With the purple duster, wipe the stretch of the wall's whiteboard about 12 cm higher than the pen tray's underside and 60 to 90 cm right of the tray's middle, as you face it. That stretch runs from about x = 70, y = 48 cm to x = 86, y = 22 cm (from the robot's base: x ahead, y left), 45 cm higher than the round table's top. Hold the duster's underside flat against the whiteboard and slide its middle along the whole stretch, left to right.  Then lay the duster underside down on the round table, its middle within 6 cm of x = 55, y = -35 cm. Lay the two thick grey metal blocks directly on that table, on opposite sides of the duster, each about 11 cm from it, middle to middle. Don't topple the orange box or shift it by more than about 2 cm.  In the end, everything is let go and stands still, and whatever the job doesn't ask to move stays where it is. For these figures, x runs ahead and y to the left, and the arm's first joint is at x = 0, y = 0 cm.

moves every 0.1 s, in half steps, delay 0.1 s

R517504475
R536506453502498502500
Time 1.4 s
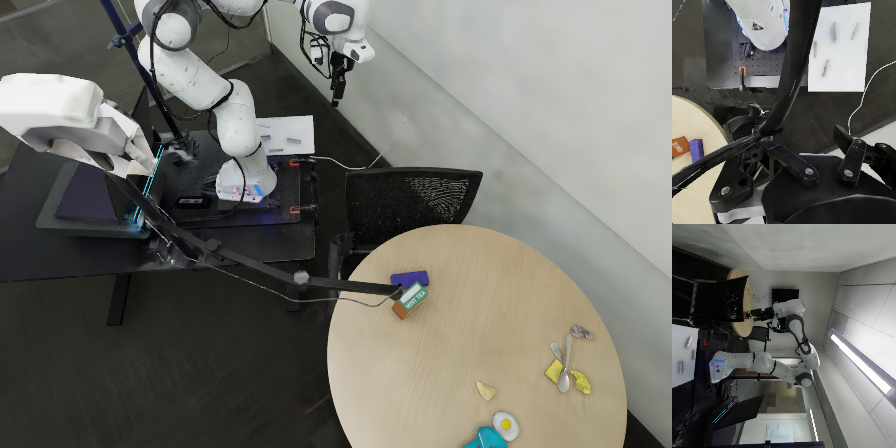C563 R499724475479596482496518598088e408625440

R546508437
R560510423505496503500
R565512418505496503500
R569510418505496503500
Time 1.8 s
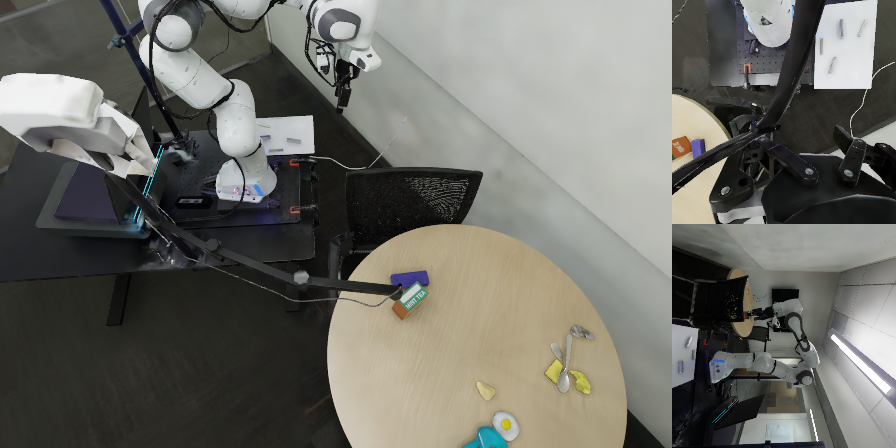C563 R503726467478596483496516599088e410625440

R573508417503494504500
R575506419503494504500
R576504421503494504500
R577504418503494504495
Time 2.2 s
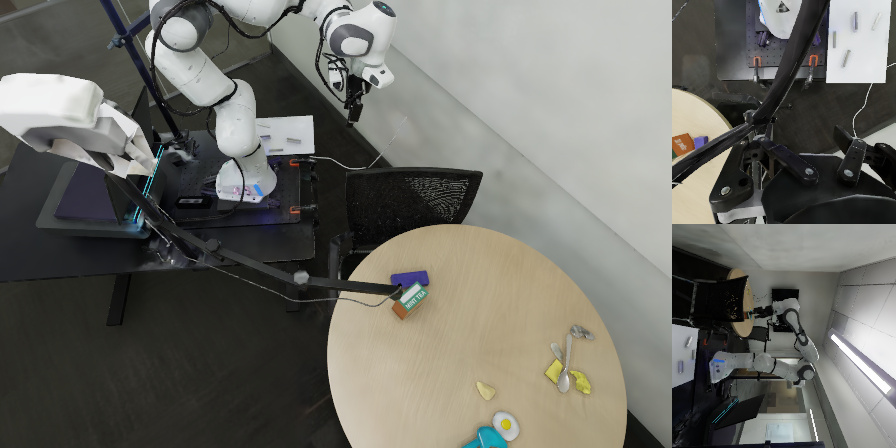C563 R511728455476596485495514599088e417624440

R577504418503494504495
R577506416505494503500
R577506416505494503500
R579506414503494504500
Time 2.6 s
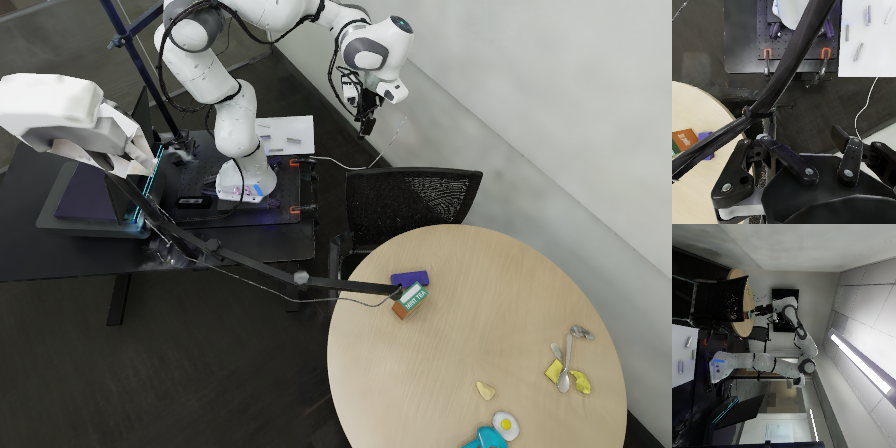C563 R519729444474596487494512599083e425623440

R579506414503494504500
R579508414503494504500
R579510414503494504500
R577512412503494504500
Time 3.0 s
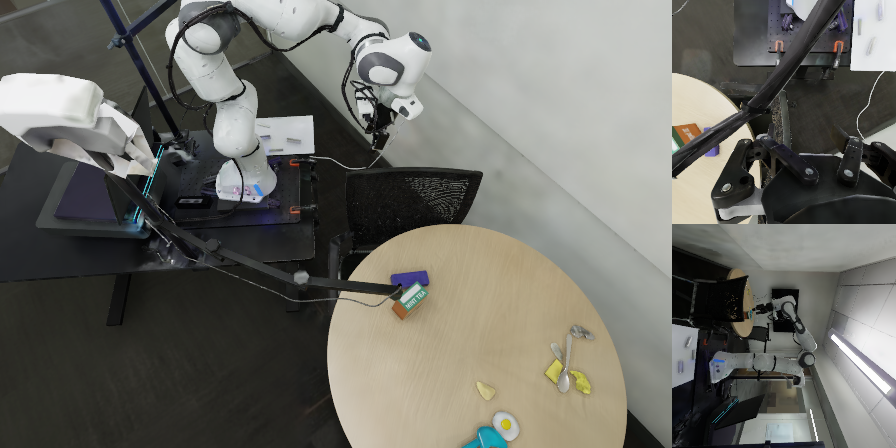C563 R528730432472595489493510599083e435623438

R576514410503494504495
R576516410503494504495
R576518409503494504500
R574520409503494504500
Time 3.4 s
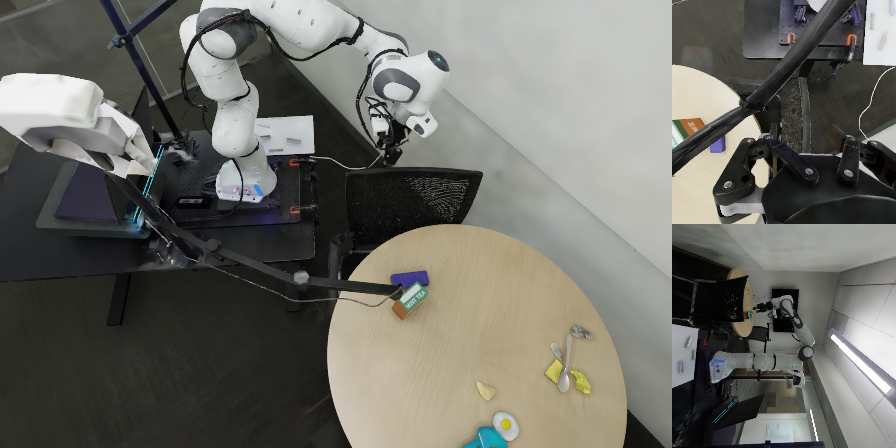C563 R536733421470595491492507599078e445624436

R572522407503494504500
R570524409501494504500
R570528407501494504500
R568530408501494504500
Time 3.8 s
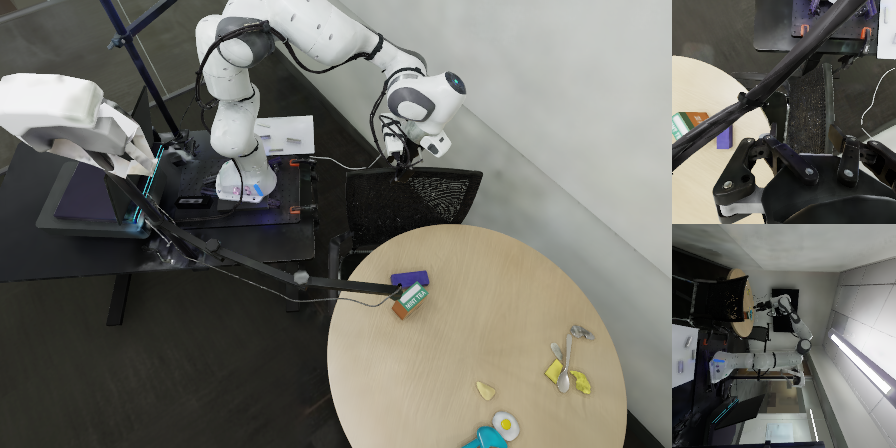C563 R544737409468594492491505599078e456628433

R566530408500494502500
R564534406500494502500
R564536406500494502500
R564538406500494502500
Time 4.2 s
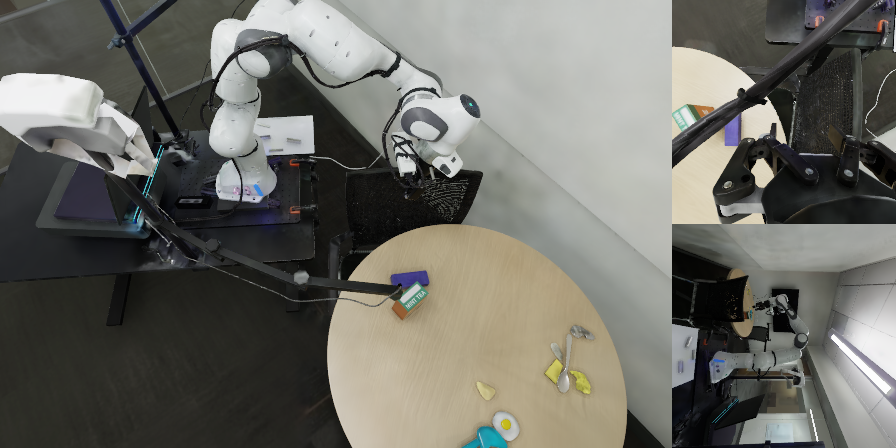C563 R550742397466594493490503599078e466632430

R562540407500494502495
R562544407500494502495
R560544409
R558546409
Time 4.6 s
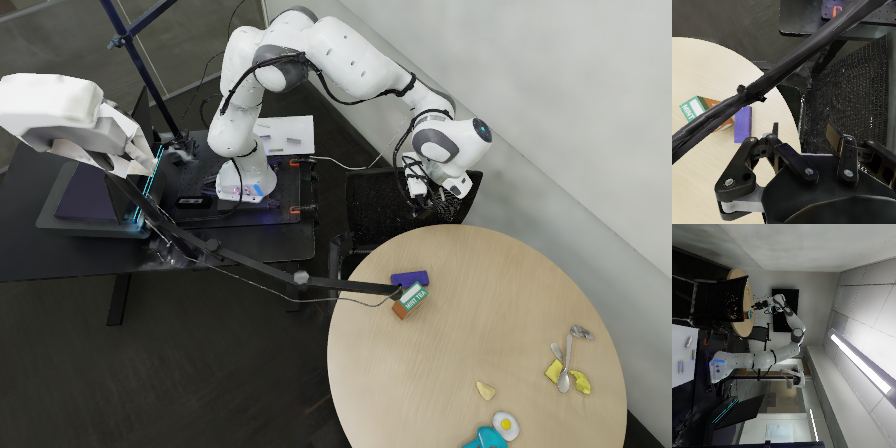C563 R556749386465593494489502599073e475639425

R556548409
R556550411500494500500
R556550409
R556552409502496500500
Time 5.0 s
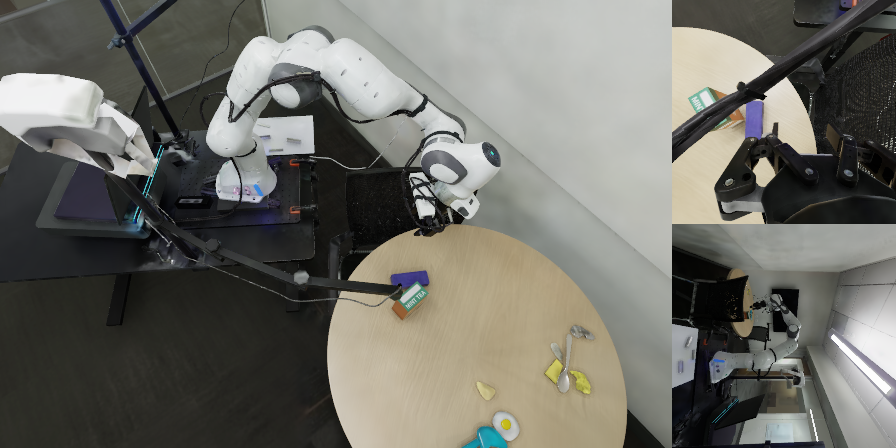C563 R562756374464593494488502599073e484647421

R556552409502496502500
R554550412
R549546420
R543538433
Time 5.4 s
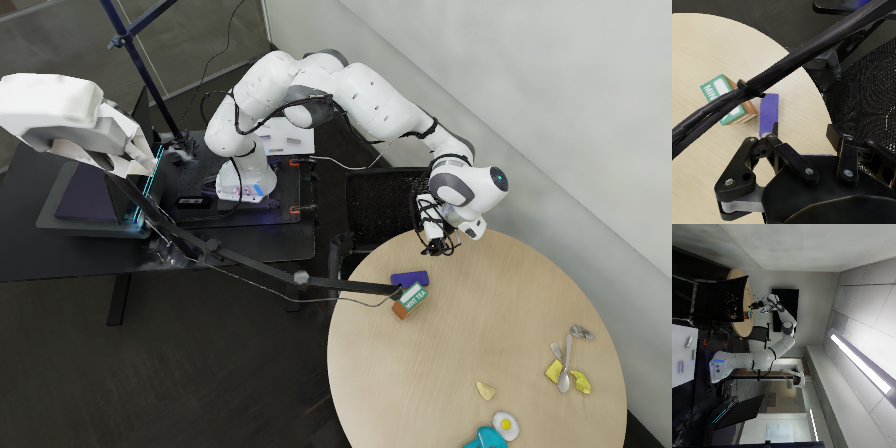C563 R567765362464593493487502599073e491657415

R539528444
R532518457505496503500
R528510466504498501495
R524508470504498501495
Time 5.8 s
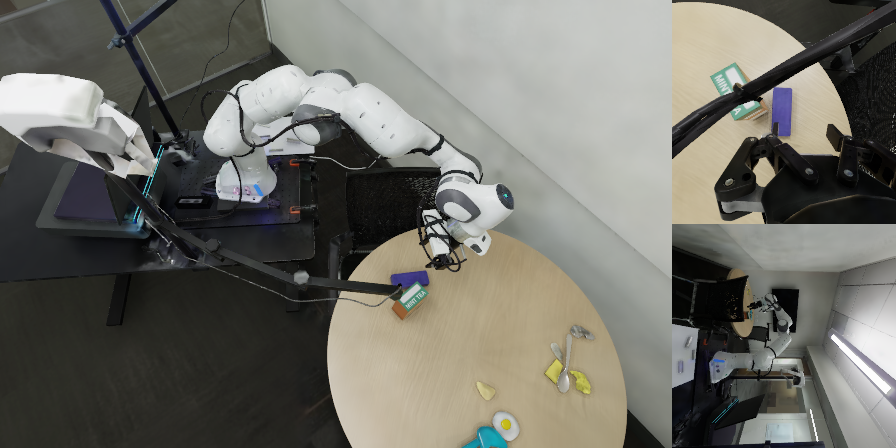C563 R571771355463593493487502599072e495666411

R521506475
R519504477
R517504477
R515504480
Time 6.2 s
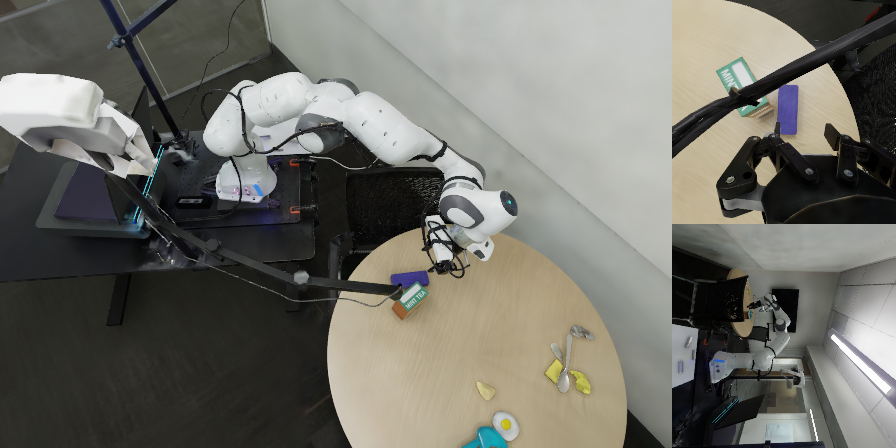C563 R573773352463593493486502599068e497671409

R514502482
R512500486
R510498488
R509496493
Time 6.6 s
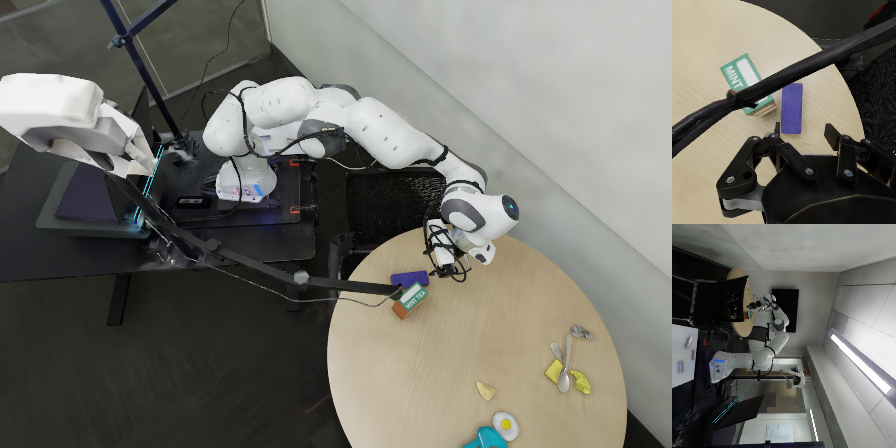C563 R574774350463593493486502599068e498675408

R507494495
R507494495
R505492495
R505494495
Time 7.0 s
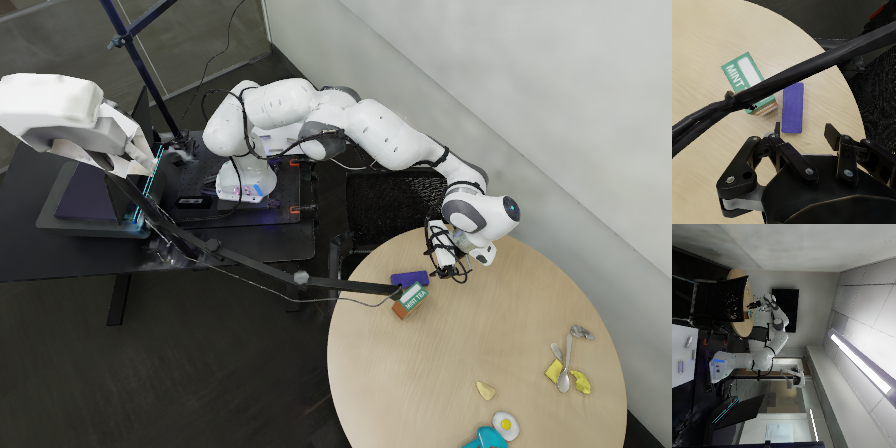C563 R574774349463593493486502599068e498676407

R504498497
hold
hold
hold
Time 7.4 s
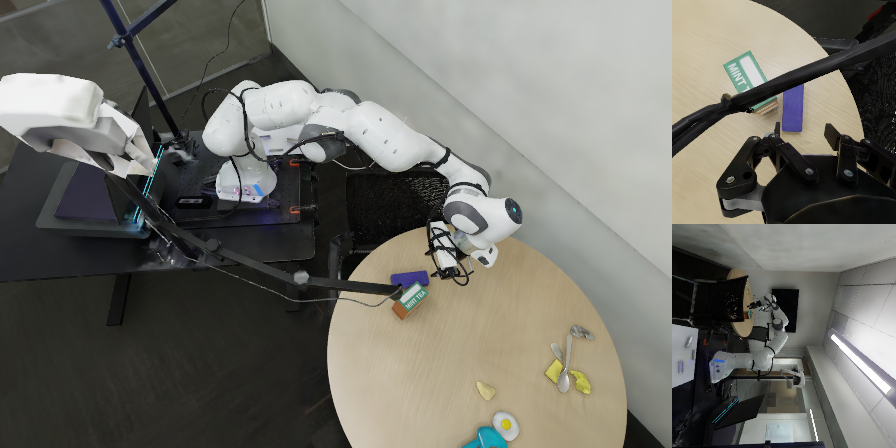C563 R575773349463593495486500599068e498677406

hold
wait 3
R496526499
R494556497
R494576497500502500500
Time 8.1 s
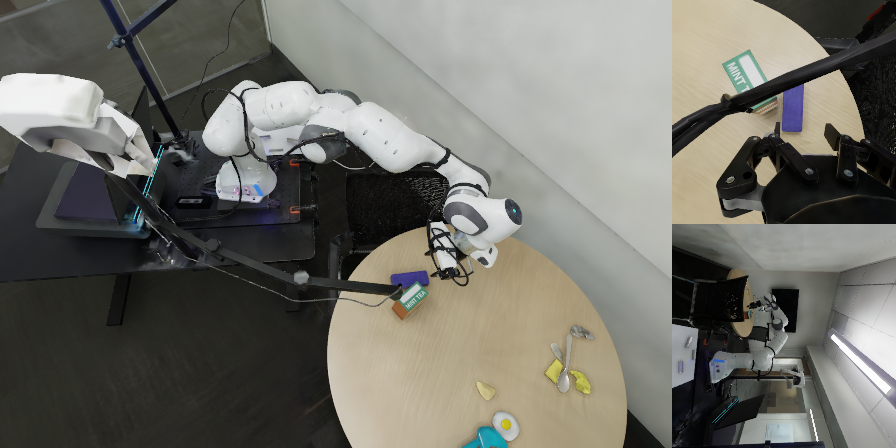C563 R575775349463593495486500599068e499678406

R495596493
R497602490
R498596488497504496500
R501574490497506494500
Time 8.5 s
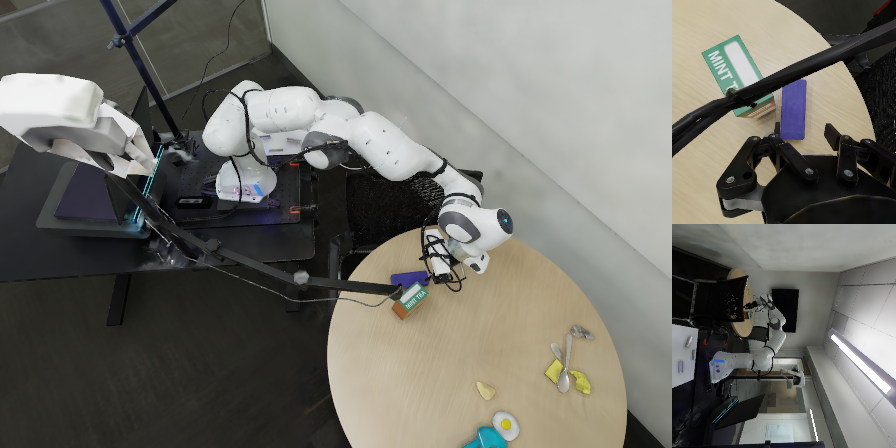C563 R573787349461592496486498599068e500683405

R505560491497506494500
R507548491497506494500
R509542493497504494500
R511534492495504493500
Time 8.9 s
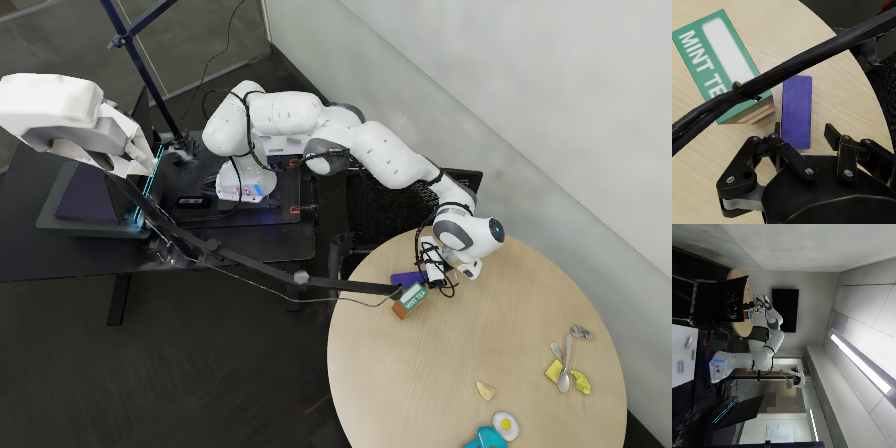C563 R571796348460592496486498599068e501688404

R511532492495504493500
R509528495495506493500
R507528495497506494500
R507526495497506494500
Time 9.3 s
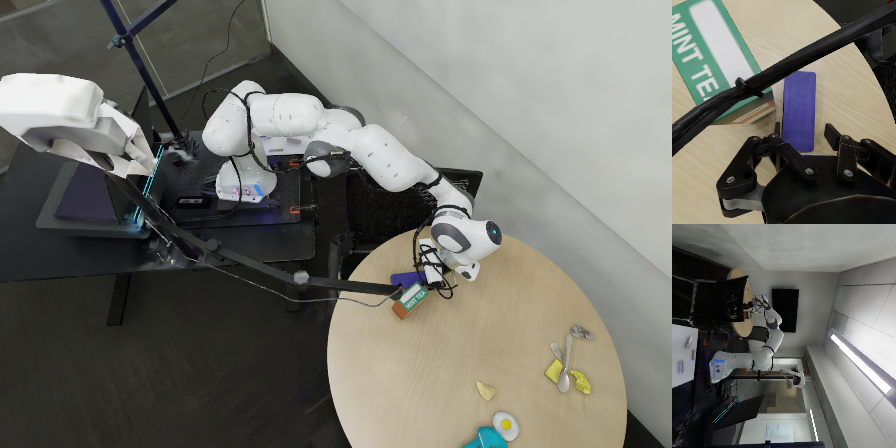C563 R571799348460592496485498599068e501690404

R507528495497506494500
R509528493495506495500
R509524495495504493500
R511518494495504493500
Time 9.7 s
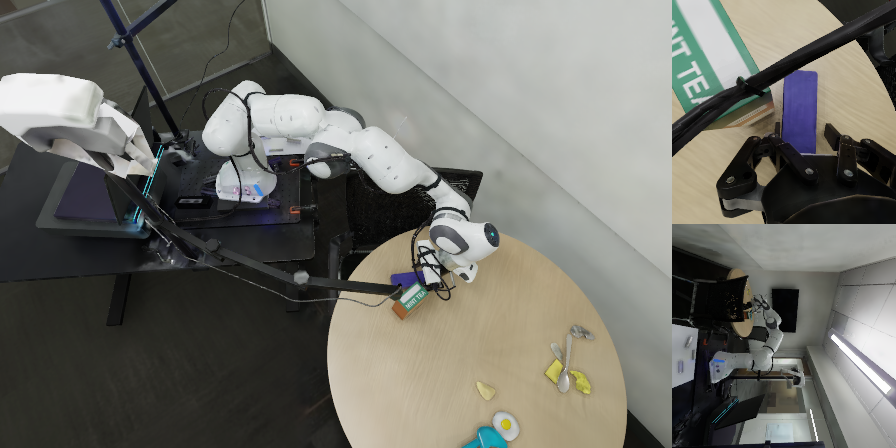C563 R570802348460592496486498599068e501691404

R509514495497504494500
R507510495497506494500
R509508495497506494500
R510508497497506494500
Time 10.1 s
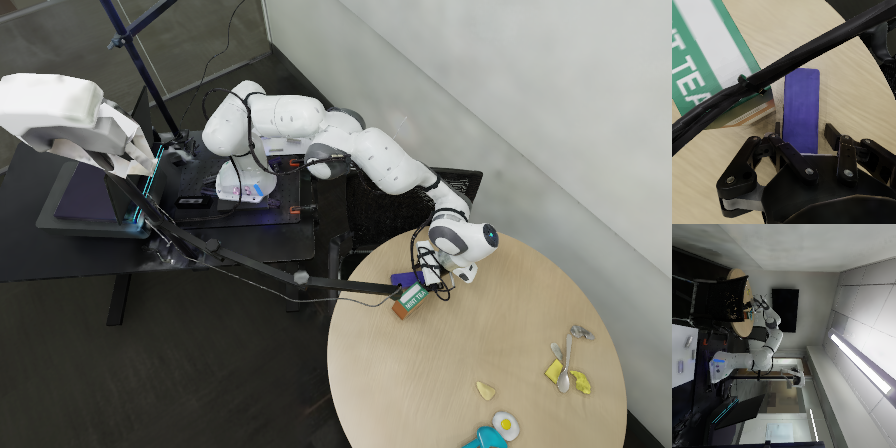C563 R570803348461592496486498599068e501692404

R508508497497504496500
R506506501
R505506503
R503502504
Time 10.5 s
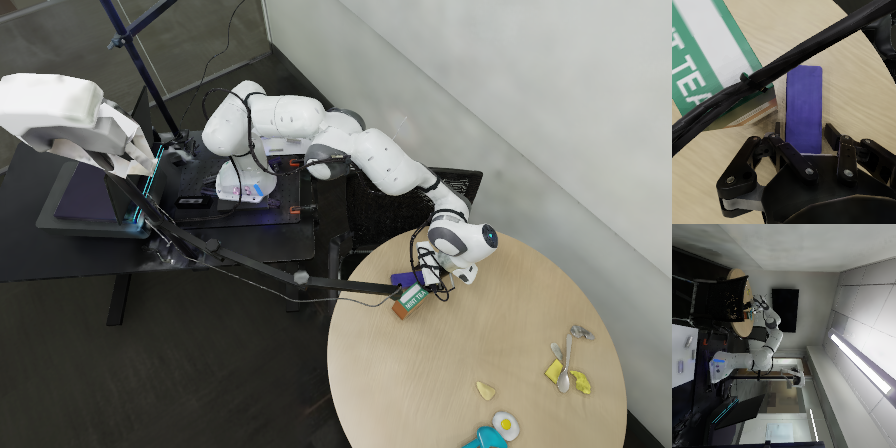C563 R571804347462592496487500599068e501692404

hold
hold
hold
hold
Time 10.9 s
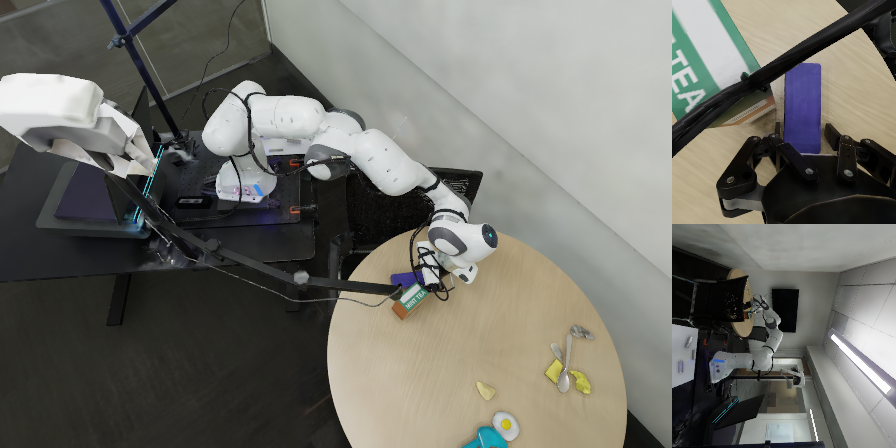C563 R572804348462593496488499599068e501692403

hold
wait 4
R498498498498500500460
R498498498498500500460
R498498498498500500460
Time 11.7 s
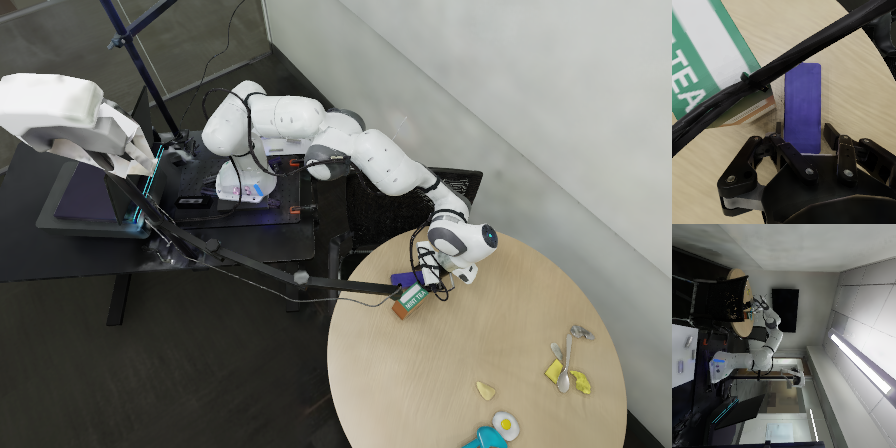C563 R572804348463593496488499599061e501692403

R498498498500500500460
R498498498500500500460
R498498500500500500460
R498498500500500500460
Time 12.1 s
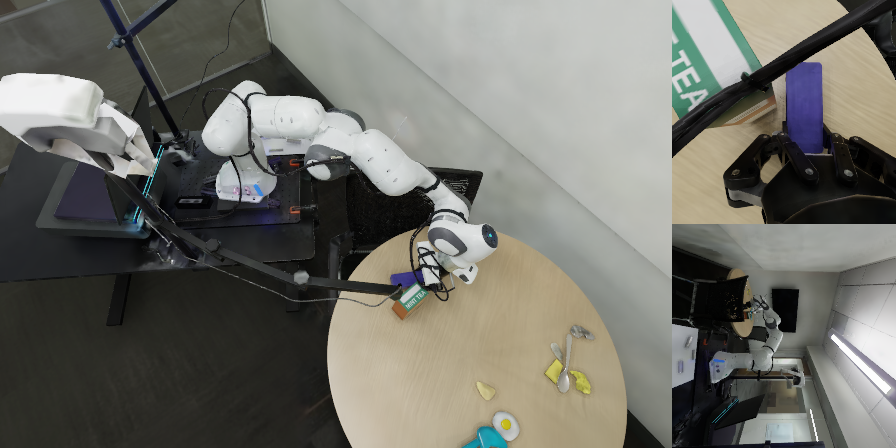C563 R572804347463593496488500599048e501692403

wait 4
R497474506
R497448510
R494412531502500498490
R489382550501498496490
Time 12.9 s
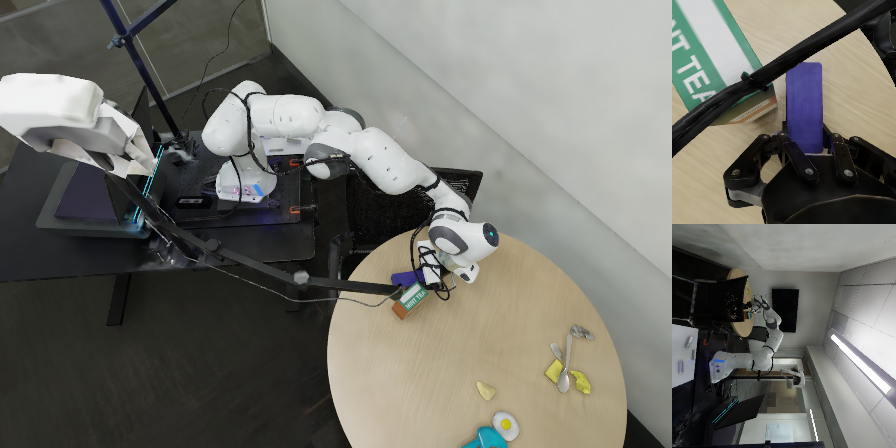C563 R572801347464593496488500599048e501689404

R482364575503498495490
R475358596503496494490
R471360607505496491490
R465364612505496489490
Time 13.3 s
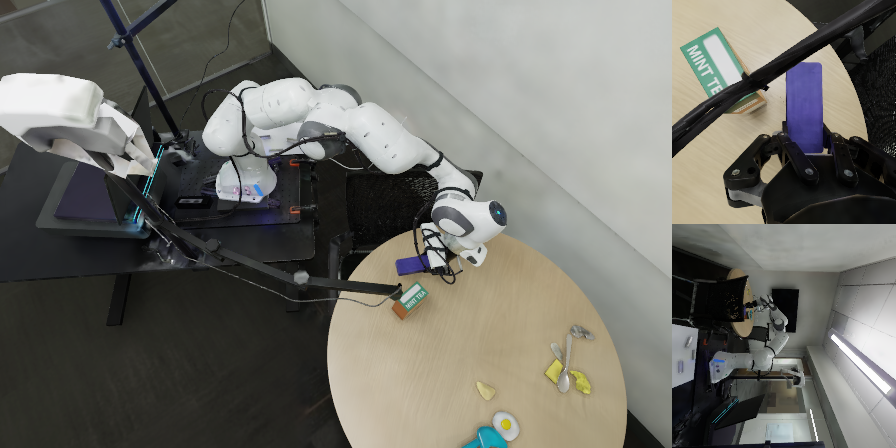C563 R574782356467594497486499599048e497672408

R461368611505498489490
R458372607507498489490
R462378606507500489490
R468382605508500487490
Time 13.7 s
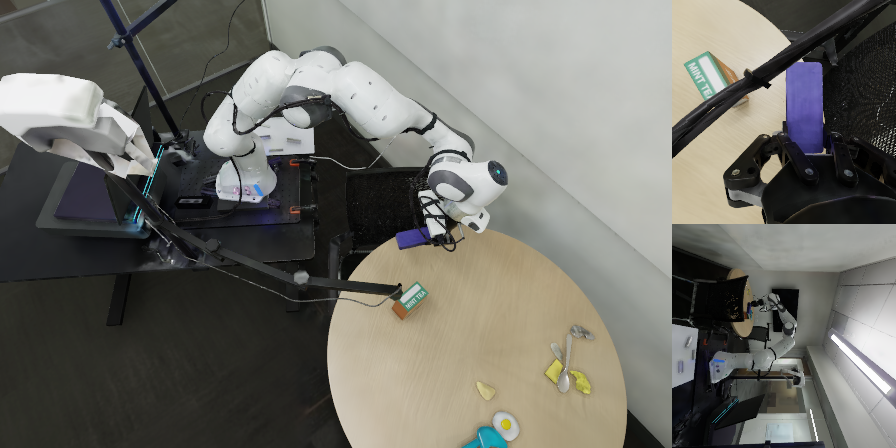C563 R572762371472596497483498599048e487653416

R477394606508500487490
R483402607510500486490
R491414606510502488490
R495422606510502488490
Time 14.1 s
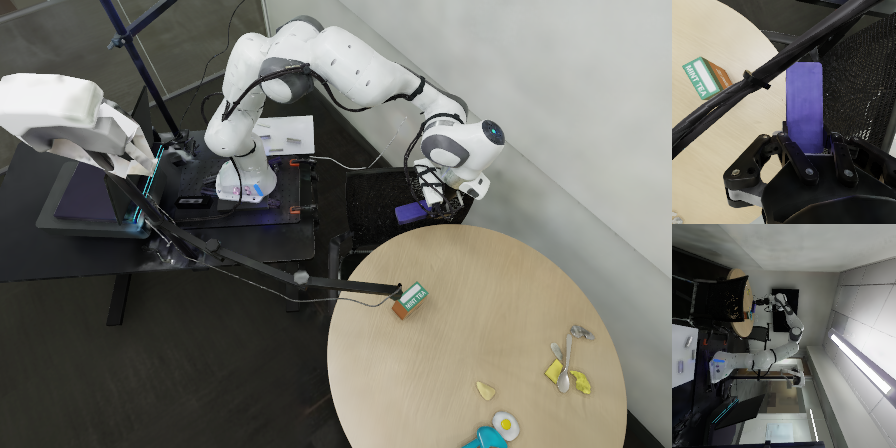C563 R570745386479598498481498598048e476640422

R501432605512502486490
R505438604514502482490
R510446602513502478490
R514454597514502474490
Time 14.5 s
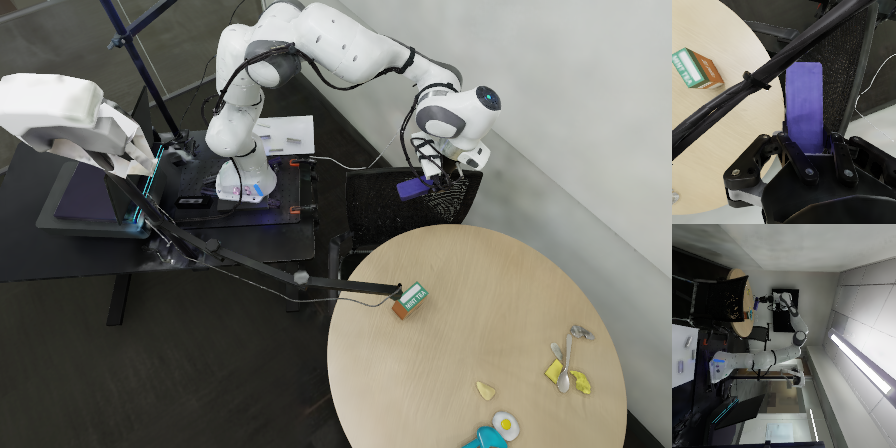C563 R571734401486599500479497598048e469634428

R515458595514502472490
R510470571513504478490
R514472571513504478490
R519474576515502476490
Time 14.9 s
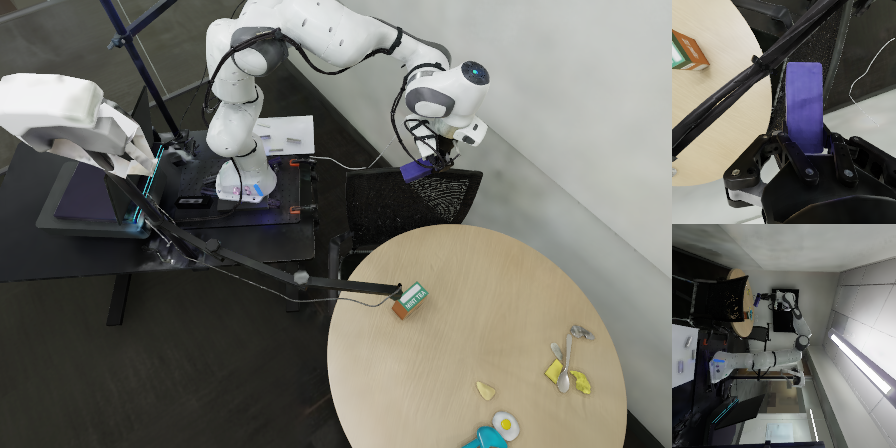C563 R574728414498600503477496597048e461630431

R526474587514502474490
R520480568513502480490
R520480572511502480490
R526480573513502478490
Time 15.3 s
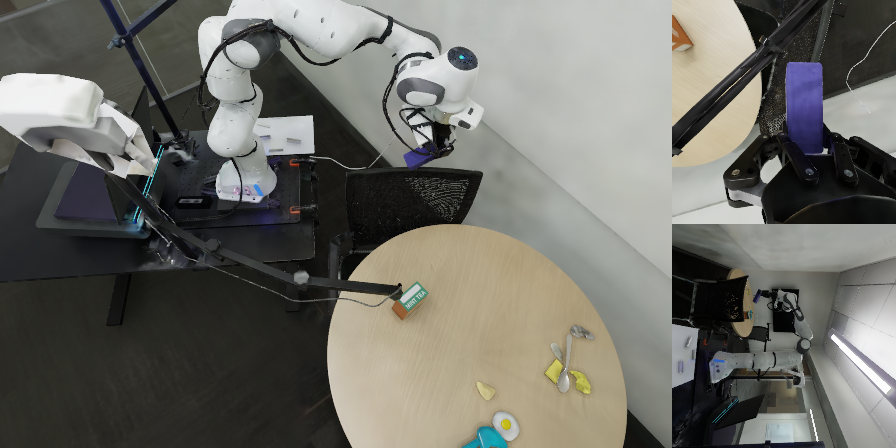C563 R577725425509599507476495597048e456628434

R532478584514502474490
R523484565514502482490
R524484567514502482490
R528482569513504480490
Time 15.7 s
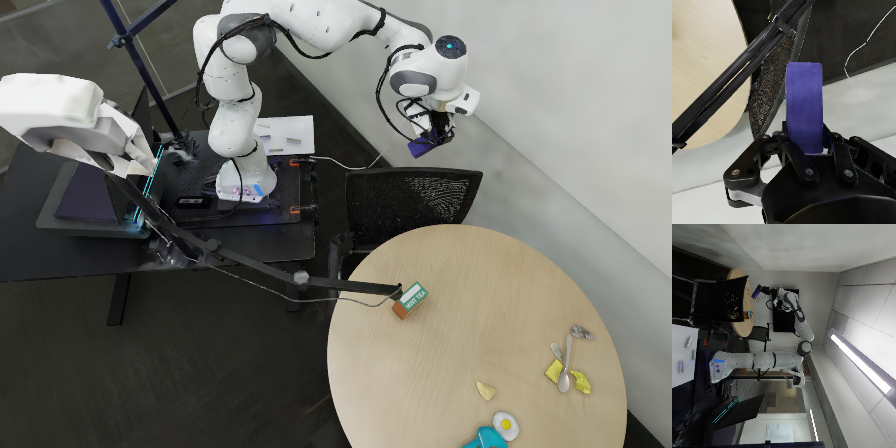C563 R580722436519598510474495596048e453626436

R535478580515502476490
R537478590514502474490
R535478594514502474490
R535478592514502474490
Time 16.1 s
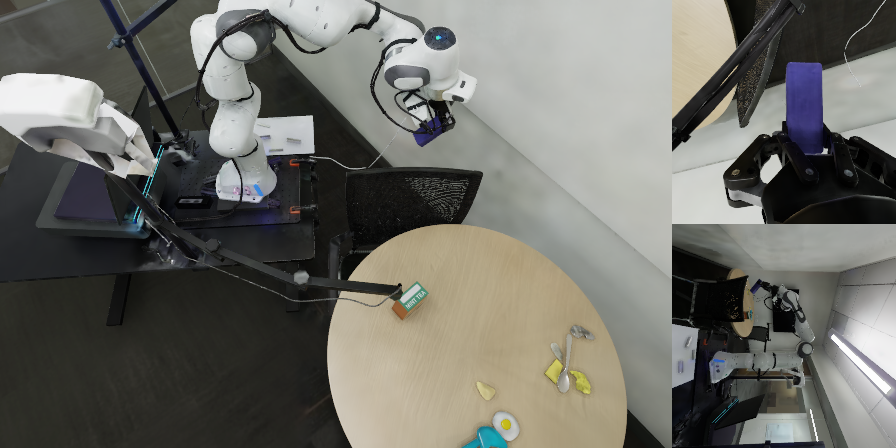C563 R585720448530594514472494596048e451626438

R535476590515502476490
R535476588515502476490
R534476586515502476490
R524482559512504482490
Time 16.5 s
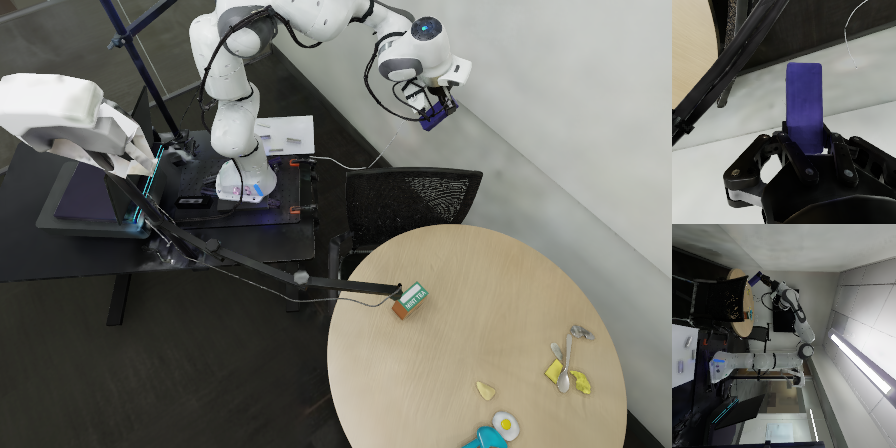C563 R590717463542589519470494595048e451626440

R523484559512504482490
R525480563513502480490
R527478577515502476490
R522484557512502482490
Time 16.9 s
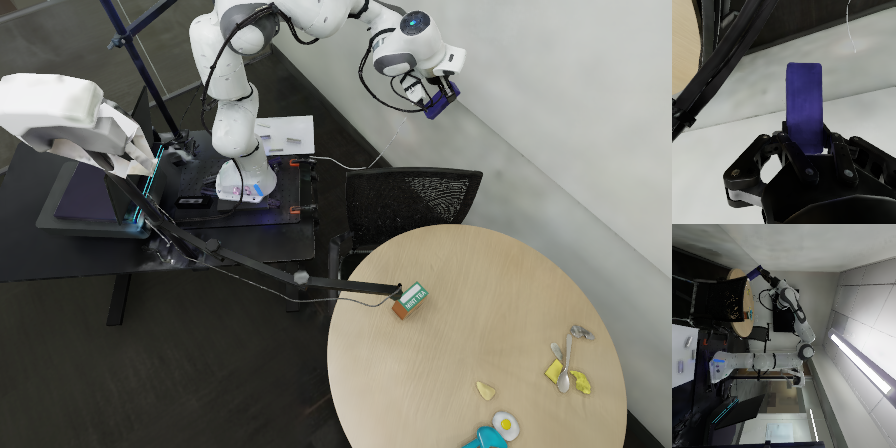C563 R592714474551583522469494595048e450626442

R521486562512500482490
R521484564512502482490
R525480575513502478490
R522488557510502484490
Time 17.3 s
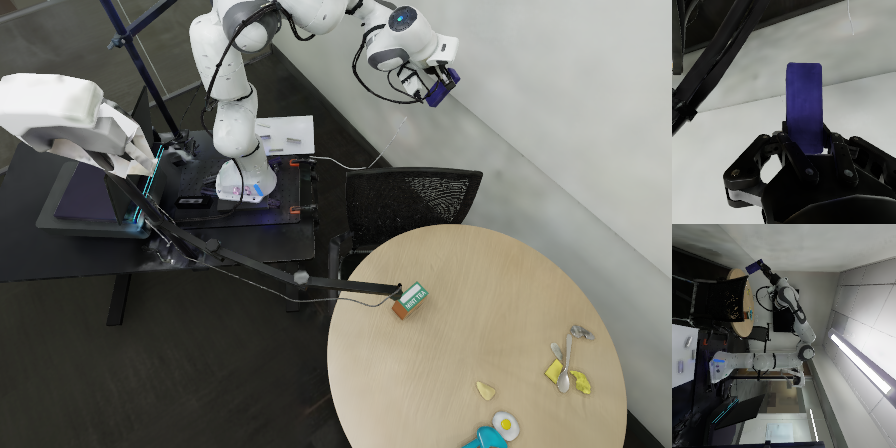C563 R593711485560576525467494594048e450626444

R519490562510500486490
R519488564510498486490
R521482576510498486490
R518488558511498490490
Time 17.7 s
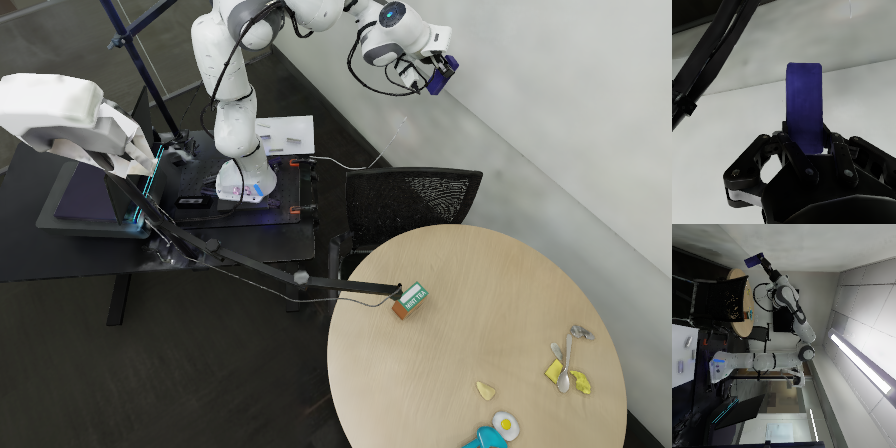C563 R593708496565570529464495593048e451626446

R517486562509498491490
R515484565509496489490
R515478577509494489490
R517486560507496491490
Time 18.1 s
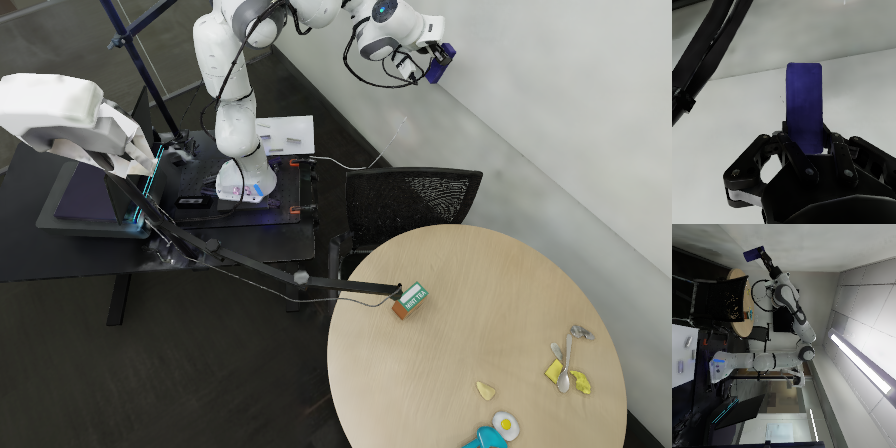C563 R591705507568565533460495592048e451626447

R515484563507496491490
R515480565507496491490
R512476573509496489490
R518482556507498491490
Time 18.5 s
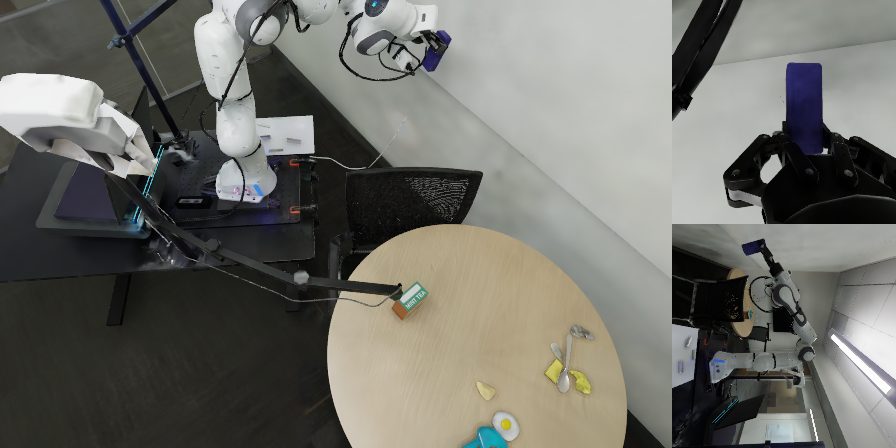C563 R588702518570560538456495590048e451627449

R514482559507496491490
R513480561505496489490
R510476571507496489490
R516482556505498491490
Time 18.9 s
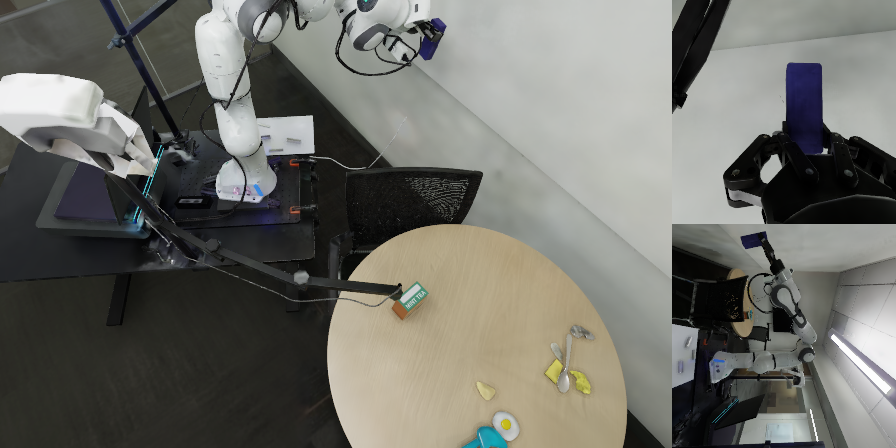C563 R585698528572556542452495588048e451627451

R513480563505498491490
R513478565505498489490
R511474575506496487490
R516482558503496490490
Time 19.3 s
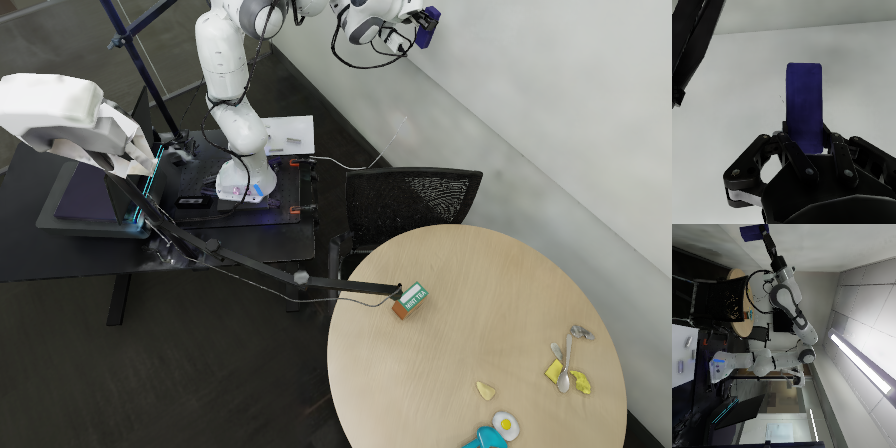C563 R581694539573551546449495586048e450627454

R517482560503496490490
R519480560502498488490
R516474572502496486490
R519480560500498488490
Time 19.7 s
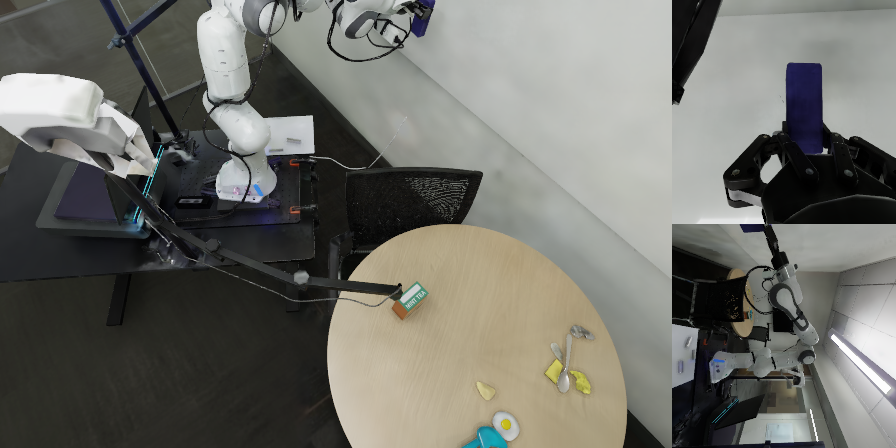C563 R577691549573546551445496583048e450628457

R520482568500498488490
R524484571500498486490
R525482579500496486490
R527488565498498488490
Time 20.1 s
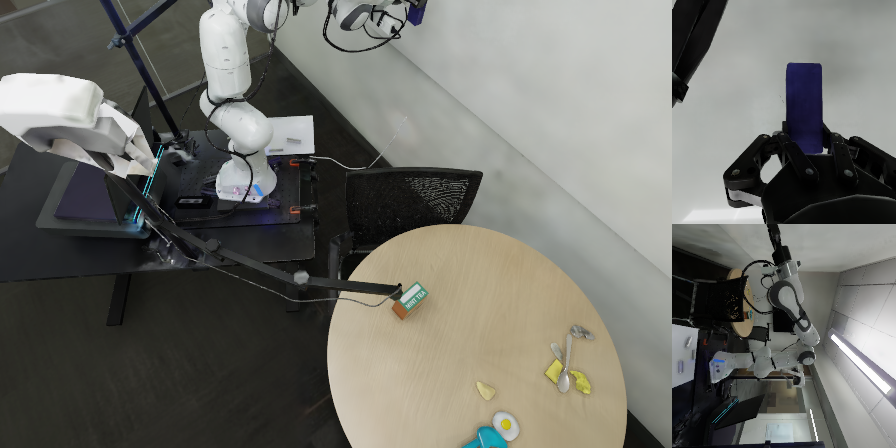C563 R573687559573542554442496581048e450629461

R534494558499502490490
R539496551497504492490
R541496549497504492490
R539498547495504495490
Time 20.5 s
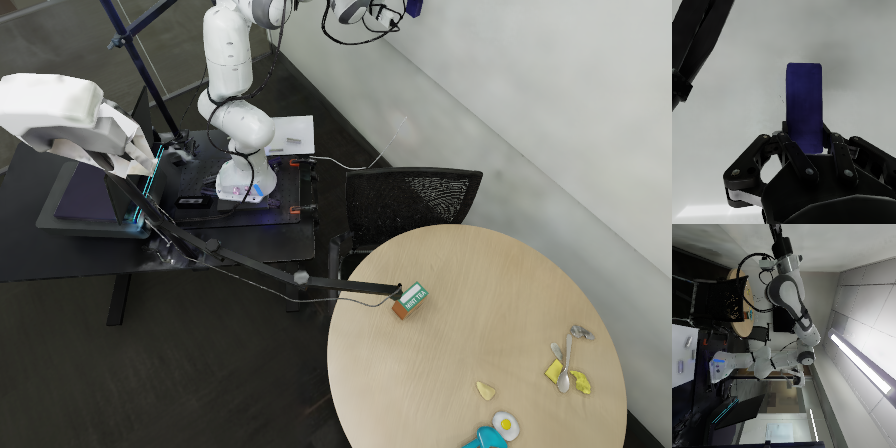C563 R573686568573539556440497580048e451631466

R538500543495502495490
R536500537495502497490
R535500533
R534500529
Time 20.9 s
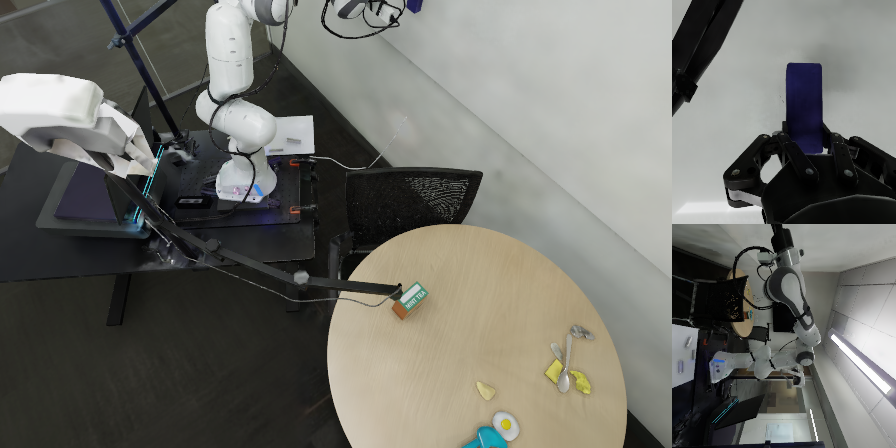C563 R573685573574538555441498581048e451633471

R532500526
R528500526
R528502528
R528502524
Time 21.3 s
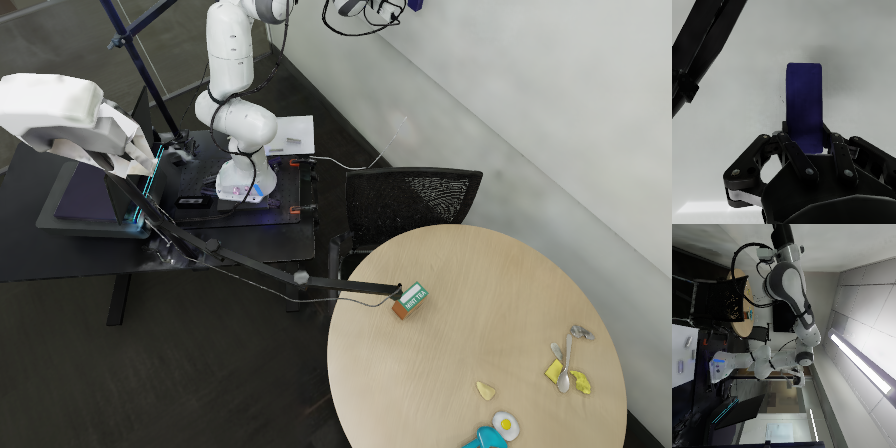C563 R574685575575538555441498581048e451635474

R527502520
R526502514
R524502513
R522496511
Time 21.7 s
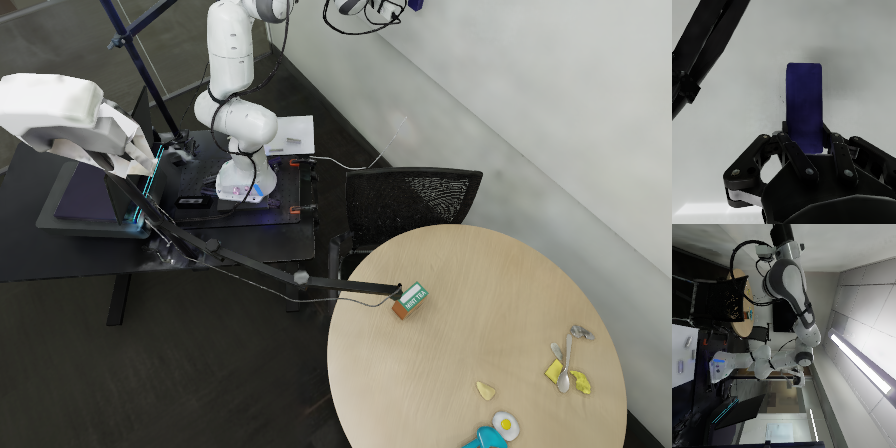C563 R575686576574539555441498581048e451636476

R516492512
R509490509
R503492504
R500496498
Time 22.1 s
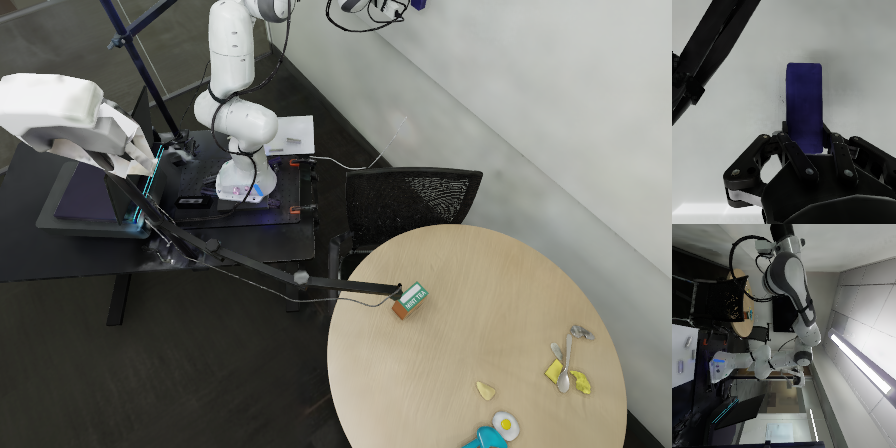C563 R578686578575539554441500581048e452637478

R497498496
R497500496
R497500496
R495500497
R495500497
R495500497
R495500497
R495500497
R495502497
R510502501
R523502505
R537500507
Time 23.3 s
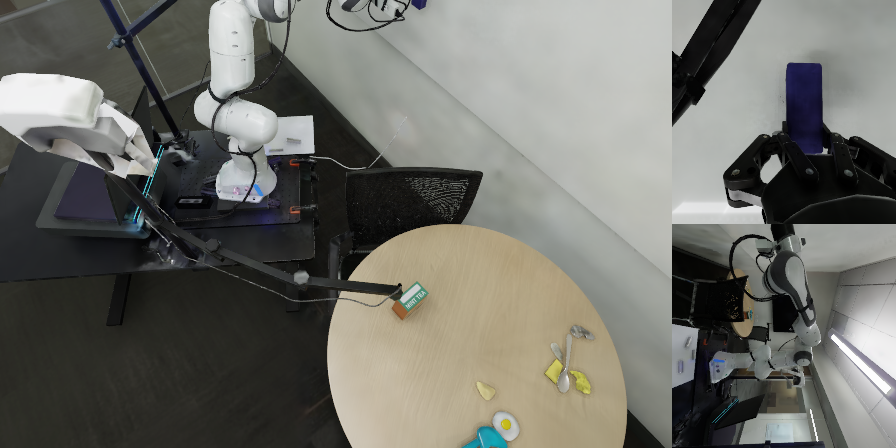C563 R578686578575539554441500581048e452637478

R550498509
R557498504
R557500502
R554502496
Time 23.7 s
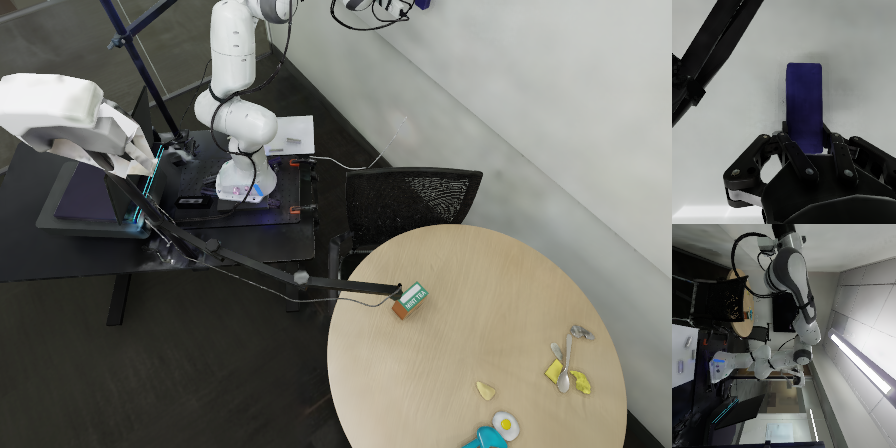C563 R582685577574540554442499581048e454638478

R550502493
R547502487
R546502483
R547500475
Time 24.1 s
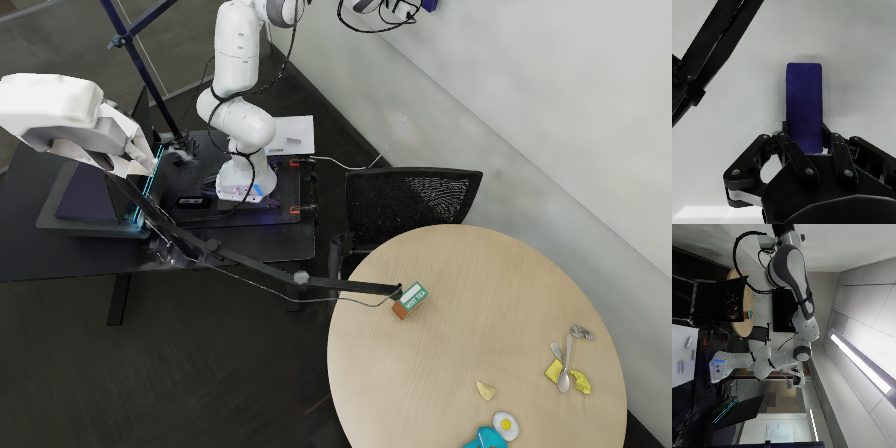C563 R588686574575540554442499581048e458639476

R548498469
R547496463
R545494461
R543492460
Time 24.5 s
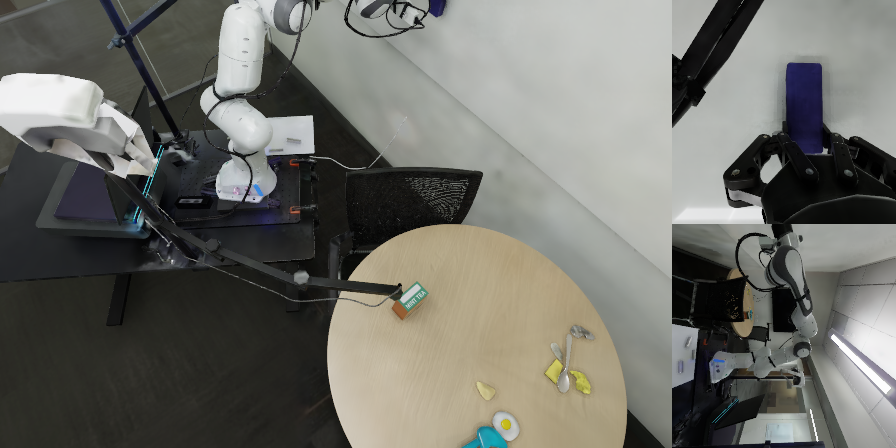C563 R594687568574540554442499581048e463639472

R544492453
R552492442
R558492435
R559492433501502496490
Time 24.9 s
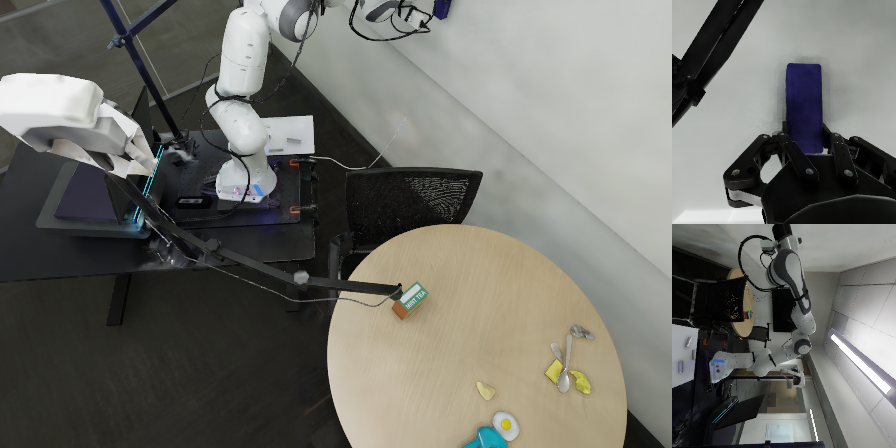C563 R597687564573540555440499580048e467638467

R558492435
R556494440
R551498446
R546502453
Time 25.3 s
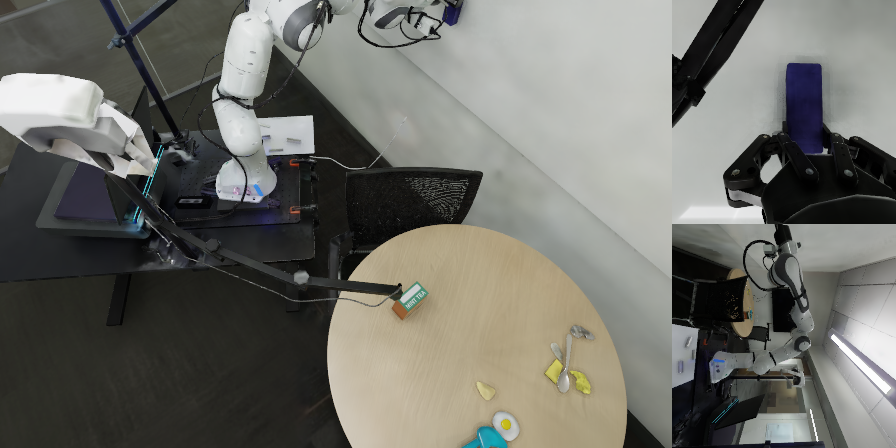C563 R604685554574540554441501581048e471638460

R544502455
R544502453
R546500453
R544500455
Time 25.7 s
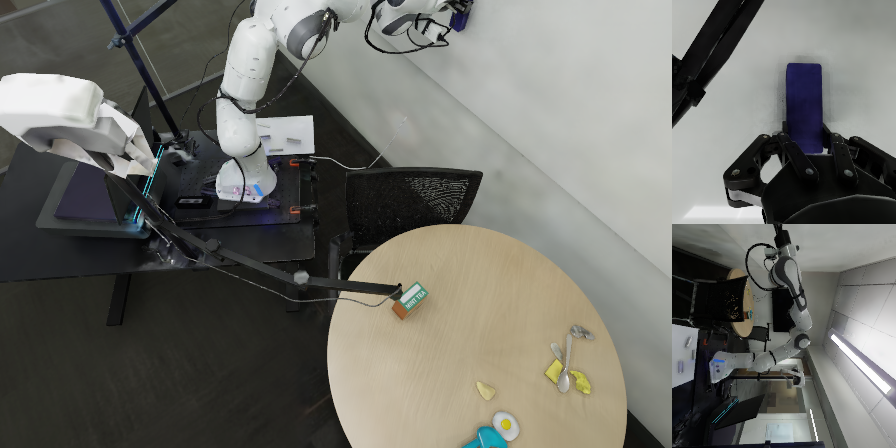C563 R609686547575540553442501581048e474639455

R544496457
R545494459
R547492459
R548490457
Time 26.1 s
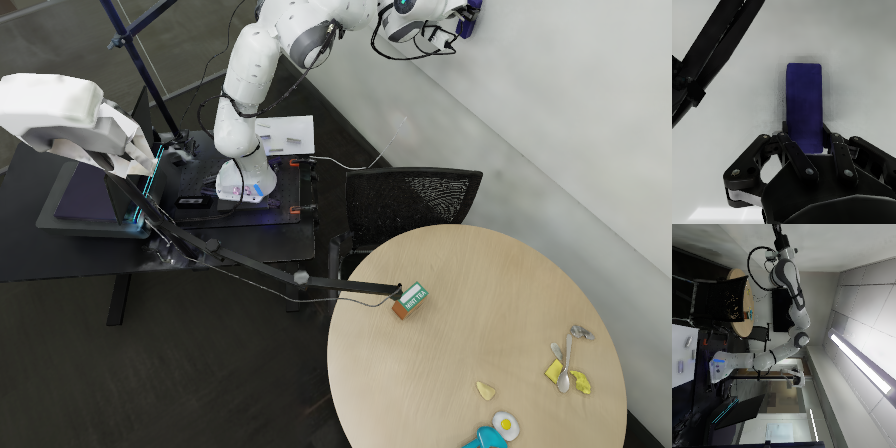C563 R614687539575540553442500581048e477640450

R550490457
R550490457
R550490457
R550488457
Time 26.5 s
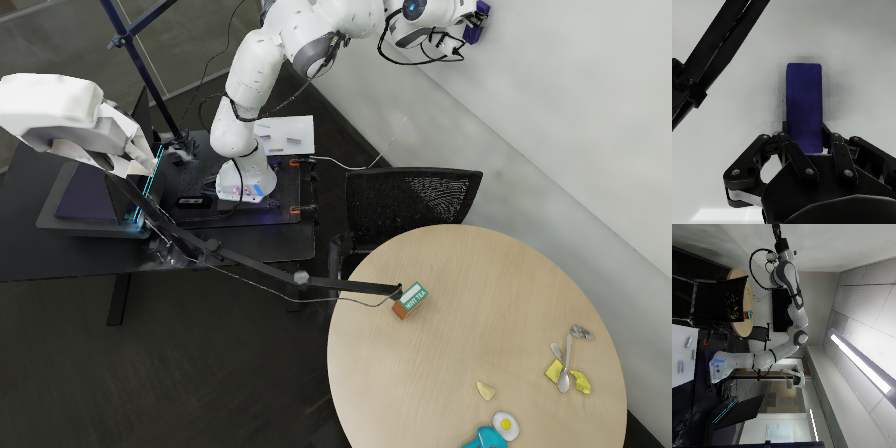C563 R619687532574541553442500581048e480642444

R550488455503498495490
R552486454503498495490
R552486454505498495490
R550486455506498497490
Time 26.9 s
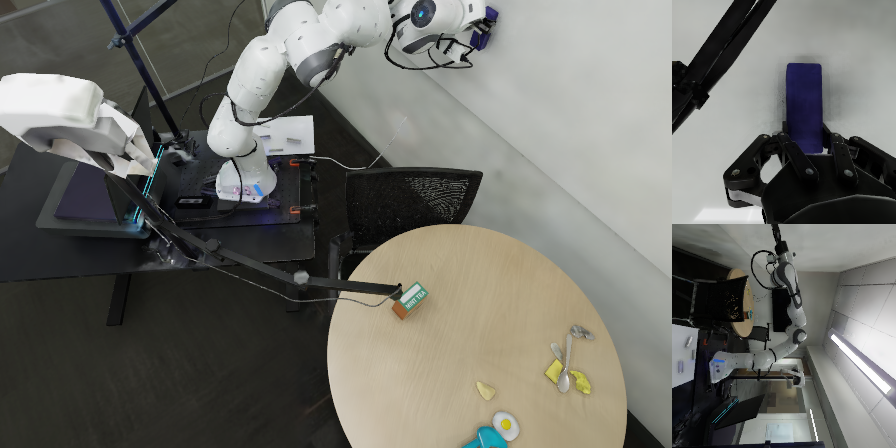C563 R624687525575541553442501581048e483644440

R552486452506498497490
R552484450
R552484450505500495490
R551484448505500495490
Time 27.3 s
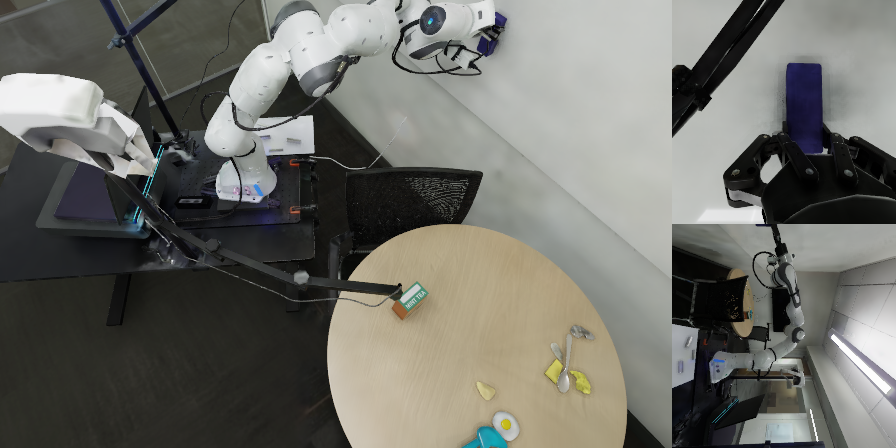C563 R629688518574541553442500581048e486646435

R552484450
R551484448
R551482448
R551482448503498495490
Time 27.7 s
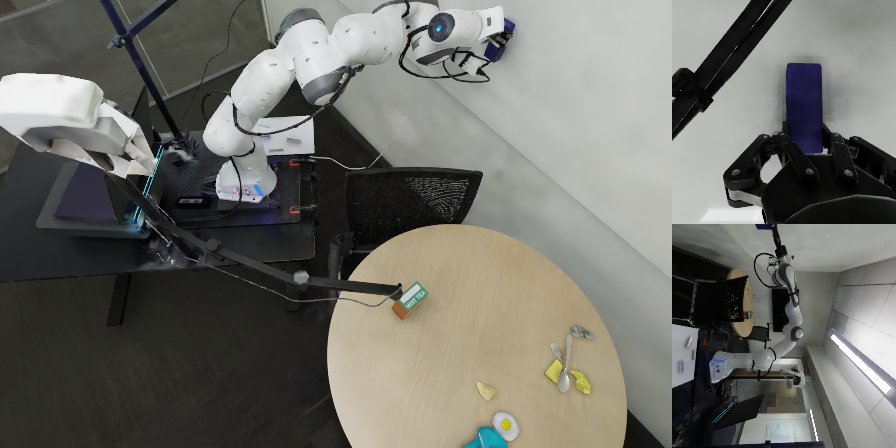C563 R634688511574541553442500581048e488649432

R550482451505498495490
R544482457505500495490
R541482462505500495490
R536482469505500495490
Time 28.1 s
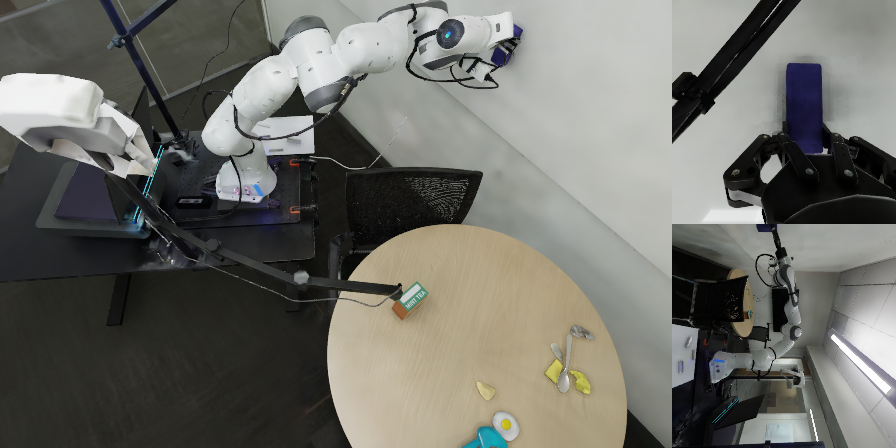C563 R638688506574541553441501581048e490651428

R534482471506500497490
R534480471505500495490
R534480469505502495490
R534480471505502495490
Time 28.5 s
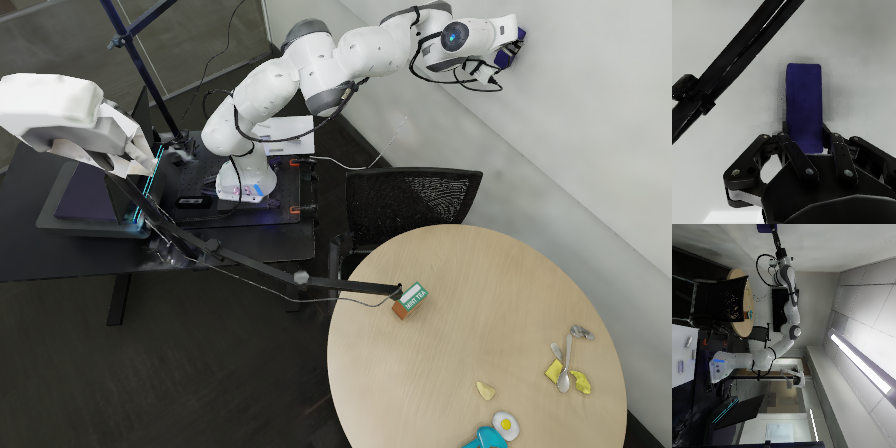C563 R640688503574541554441500581048e491653427

R531482475505502495490
R529482478505500495490
R525482480505500495490
R526482482505502495490
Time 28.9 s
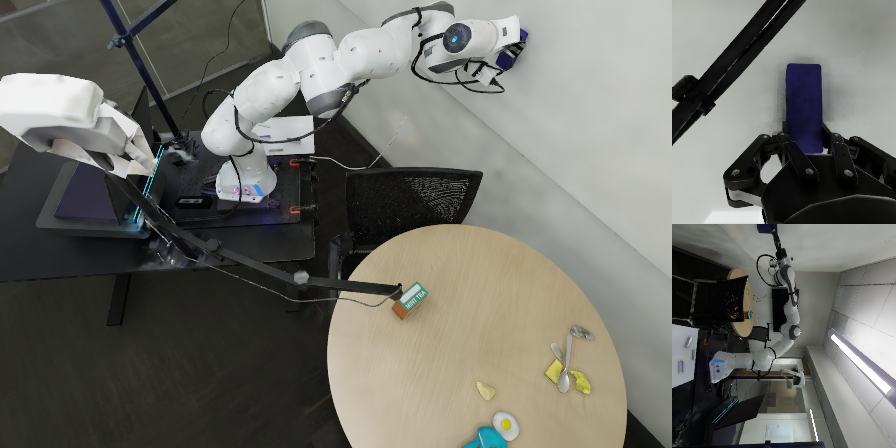C563 R641688502573541554441500581048e491653427

R526482482505502495490
R524482483505502493490
R524482484505502495490
R522482487505502495490
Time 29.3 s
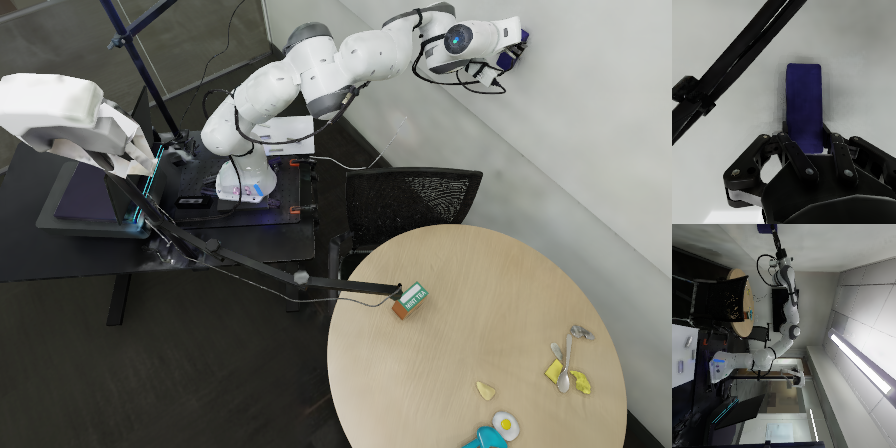C563 R642688501573541554441500580048e491654426

R521482489505502495490
R519482489505502495490
R519482489503502495490
R519482489503502495490
R519482489503502495490
R519482489503502495490
R519482489503502495490
R519482489503502495490
R519482489503502495490
R519482489503502495490
R519482489503502495490
R501486465
R484488442
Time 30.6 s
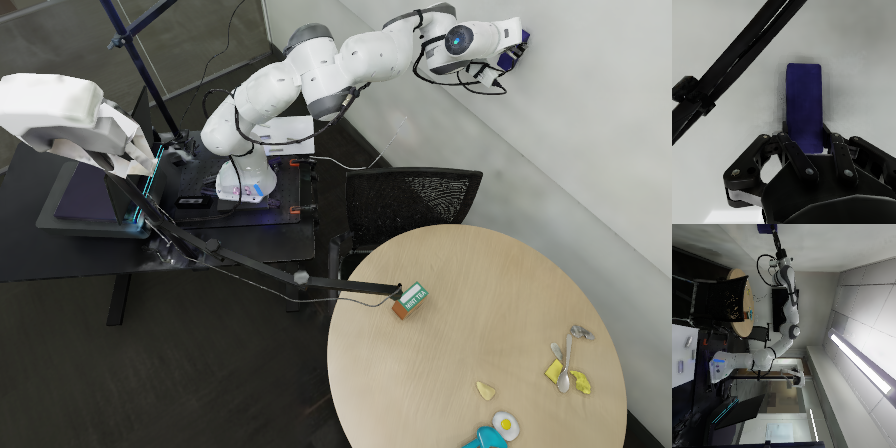C563 R642688501573541554441500580048e491654425

R472490429
R460506415492496499490
R451520412482490501490
R444530415476484503490
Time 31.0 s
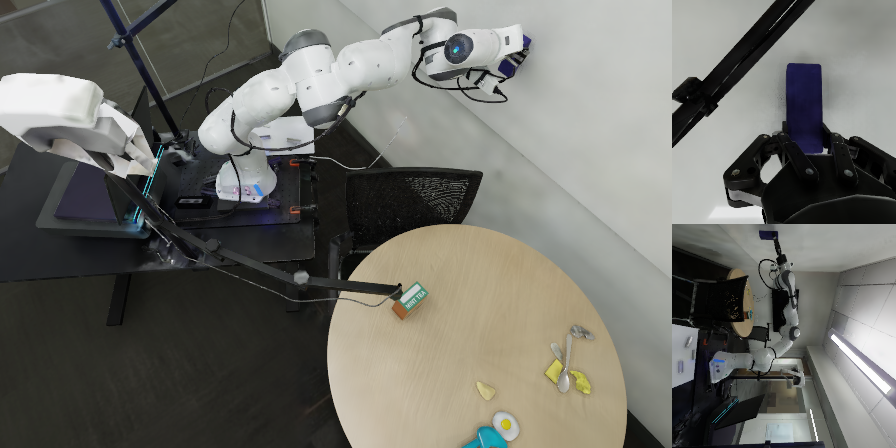C563 R640687492573540555440501580048e489653418

R442534415473482506490
R440536416471482506490
R442538415471482506490
R440538418470482504490
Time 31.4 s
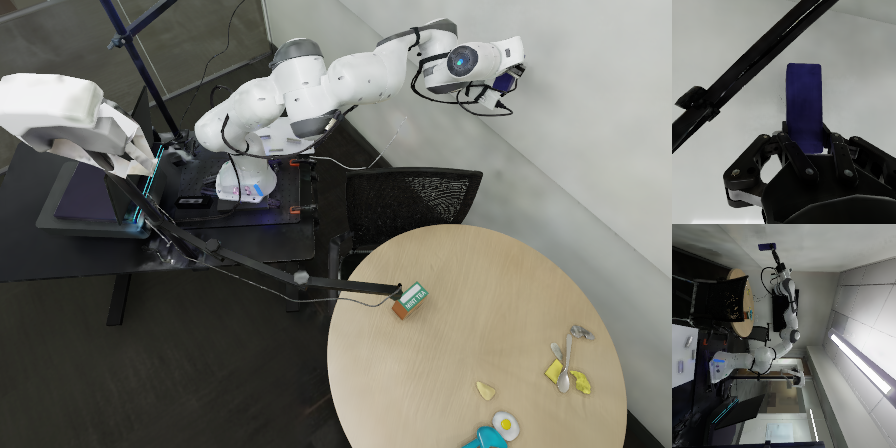C563 R634692479567549556433508573048e483652408

R440538416468482504490
R440538416469484506490
R442538415469484506490
R441538413467484507490
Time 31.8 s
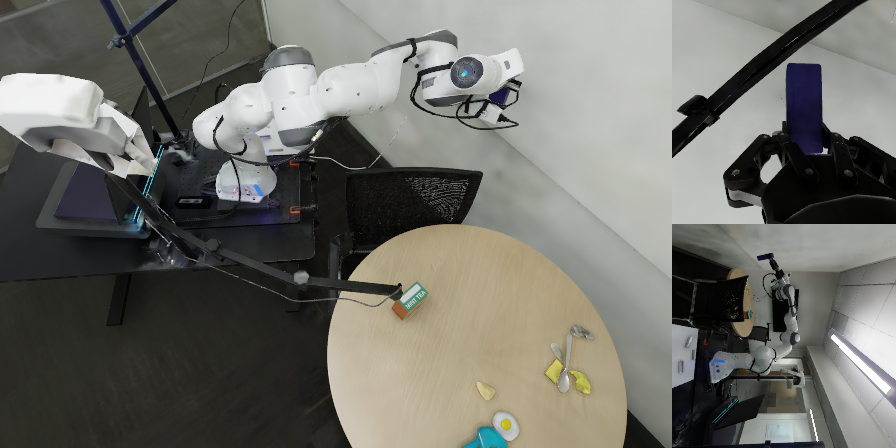C563 R628698467560557556425515564048e478651401

R441536413467484507490
R441536411466484505490
R443536411466484505490
R443538411466484505490
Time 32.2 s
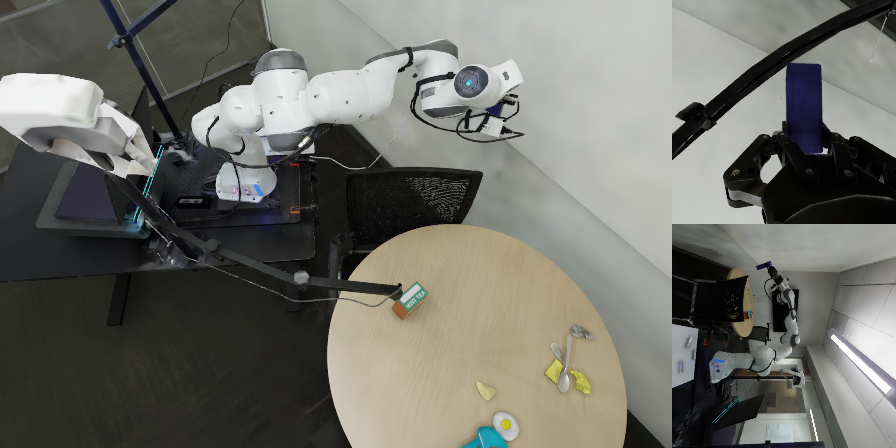C563 R622703455553566553419522554048e473650397

R443538411465484507490
R443538411465484507490
R443536411465486507490
R445536411464486505490
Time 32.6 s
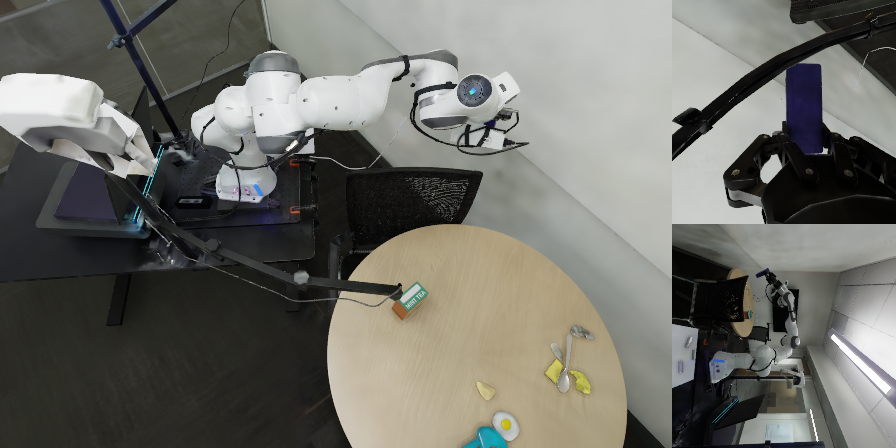C563 R615709442546575548413526542048e469649394

R445538409464486505490
R445540409464486505490
R443546409465484507490
R443548409463484507490
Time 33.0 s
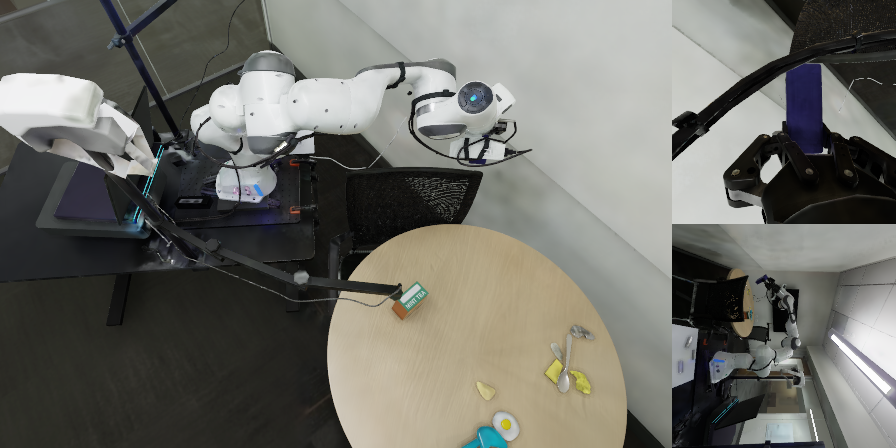C563 R609714431540582542409529530048e465647392

R445552411463486507490
R447554411462486505490
R445556411460486506490
R443556411461486508490
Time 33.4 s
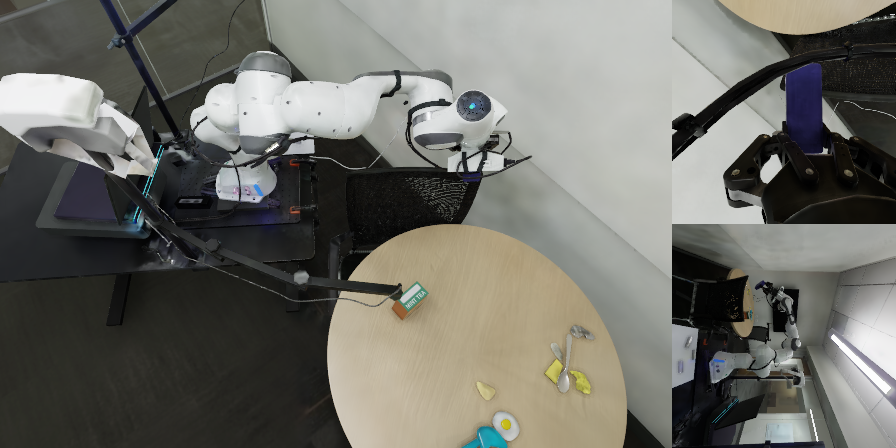C563 R603722420534588534406530516048e463647391

R443560413461484508490
R442560415461484508490
R444560417462484505490
R442562421462484505490
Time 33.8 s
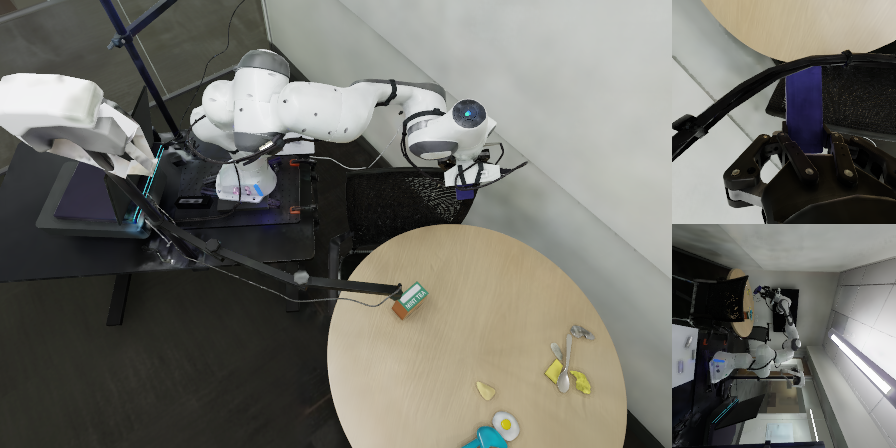C563 R597731409528593523404529502048e461646392

R442564421462486505490
R443564425462486505490
R446566429462484503490
R450566432464484501490
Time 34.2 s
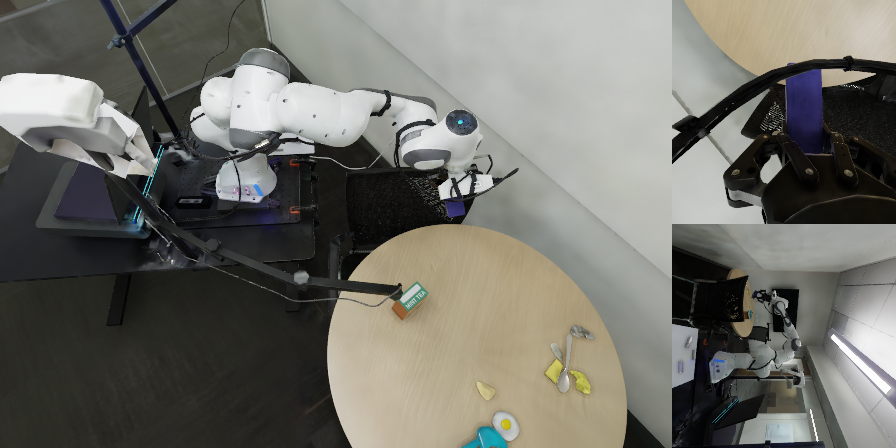C563 R589741399522597512403523489048e460645392

R453566436464484499490
R455566440464484499490
R456566444464484499490
R456564446465482499490
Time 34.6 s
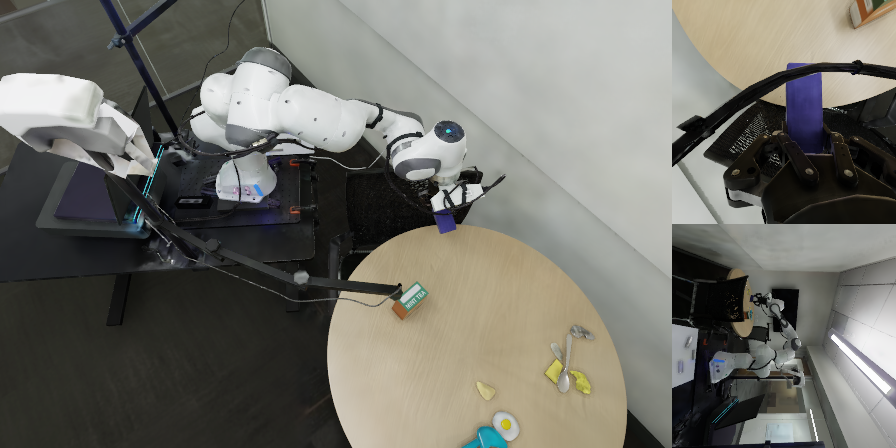C563 R582753390518598499404518476048e460644392

R456564448465482499490
R456564448467482499490
R457562450467484499490
R459562453469484498490
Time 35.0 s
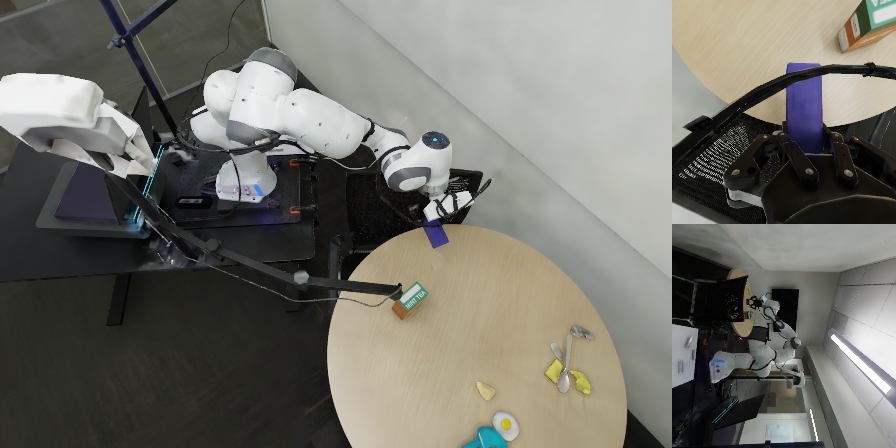C563 R576765382516598486407510464048e462645393

R460564457469486498490
R462564463469486498490
R470570474477490495490
R478578485485494494490
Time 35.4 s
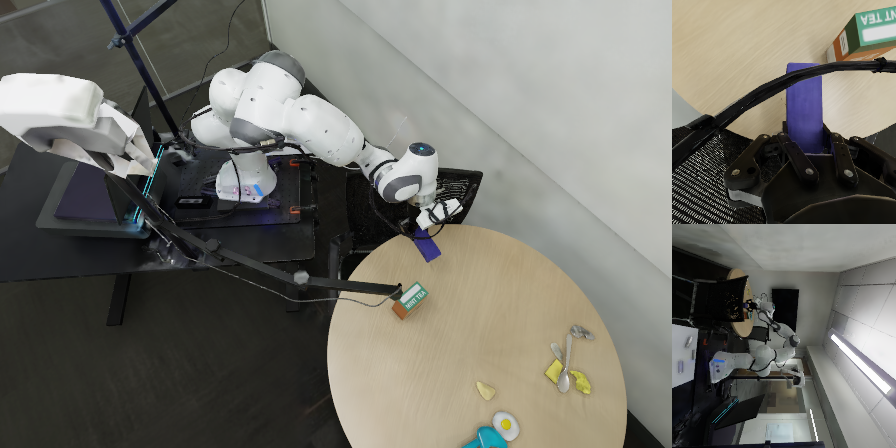C563 R569776374515595472412500453048e465646393

R485584492493498493490
R492590501499500492490
R501586506503502492490
R511576509505502491490
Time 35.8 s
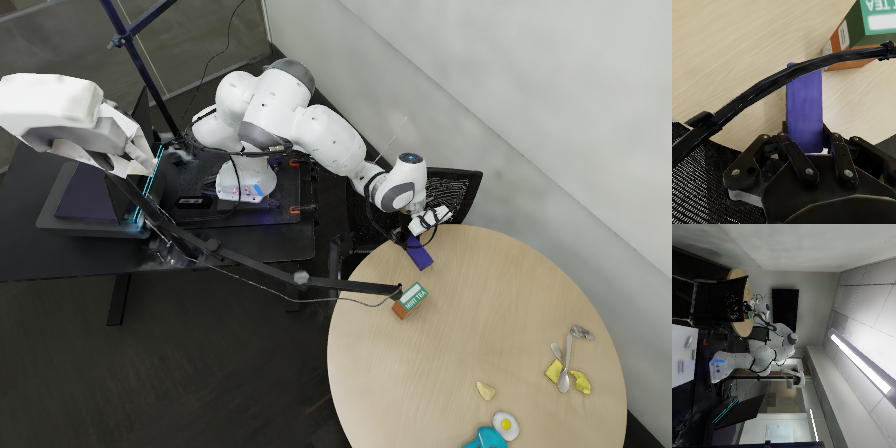C563 R565788371514593466413495450048e469650393

R518562510505504489490
R521548509505504489490
R519538509505504489490
R518532510505502489490
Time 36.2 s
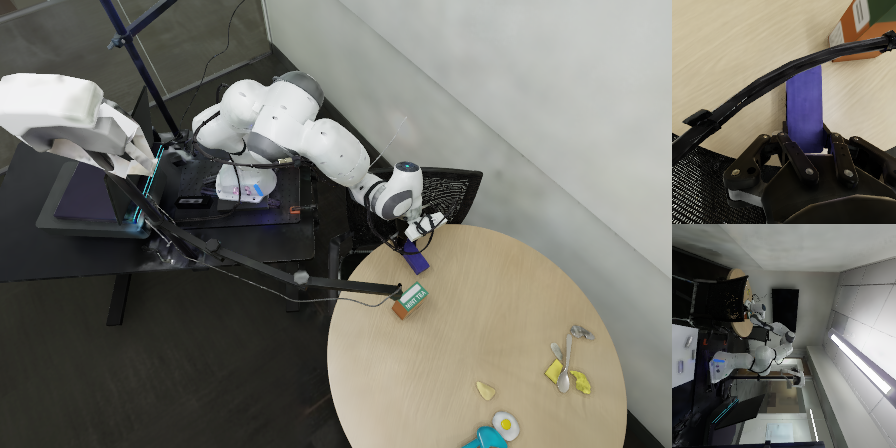C563 R565797371514593466413494450048e473656390

R515526508505502489490
R515520508507504489490
R514518510507504489490
R514520510505504489490
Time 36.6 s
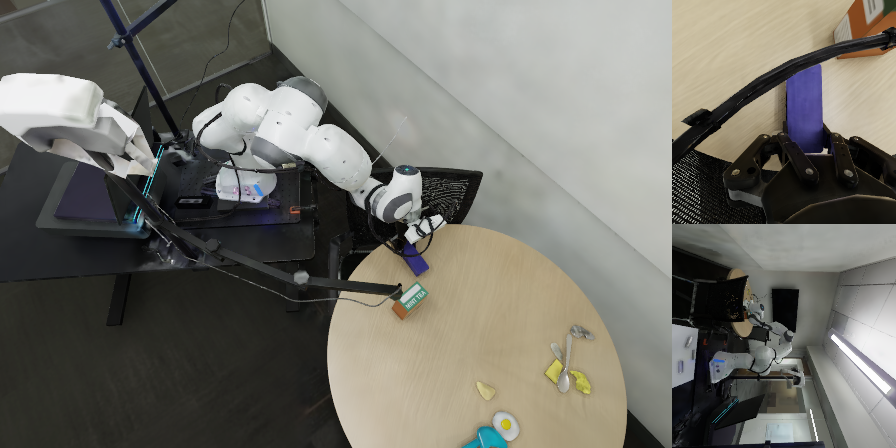C563 R565800371514593466413495450048e475658389

R514522510505504489490
R514520512505504489490
R514518512507502489490
R514512512507502489490
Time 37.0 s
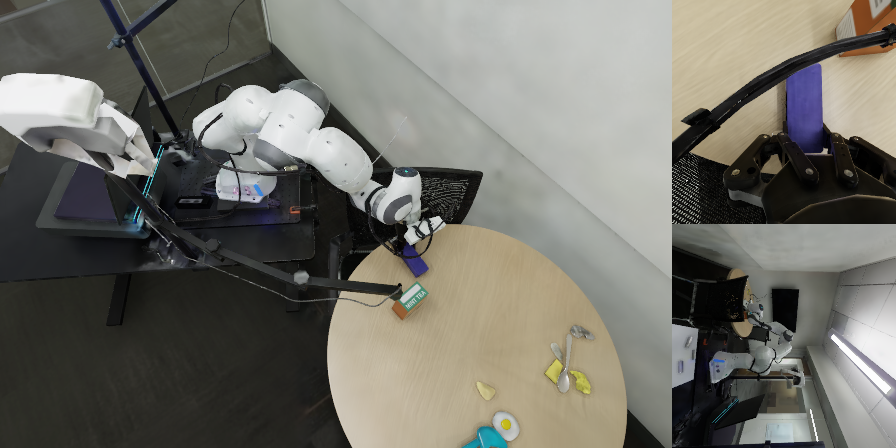C563 R565803371514593465413495450048e476660389

R512508510507502491490
R512506510505504491490
R510506513505504491490
R510506513505504491490
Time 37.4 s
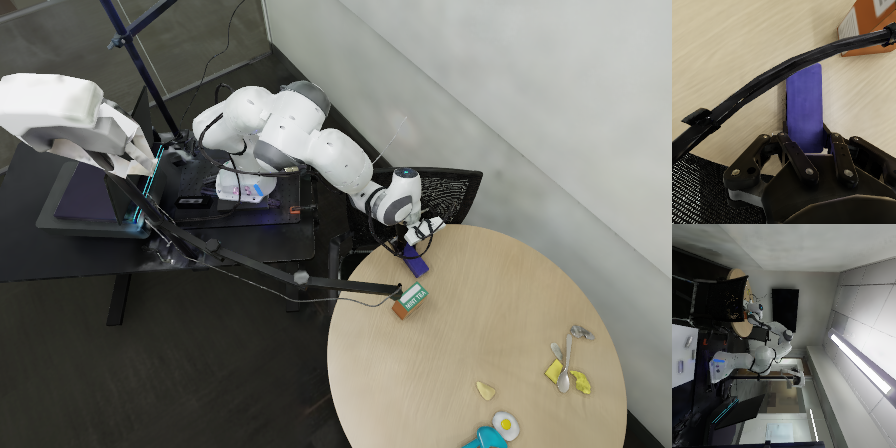C563 R566803371515593466413496450048e476660389

R508506511505502491490
R505504507503502495490
R503504504
hold
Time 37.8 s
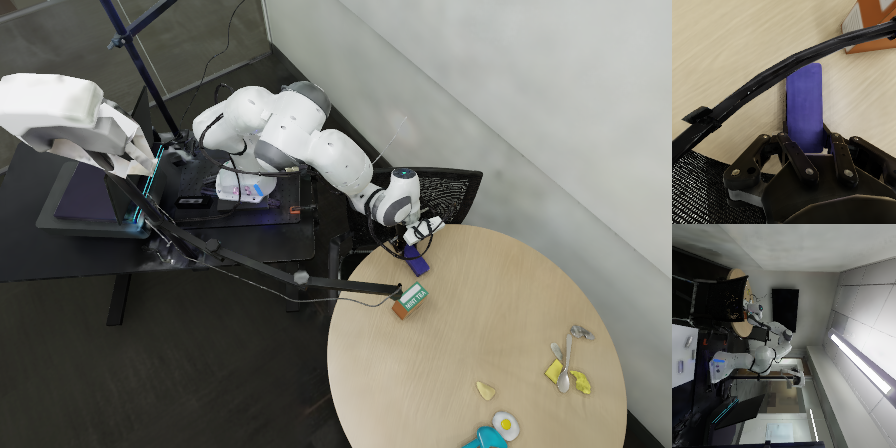C563 R567804372518593467413499451048e477661389

hold
hold
hold
hold
R500500502500500500519
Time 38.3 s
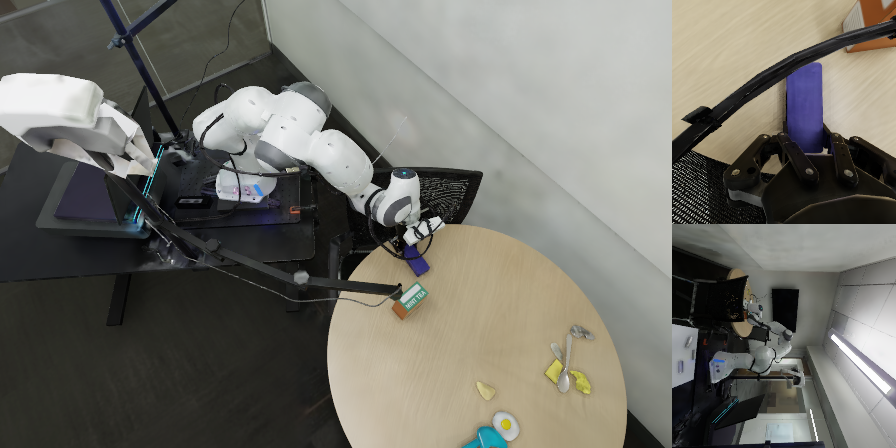C563 R567804372518593467413500452048e477661389

R498500500500500500519
R498498500500500500519
R498498498500500500513
R499496496500500500505
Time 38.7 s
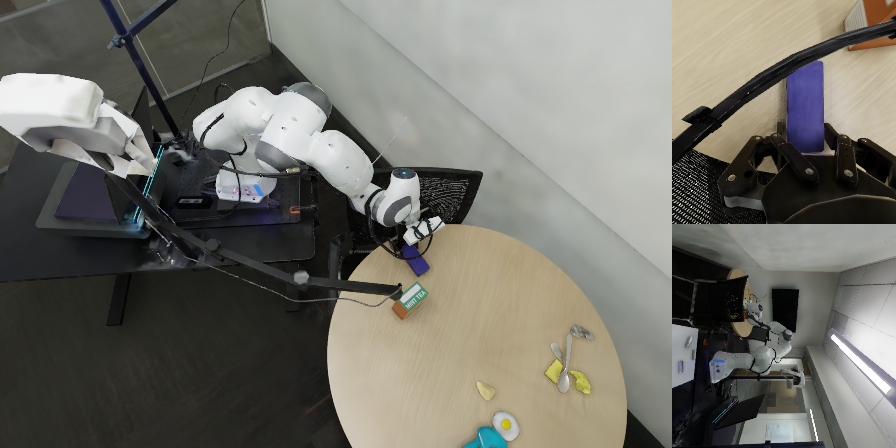C563 R567805373518593468413500451065e477661389

R499496496
R499496496
R500496498
R498496498
R498496498
R498496500
R498496500
R496470503
R493446507
R485404520498508500500
R471372536499516504500
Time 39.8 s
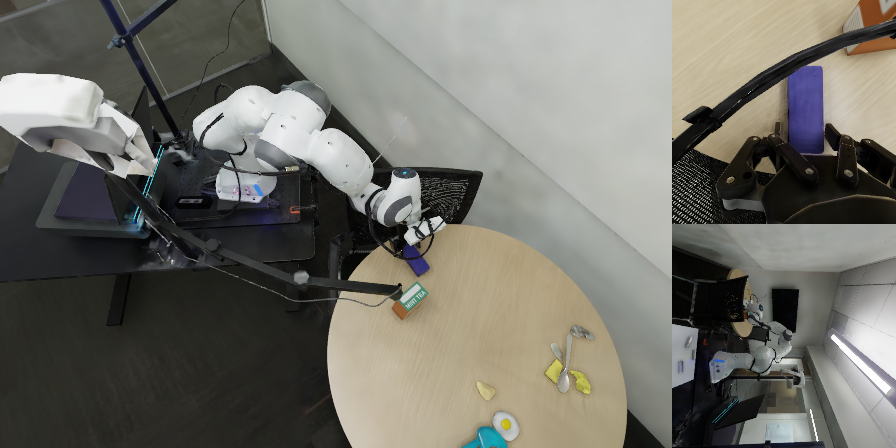C563 R568802372519593467412501452068e476659390

R453348553497530506494
R436338562491540511494
R434380546491530511492
R428384547490536514500
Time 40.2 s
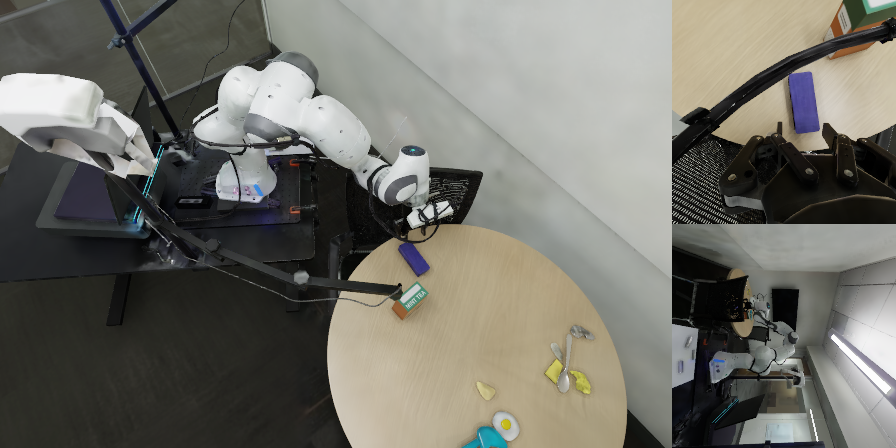C563 R569782379516593466406503465062e471647398

R424384547492544513500
R421372556492552513500
R424356565491554511500
R418360574490556512494
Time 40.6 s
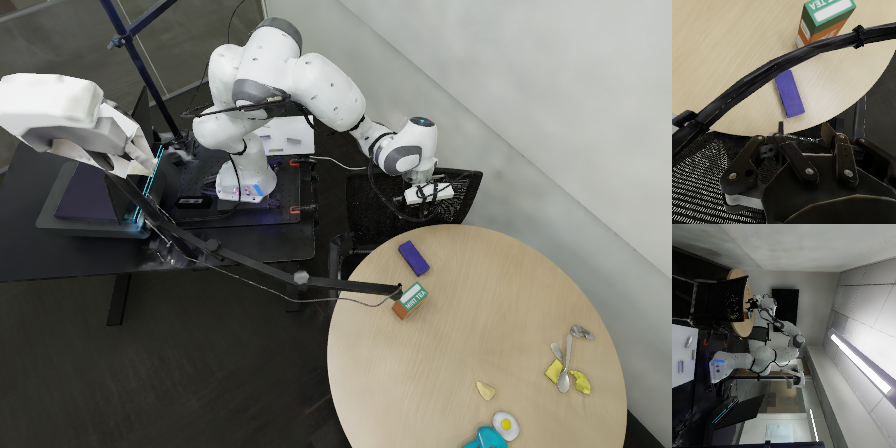C563 R563765386505593463401499485059e464636411

R414370579488556512494
R411396585490554512492
R411416587490552512500
R413440587491548511495
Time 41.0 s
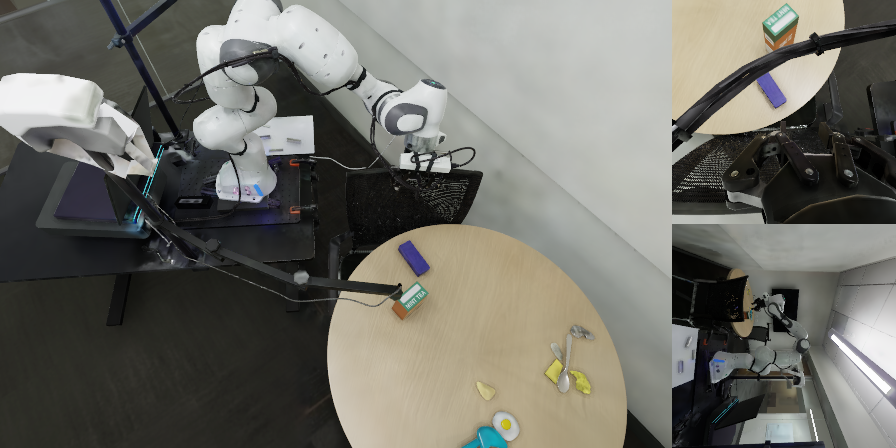C563 R556746397492591460401497512051e456629426

R415456585493544511500
R432474562495532509500
R432482564495532509500
R429488569495534509500
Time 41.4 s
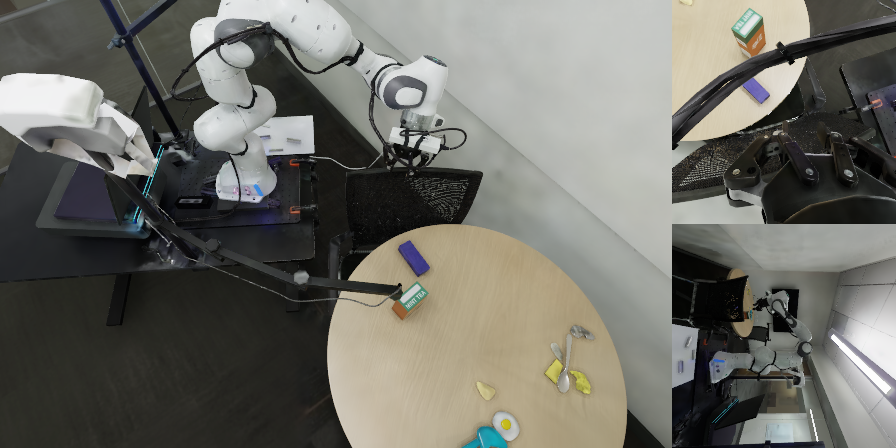C563 R549739409484590460405496530047e452626434

R423490582495536511500
R420492590495536511494
R418494592495536511494
R418494590493536511500
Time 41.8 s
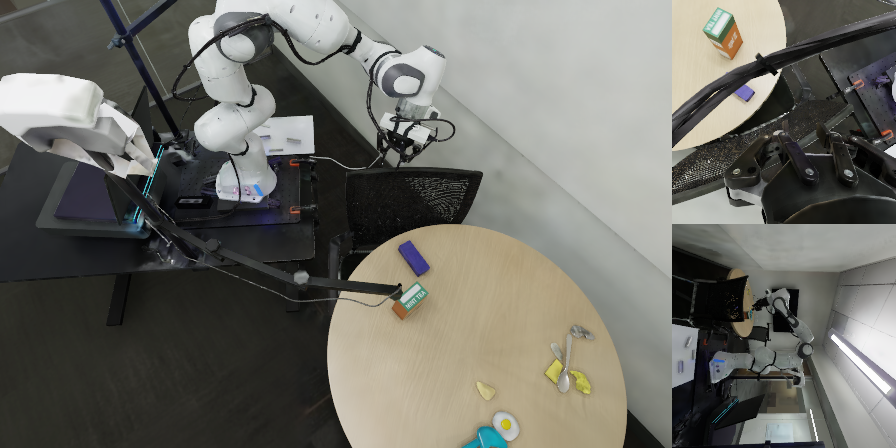C563 R542738420476590464411495546044e450626437

R415498587493536511500
R415502587493536511500
R415504585493536509500
R412508581493536509495
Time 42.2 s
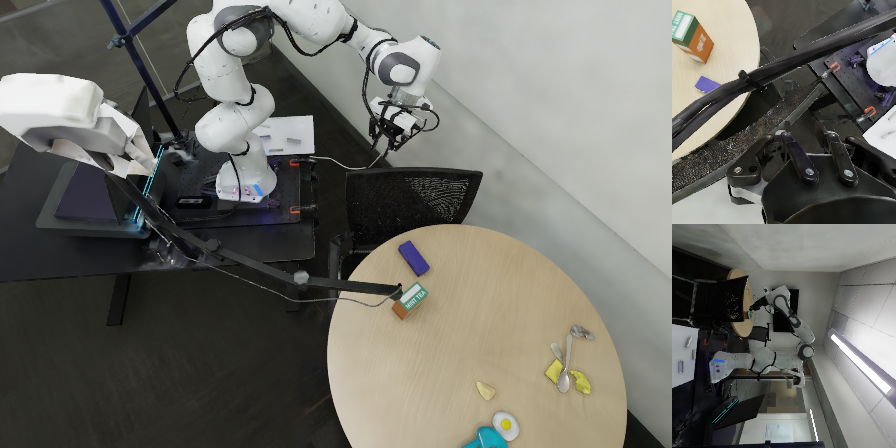C563 R534738433469589467420494560041e449625440

R408512580493536511495
R408514576493536511500
R405518572491538511500
R405522570491538511500
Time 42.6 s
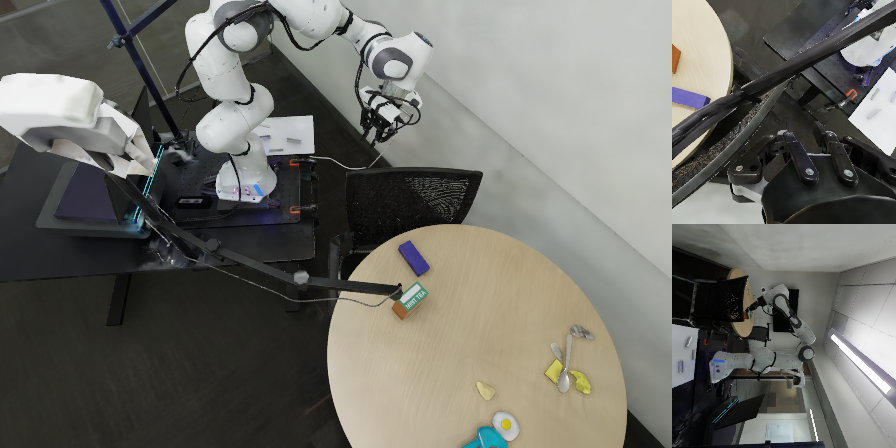C563 R526741445462588473432493573036e447625443

R405526568491536511500
R402530564493536511500
R401534560493536509500
R405538556493534509500
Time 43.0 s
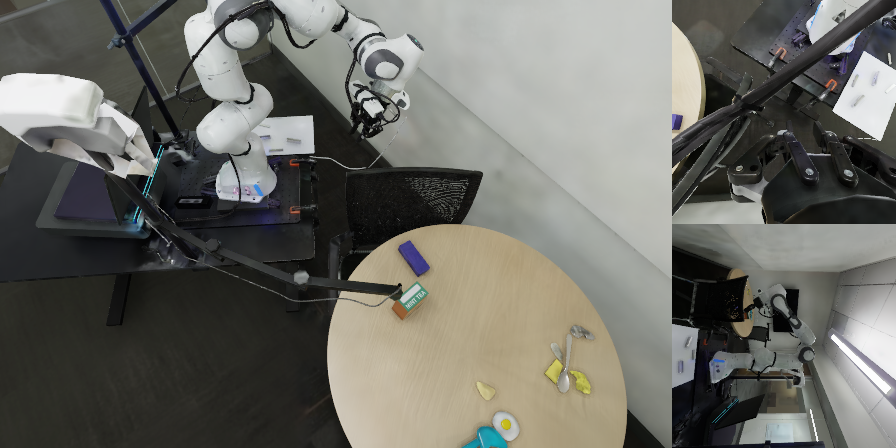C563 R515746455455587479447493584036e446625445

R409544553491534507500
R411548553493534505500
R410552551493534505500
R410552549493532505500
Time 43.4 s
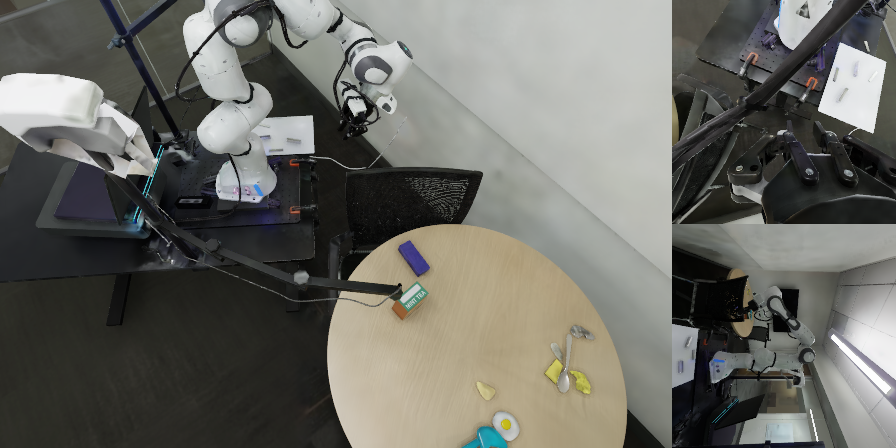C563 R505752463450585486462493592036e445625446

R410552549493532505500
R410552549493532505500
R410552549493532505500
R410552549491534505500
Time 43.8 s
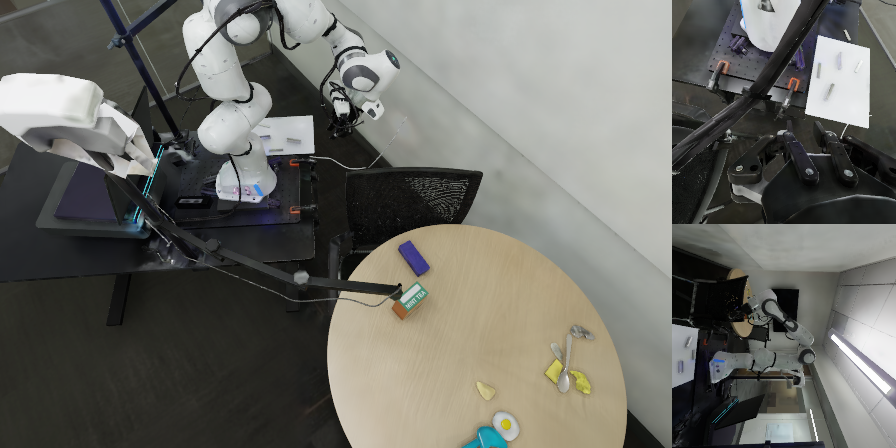C563 R495760471447584494478493597036e444625447

R410550549491532505500
R410552551493532505500
R410552551493532507500
R412552551493532507500
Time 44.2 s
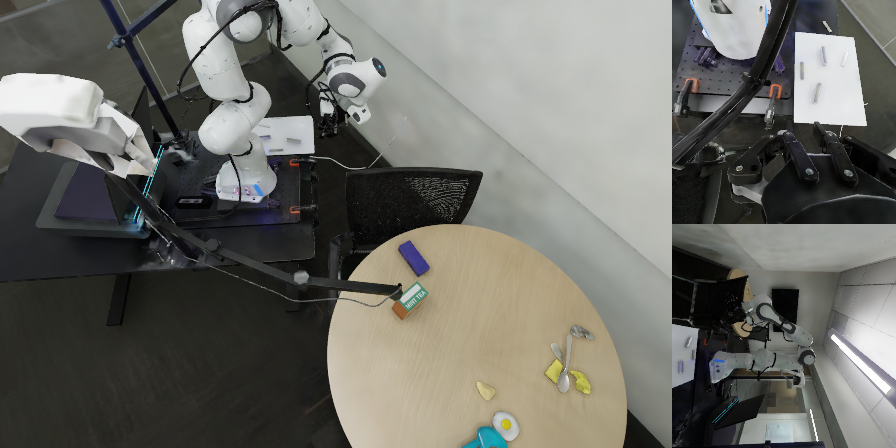C563 R485768478446584501495496600036e444625448

R429538538495524507500
R434534536497522508500
R440530535497520508500
R440530535497518508500
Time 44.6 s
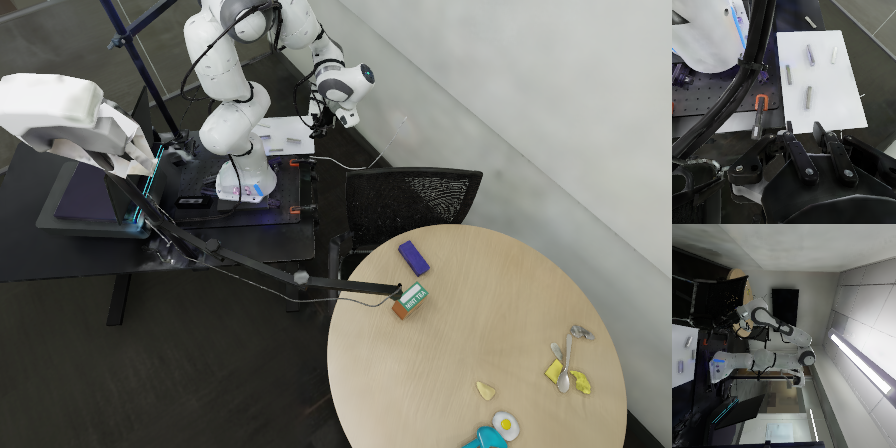C563 R478774483446584506507498600036e445625449

R442528532499516508500
R446524530499514508500
R449518527499512508500
R455514525499510508500
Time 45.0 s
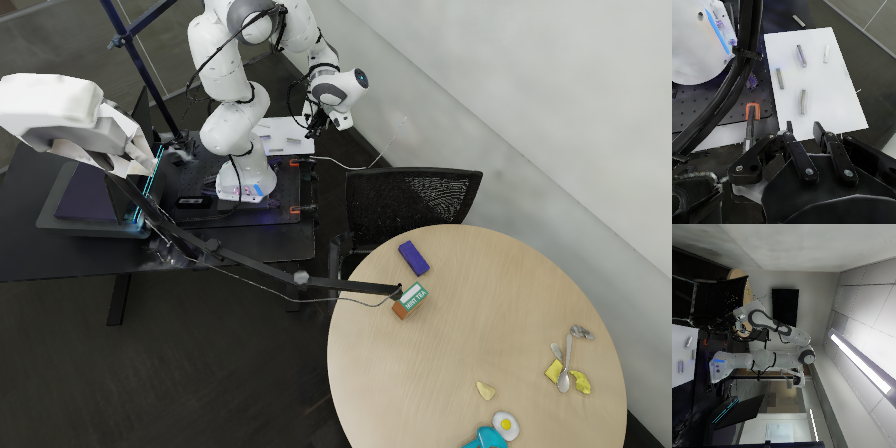C563 R473778486446584510515498599036e447625448

R459510522499508506500
R460510520499506506500
R458510518499506506500
R458512518497506506500
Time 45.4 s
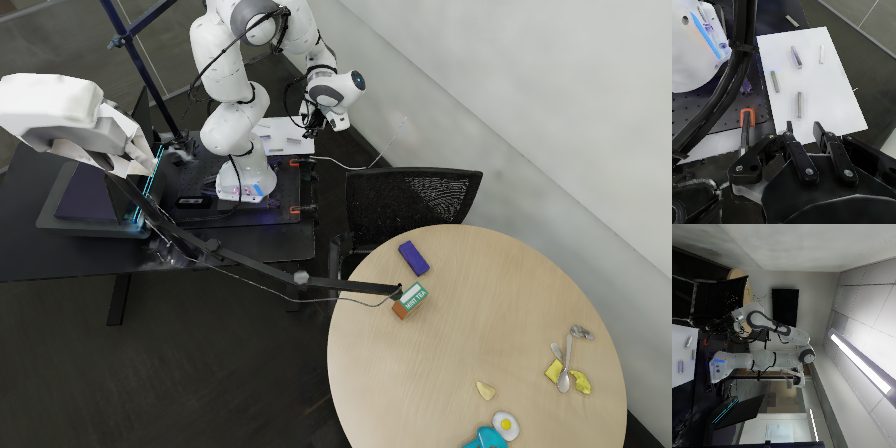C563 R471779488446583512519498598036e448626447

R462510515497506506500
R466506515499504506500
R467502513499502508500
R469500512499500508500
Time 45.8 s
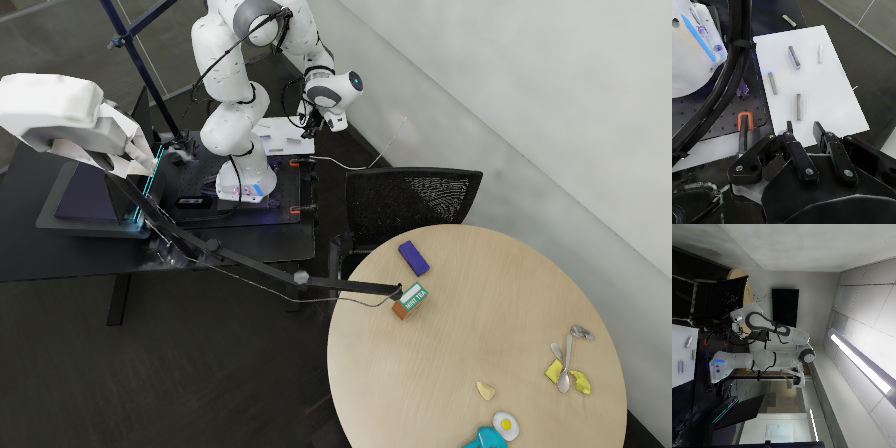C563 R470780489446584512521499598036e449626447

R471500510499500506500
R471500510499500506500
R475500508
R482500504
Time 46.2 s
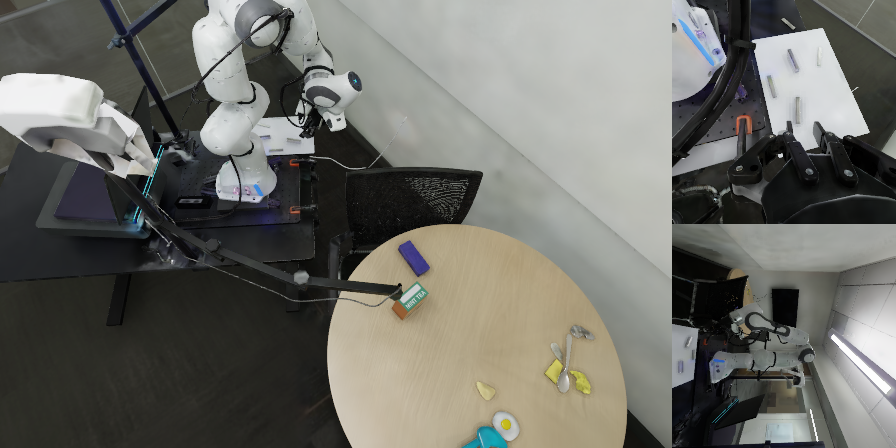C563 R468781490445583512521500598036e450626447

R490498501
R496498501
hold
hold
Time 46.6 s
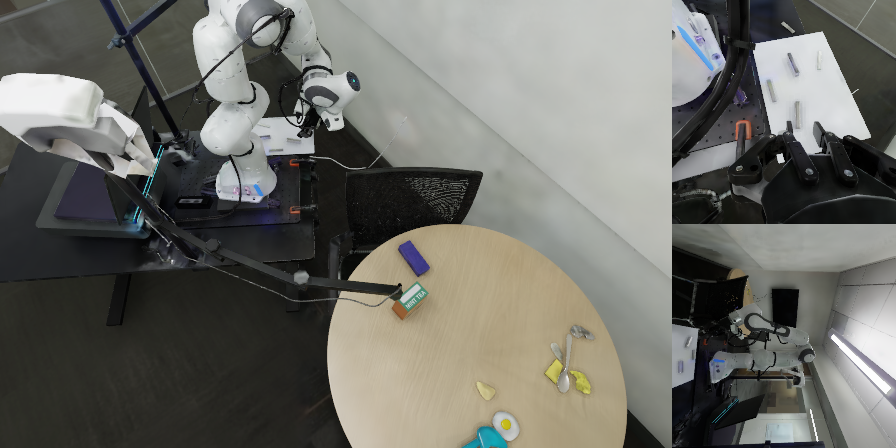C563 R466781491444582512521500598036e450626447

hold
R485522506
R473540510
R467554513
R469554510
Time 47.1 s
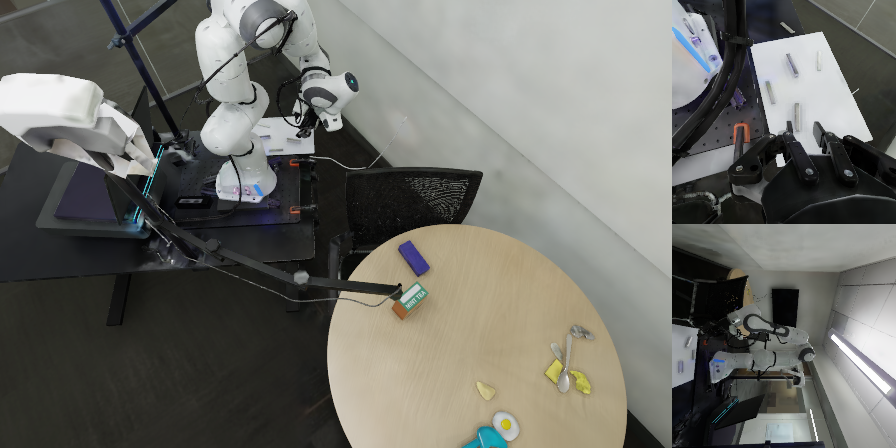C563 R464783492444582512522501598036e453627446

R475550510
R481544509
R487538506502498502500
R492530501
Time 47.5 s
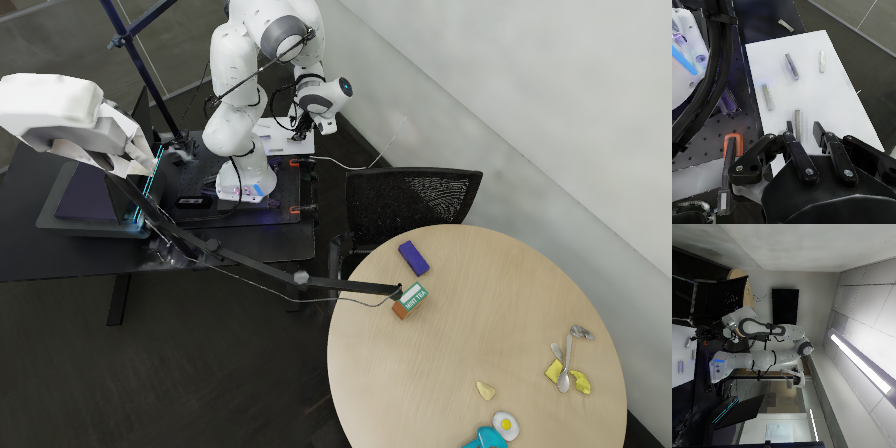C563 R459789493443581512522501598036e463630443

R496528501
R500526498
R500526498
R498526498
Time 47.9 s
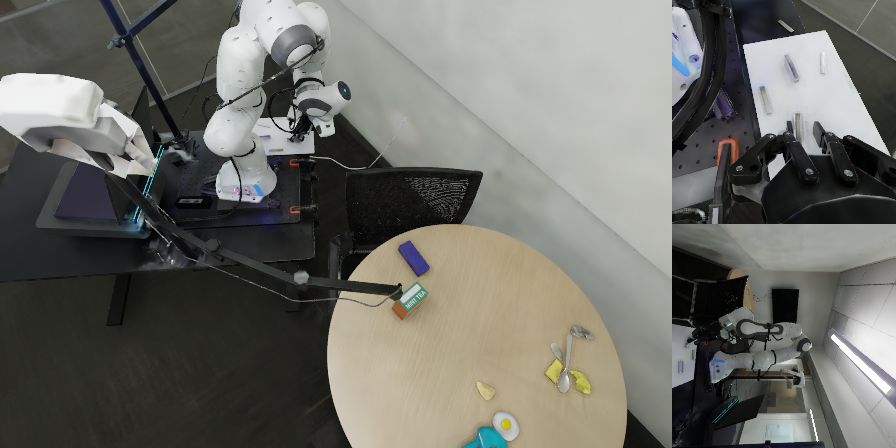C563 R457791494442580513522500598036e468633442

R500524498
R499522496
R503518495
R505516493
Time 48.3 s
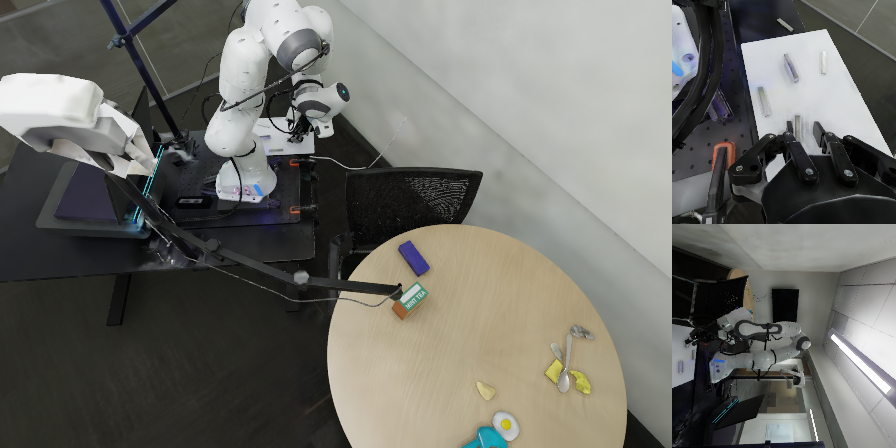C563 R456793495442580513522500598036e471635442

R507514493
R507512493
R509512493
R509512493
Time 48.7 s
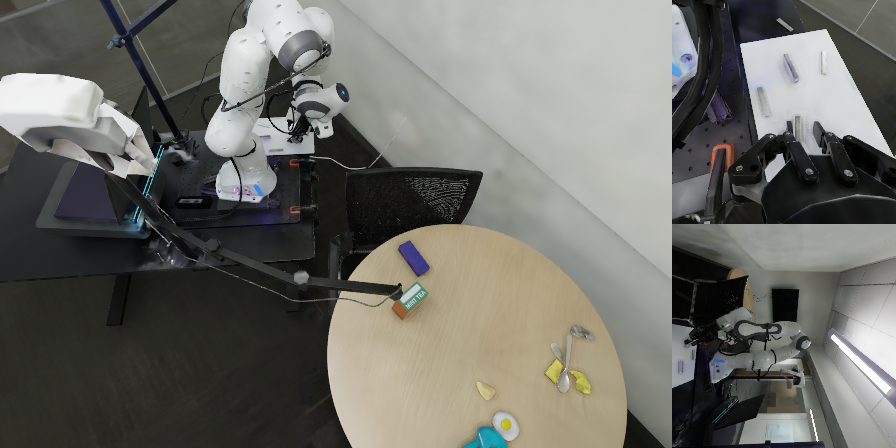C563 R456794495442580513522500598036e472635442

R505510493
R503506495
hold
hold
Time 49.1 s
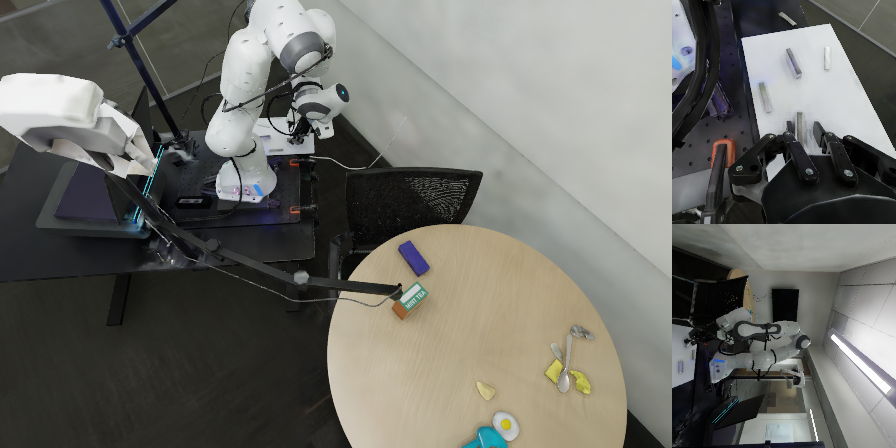C563 R457795494443581512521500598036e473636442

hold
hold
hold
R500500500500500498464
R500500500500500498464
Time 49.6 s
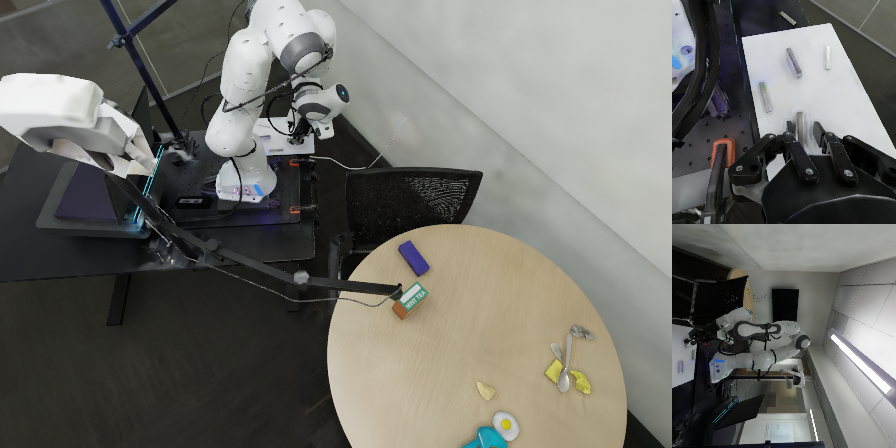C563 R457795494443581512521500598035e473636442

R500500500500500500466
R498498500500500500476
R498498500500500500485
R498498500500500500490
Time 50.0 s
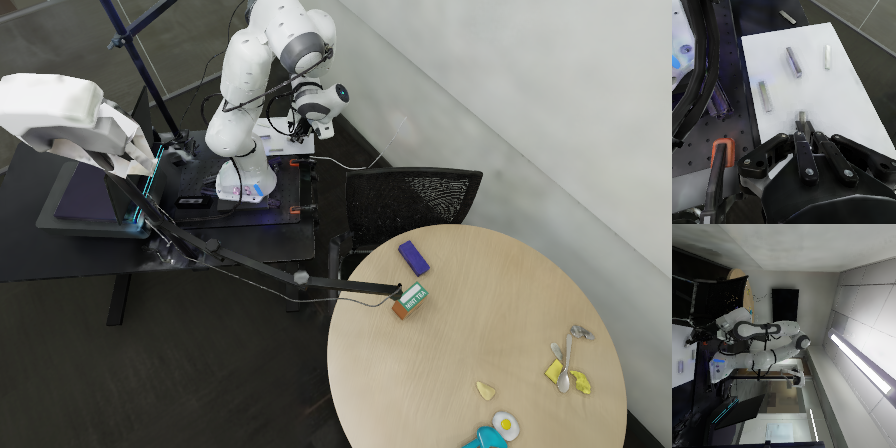C563 R457795494443581512521500598010e473636442

R500498500500500500490
R500498500500500500490
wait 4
R508474499
R518450497
R546432498500508500490
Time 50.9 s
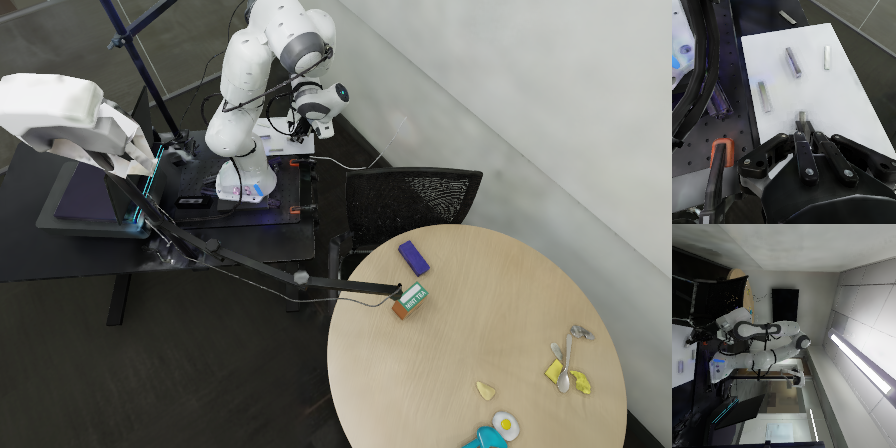C563 R457794495443581513521500598010e471635442

R572422494500516500490
R594430495500518500490
R601436500502520500490
R600442506504520501490
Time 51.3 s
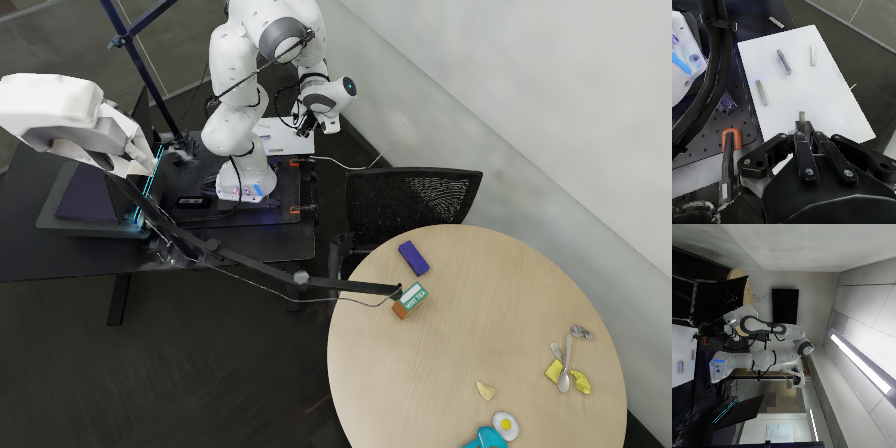C563 R466786494446582515529501596010e461630442

R574454510506516503490
R572454506507518505490
R575450502505522505490
R586444496505524505490
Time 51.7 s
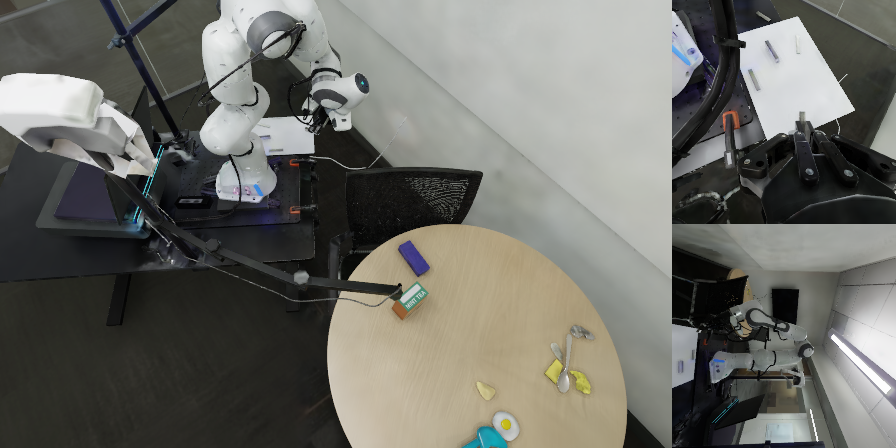C563 R478781494448583520537501593010e457628442

R576448497505522505490
R579440485505524505490
R579432475505526505490
R581422458505532503490
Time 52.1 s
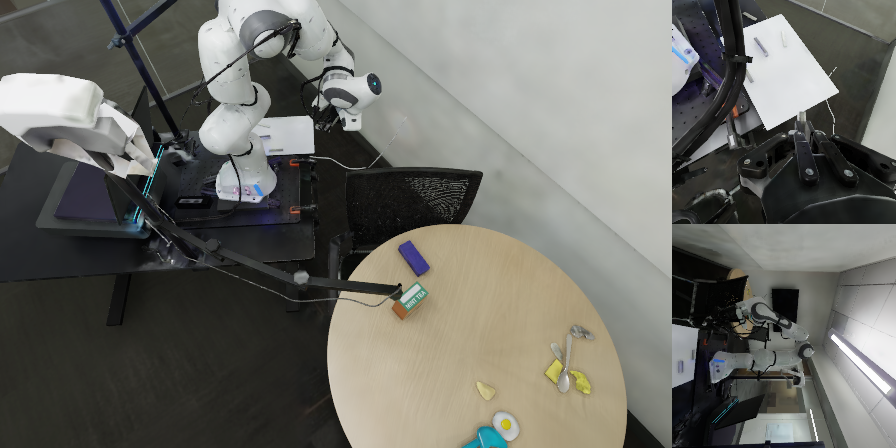C563 R488775492450583526546501589010e454627442

R584416448505536503490
R578412438504536501490
R573410431504534501490
R565410428504532501490
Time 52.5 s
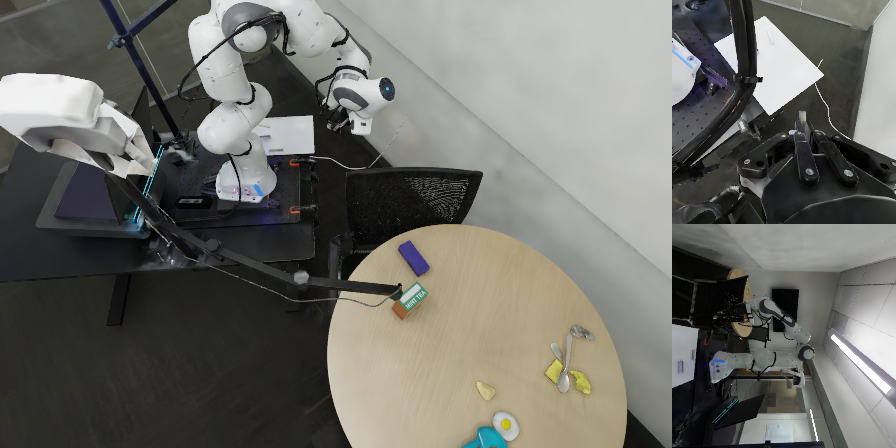C563 R500766484455583533561501579010e448625443

R560410427506532501490
R558410425506530501490
R556412425508530501490
R556414425508530501490
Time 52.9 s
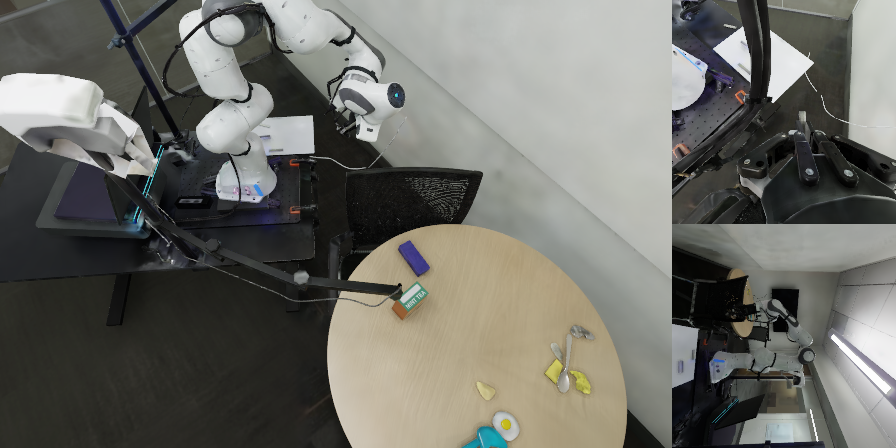C563 R508756472461583539572501569010e442624446

R558416425508532501490
R559424429506530501490
R561430431506528501490
R559436431506526503490
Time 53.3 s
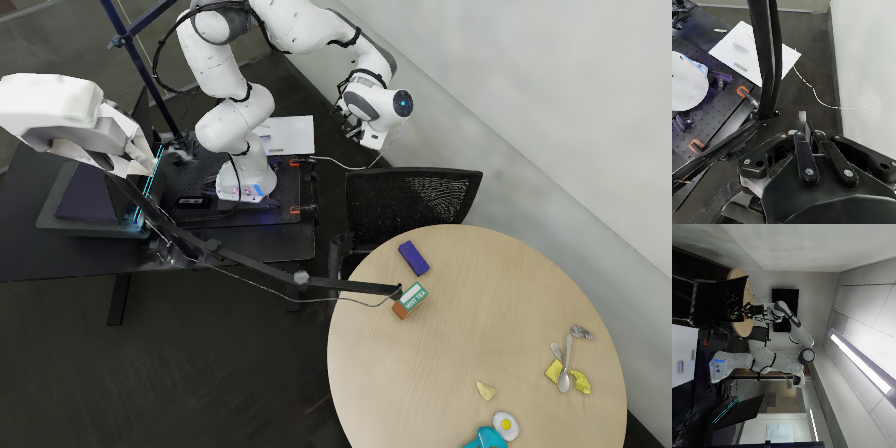C563 R516747460468583545582500558010e439624446

R547450445506520503490
R548456443507520505490
R554462438507520505490
R563464429507522505490
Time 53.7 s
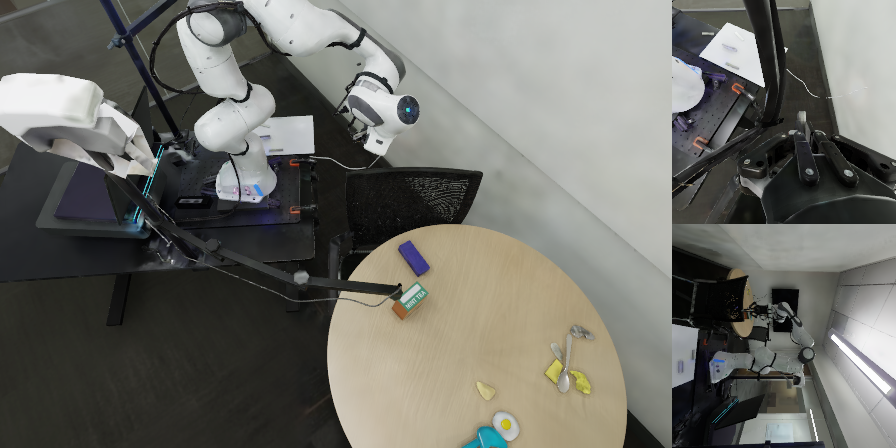C563 R523741452475584549588499547010e440624444

R550472442507516505490
R554476440509516505490
R560480437509516505490
R569480430507520505490
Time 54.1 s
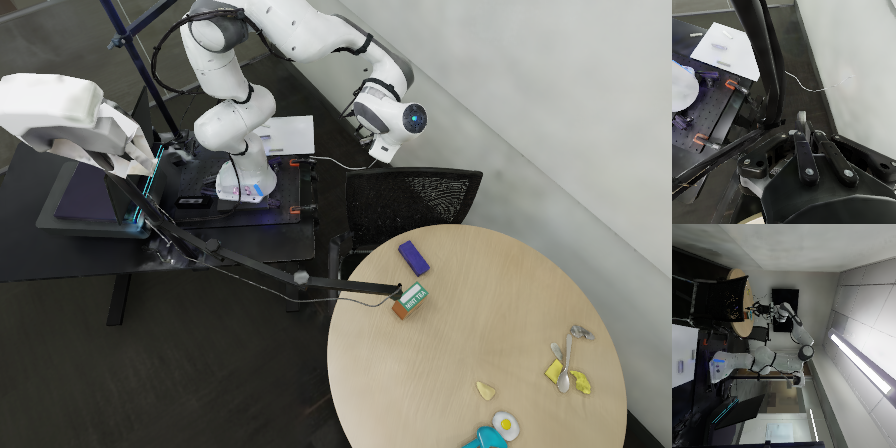C563 R531738444480584551593499538010e443624439

R578484424507522505490
R584488422507522505490
R586494421506522503490
R590498419506522503490
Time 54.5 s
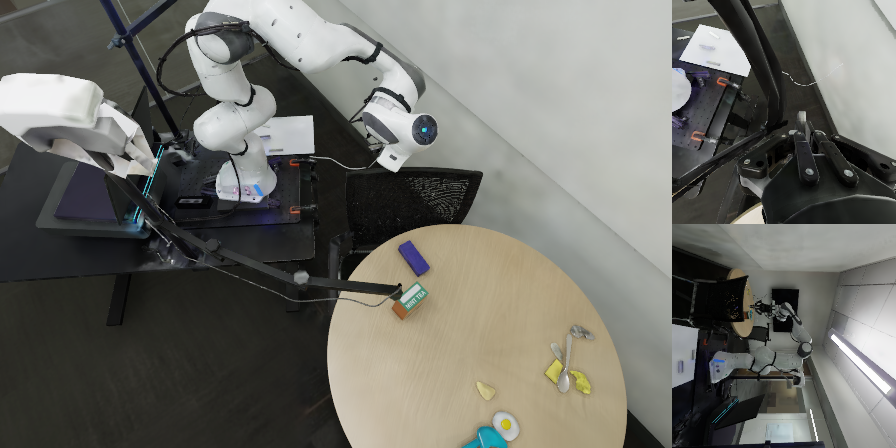C563 R540736435485583553596499527010e448625432

R591502416506524503490
R591504416506524501490
R591506416504524501490
R591508414504524501490
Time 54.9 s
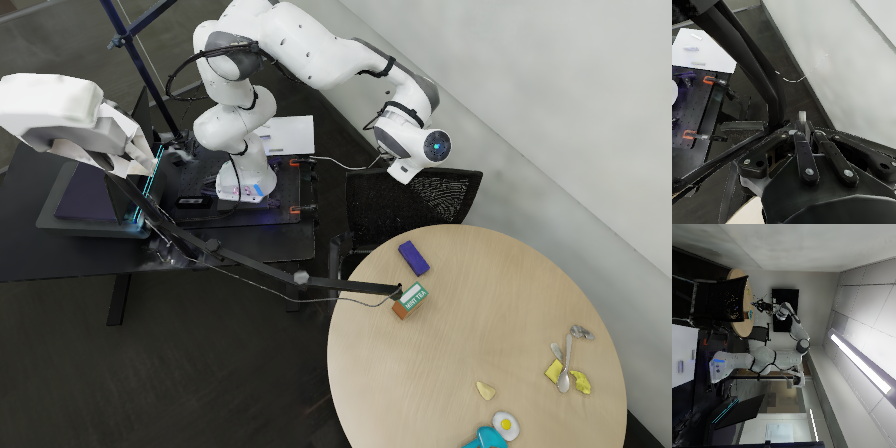C563 R551735426492583556599499515010e454628424

R589508415504524501490
R589516415504524501490
R589524413504526501490
R587532415502526502490
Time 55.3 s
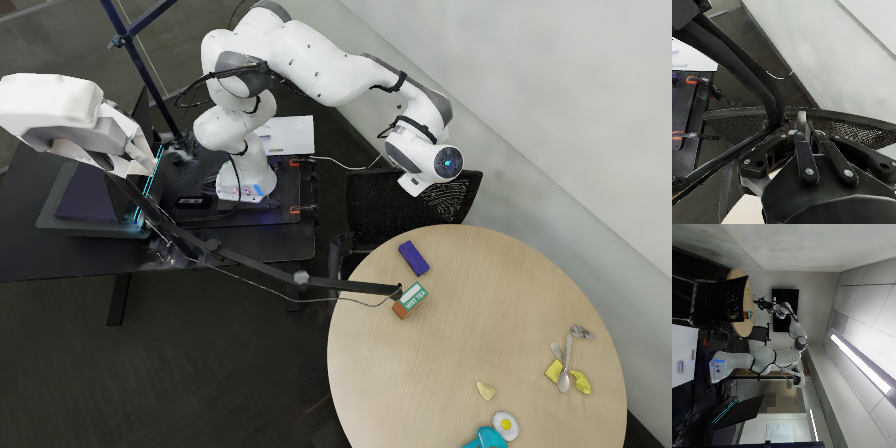C563 R562735416499582557600499503010e459632416

R583544418502526502490
R582552420502526502490
R578558422502526502490
R572568423500526502490
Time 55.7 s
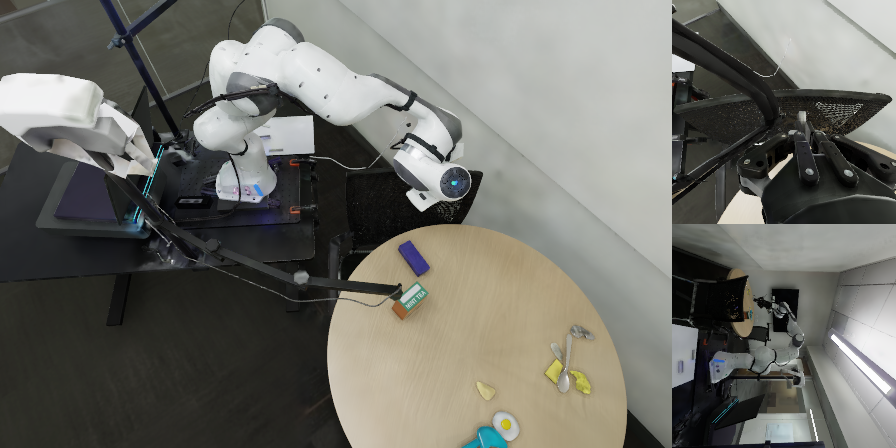C563 R572740406507582557599499489010e465637409

R568576426500526502490
R565580428500526502490
R559586433500526502490
R556590436502526502490
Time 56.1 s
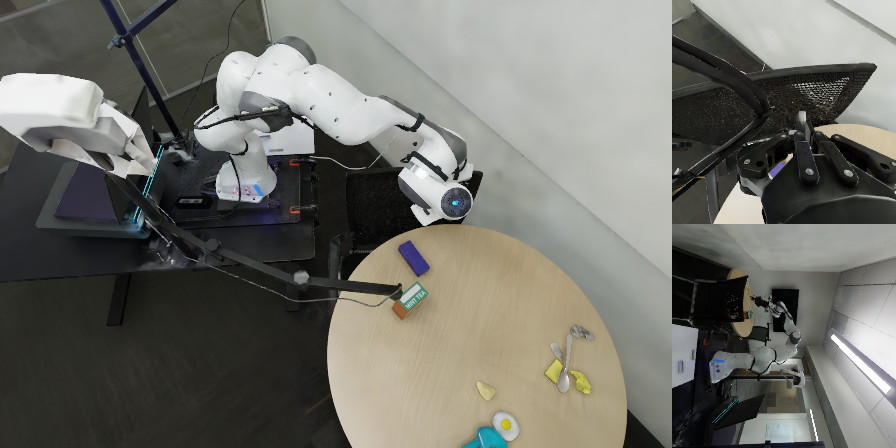C563 R580749398514582556597499476010e470644403

R552592440502526502490
R550594440502526502490
R550596442502526500490
R551594444504526499490
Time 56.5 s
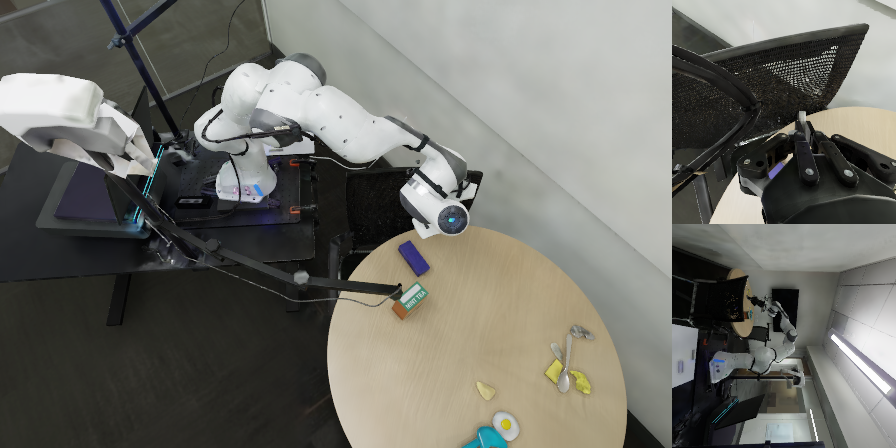C563 R586761391520582553594500465010e475651399

R547598449504526499490
R546600451504526499490
R542602454504524499490
R535606461502518500490
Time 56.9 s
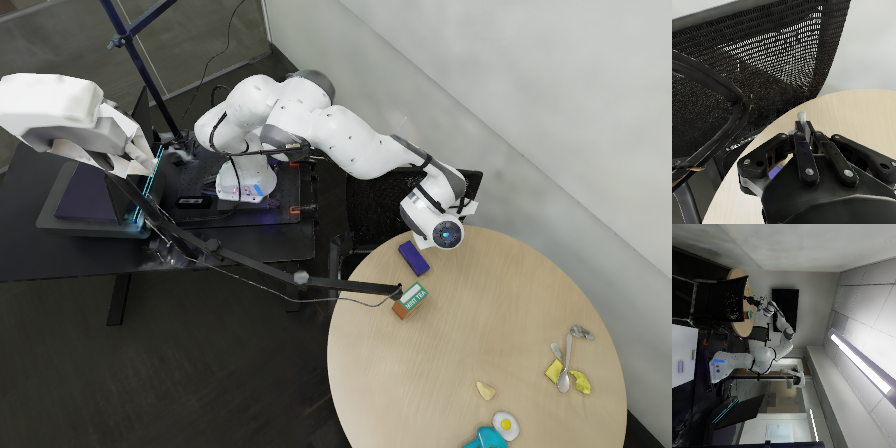C563 R591773385526582551589500455010e480658395

R528608468502512498490
R522604473502508498490
R519584477
R515574478
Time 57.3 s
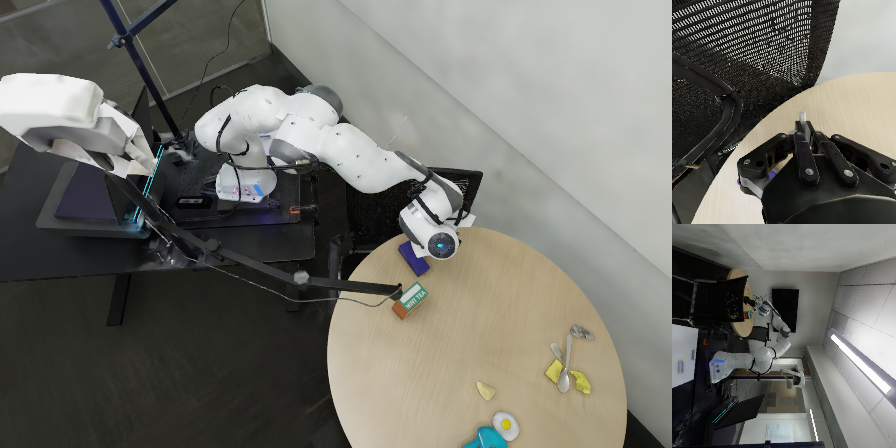C563 R593786383528582549586501449010e484666392

R513564480
R511560480
R509554481
R509550481
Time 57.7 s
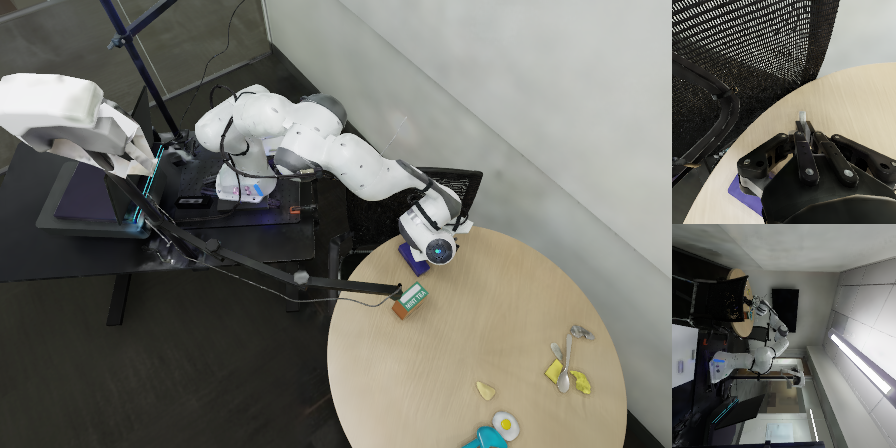C563 R594794383528582550586502448010e486671391

R507546481
R508544483
R506536483
R506536483
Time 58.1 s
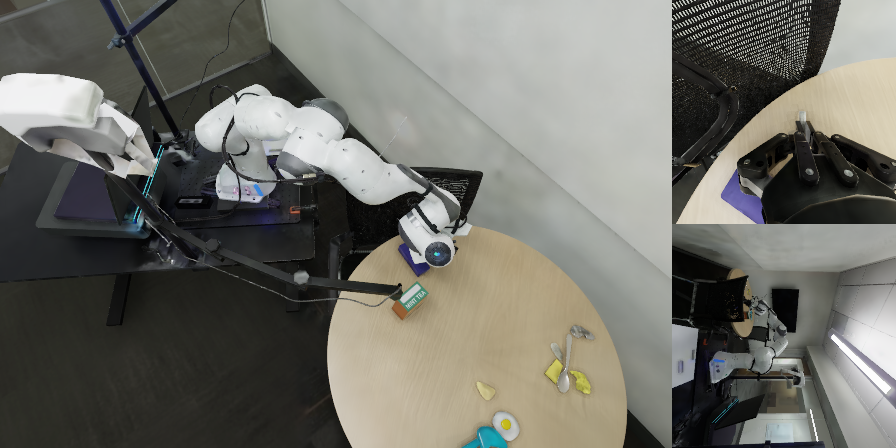C563 R594797383529582550586502448010e487674390

R506536483
R505538481
R503534481
R504530483
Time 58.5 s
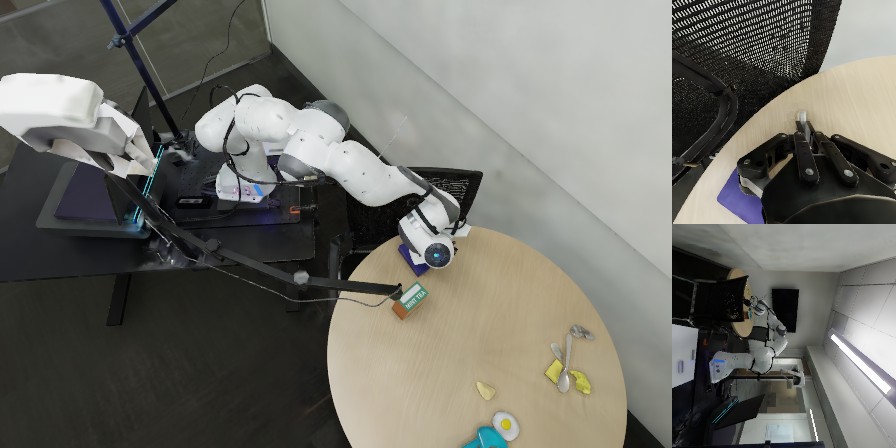C563 R594799383529582550586502448010e488676390

R504526483
R504522483
R504522483
R504522483
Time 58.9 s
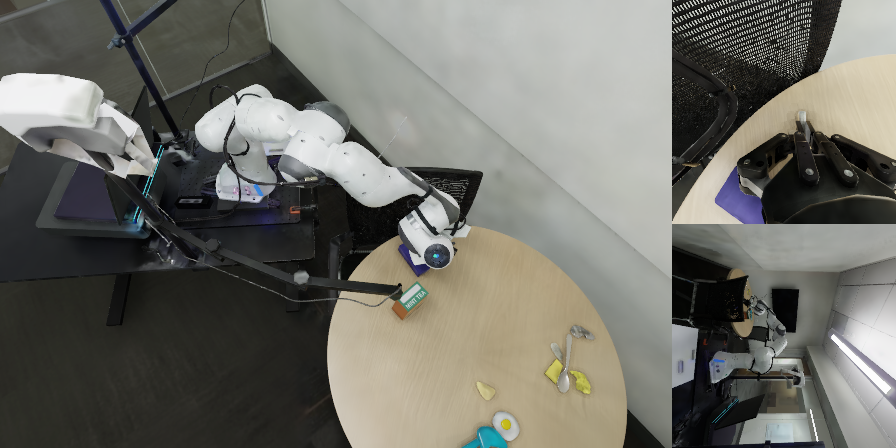C563 R595800382529582550586501448010e488677390

R502520486
R503516492
R503508495
hold
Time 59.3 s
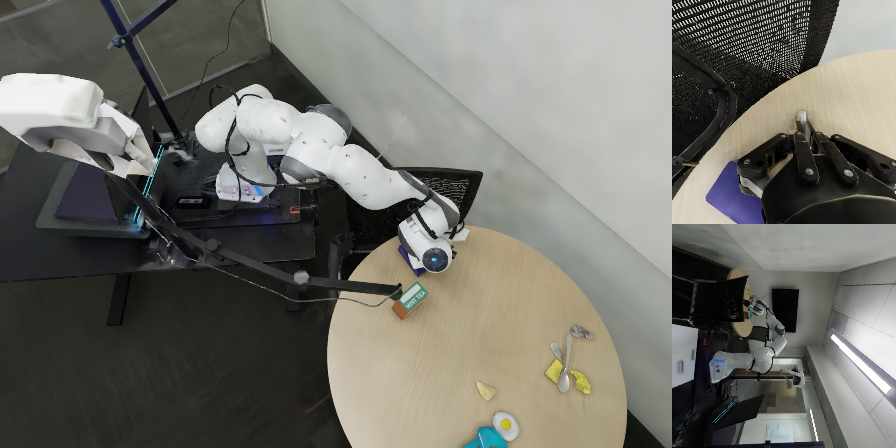C563 R595803380530582549586500449010e489678390

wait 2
R496500503
R496500501
R496500501
R496500501
R496500501
R496500501
R496500501
R496500503500500502526
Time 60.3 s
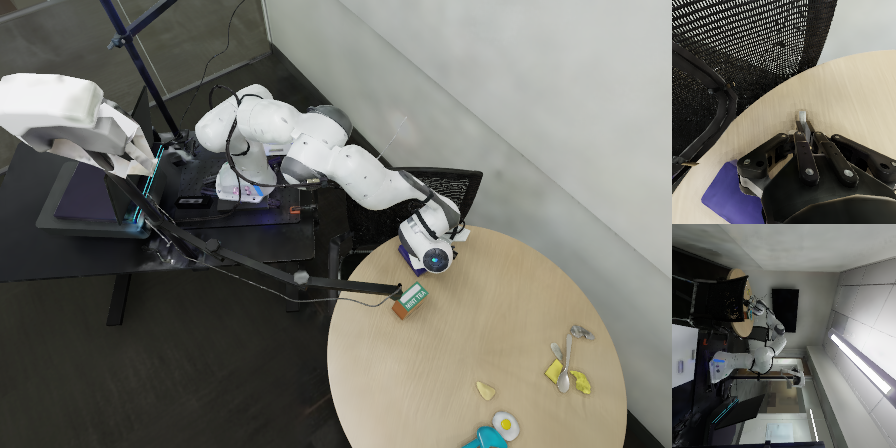C563 R595803380530582549586499449010e489679390

R496500501500500502526
R496500503500500502525
R496498503502500502517
R497498505502500502508
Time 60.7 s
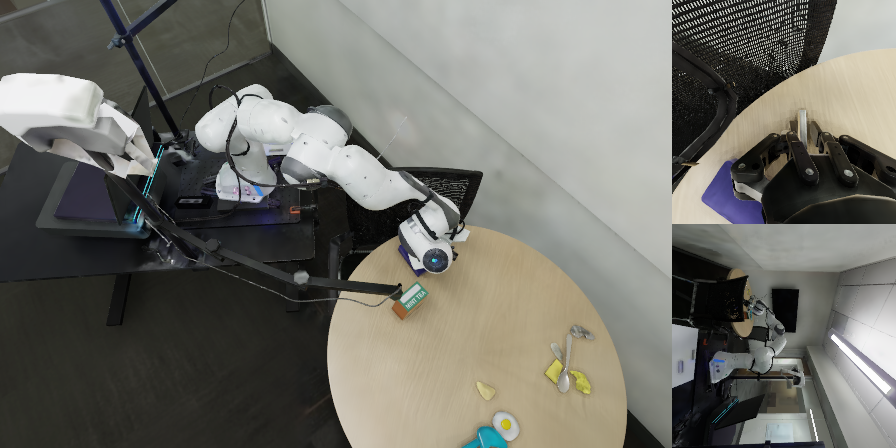C563 R595803380530582549586499449032e489679390

R499496504
hold
hold
hold
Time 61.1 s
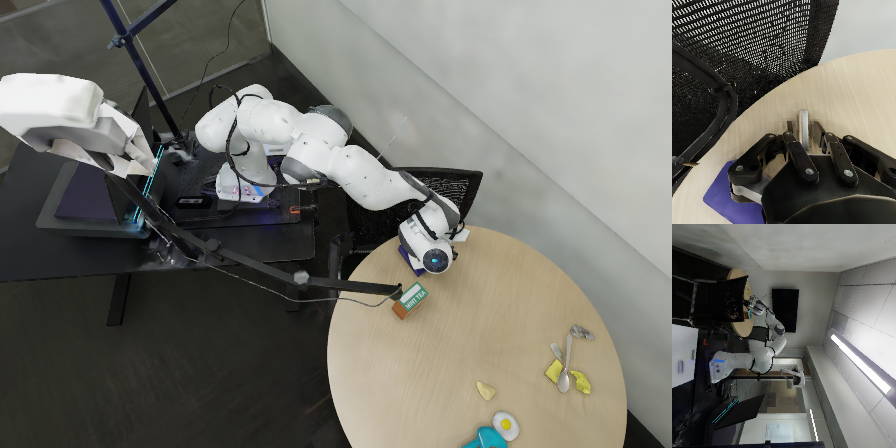C563 R595803381530582550586500449036e489679390

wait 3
R497472494
R492446489
R479406495500492500500
R462374503500484500500
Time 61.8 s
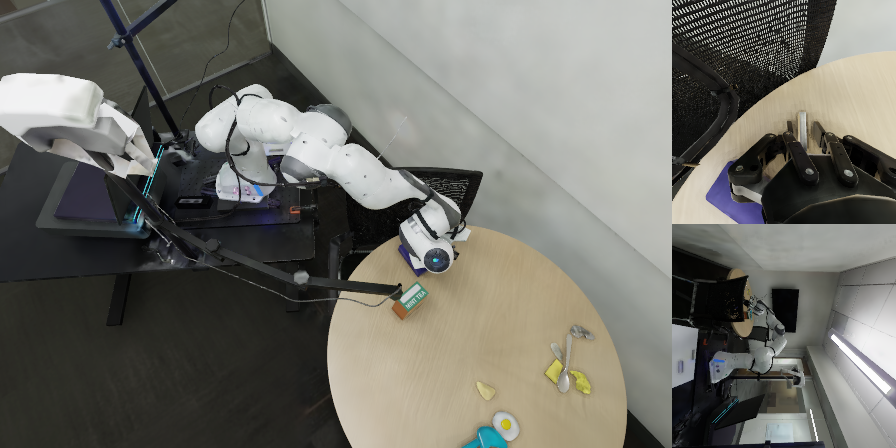C563 R595800380530581550586500449036e489677390

R441356524498472500500
R423352541496464501500
R411356555494456501500
R403360560494452501500
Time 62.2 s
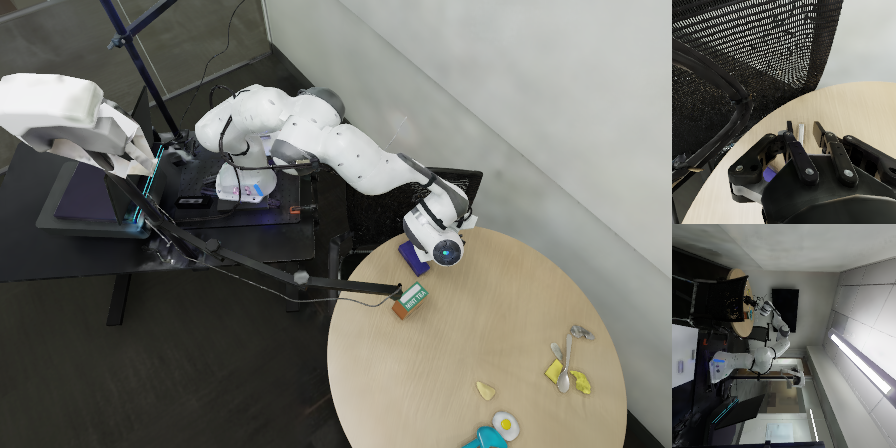C563 R592779383524580555591501459036e484665393

R402364562494452501500
R404368562494452499500
R407380568494452497500
R407392572495452497500
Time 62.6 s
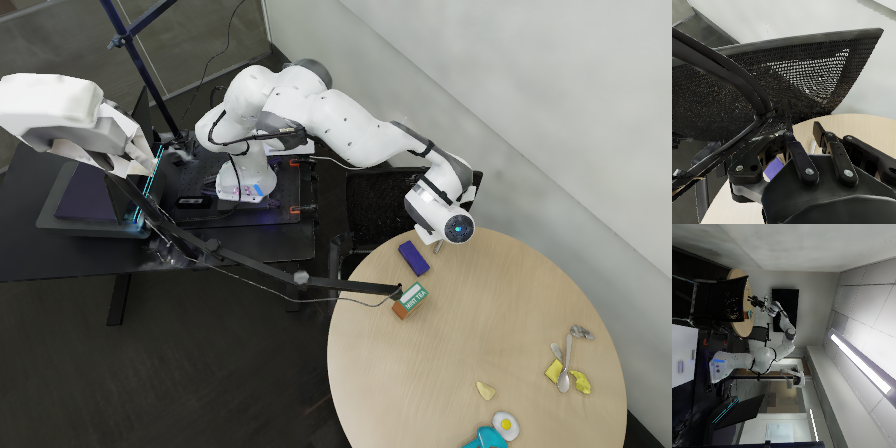C563 R582757393511580559598502479036e477651400

R412414575495454497500
R414430577495454497500
R420454576494458497500
R424468575494460497500
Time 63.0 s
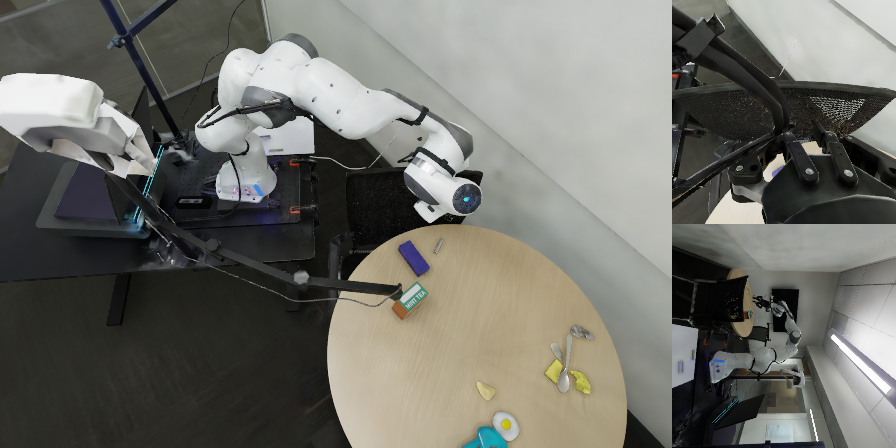C563 R573742405499580560600501499036e471642407

R428478575494462497500
R443490552494472497500
R445498554494472497500
R444502560494470497500
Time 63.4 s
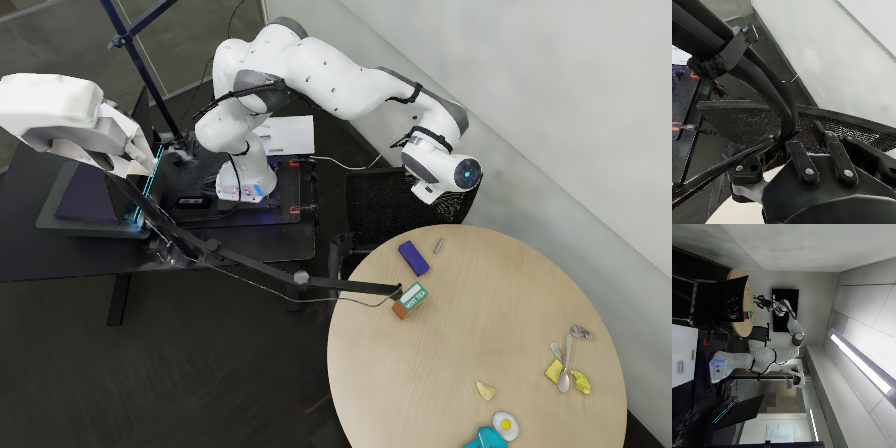C563 R565737416491580560599501514036e467637413

R441504571493468495500
R440506577493466495500
R436506580493466495500
R436508578493466495500
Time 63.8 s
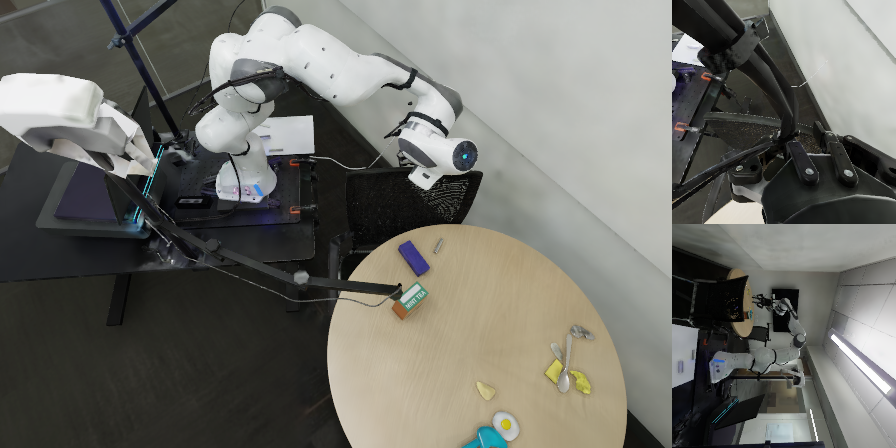C563 R559736428484580558597501526036e464634417

R432512574493466495500
R429514571493466495500
R427516569493466495500
R422520563495466495500
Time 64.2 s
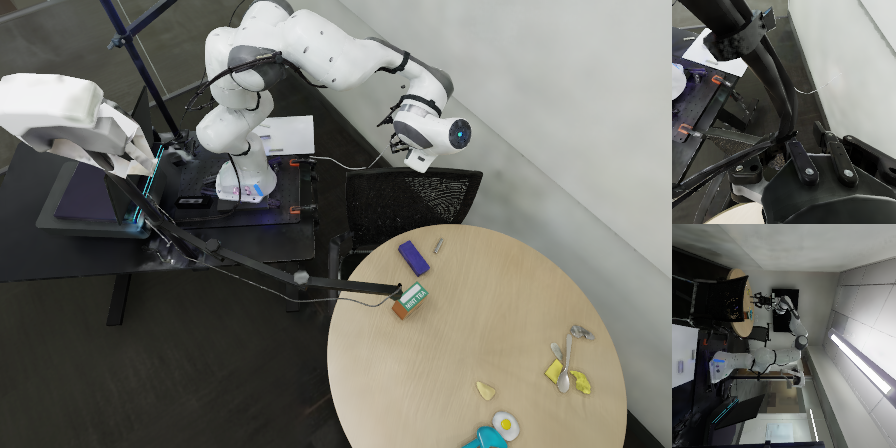C563 R552736441476580555592501539036e461631423

R420524560495466495500
R419526556495466493500
R414528550495466493500
R414532546495466493500
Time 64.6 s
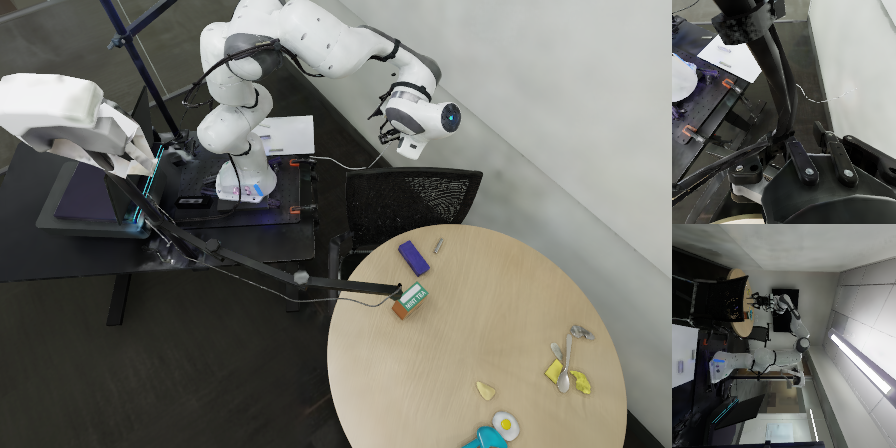C563 R541739452467579551585502552036e458629428

R413534543495468491500
R412538537495468491500
R412540533494468489500
R413544530496470488500
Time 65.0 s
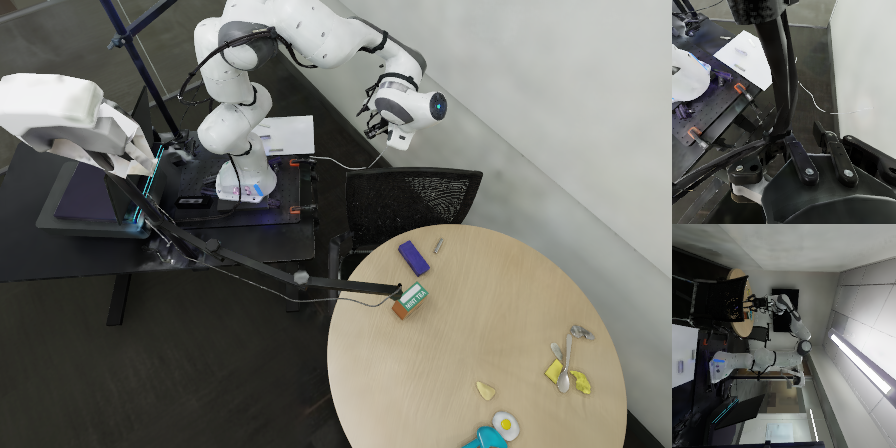C563 R529742460459579546577502564036e454627433

R413546528496470488500
R413546528496470488500
R415546528498470486500
R417546530498472486500
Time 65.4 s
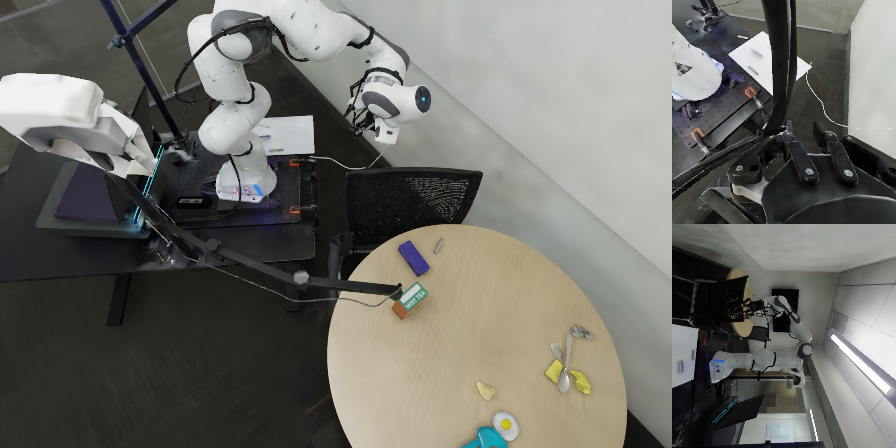C563 R516747465452578540567503574036e449625438

R417546530498472486500
R417546528498472486500
R417546528498470486500
R417546526498470486500
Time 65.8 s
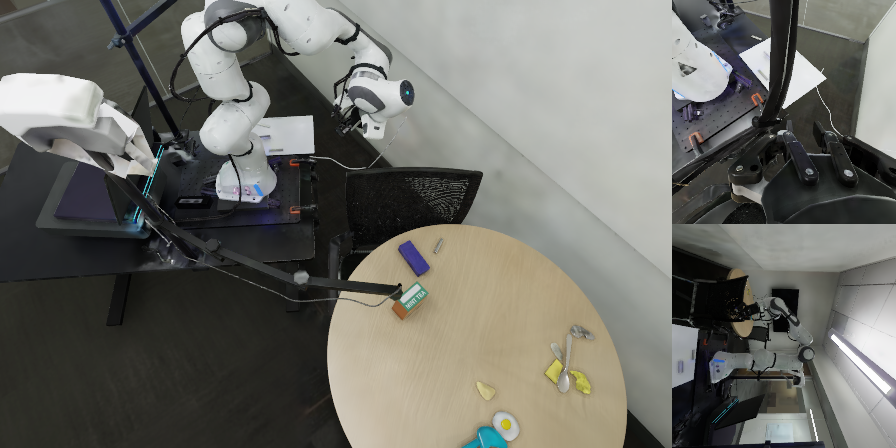C563 R503752471448578534557502582036e444624443

R417546526498470486500
R417548526498470486500
R417548526500470486500
R418548524500470488500
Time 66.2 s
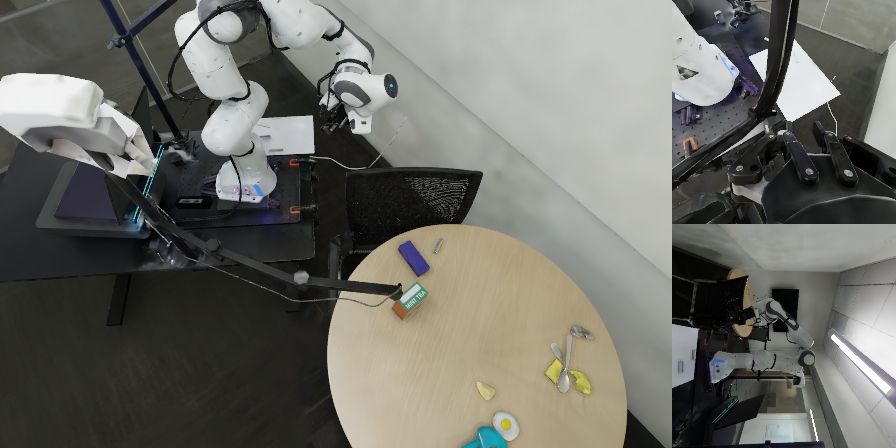C563 R490757477444578527545502589036e439624447

R420548523500470488500
R420548523500470488500
R422548523500470486500
R422548521500470486500
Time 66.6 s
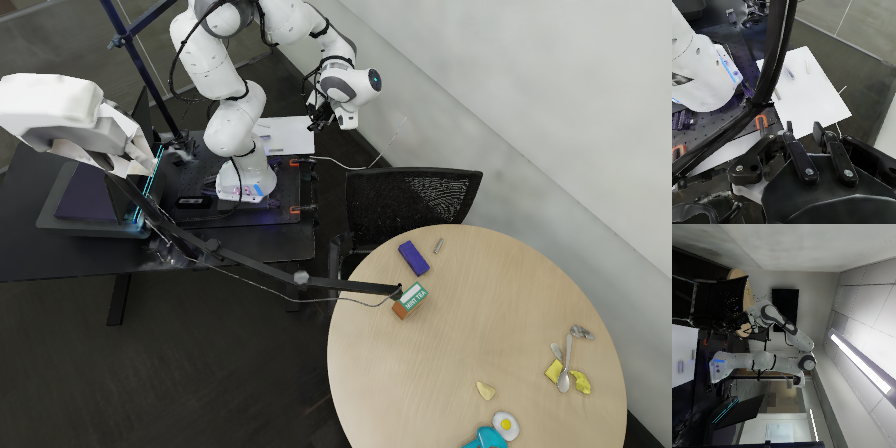C563 R477762482441578520533501594036e434624450

R422548521500470486500
R424548519500470486500
R424548519500468488500
R424550519500468488500
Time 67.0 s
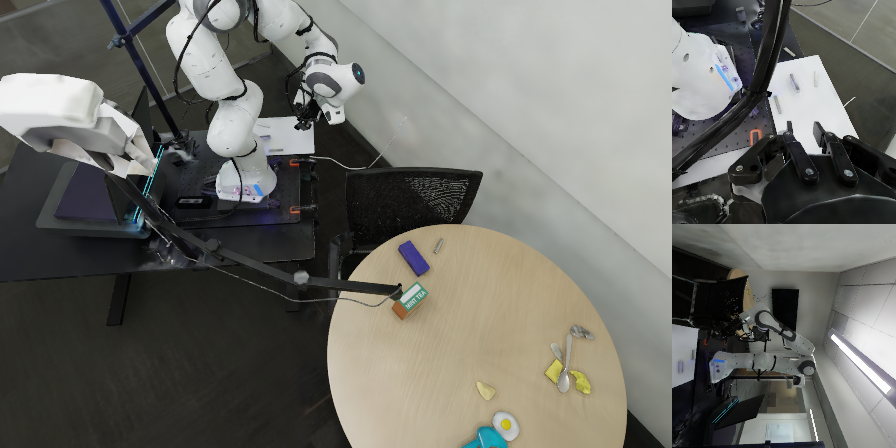C563 R464767488439578512521501598036e430624453

R426550521500468488500
R426550522503470490500
R428548522503470490500
R434546521505472491500
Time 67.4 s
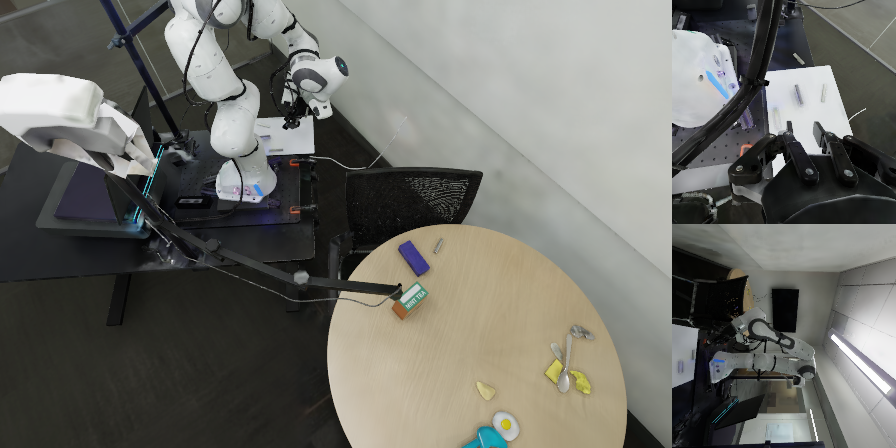C563 R451772493439579503508502600036e427624454

R450542517505476493500
R460538514505480493500
R465534513505484495500
R469532512505486495500
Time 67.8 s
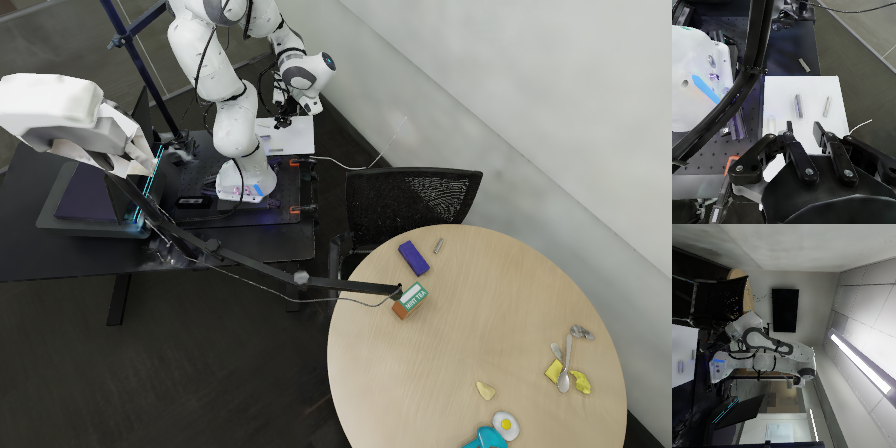C563 R442775496440580497497502600036e427624455

R475530510503488495500
R479526509503490494500
R483524506503490494500
R485522506503492494500
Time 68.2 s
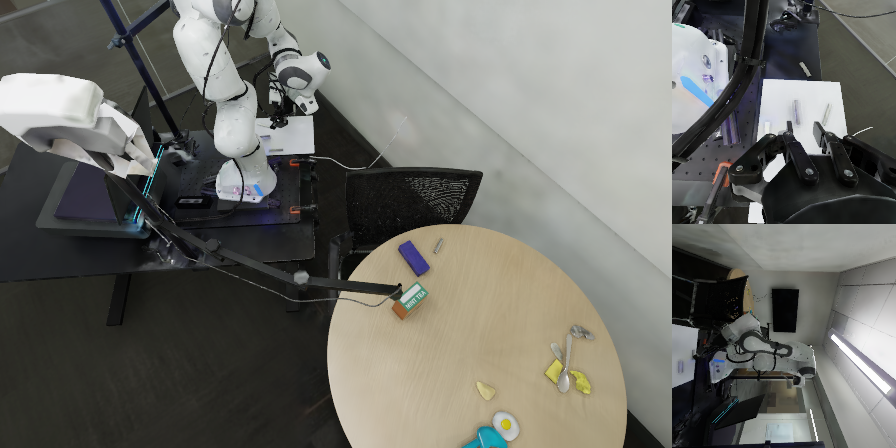C563 R438777497440580495492501600036e430625455

R485522506503492494500
R485522508503492494500
R489522506501494494500
R494520503501496494500
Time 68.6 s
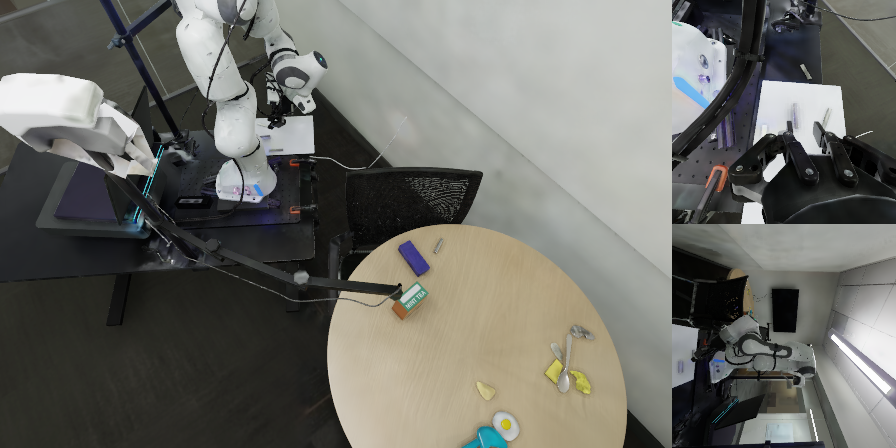C563 R436778498440580493489500599036e432625456

R500516502501498494500
R502514500501498494500
R504514499501498492500
R504514499501498492500
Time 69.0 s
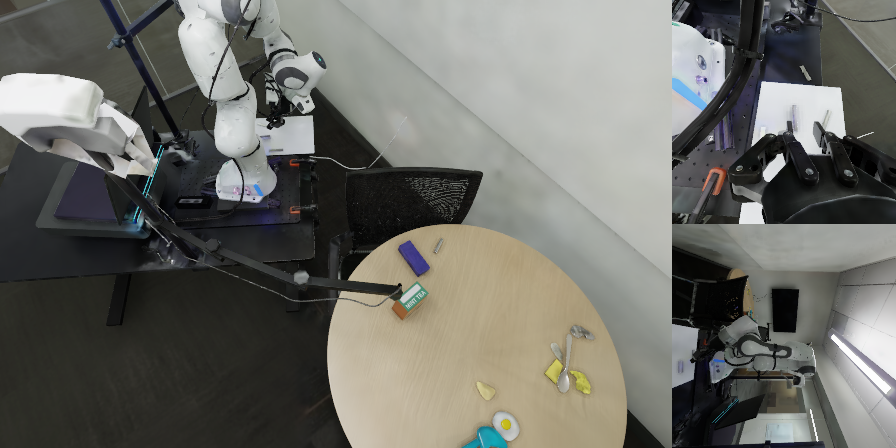C563 R435779499440580493489500599036e433625456

R502512500501498494500
R500508498
R500506498
hold
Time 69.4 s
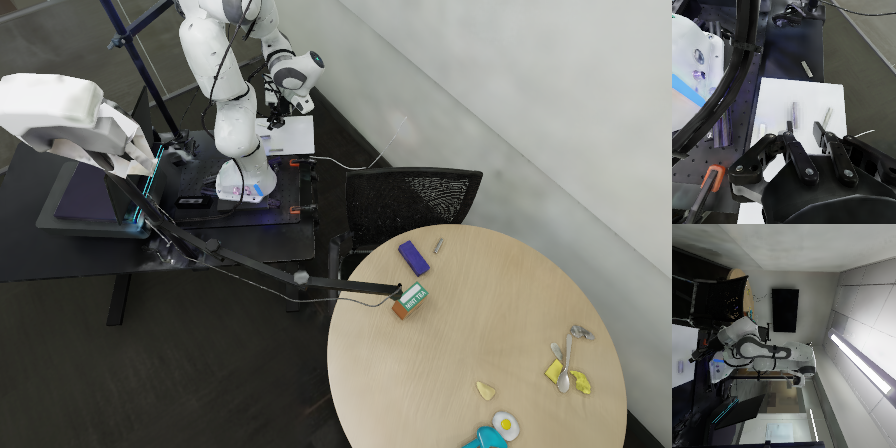C563 R435780499443581493487500599036e433625456

hold
hold
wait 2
R486522500500498500500
R471542498500496500500
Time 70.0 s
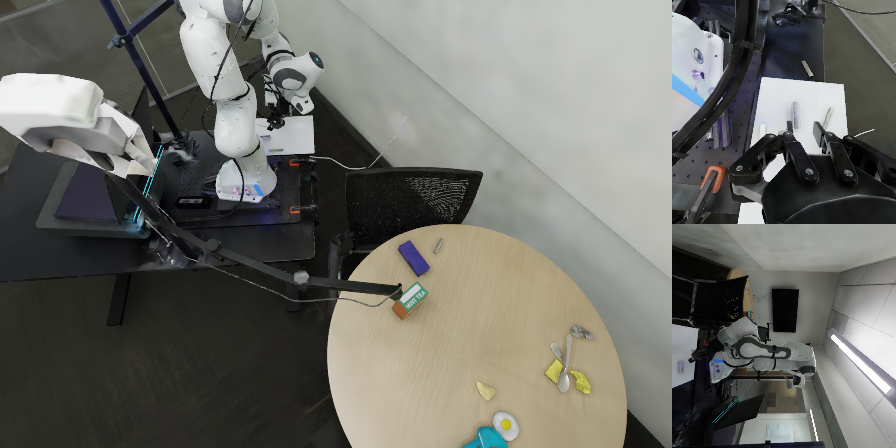C563 R435781499443582493488500599036e435625456

R461554497
R459548496499494504500
R462542499499494506500
R468536501501494506500
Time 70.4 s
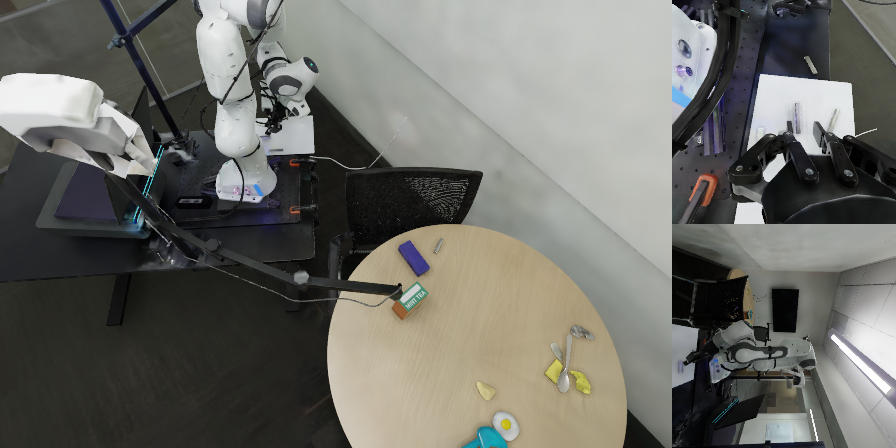C563 R431787498445583492486500599036e445627457

R475532497499496504500
R483524494
R487522494
R491520493
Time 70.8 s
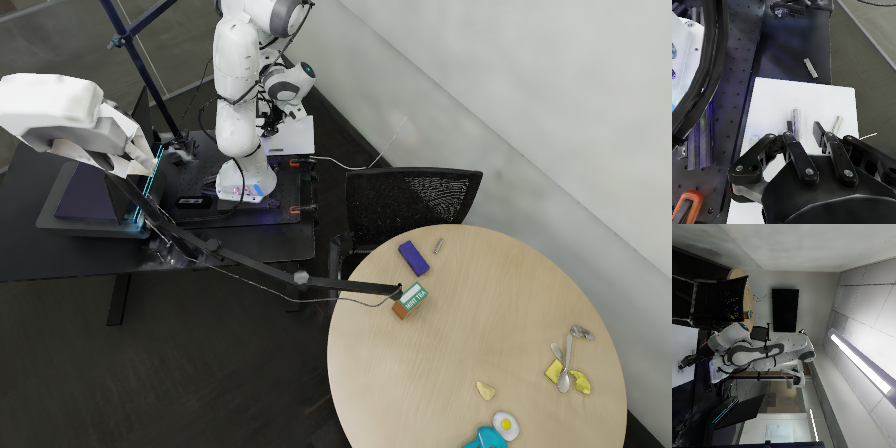C563 R427791499443582493486499599036e456630458

R493522491
R493522491
R493520491
R493518491e517514520
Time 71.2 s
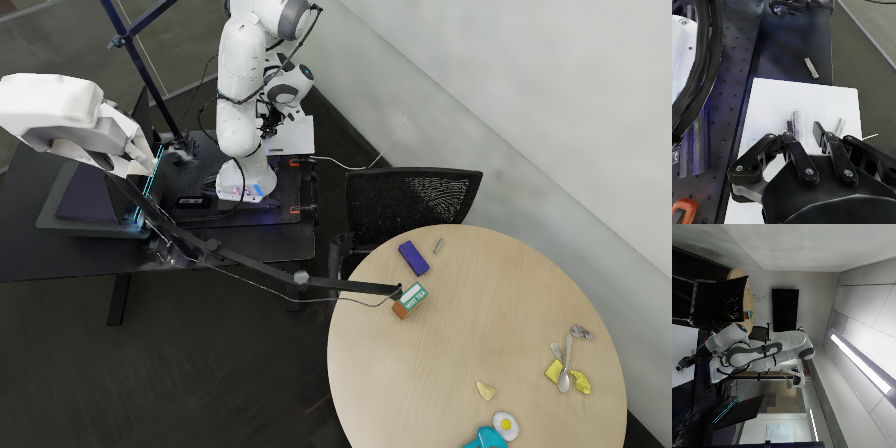C563 R426793499443582493486499599036e460632460

R497514490e508510515
R501510492
R503508494
R505506495
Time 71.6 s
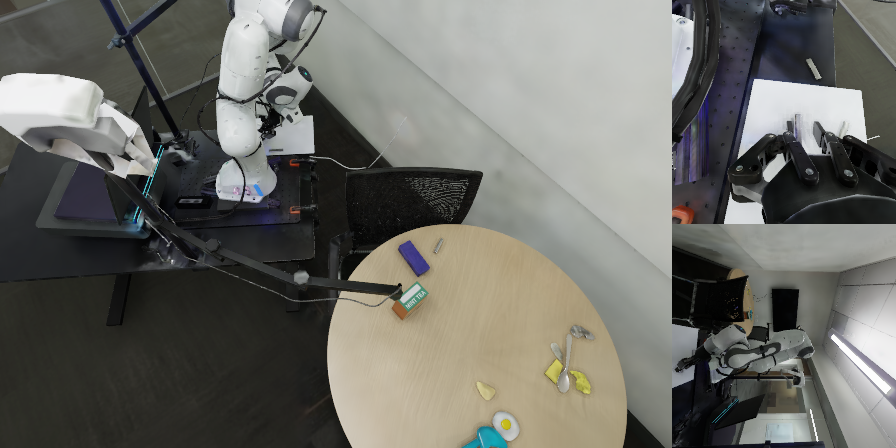C563 R424795498443581492486500599036e462634461

R505504495
R504504497
hold
hold
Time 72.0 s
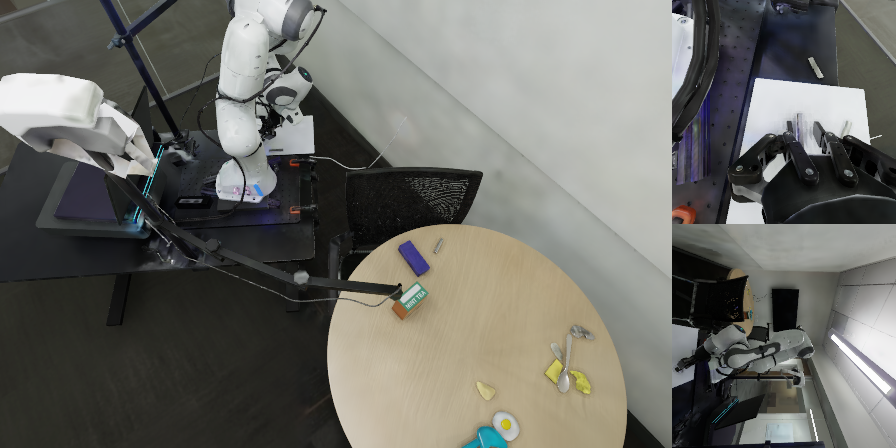C563 R424795497443582491486500599036e462634462

hold
hold
hold
hold
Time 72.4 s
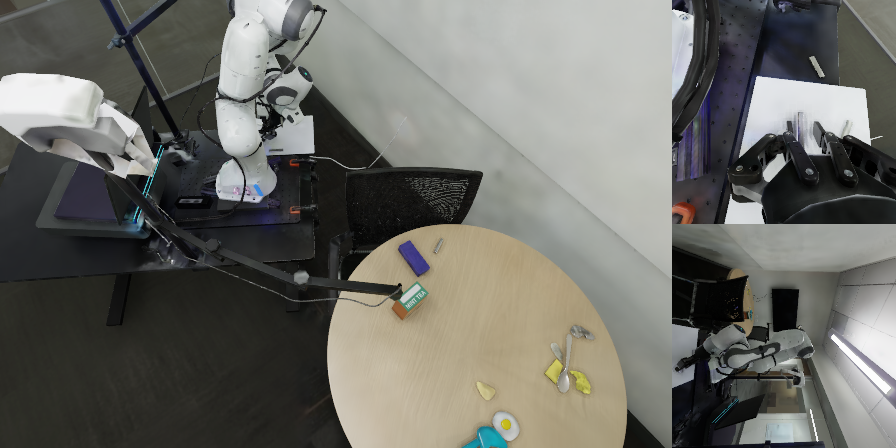C563 R425796497443582491484500599036e462634462

hold
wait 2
R500498500500500500464
R500498500500500500464
R500498500500500500467
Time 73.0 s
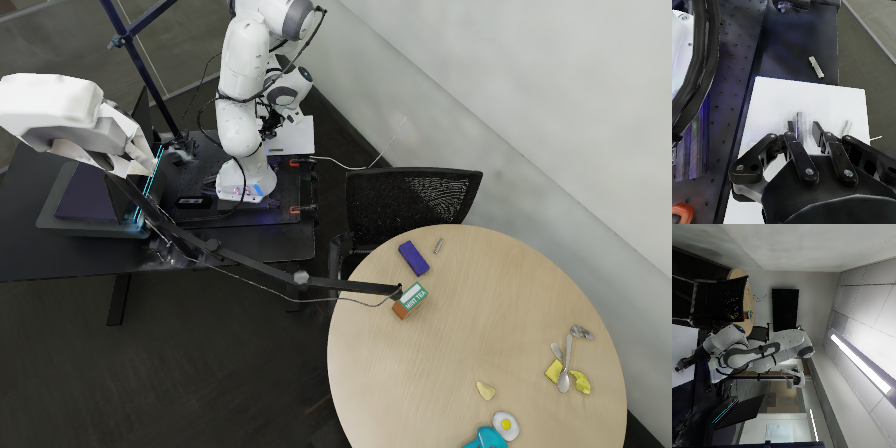C563 R425796498443582491484500599028e462634462

R500498500500500500476
R500498500500500500486
R500498500500500500490
R500498500500500500490
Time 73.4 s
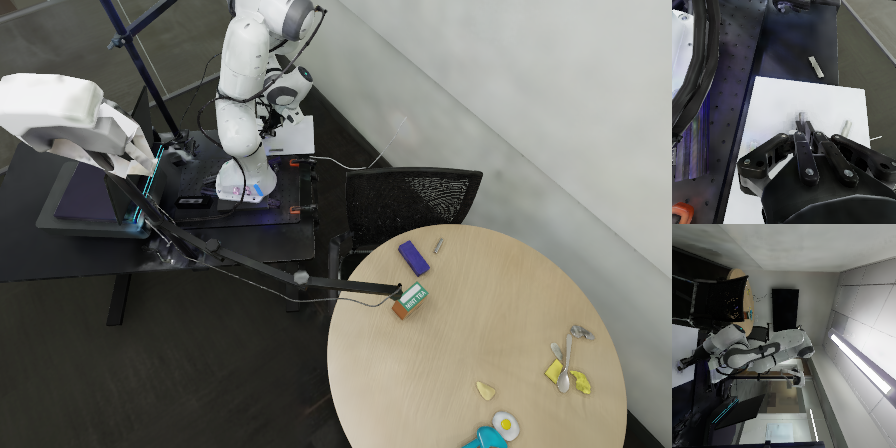C563 R425796498443582491484500599010e462634462

R500498500500500500490
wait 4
R510474501
R518452501
R547434502500496500490
R577426499499494496490
R595432499501490496490
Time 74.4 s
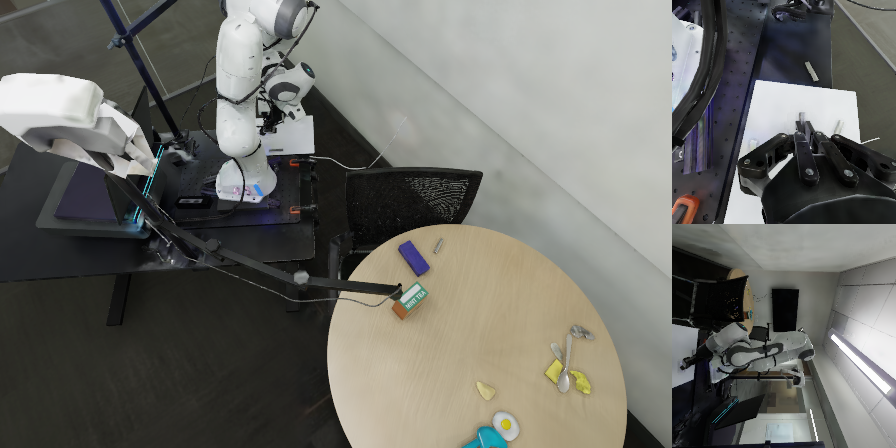C563 R427790499441581491484500599010e456631459

R601440500501488496490
R599448498502486498490
R574462498502488500490
R574464494502488502490
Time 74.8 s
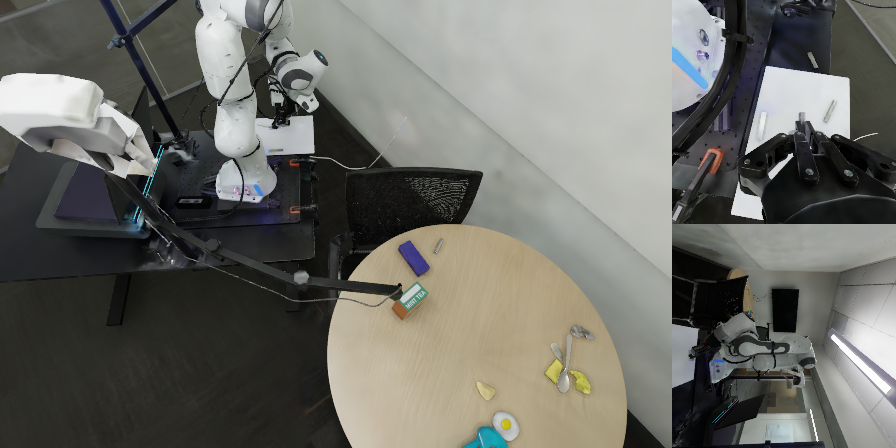C563 R441782499444582488480501598010e445626456

R575462489503488504490
R583456488503486504490
R570462492505488503490
R571460486505488503490
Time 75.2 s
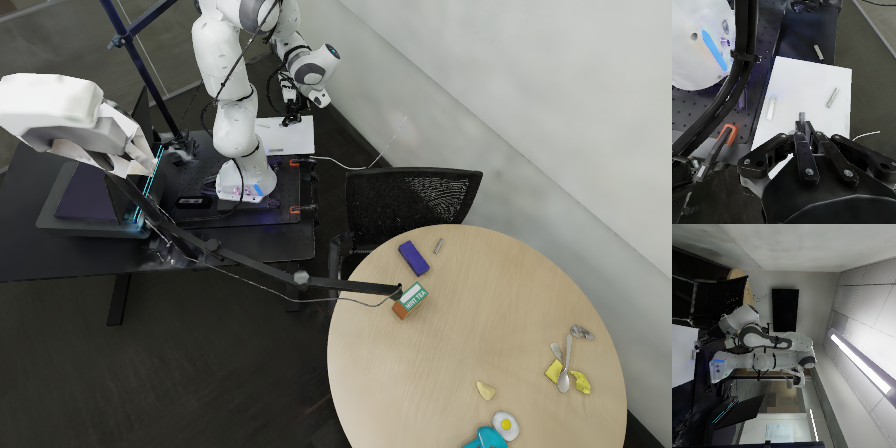C563 R452778498445582485476502597010e444626454

R571456476505486503490
R578452469503486504490
R567458472503488504490
R566456468505488503490
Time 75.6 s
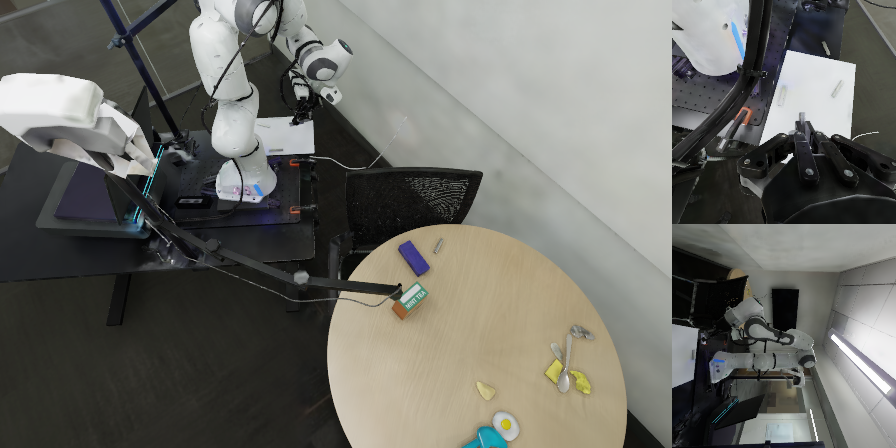C563 R463773495446582483472502596010e444626453

R565454463505486503490
R571450456505484503490
R559456463505484503490
R559456459505486503490
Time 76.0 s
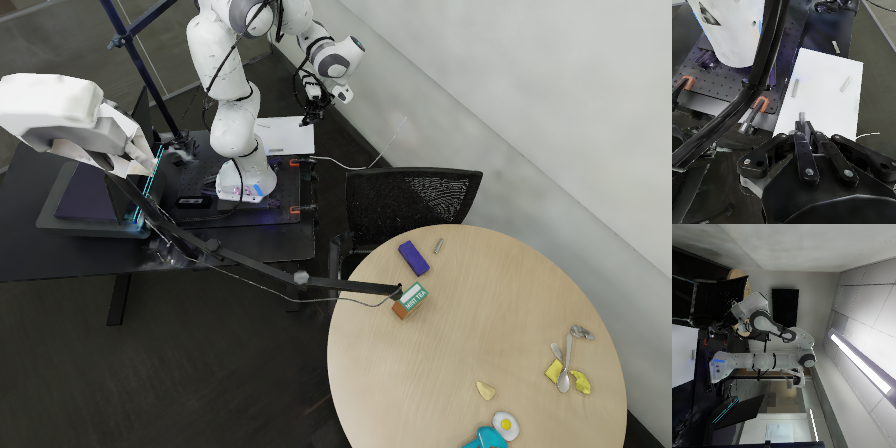C563 R472767490446582480468502595010e444625451

R558454455505484503490
R563450449505484503490
R552456456505486503490
R554456454505486503490
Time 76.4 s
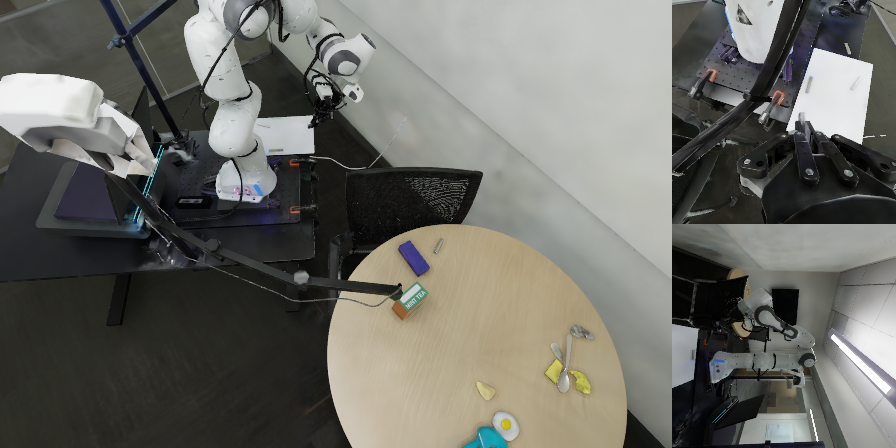C563 R481762483447582478463502593010e443625450

R556454452505486503490
R563450447505484503490
R552458456505488503490
R554456456505488503490
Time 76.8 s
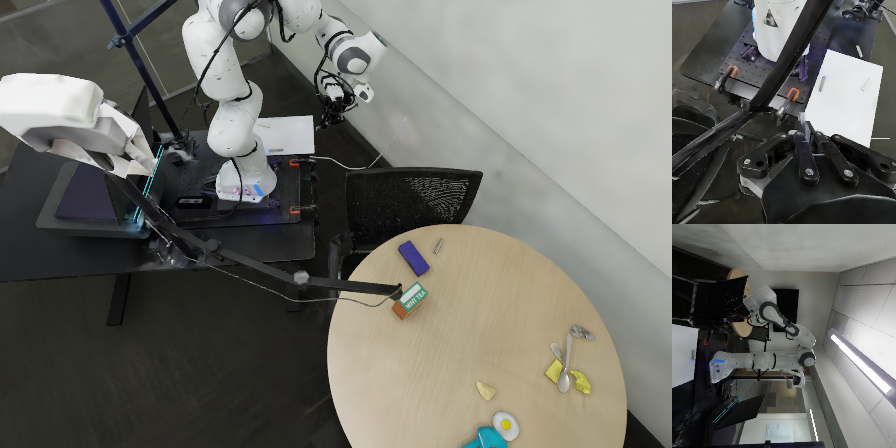C563 R490757476449582475459502591010e443625449

R556456454505486505490
R561452447505484505490
R551458459507486505490
R552458456507486505490
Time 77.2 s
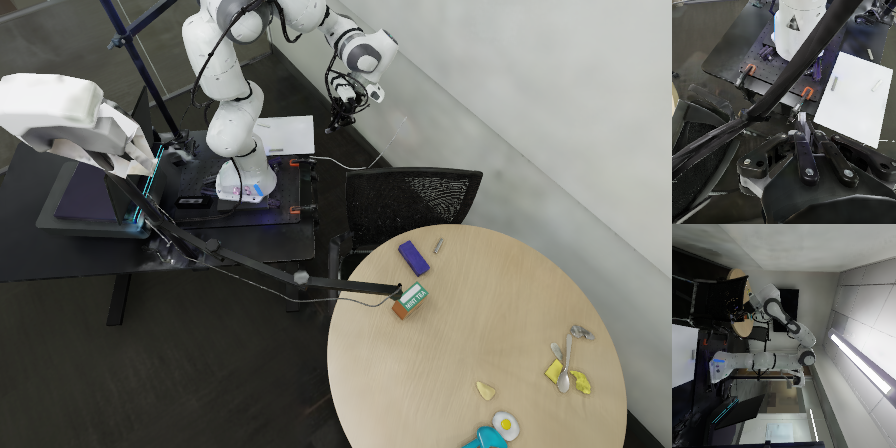C563 R498751468450582472455503589010e444625448

R554458454507486505490
R561456447505484505490
R551464459505486505490
R550466455507486507490
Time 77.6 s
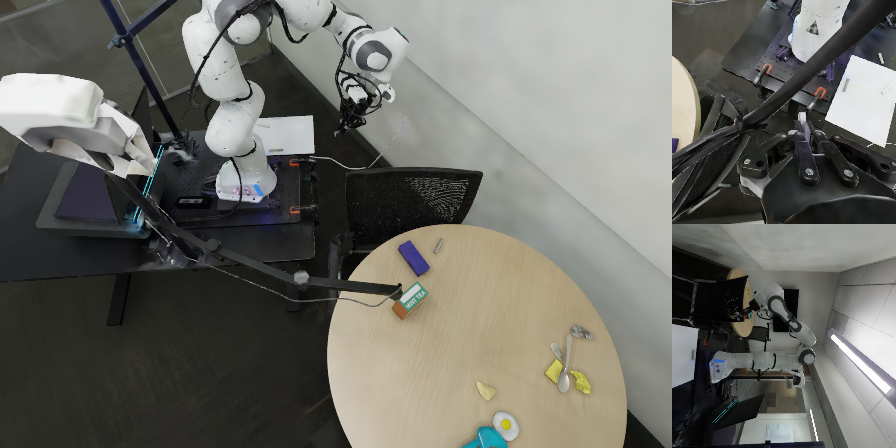C563 R506745460452582470451504587010e444625446

R552470450507486507490
R556470440507484507490
R546478453507488507490
R543480449507488509490
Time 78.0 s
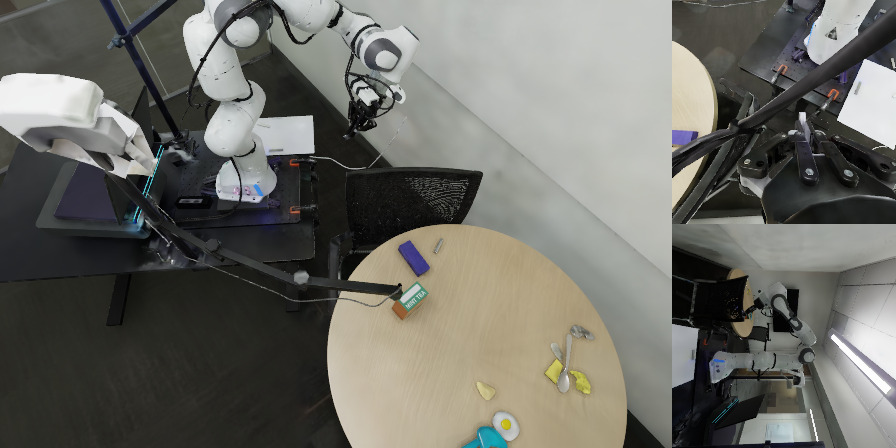C563 R514741452454582467447504585010e445625445

R543482444507486509490
R545480431507484507490
R535486449507486507490
R532488443507486507490
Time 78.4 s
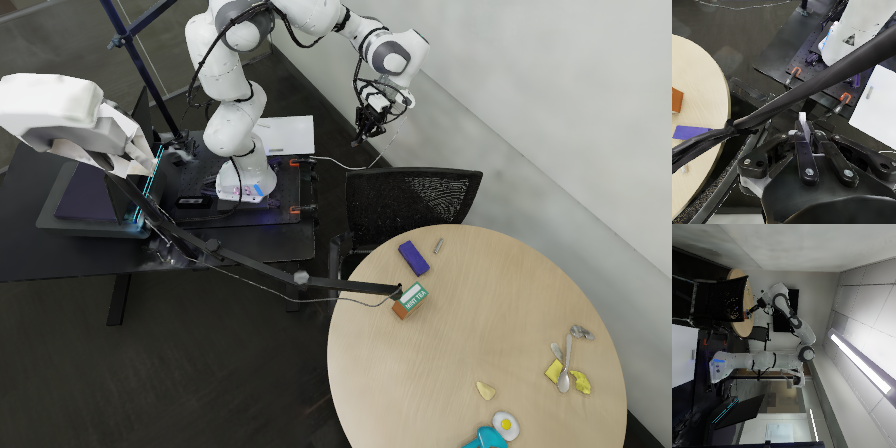C563 R520738442455582465444504583010e447625443

R530490437507486507490
R532492427507484507490
R533494417507484507490
R532500413507484507490
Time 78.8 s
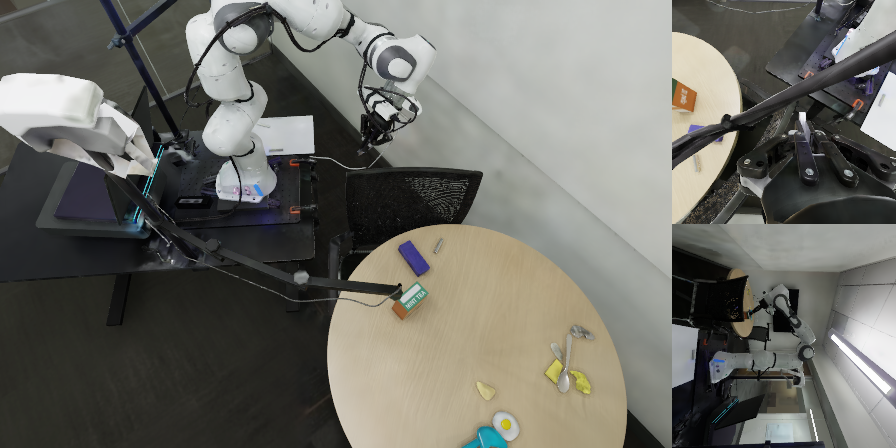C563 R523735432456582463440504580010e448625441

R532504413509484505490
R532510413509482505490
R534516412508482503490
R534520412508482503490
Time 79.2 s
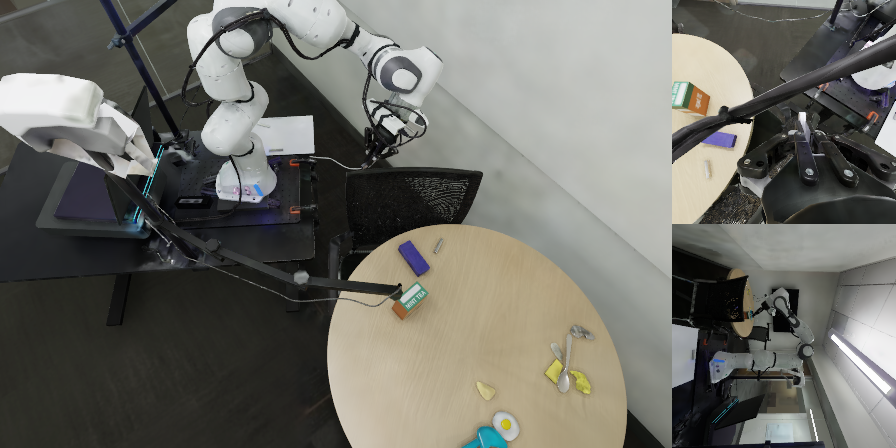C563 R526734417456581461436503577010e449625439

R536528414508482503490
R536536414508482501490
R539540416508482501490
R537548418510482501490
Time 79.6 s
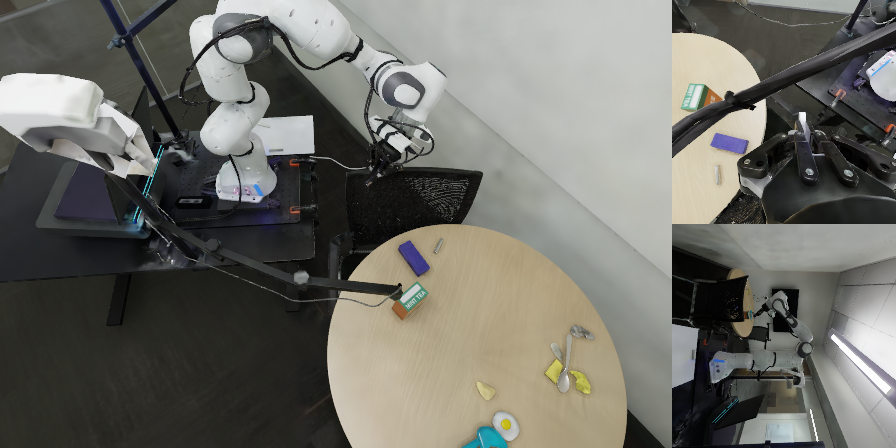C563 R529736403458580458432503574010e451626435

R537552420510480503490
R537556422508480503490
R540562424508482503490
R540568428508482501490
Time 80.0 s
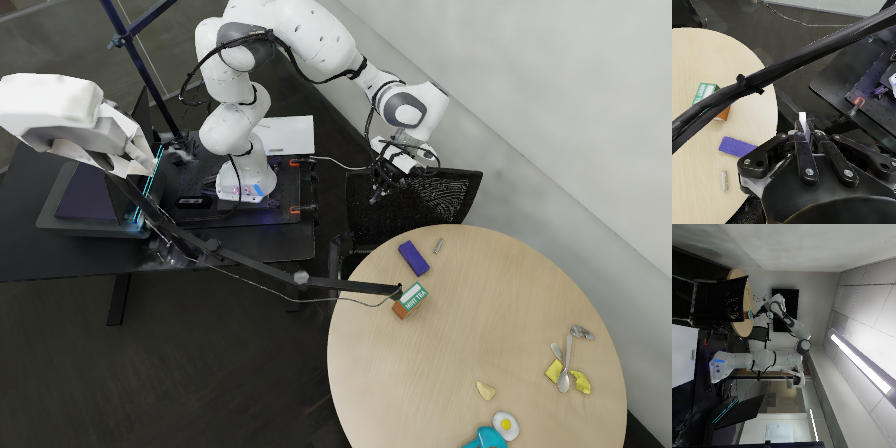C563 R532742390460580456428502569010e455628431

R541572430508482501490
R539578432508482501490
R539580432508482503490
R539582434508482503490
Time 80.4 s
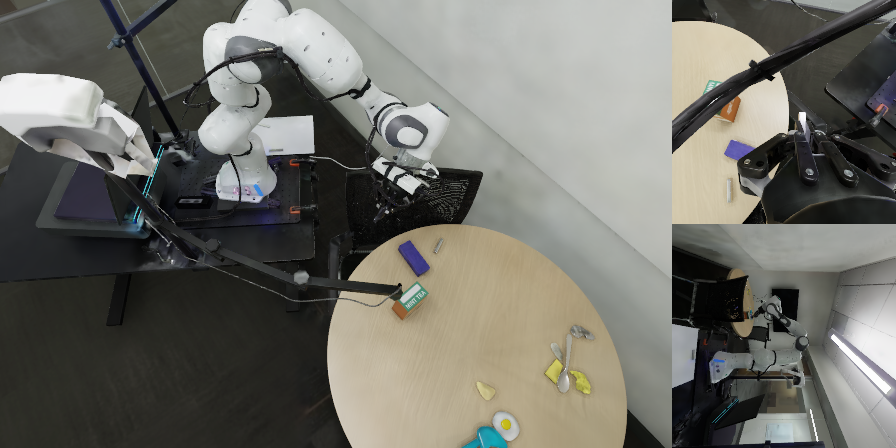C563 R535750379463581454424502565010e461631425

R539584434508482503490
R541584434508482501490e559542461
R539584434508482501490e557544462
R539584434506482501490
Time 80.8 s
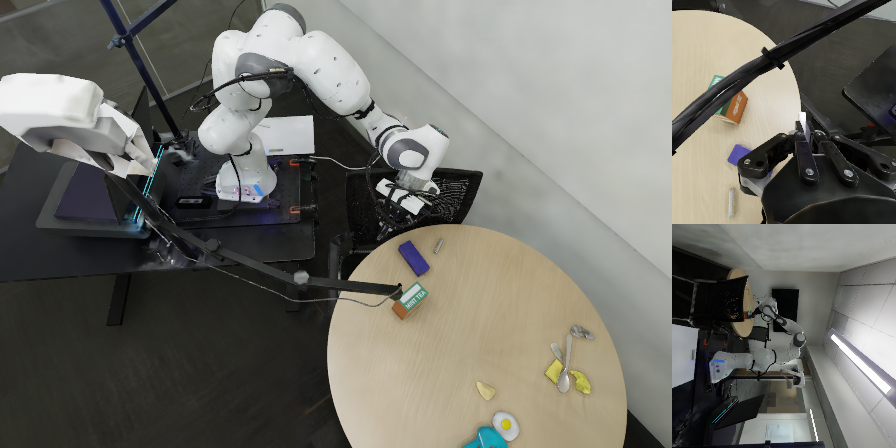C563 R538760368465581453421502562010e467635419

R540584438505482503490
R542584440505480503490
R539592448505482503490
R538598452506484501490
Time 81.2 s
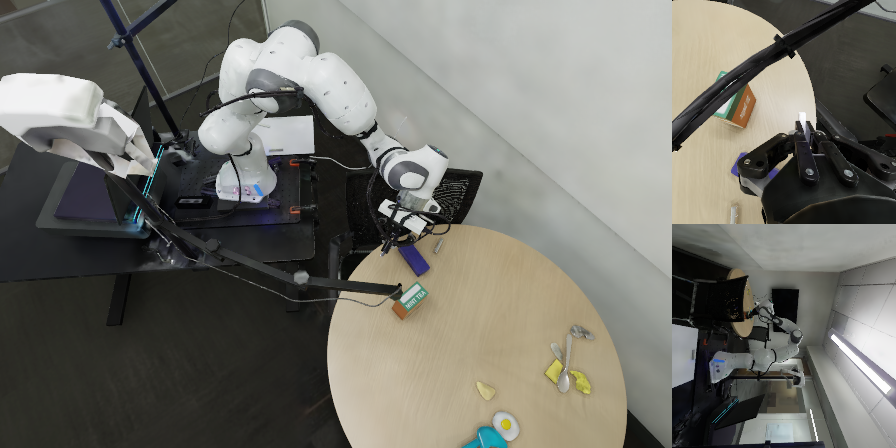C563 R541770358467581451418502557010e473641414

R534602457506484501490
R528608470506488501490
R524606481504490501490
R521598491504492501490
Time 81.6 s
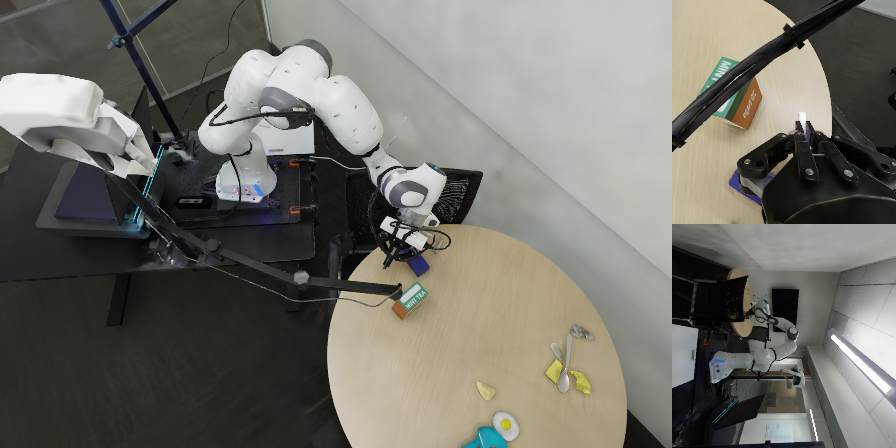C563 R543783352469581451416500554010e480648409

R520586497502494500490
R520562499
R518552499
R518544499
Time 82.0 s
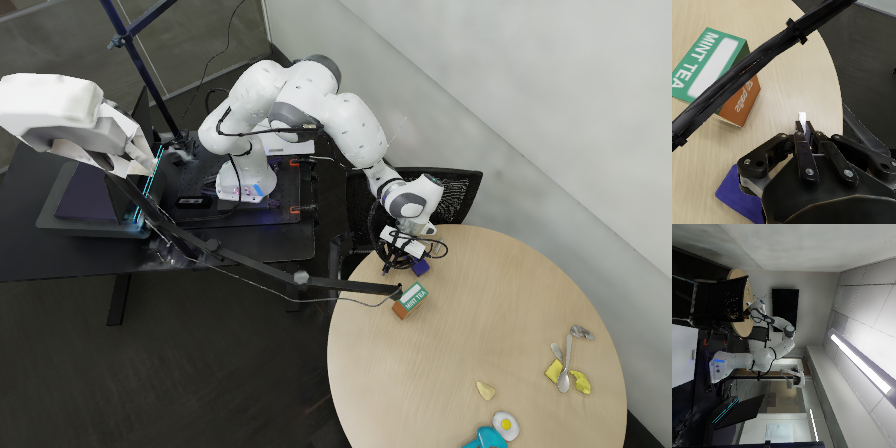C563 R543793351468581451415499553010e484654405

R516542502
R514536502
R512536502
R512536502
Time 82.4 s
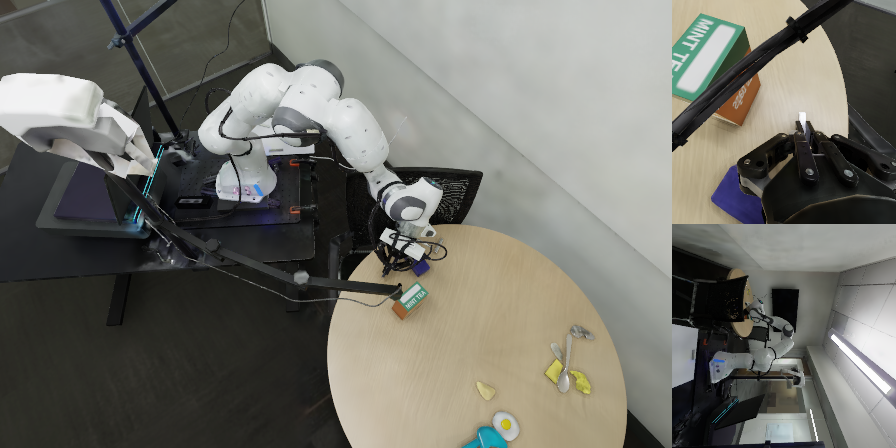C563 R544797351468581451415499553010e486657404

R512536502
R512536502
R512534502
R512530502
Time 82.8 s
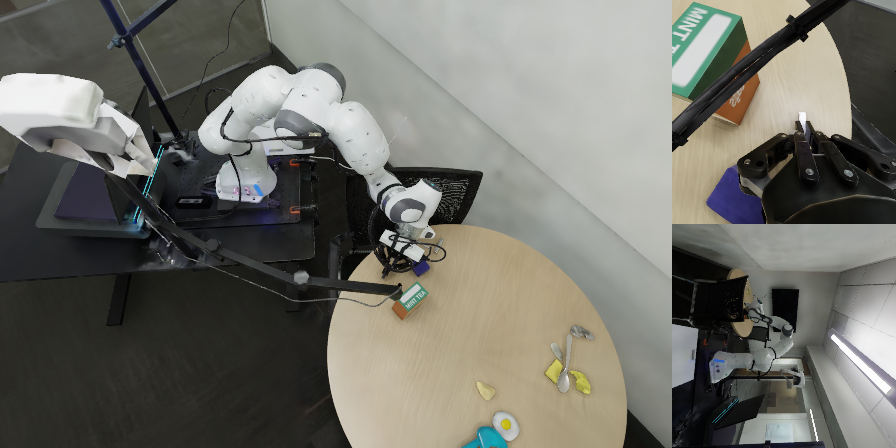C563 R544799351468581451415499553010e487658404

R512524502
R512520502
R512518502
R513516504
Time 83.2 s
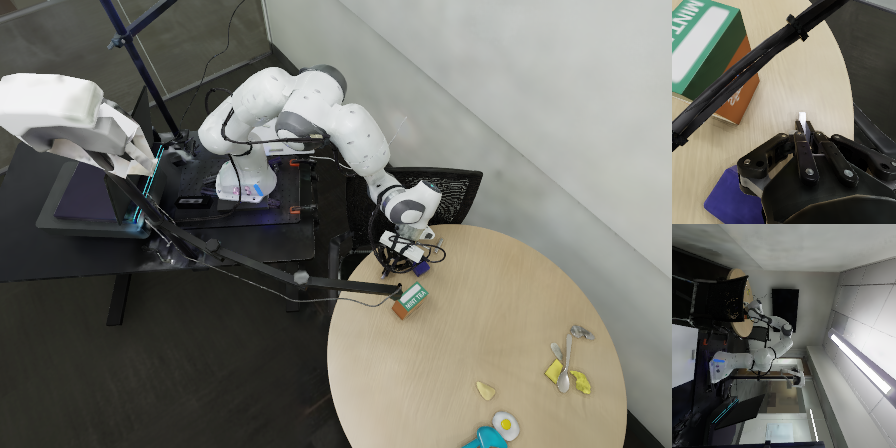C563 R544801351469581451415499553010e487659404

R508516503
R506512503
R504506501
hold
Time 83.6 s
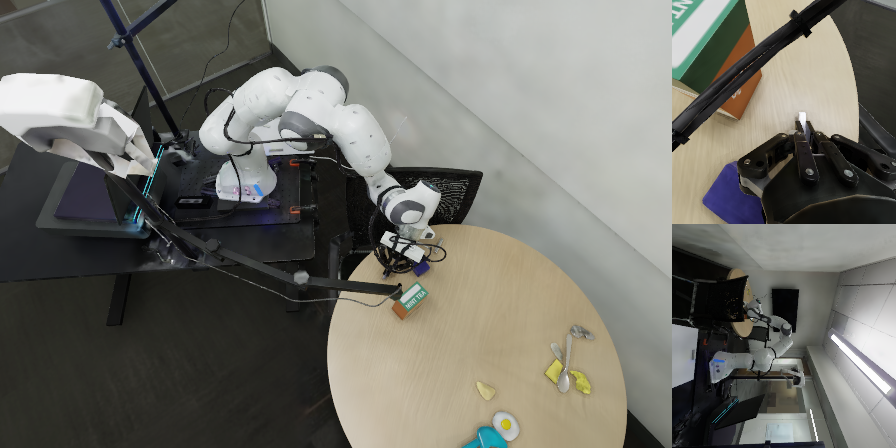C563 R545803352470582451414499551010e489660405

hold
hold
hold
hold
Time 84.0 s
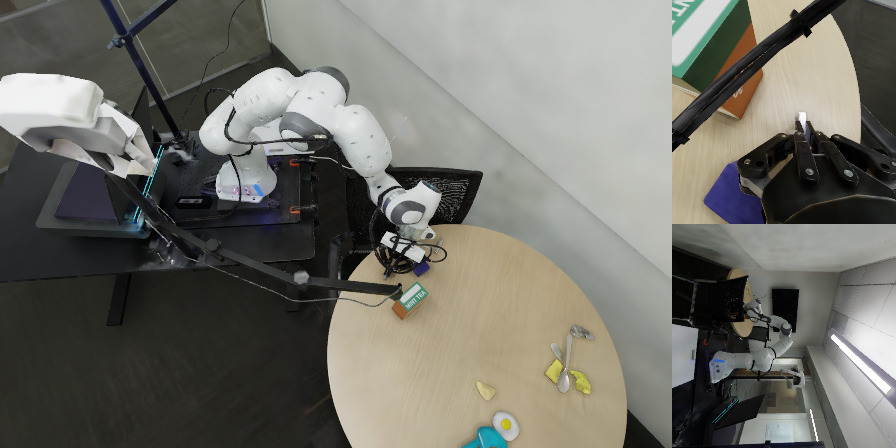C563 R546803351470582450414500551010e489661405

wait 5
R496498501502500500526
R496498501502500500526
R496498501502500500526
R496498501502500500517
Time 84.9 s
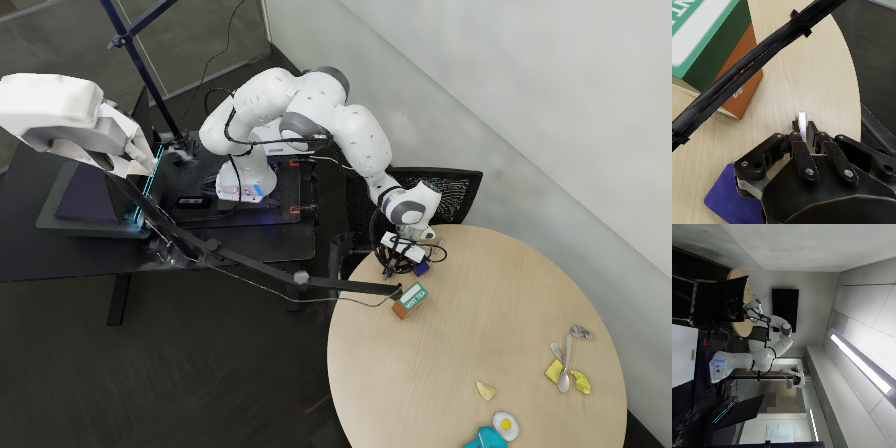C563 R546803351470582450414500551023e489661405

R498498500502500500508
hold
R498498502
R499498504
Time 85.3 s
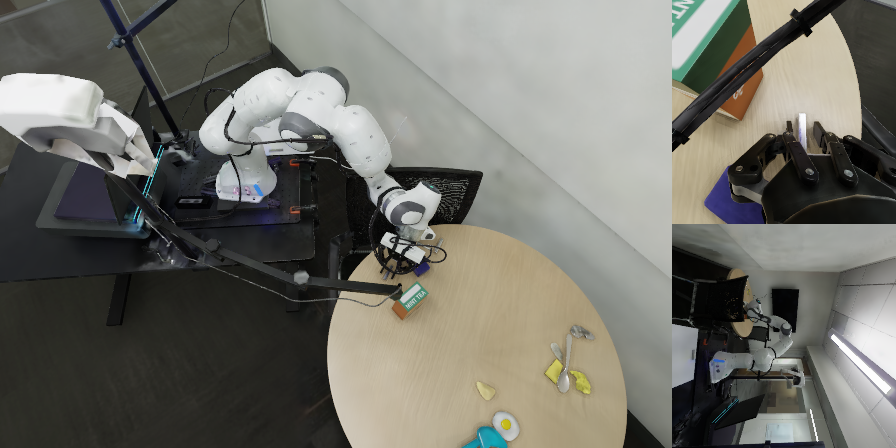C563 R546803351470582451414500552036e489661404

R499498504
R497500505
R497500505
R497500505
R503474510
R508448515
R527422520508496497505
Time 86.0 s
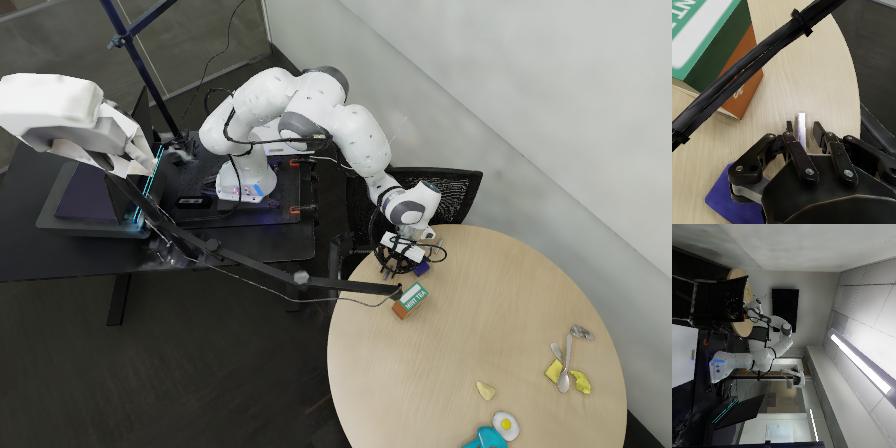C563 R546802351471582451414500551036e488660404

R540404525518494496505
R556402526529488494514
R568408523537486491509
R578418521543482488516
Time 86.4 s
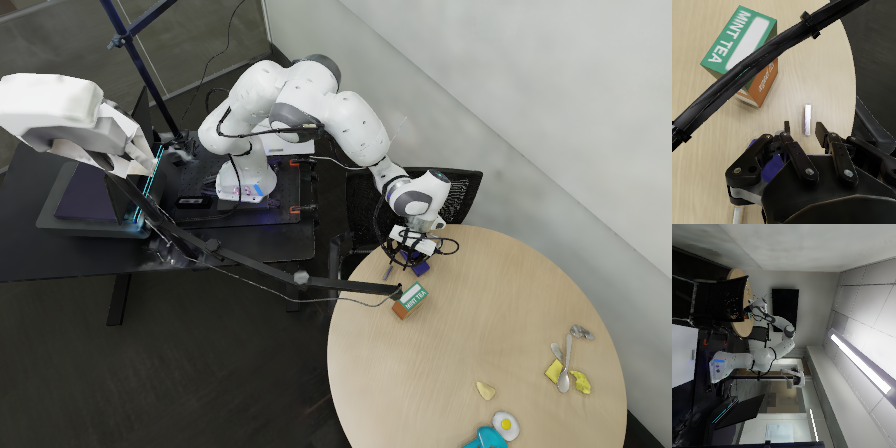C563 R554789355477587457411499546047e483653405

R587430518546482485509
R598438519548480485516
R603442518548480483509
R606444519548480485516
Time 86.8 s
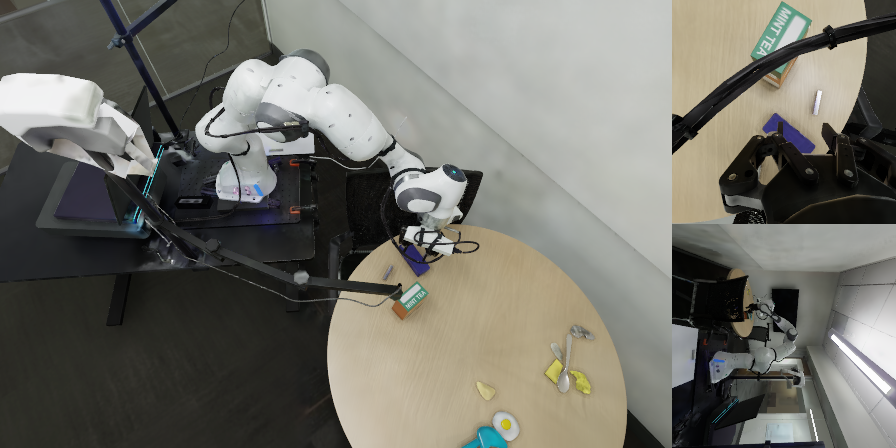C563 R566776358488596476407498536064e477650402

R608446523551480487509
R607452525551480489516
R607458525551482489508
R590474520543486490510
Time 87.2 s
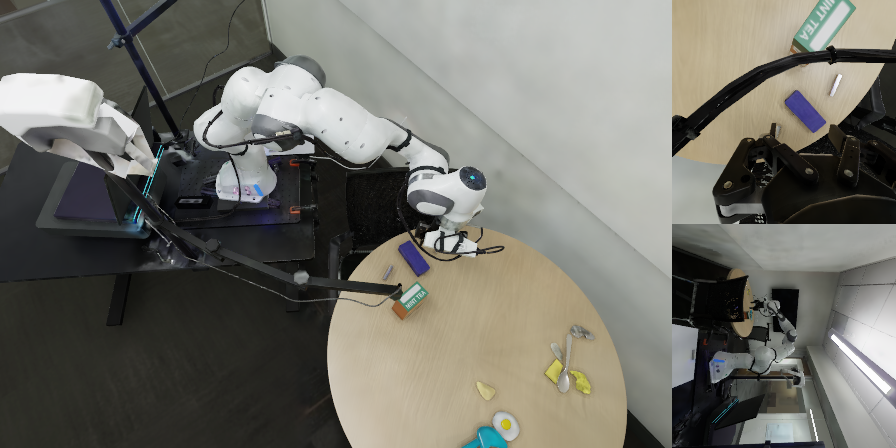C563 R580763361499600495403500524082e475651397

R573490516535490493500
R548506511526494498500
R530516512520496501500
R520518511514498502500
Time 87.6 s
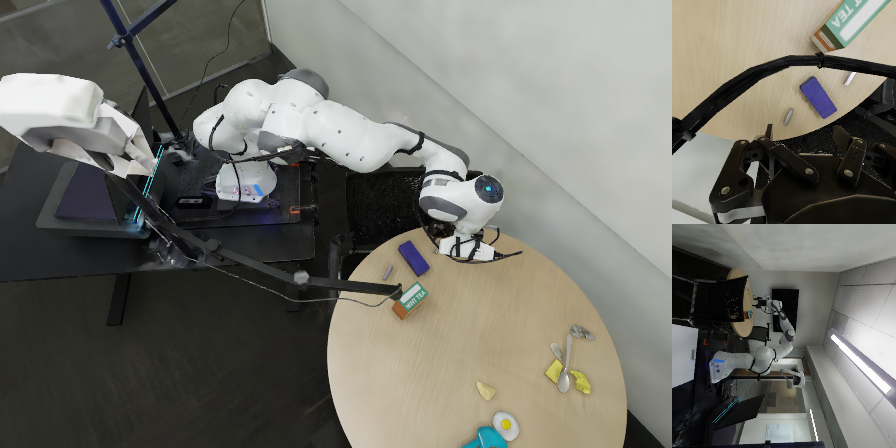C563 R588759362503600508402502519088e477657393

R514518512512500502500
R510514511511502505500
R510514511511502505500
R511512507508500503500
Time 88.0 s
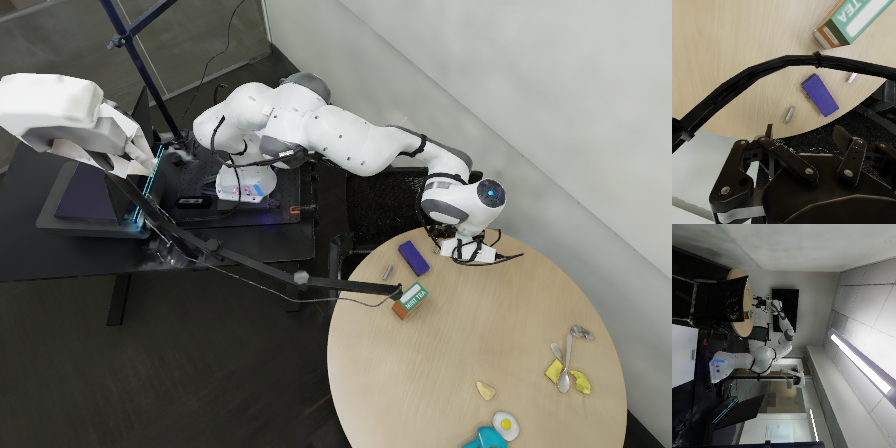C563 R589760363503599511402501518088e478659392

R512508502
R510502501
R506496499
R502494500
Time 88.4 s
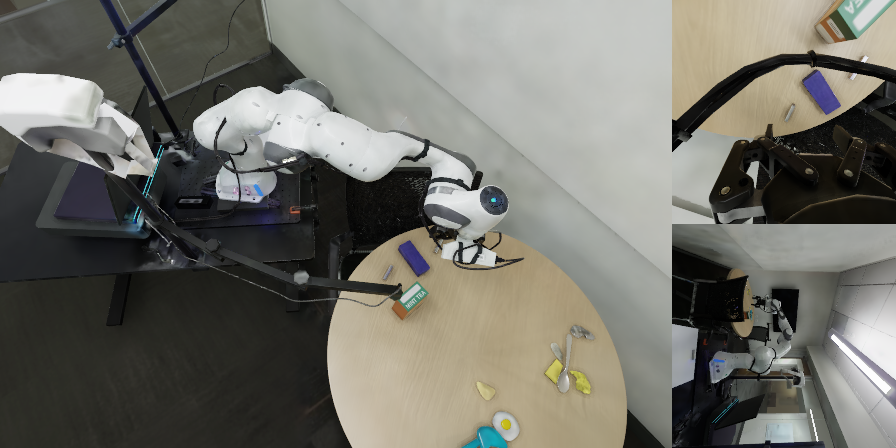C563 R590762363502599515402499518088e480662391

R498494500
R496498499
R494500499
R494500497
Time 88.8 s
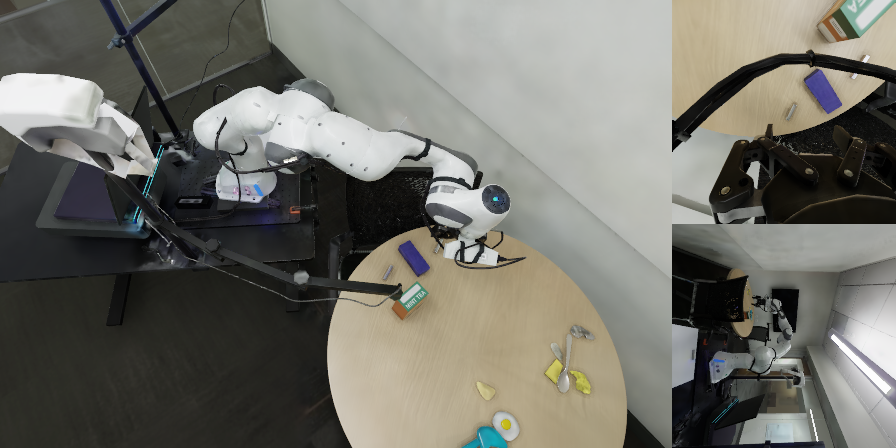C563 R591761363502599514402500518088e480662391

R494500497
R494500497
R494500497
R494500499
R496498499
R496498501
R496498503
R496498503
R496498503
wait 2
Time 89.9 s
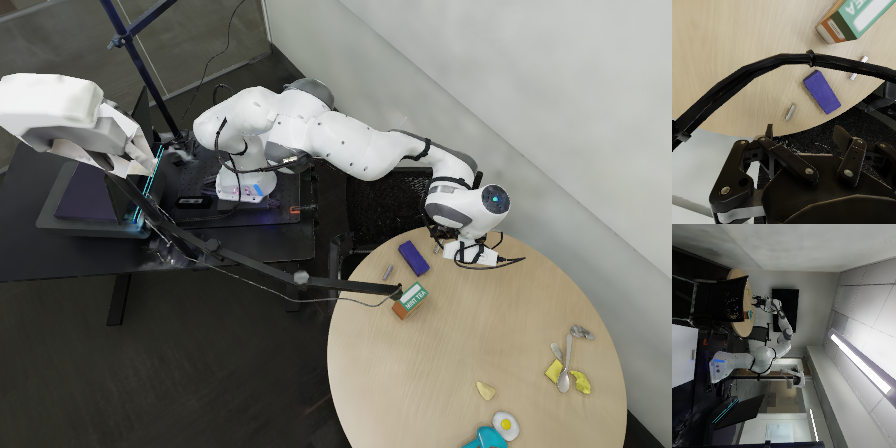C563 R591761363502599514402499518088e480662391

hold
hold
hold
hold
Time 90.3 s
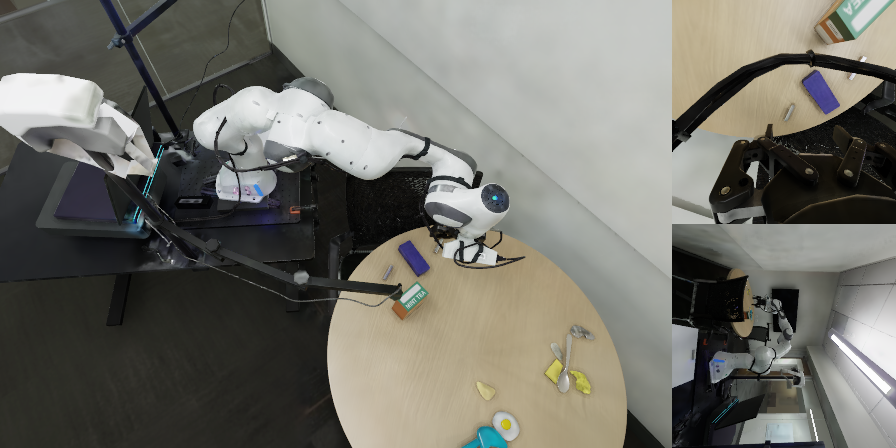C563 R590761363502599514402499518088e480661392

hold
hold
hold
hold
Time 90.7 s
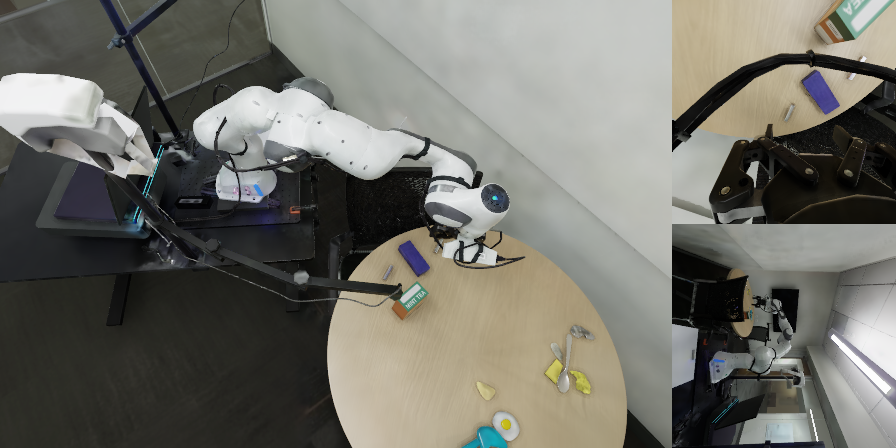C563 R590761363501599514402499518088e480661392

done
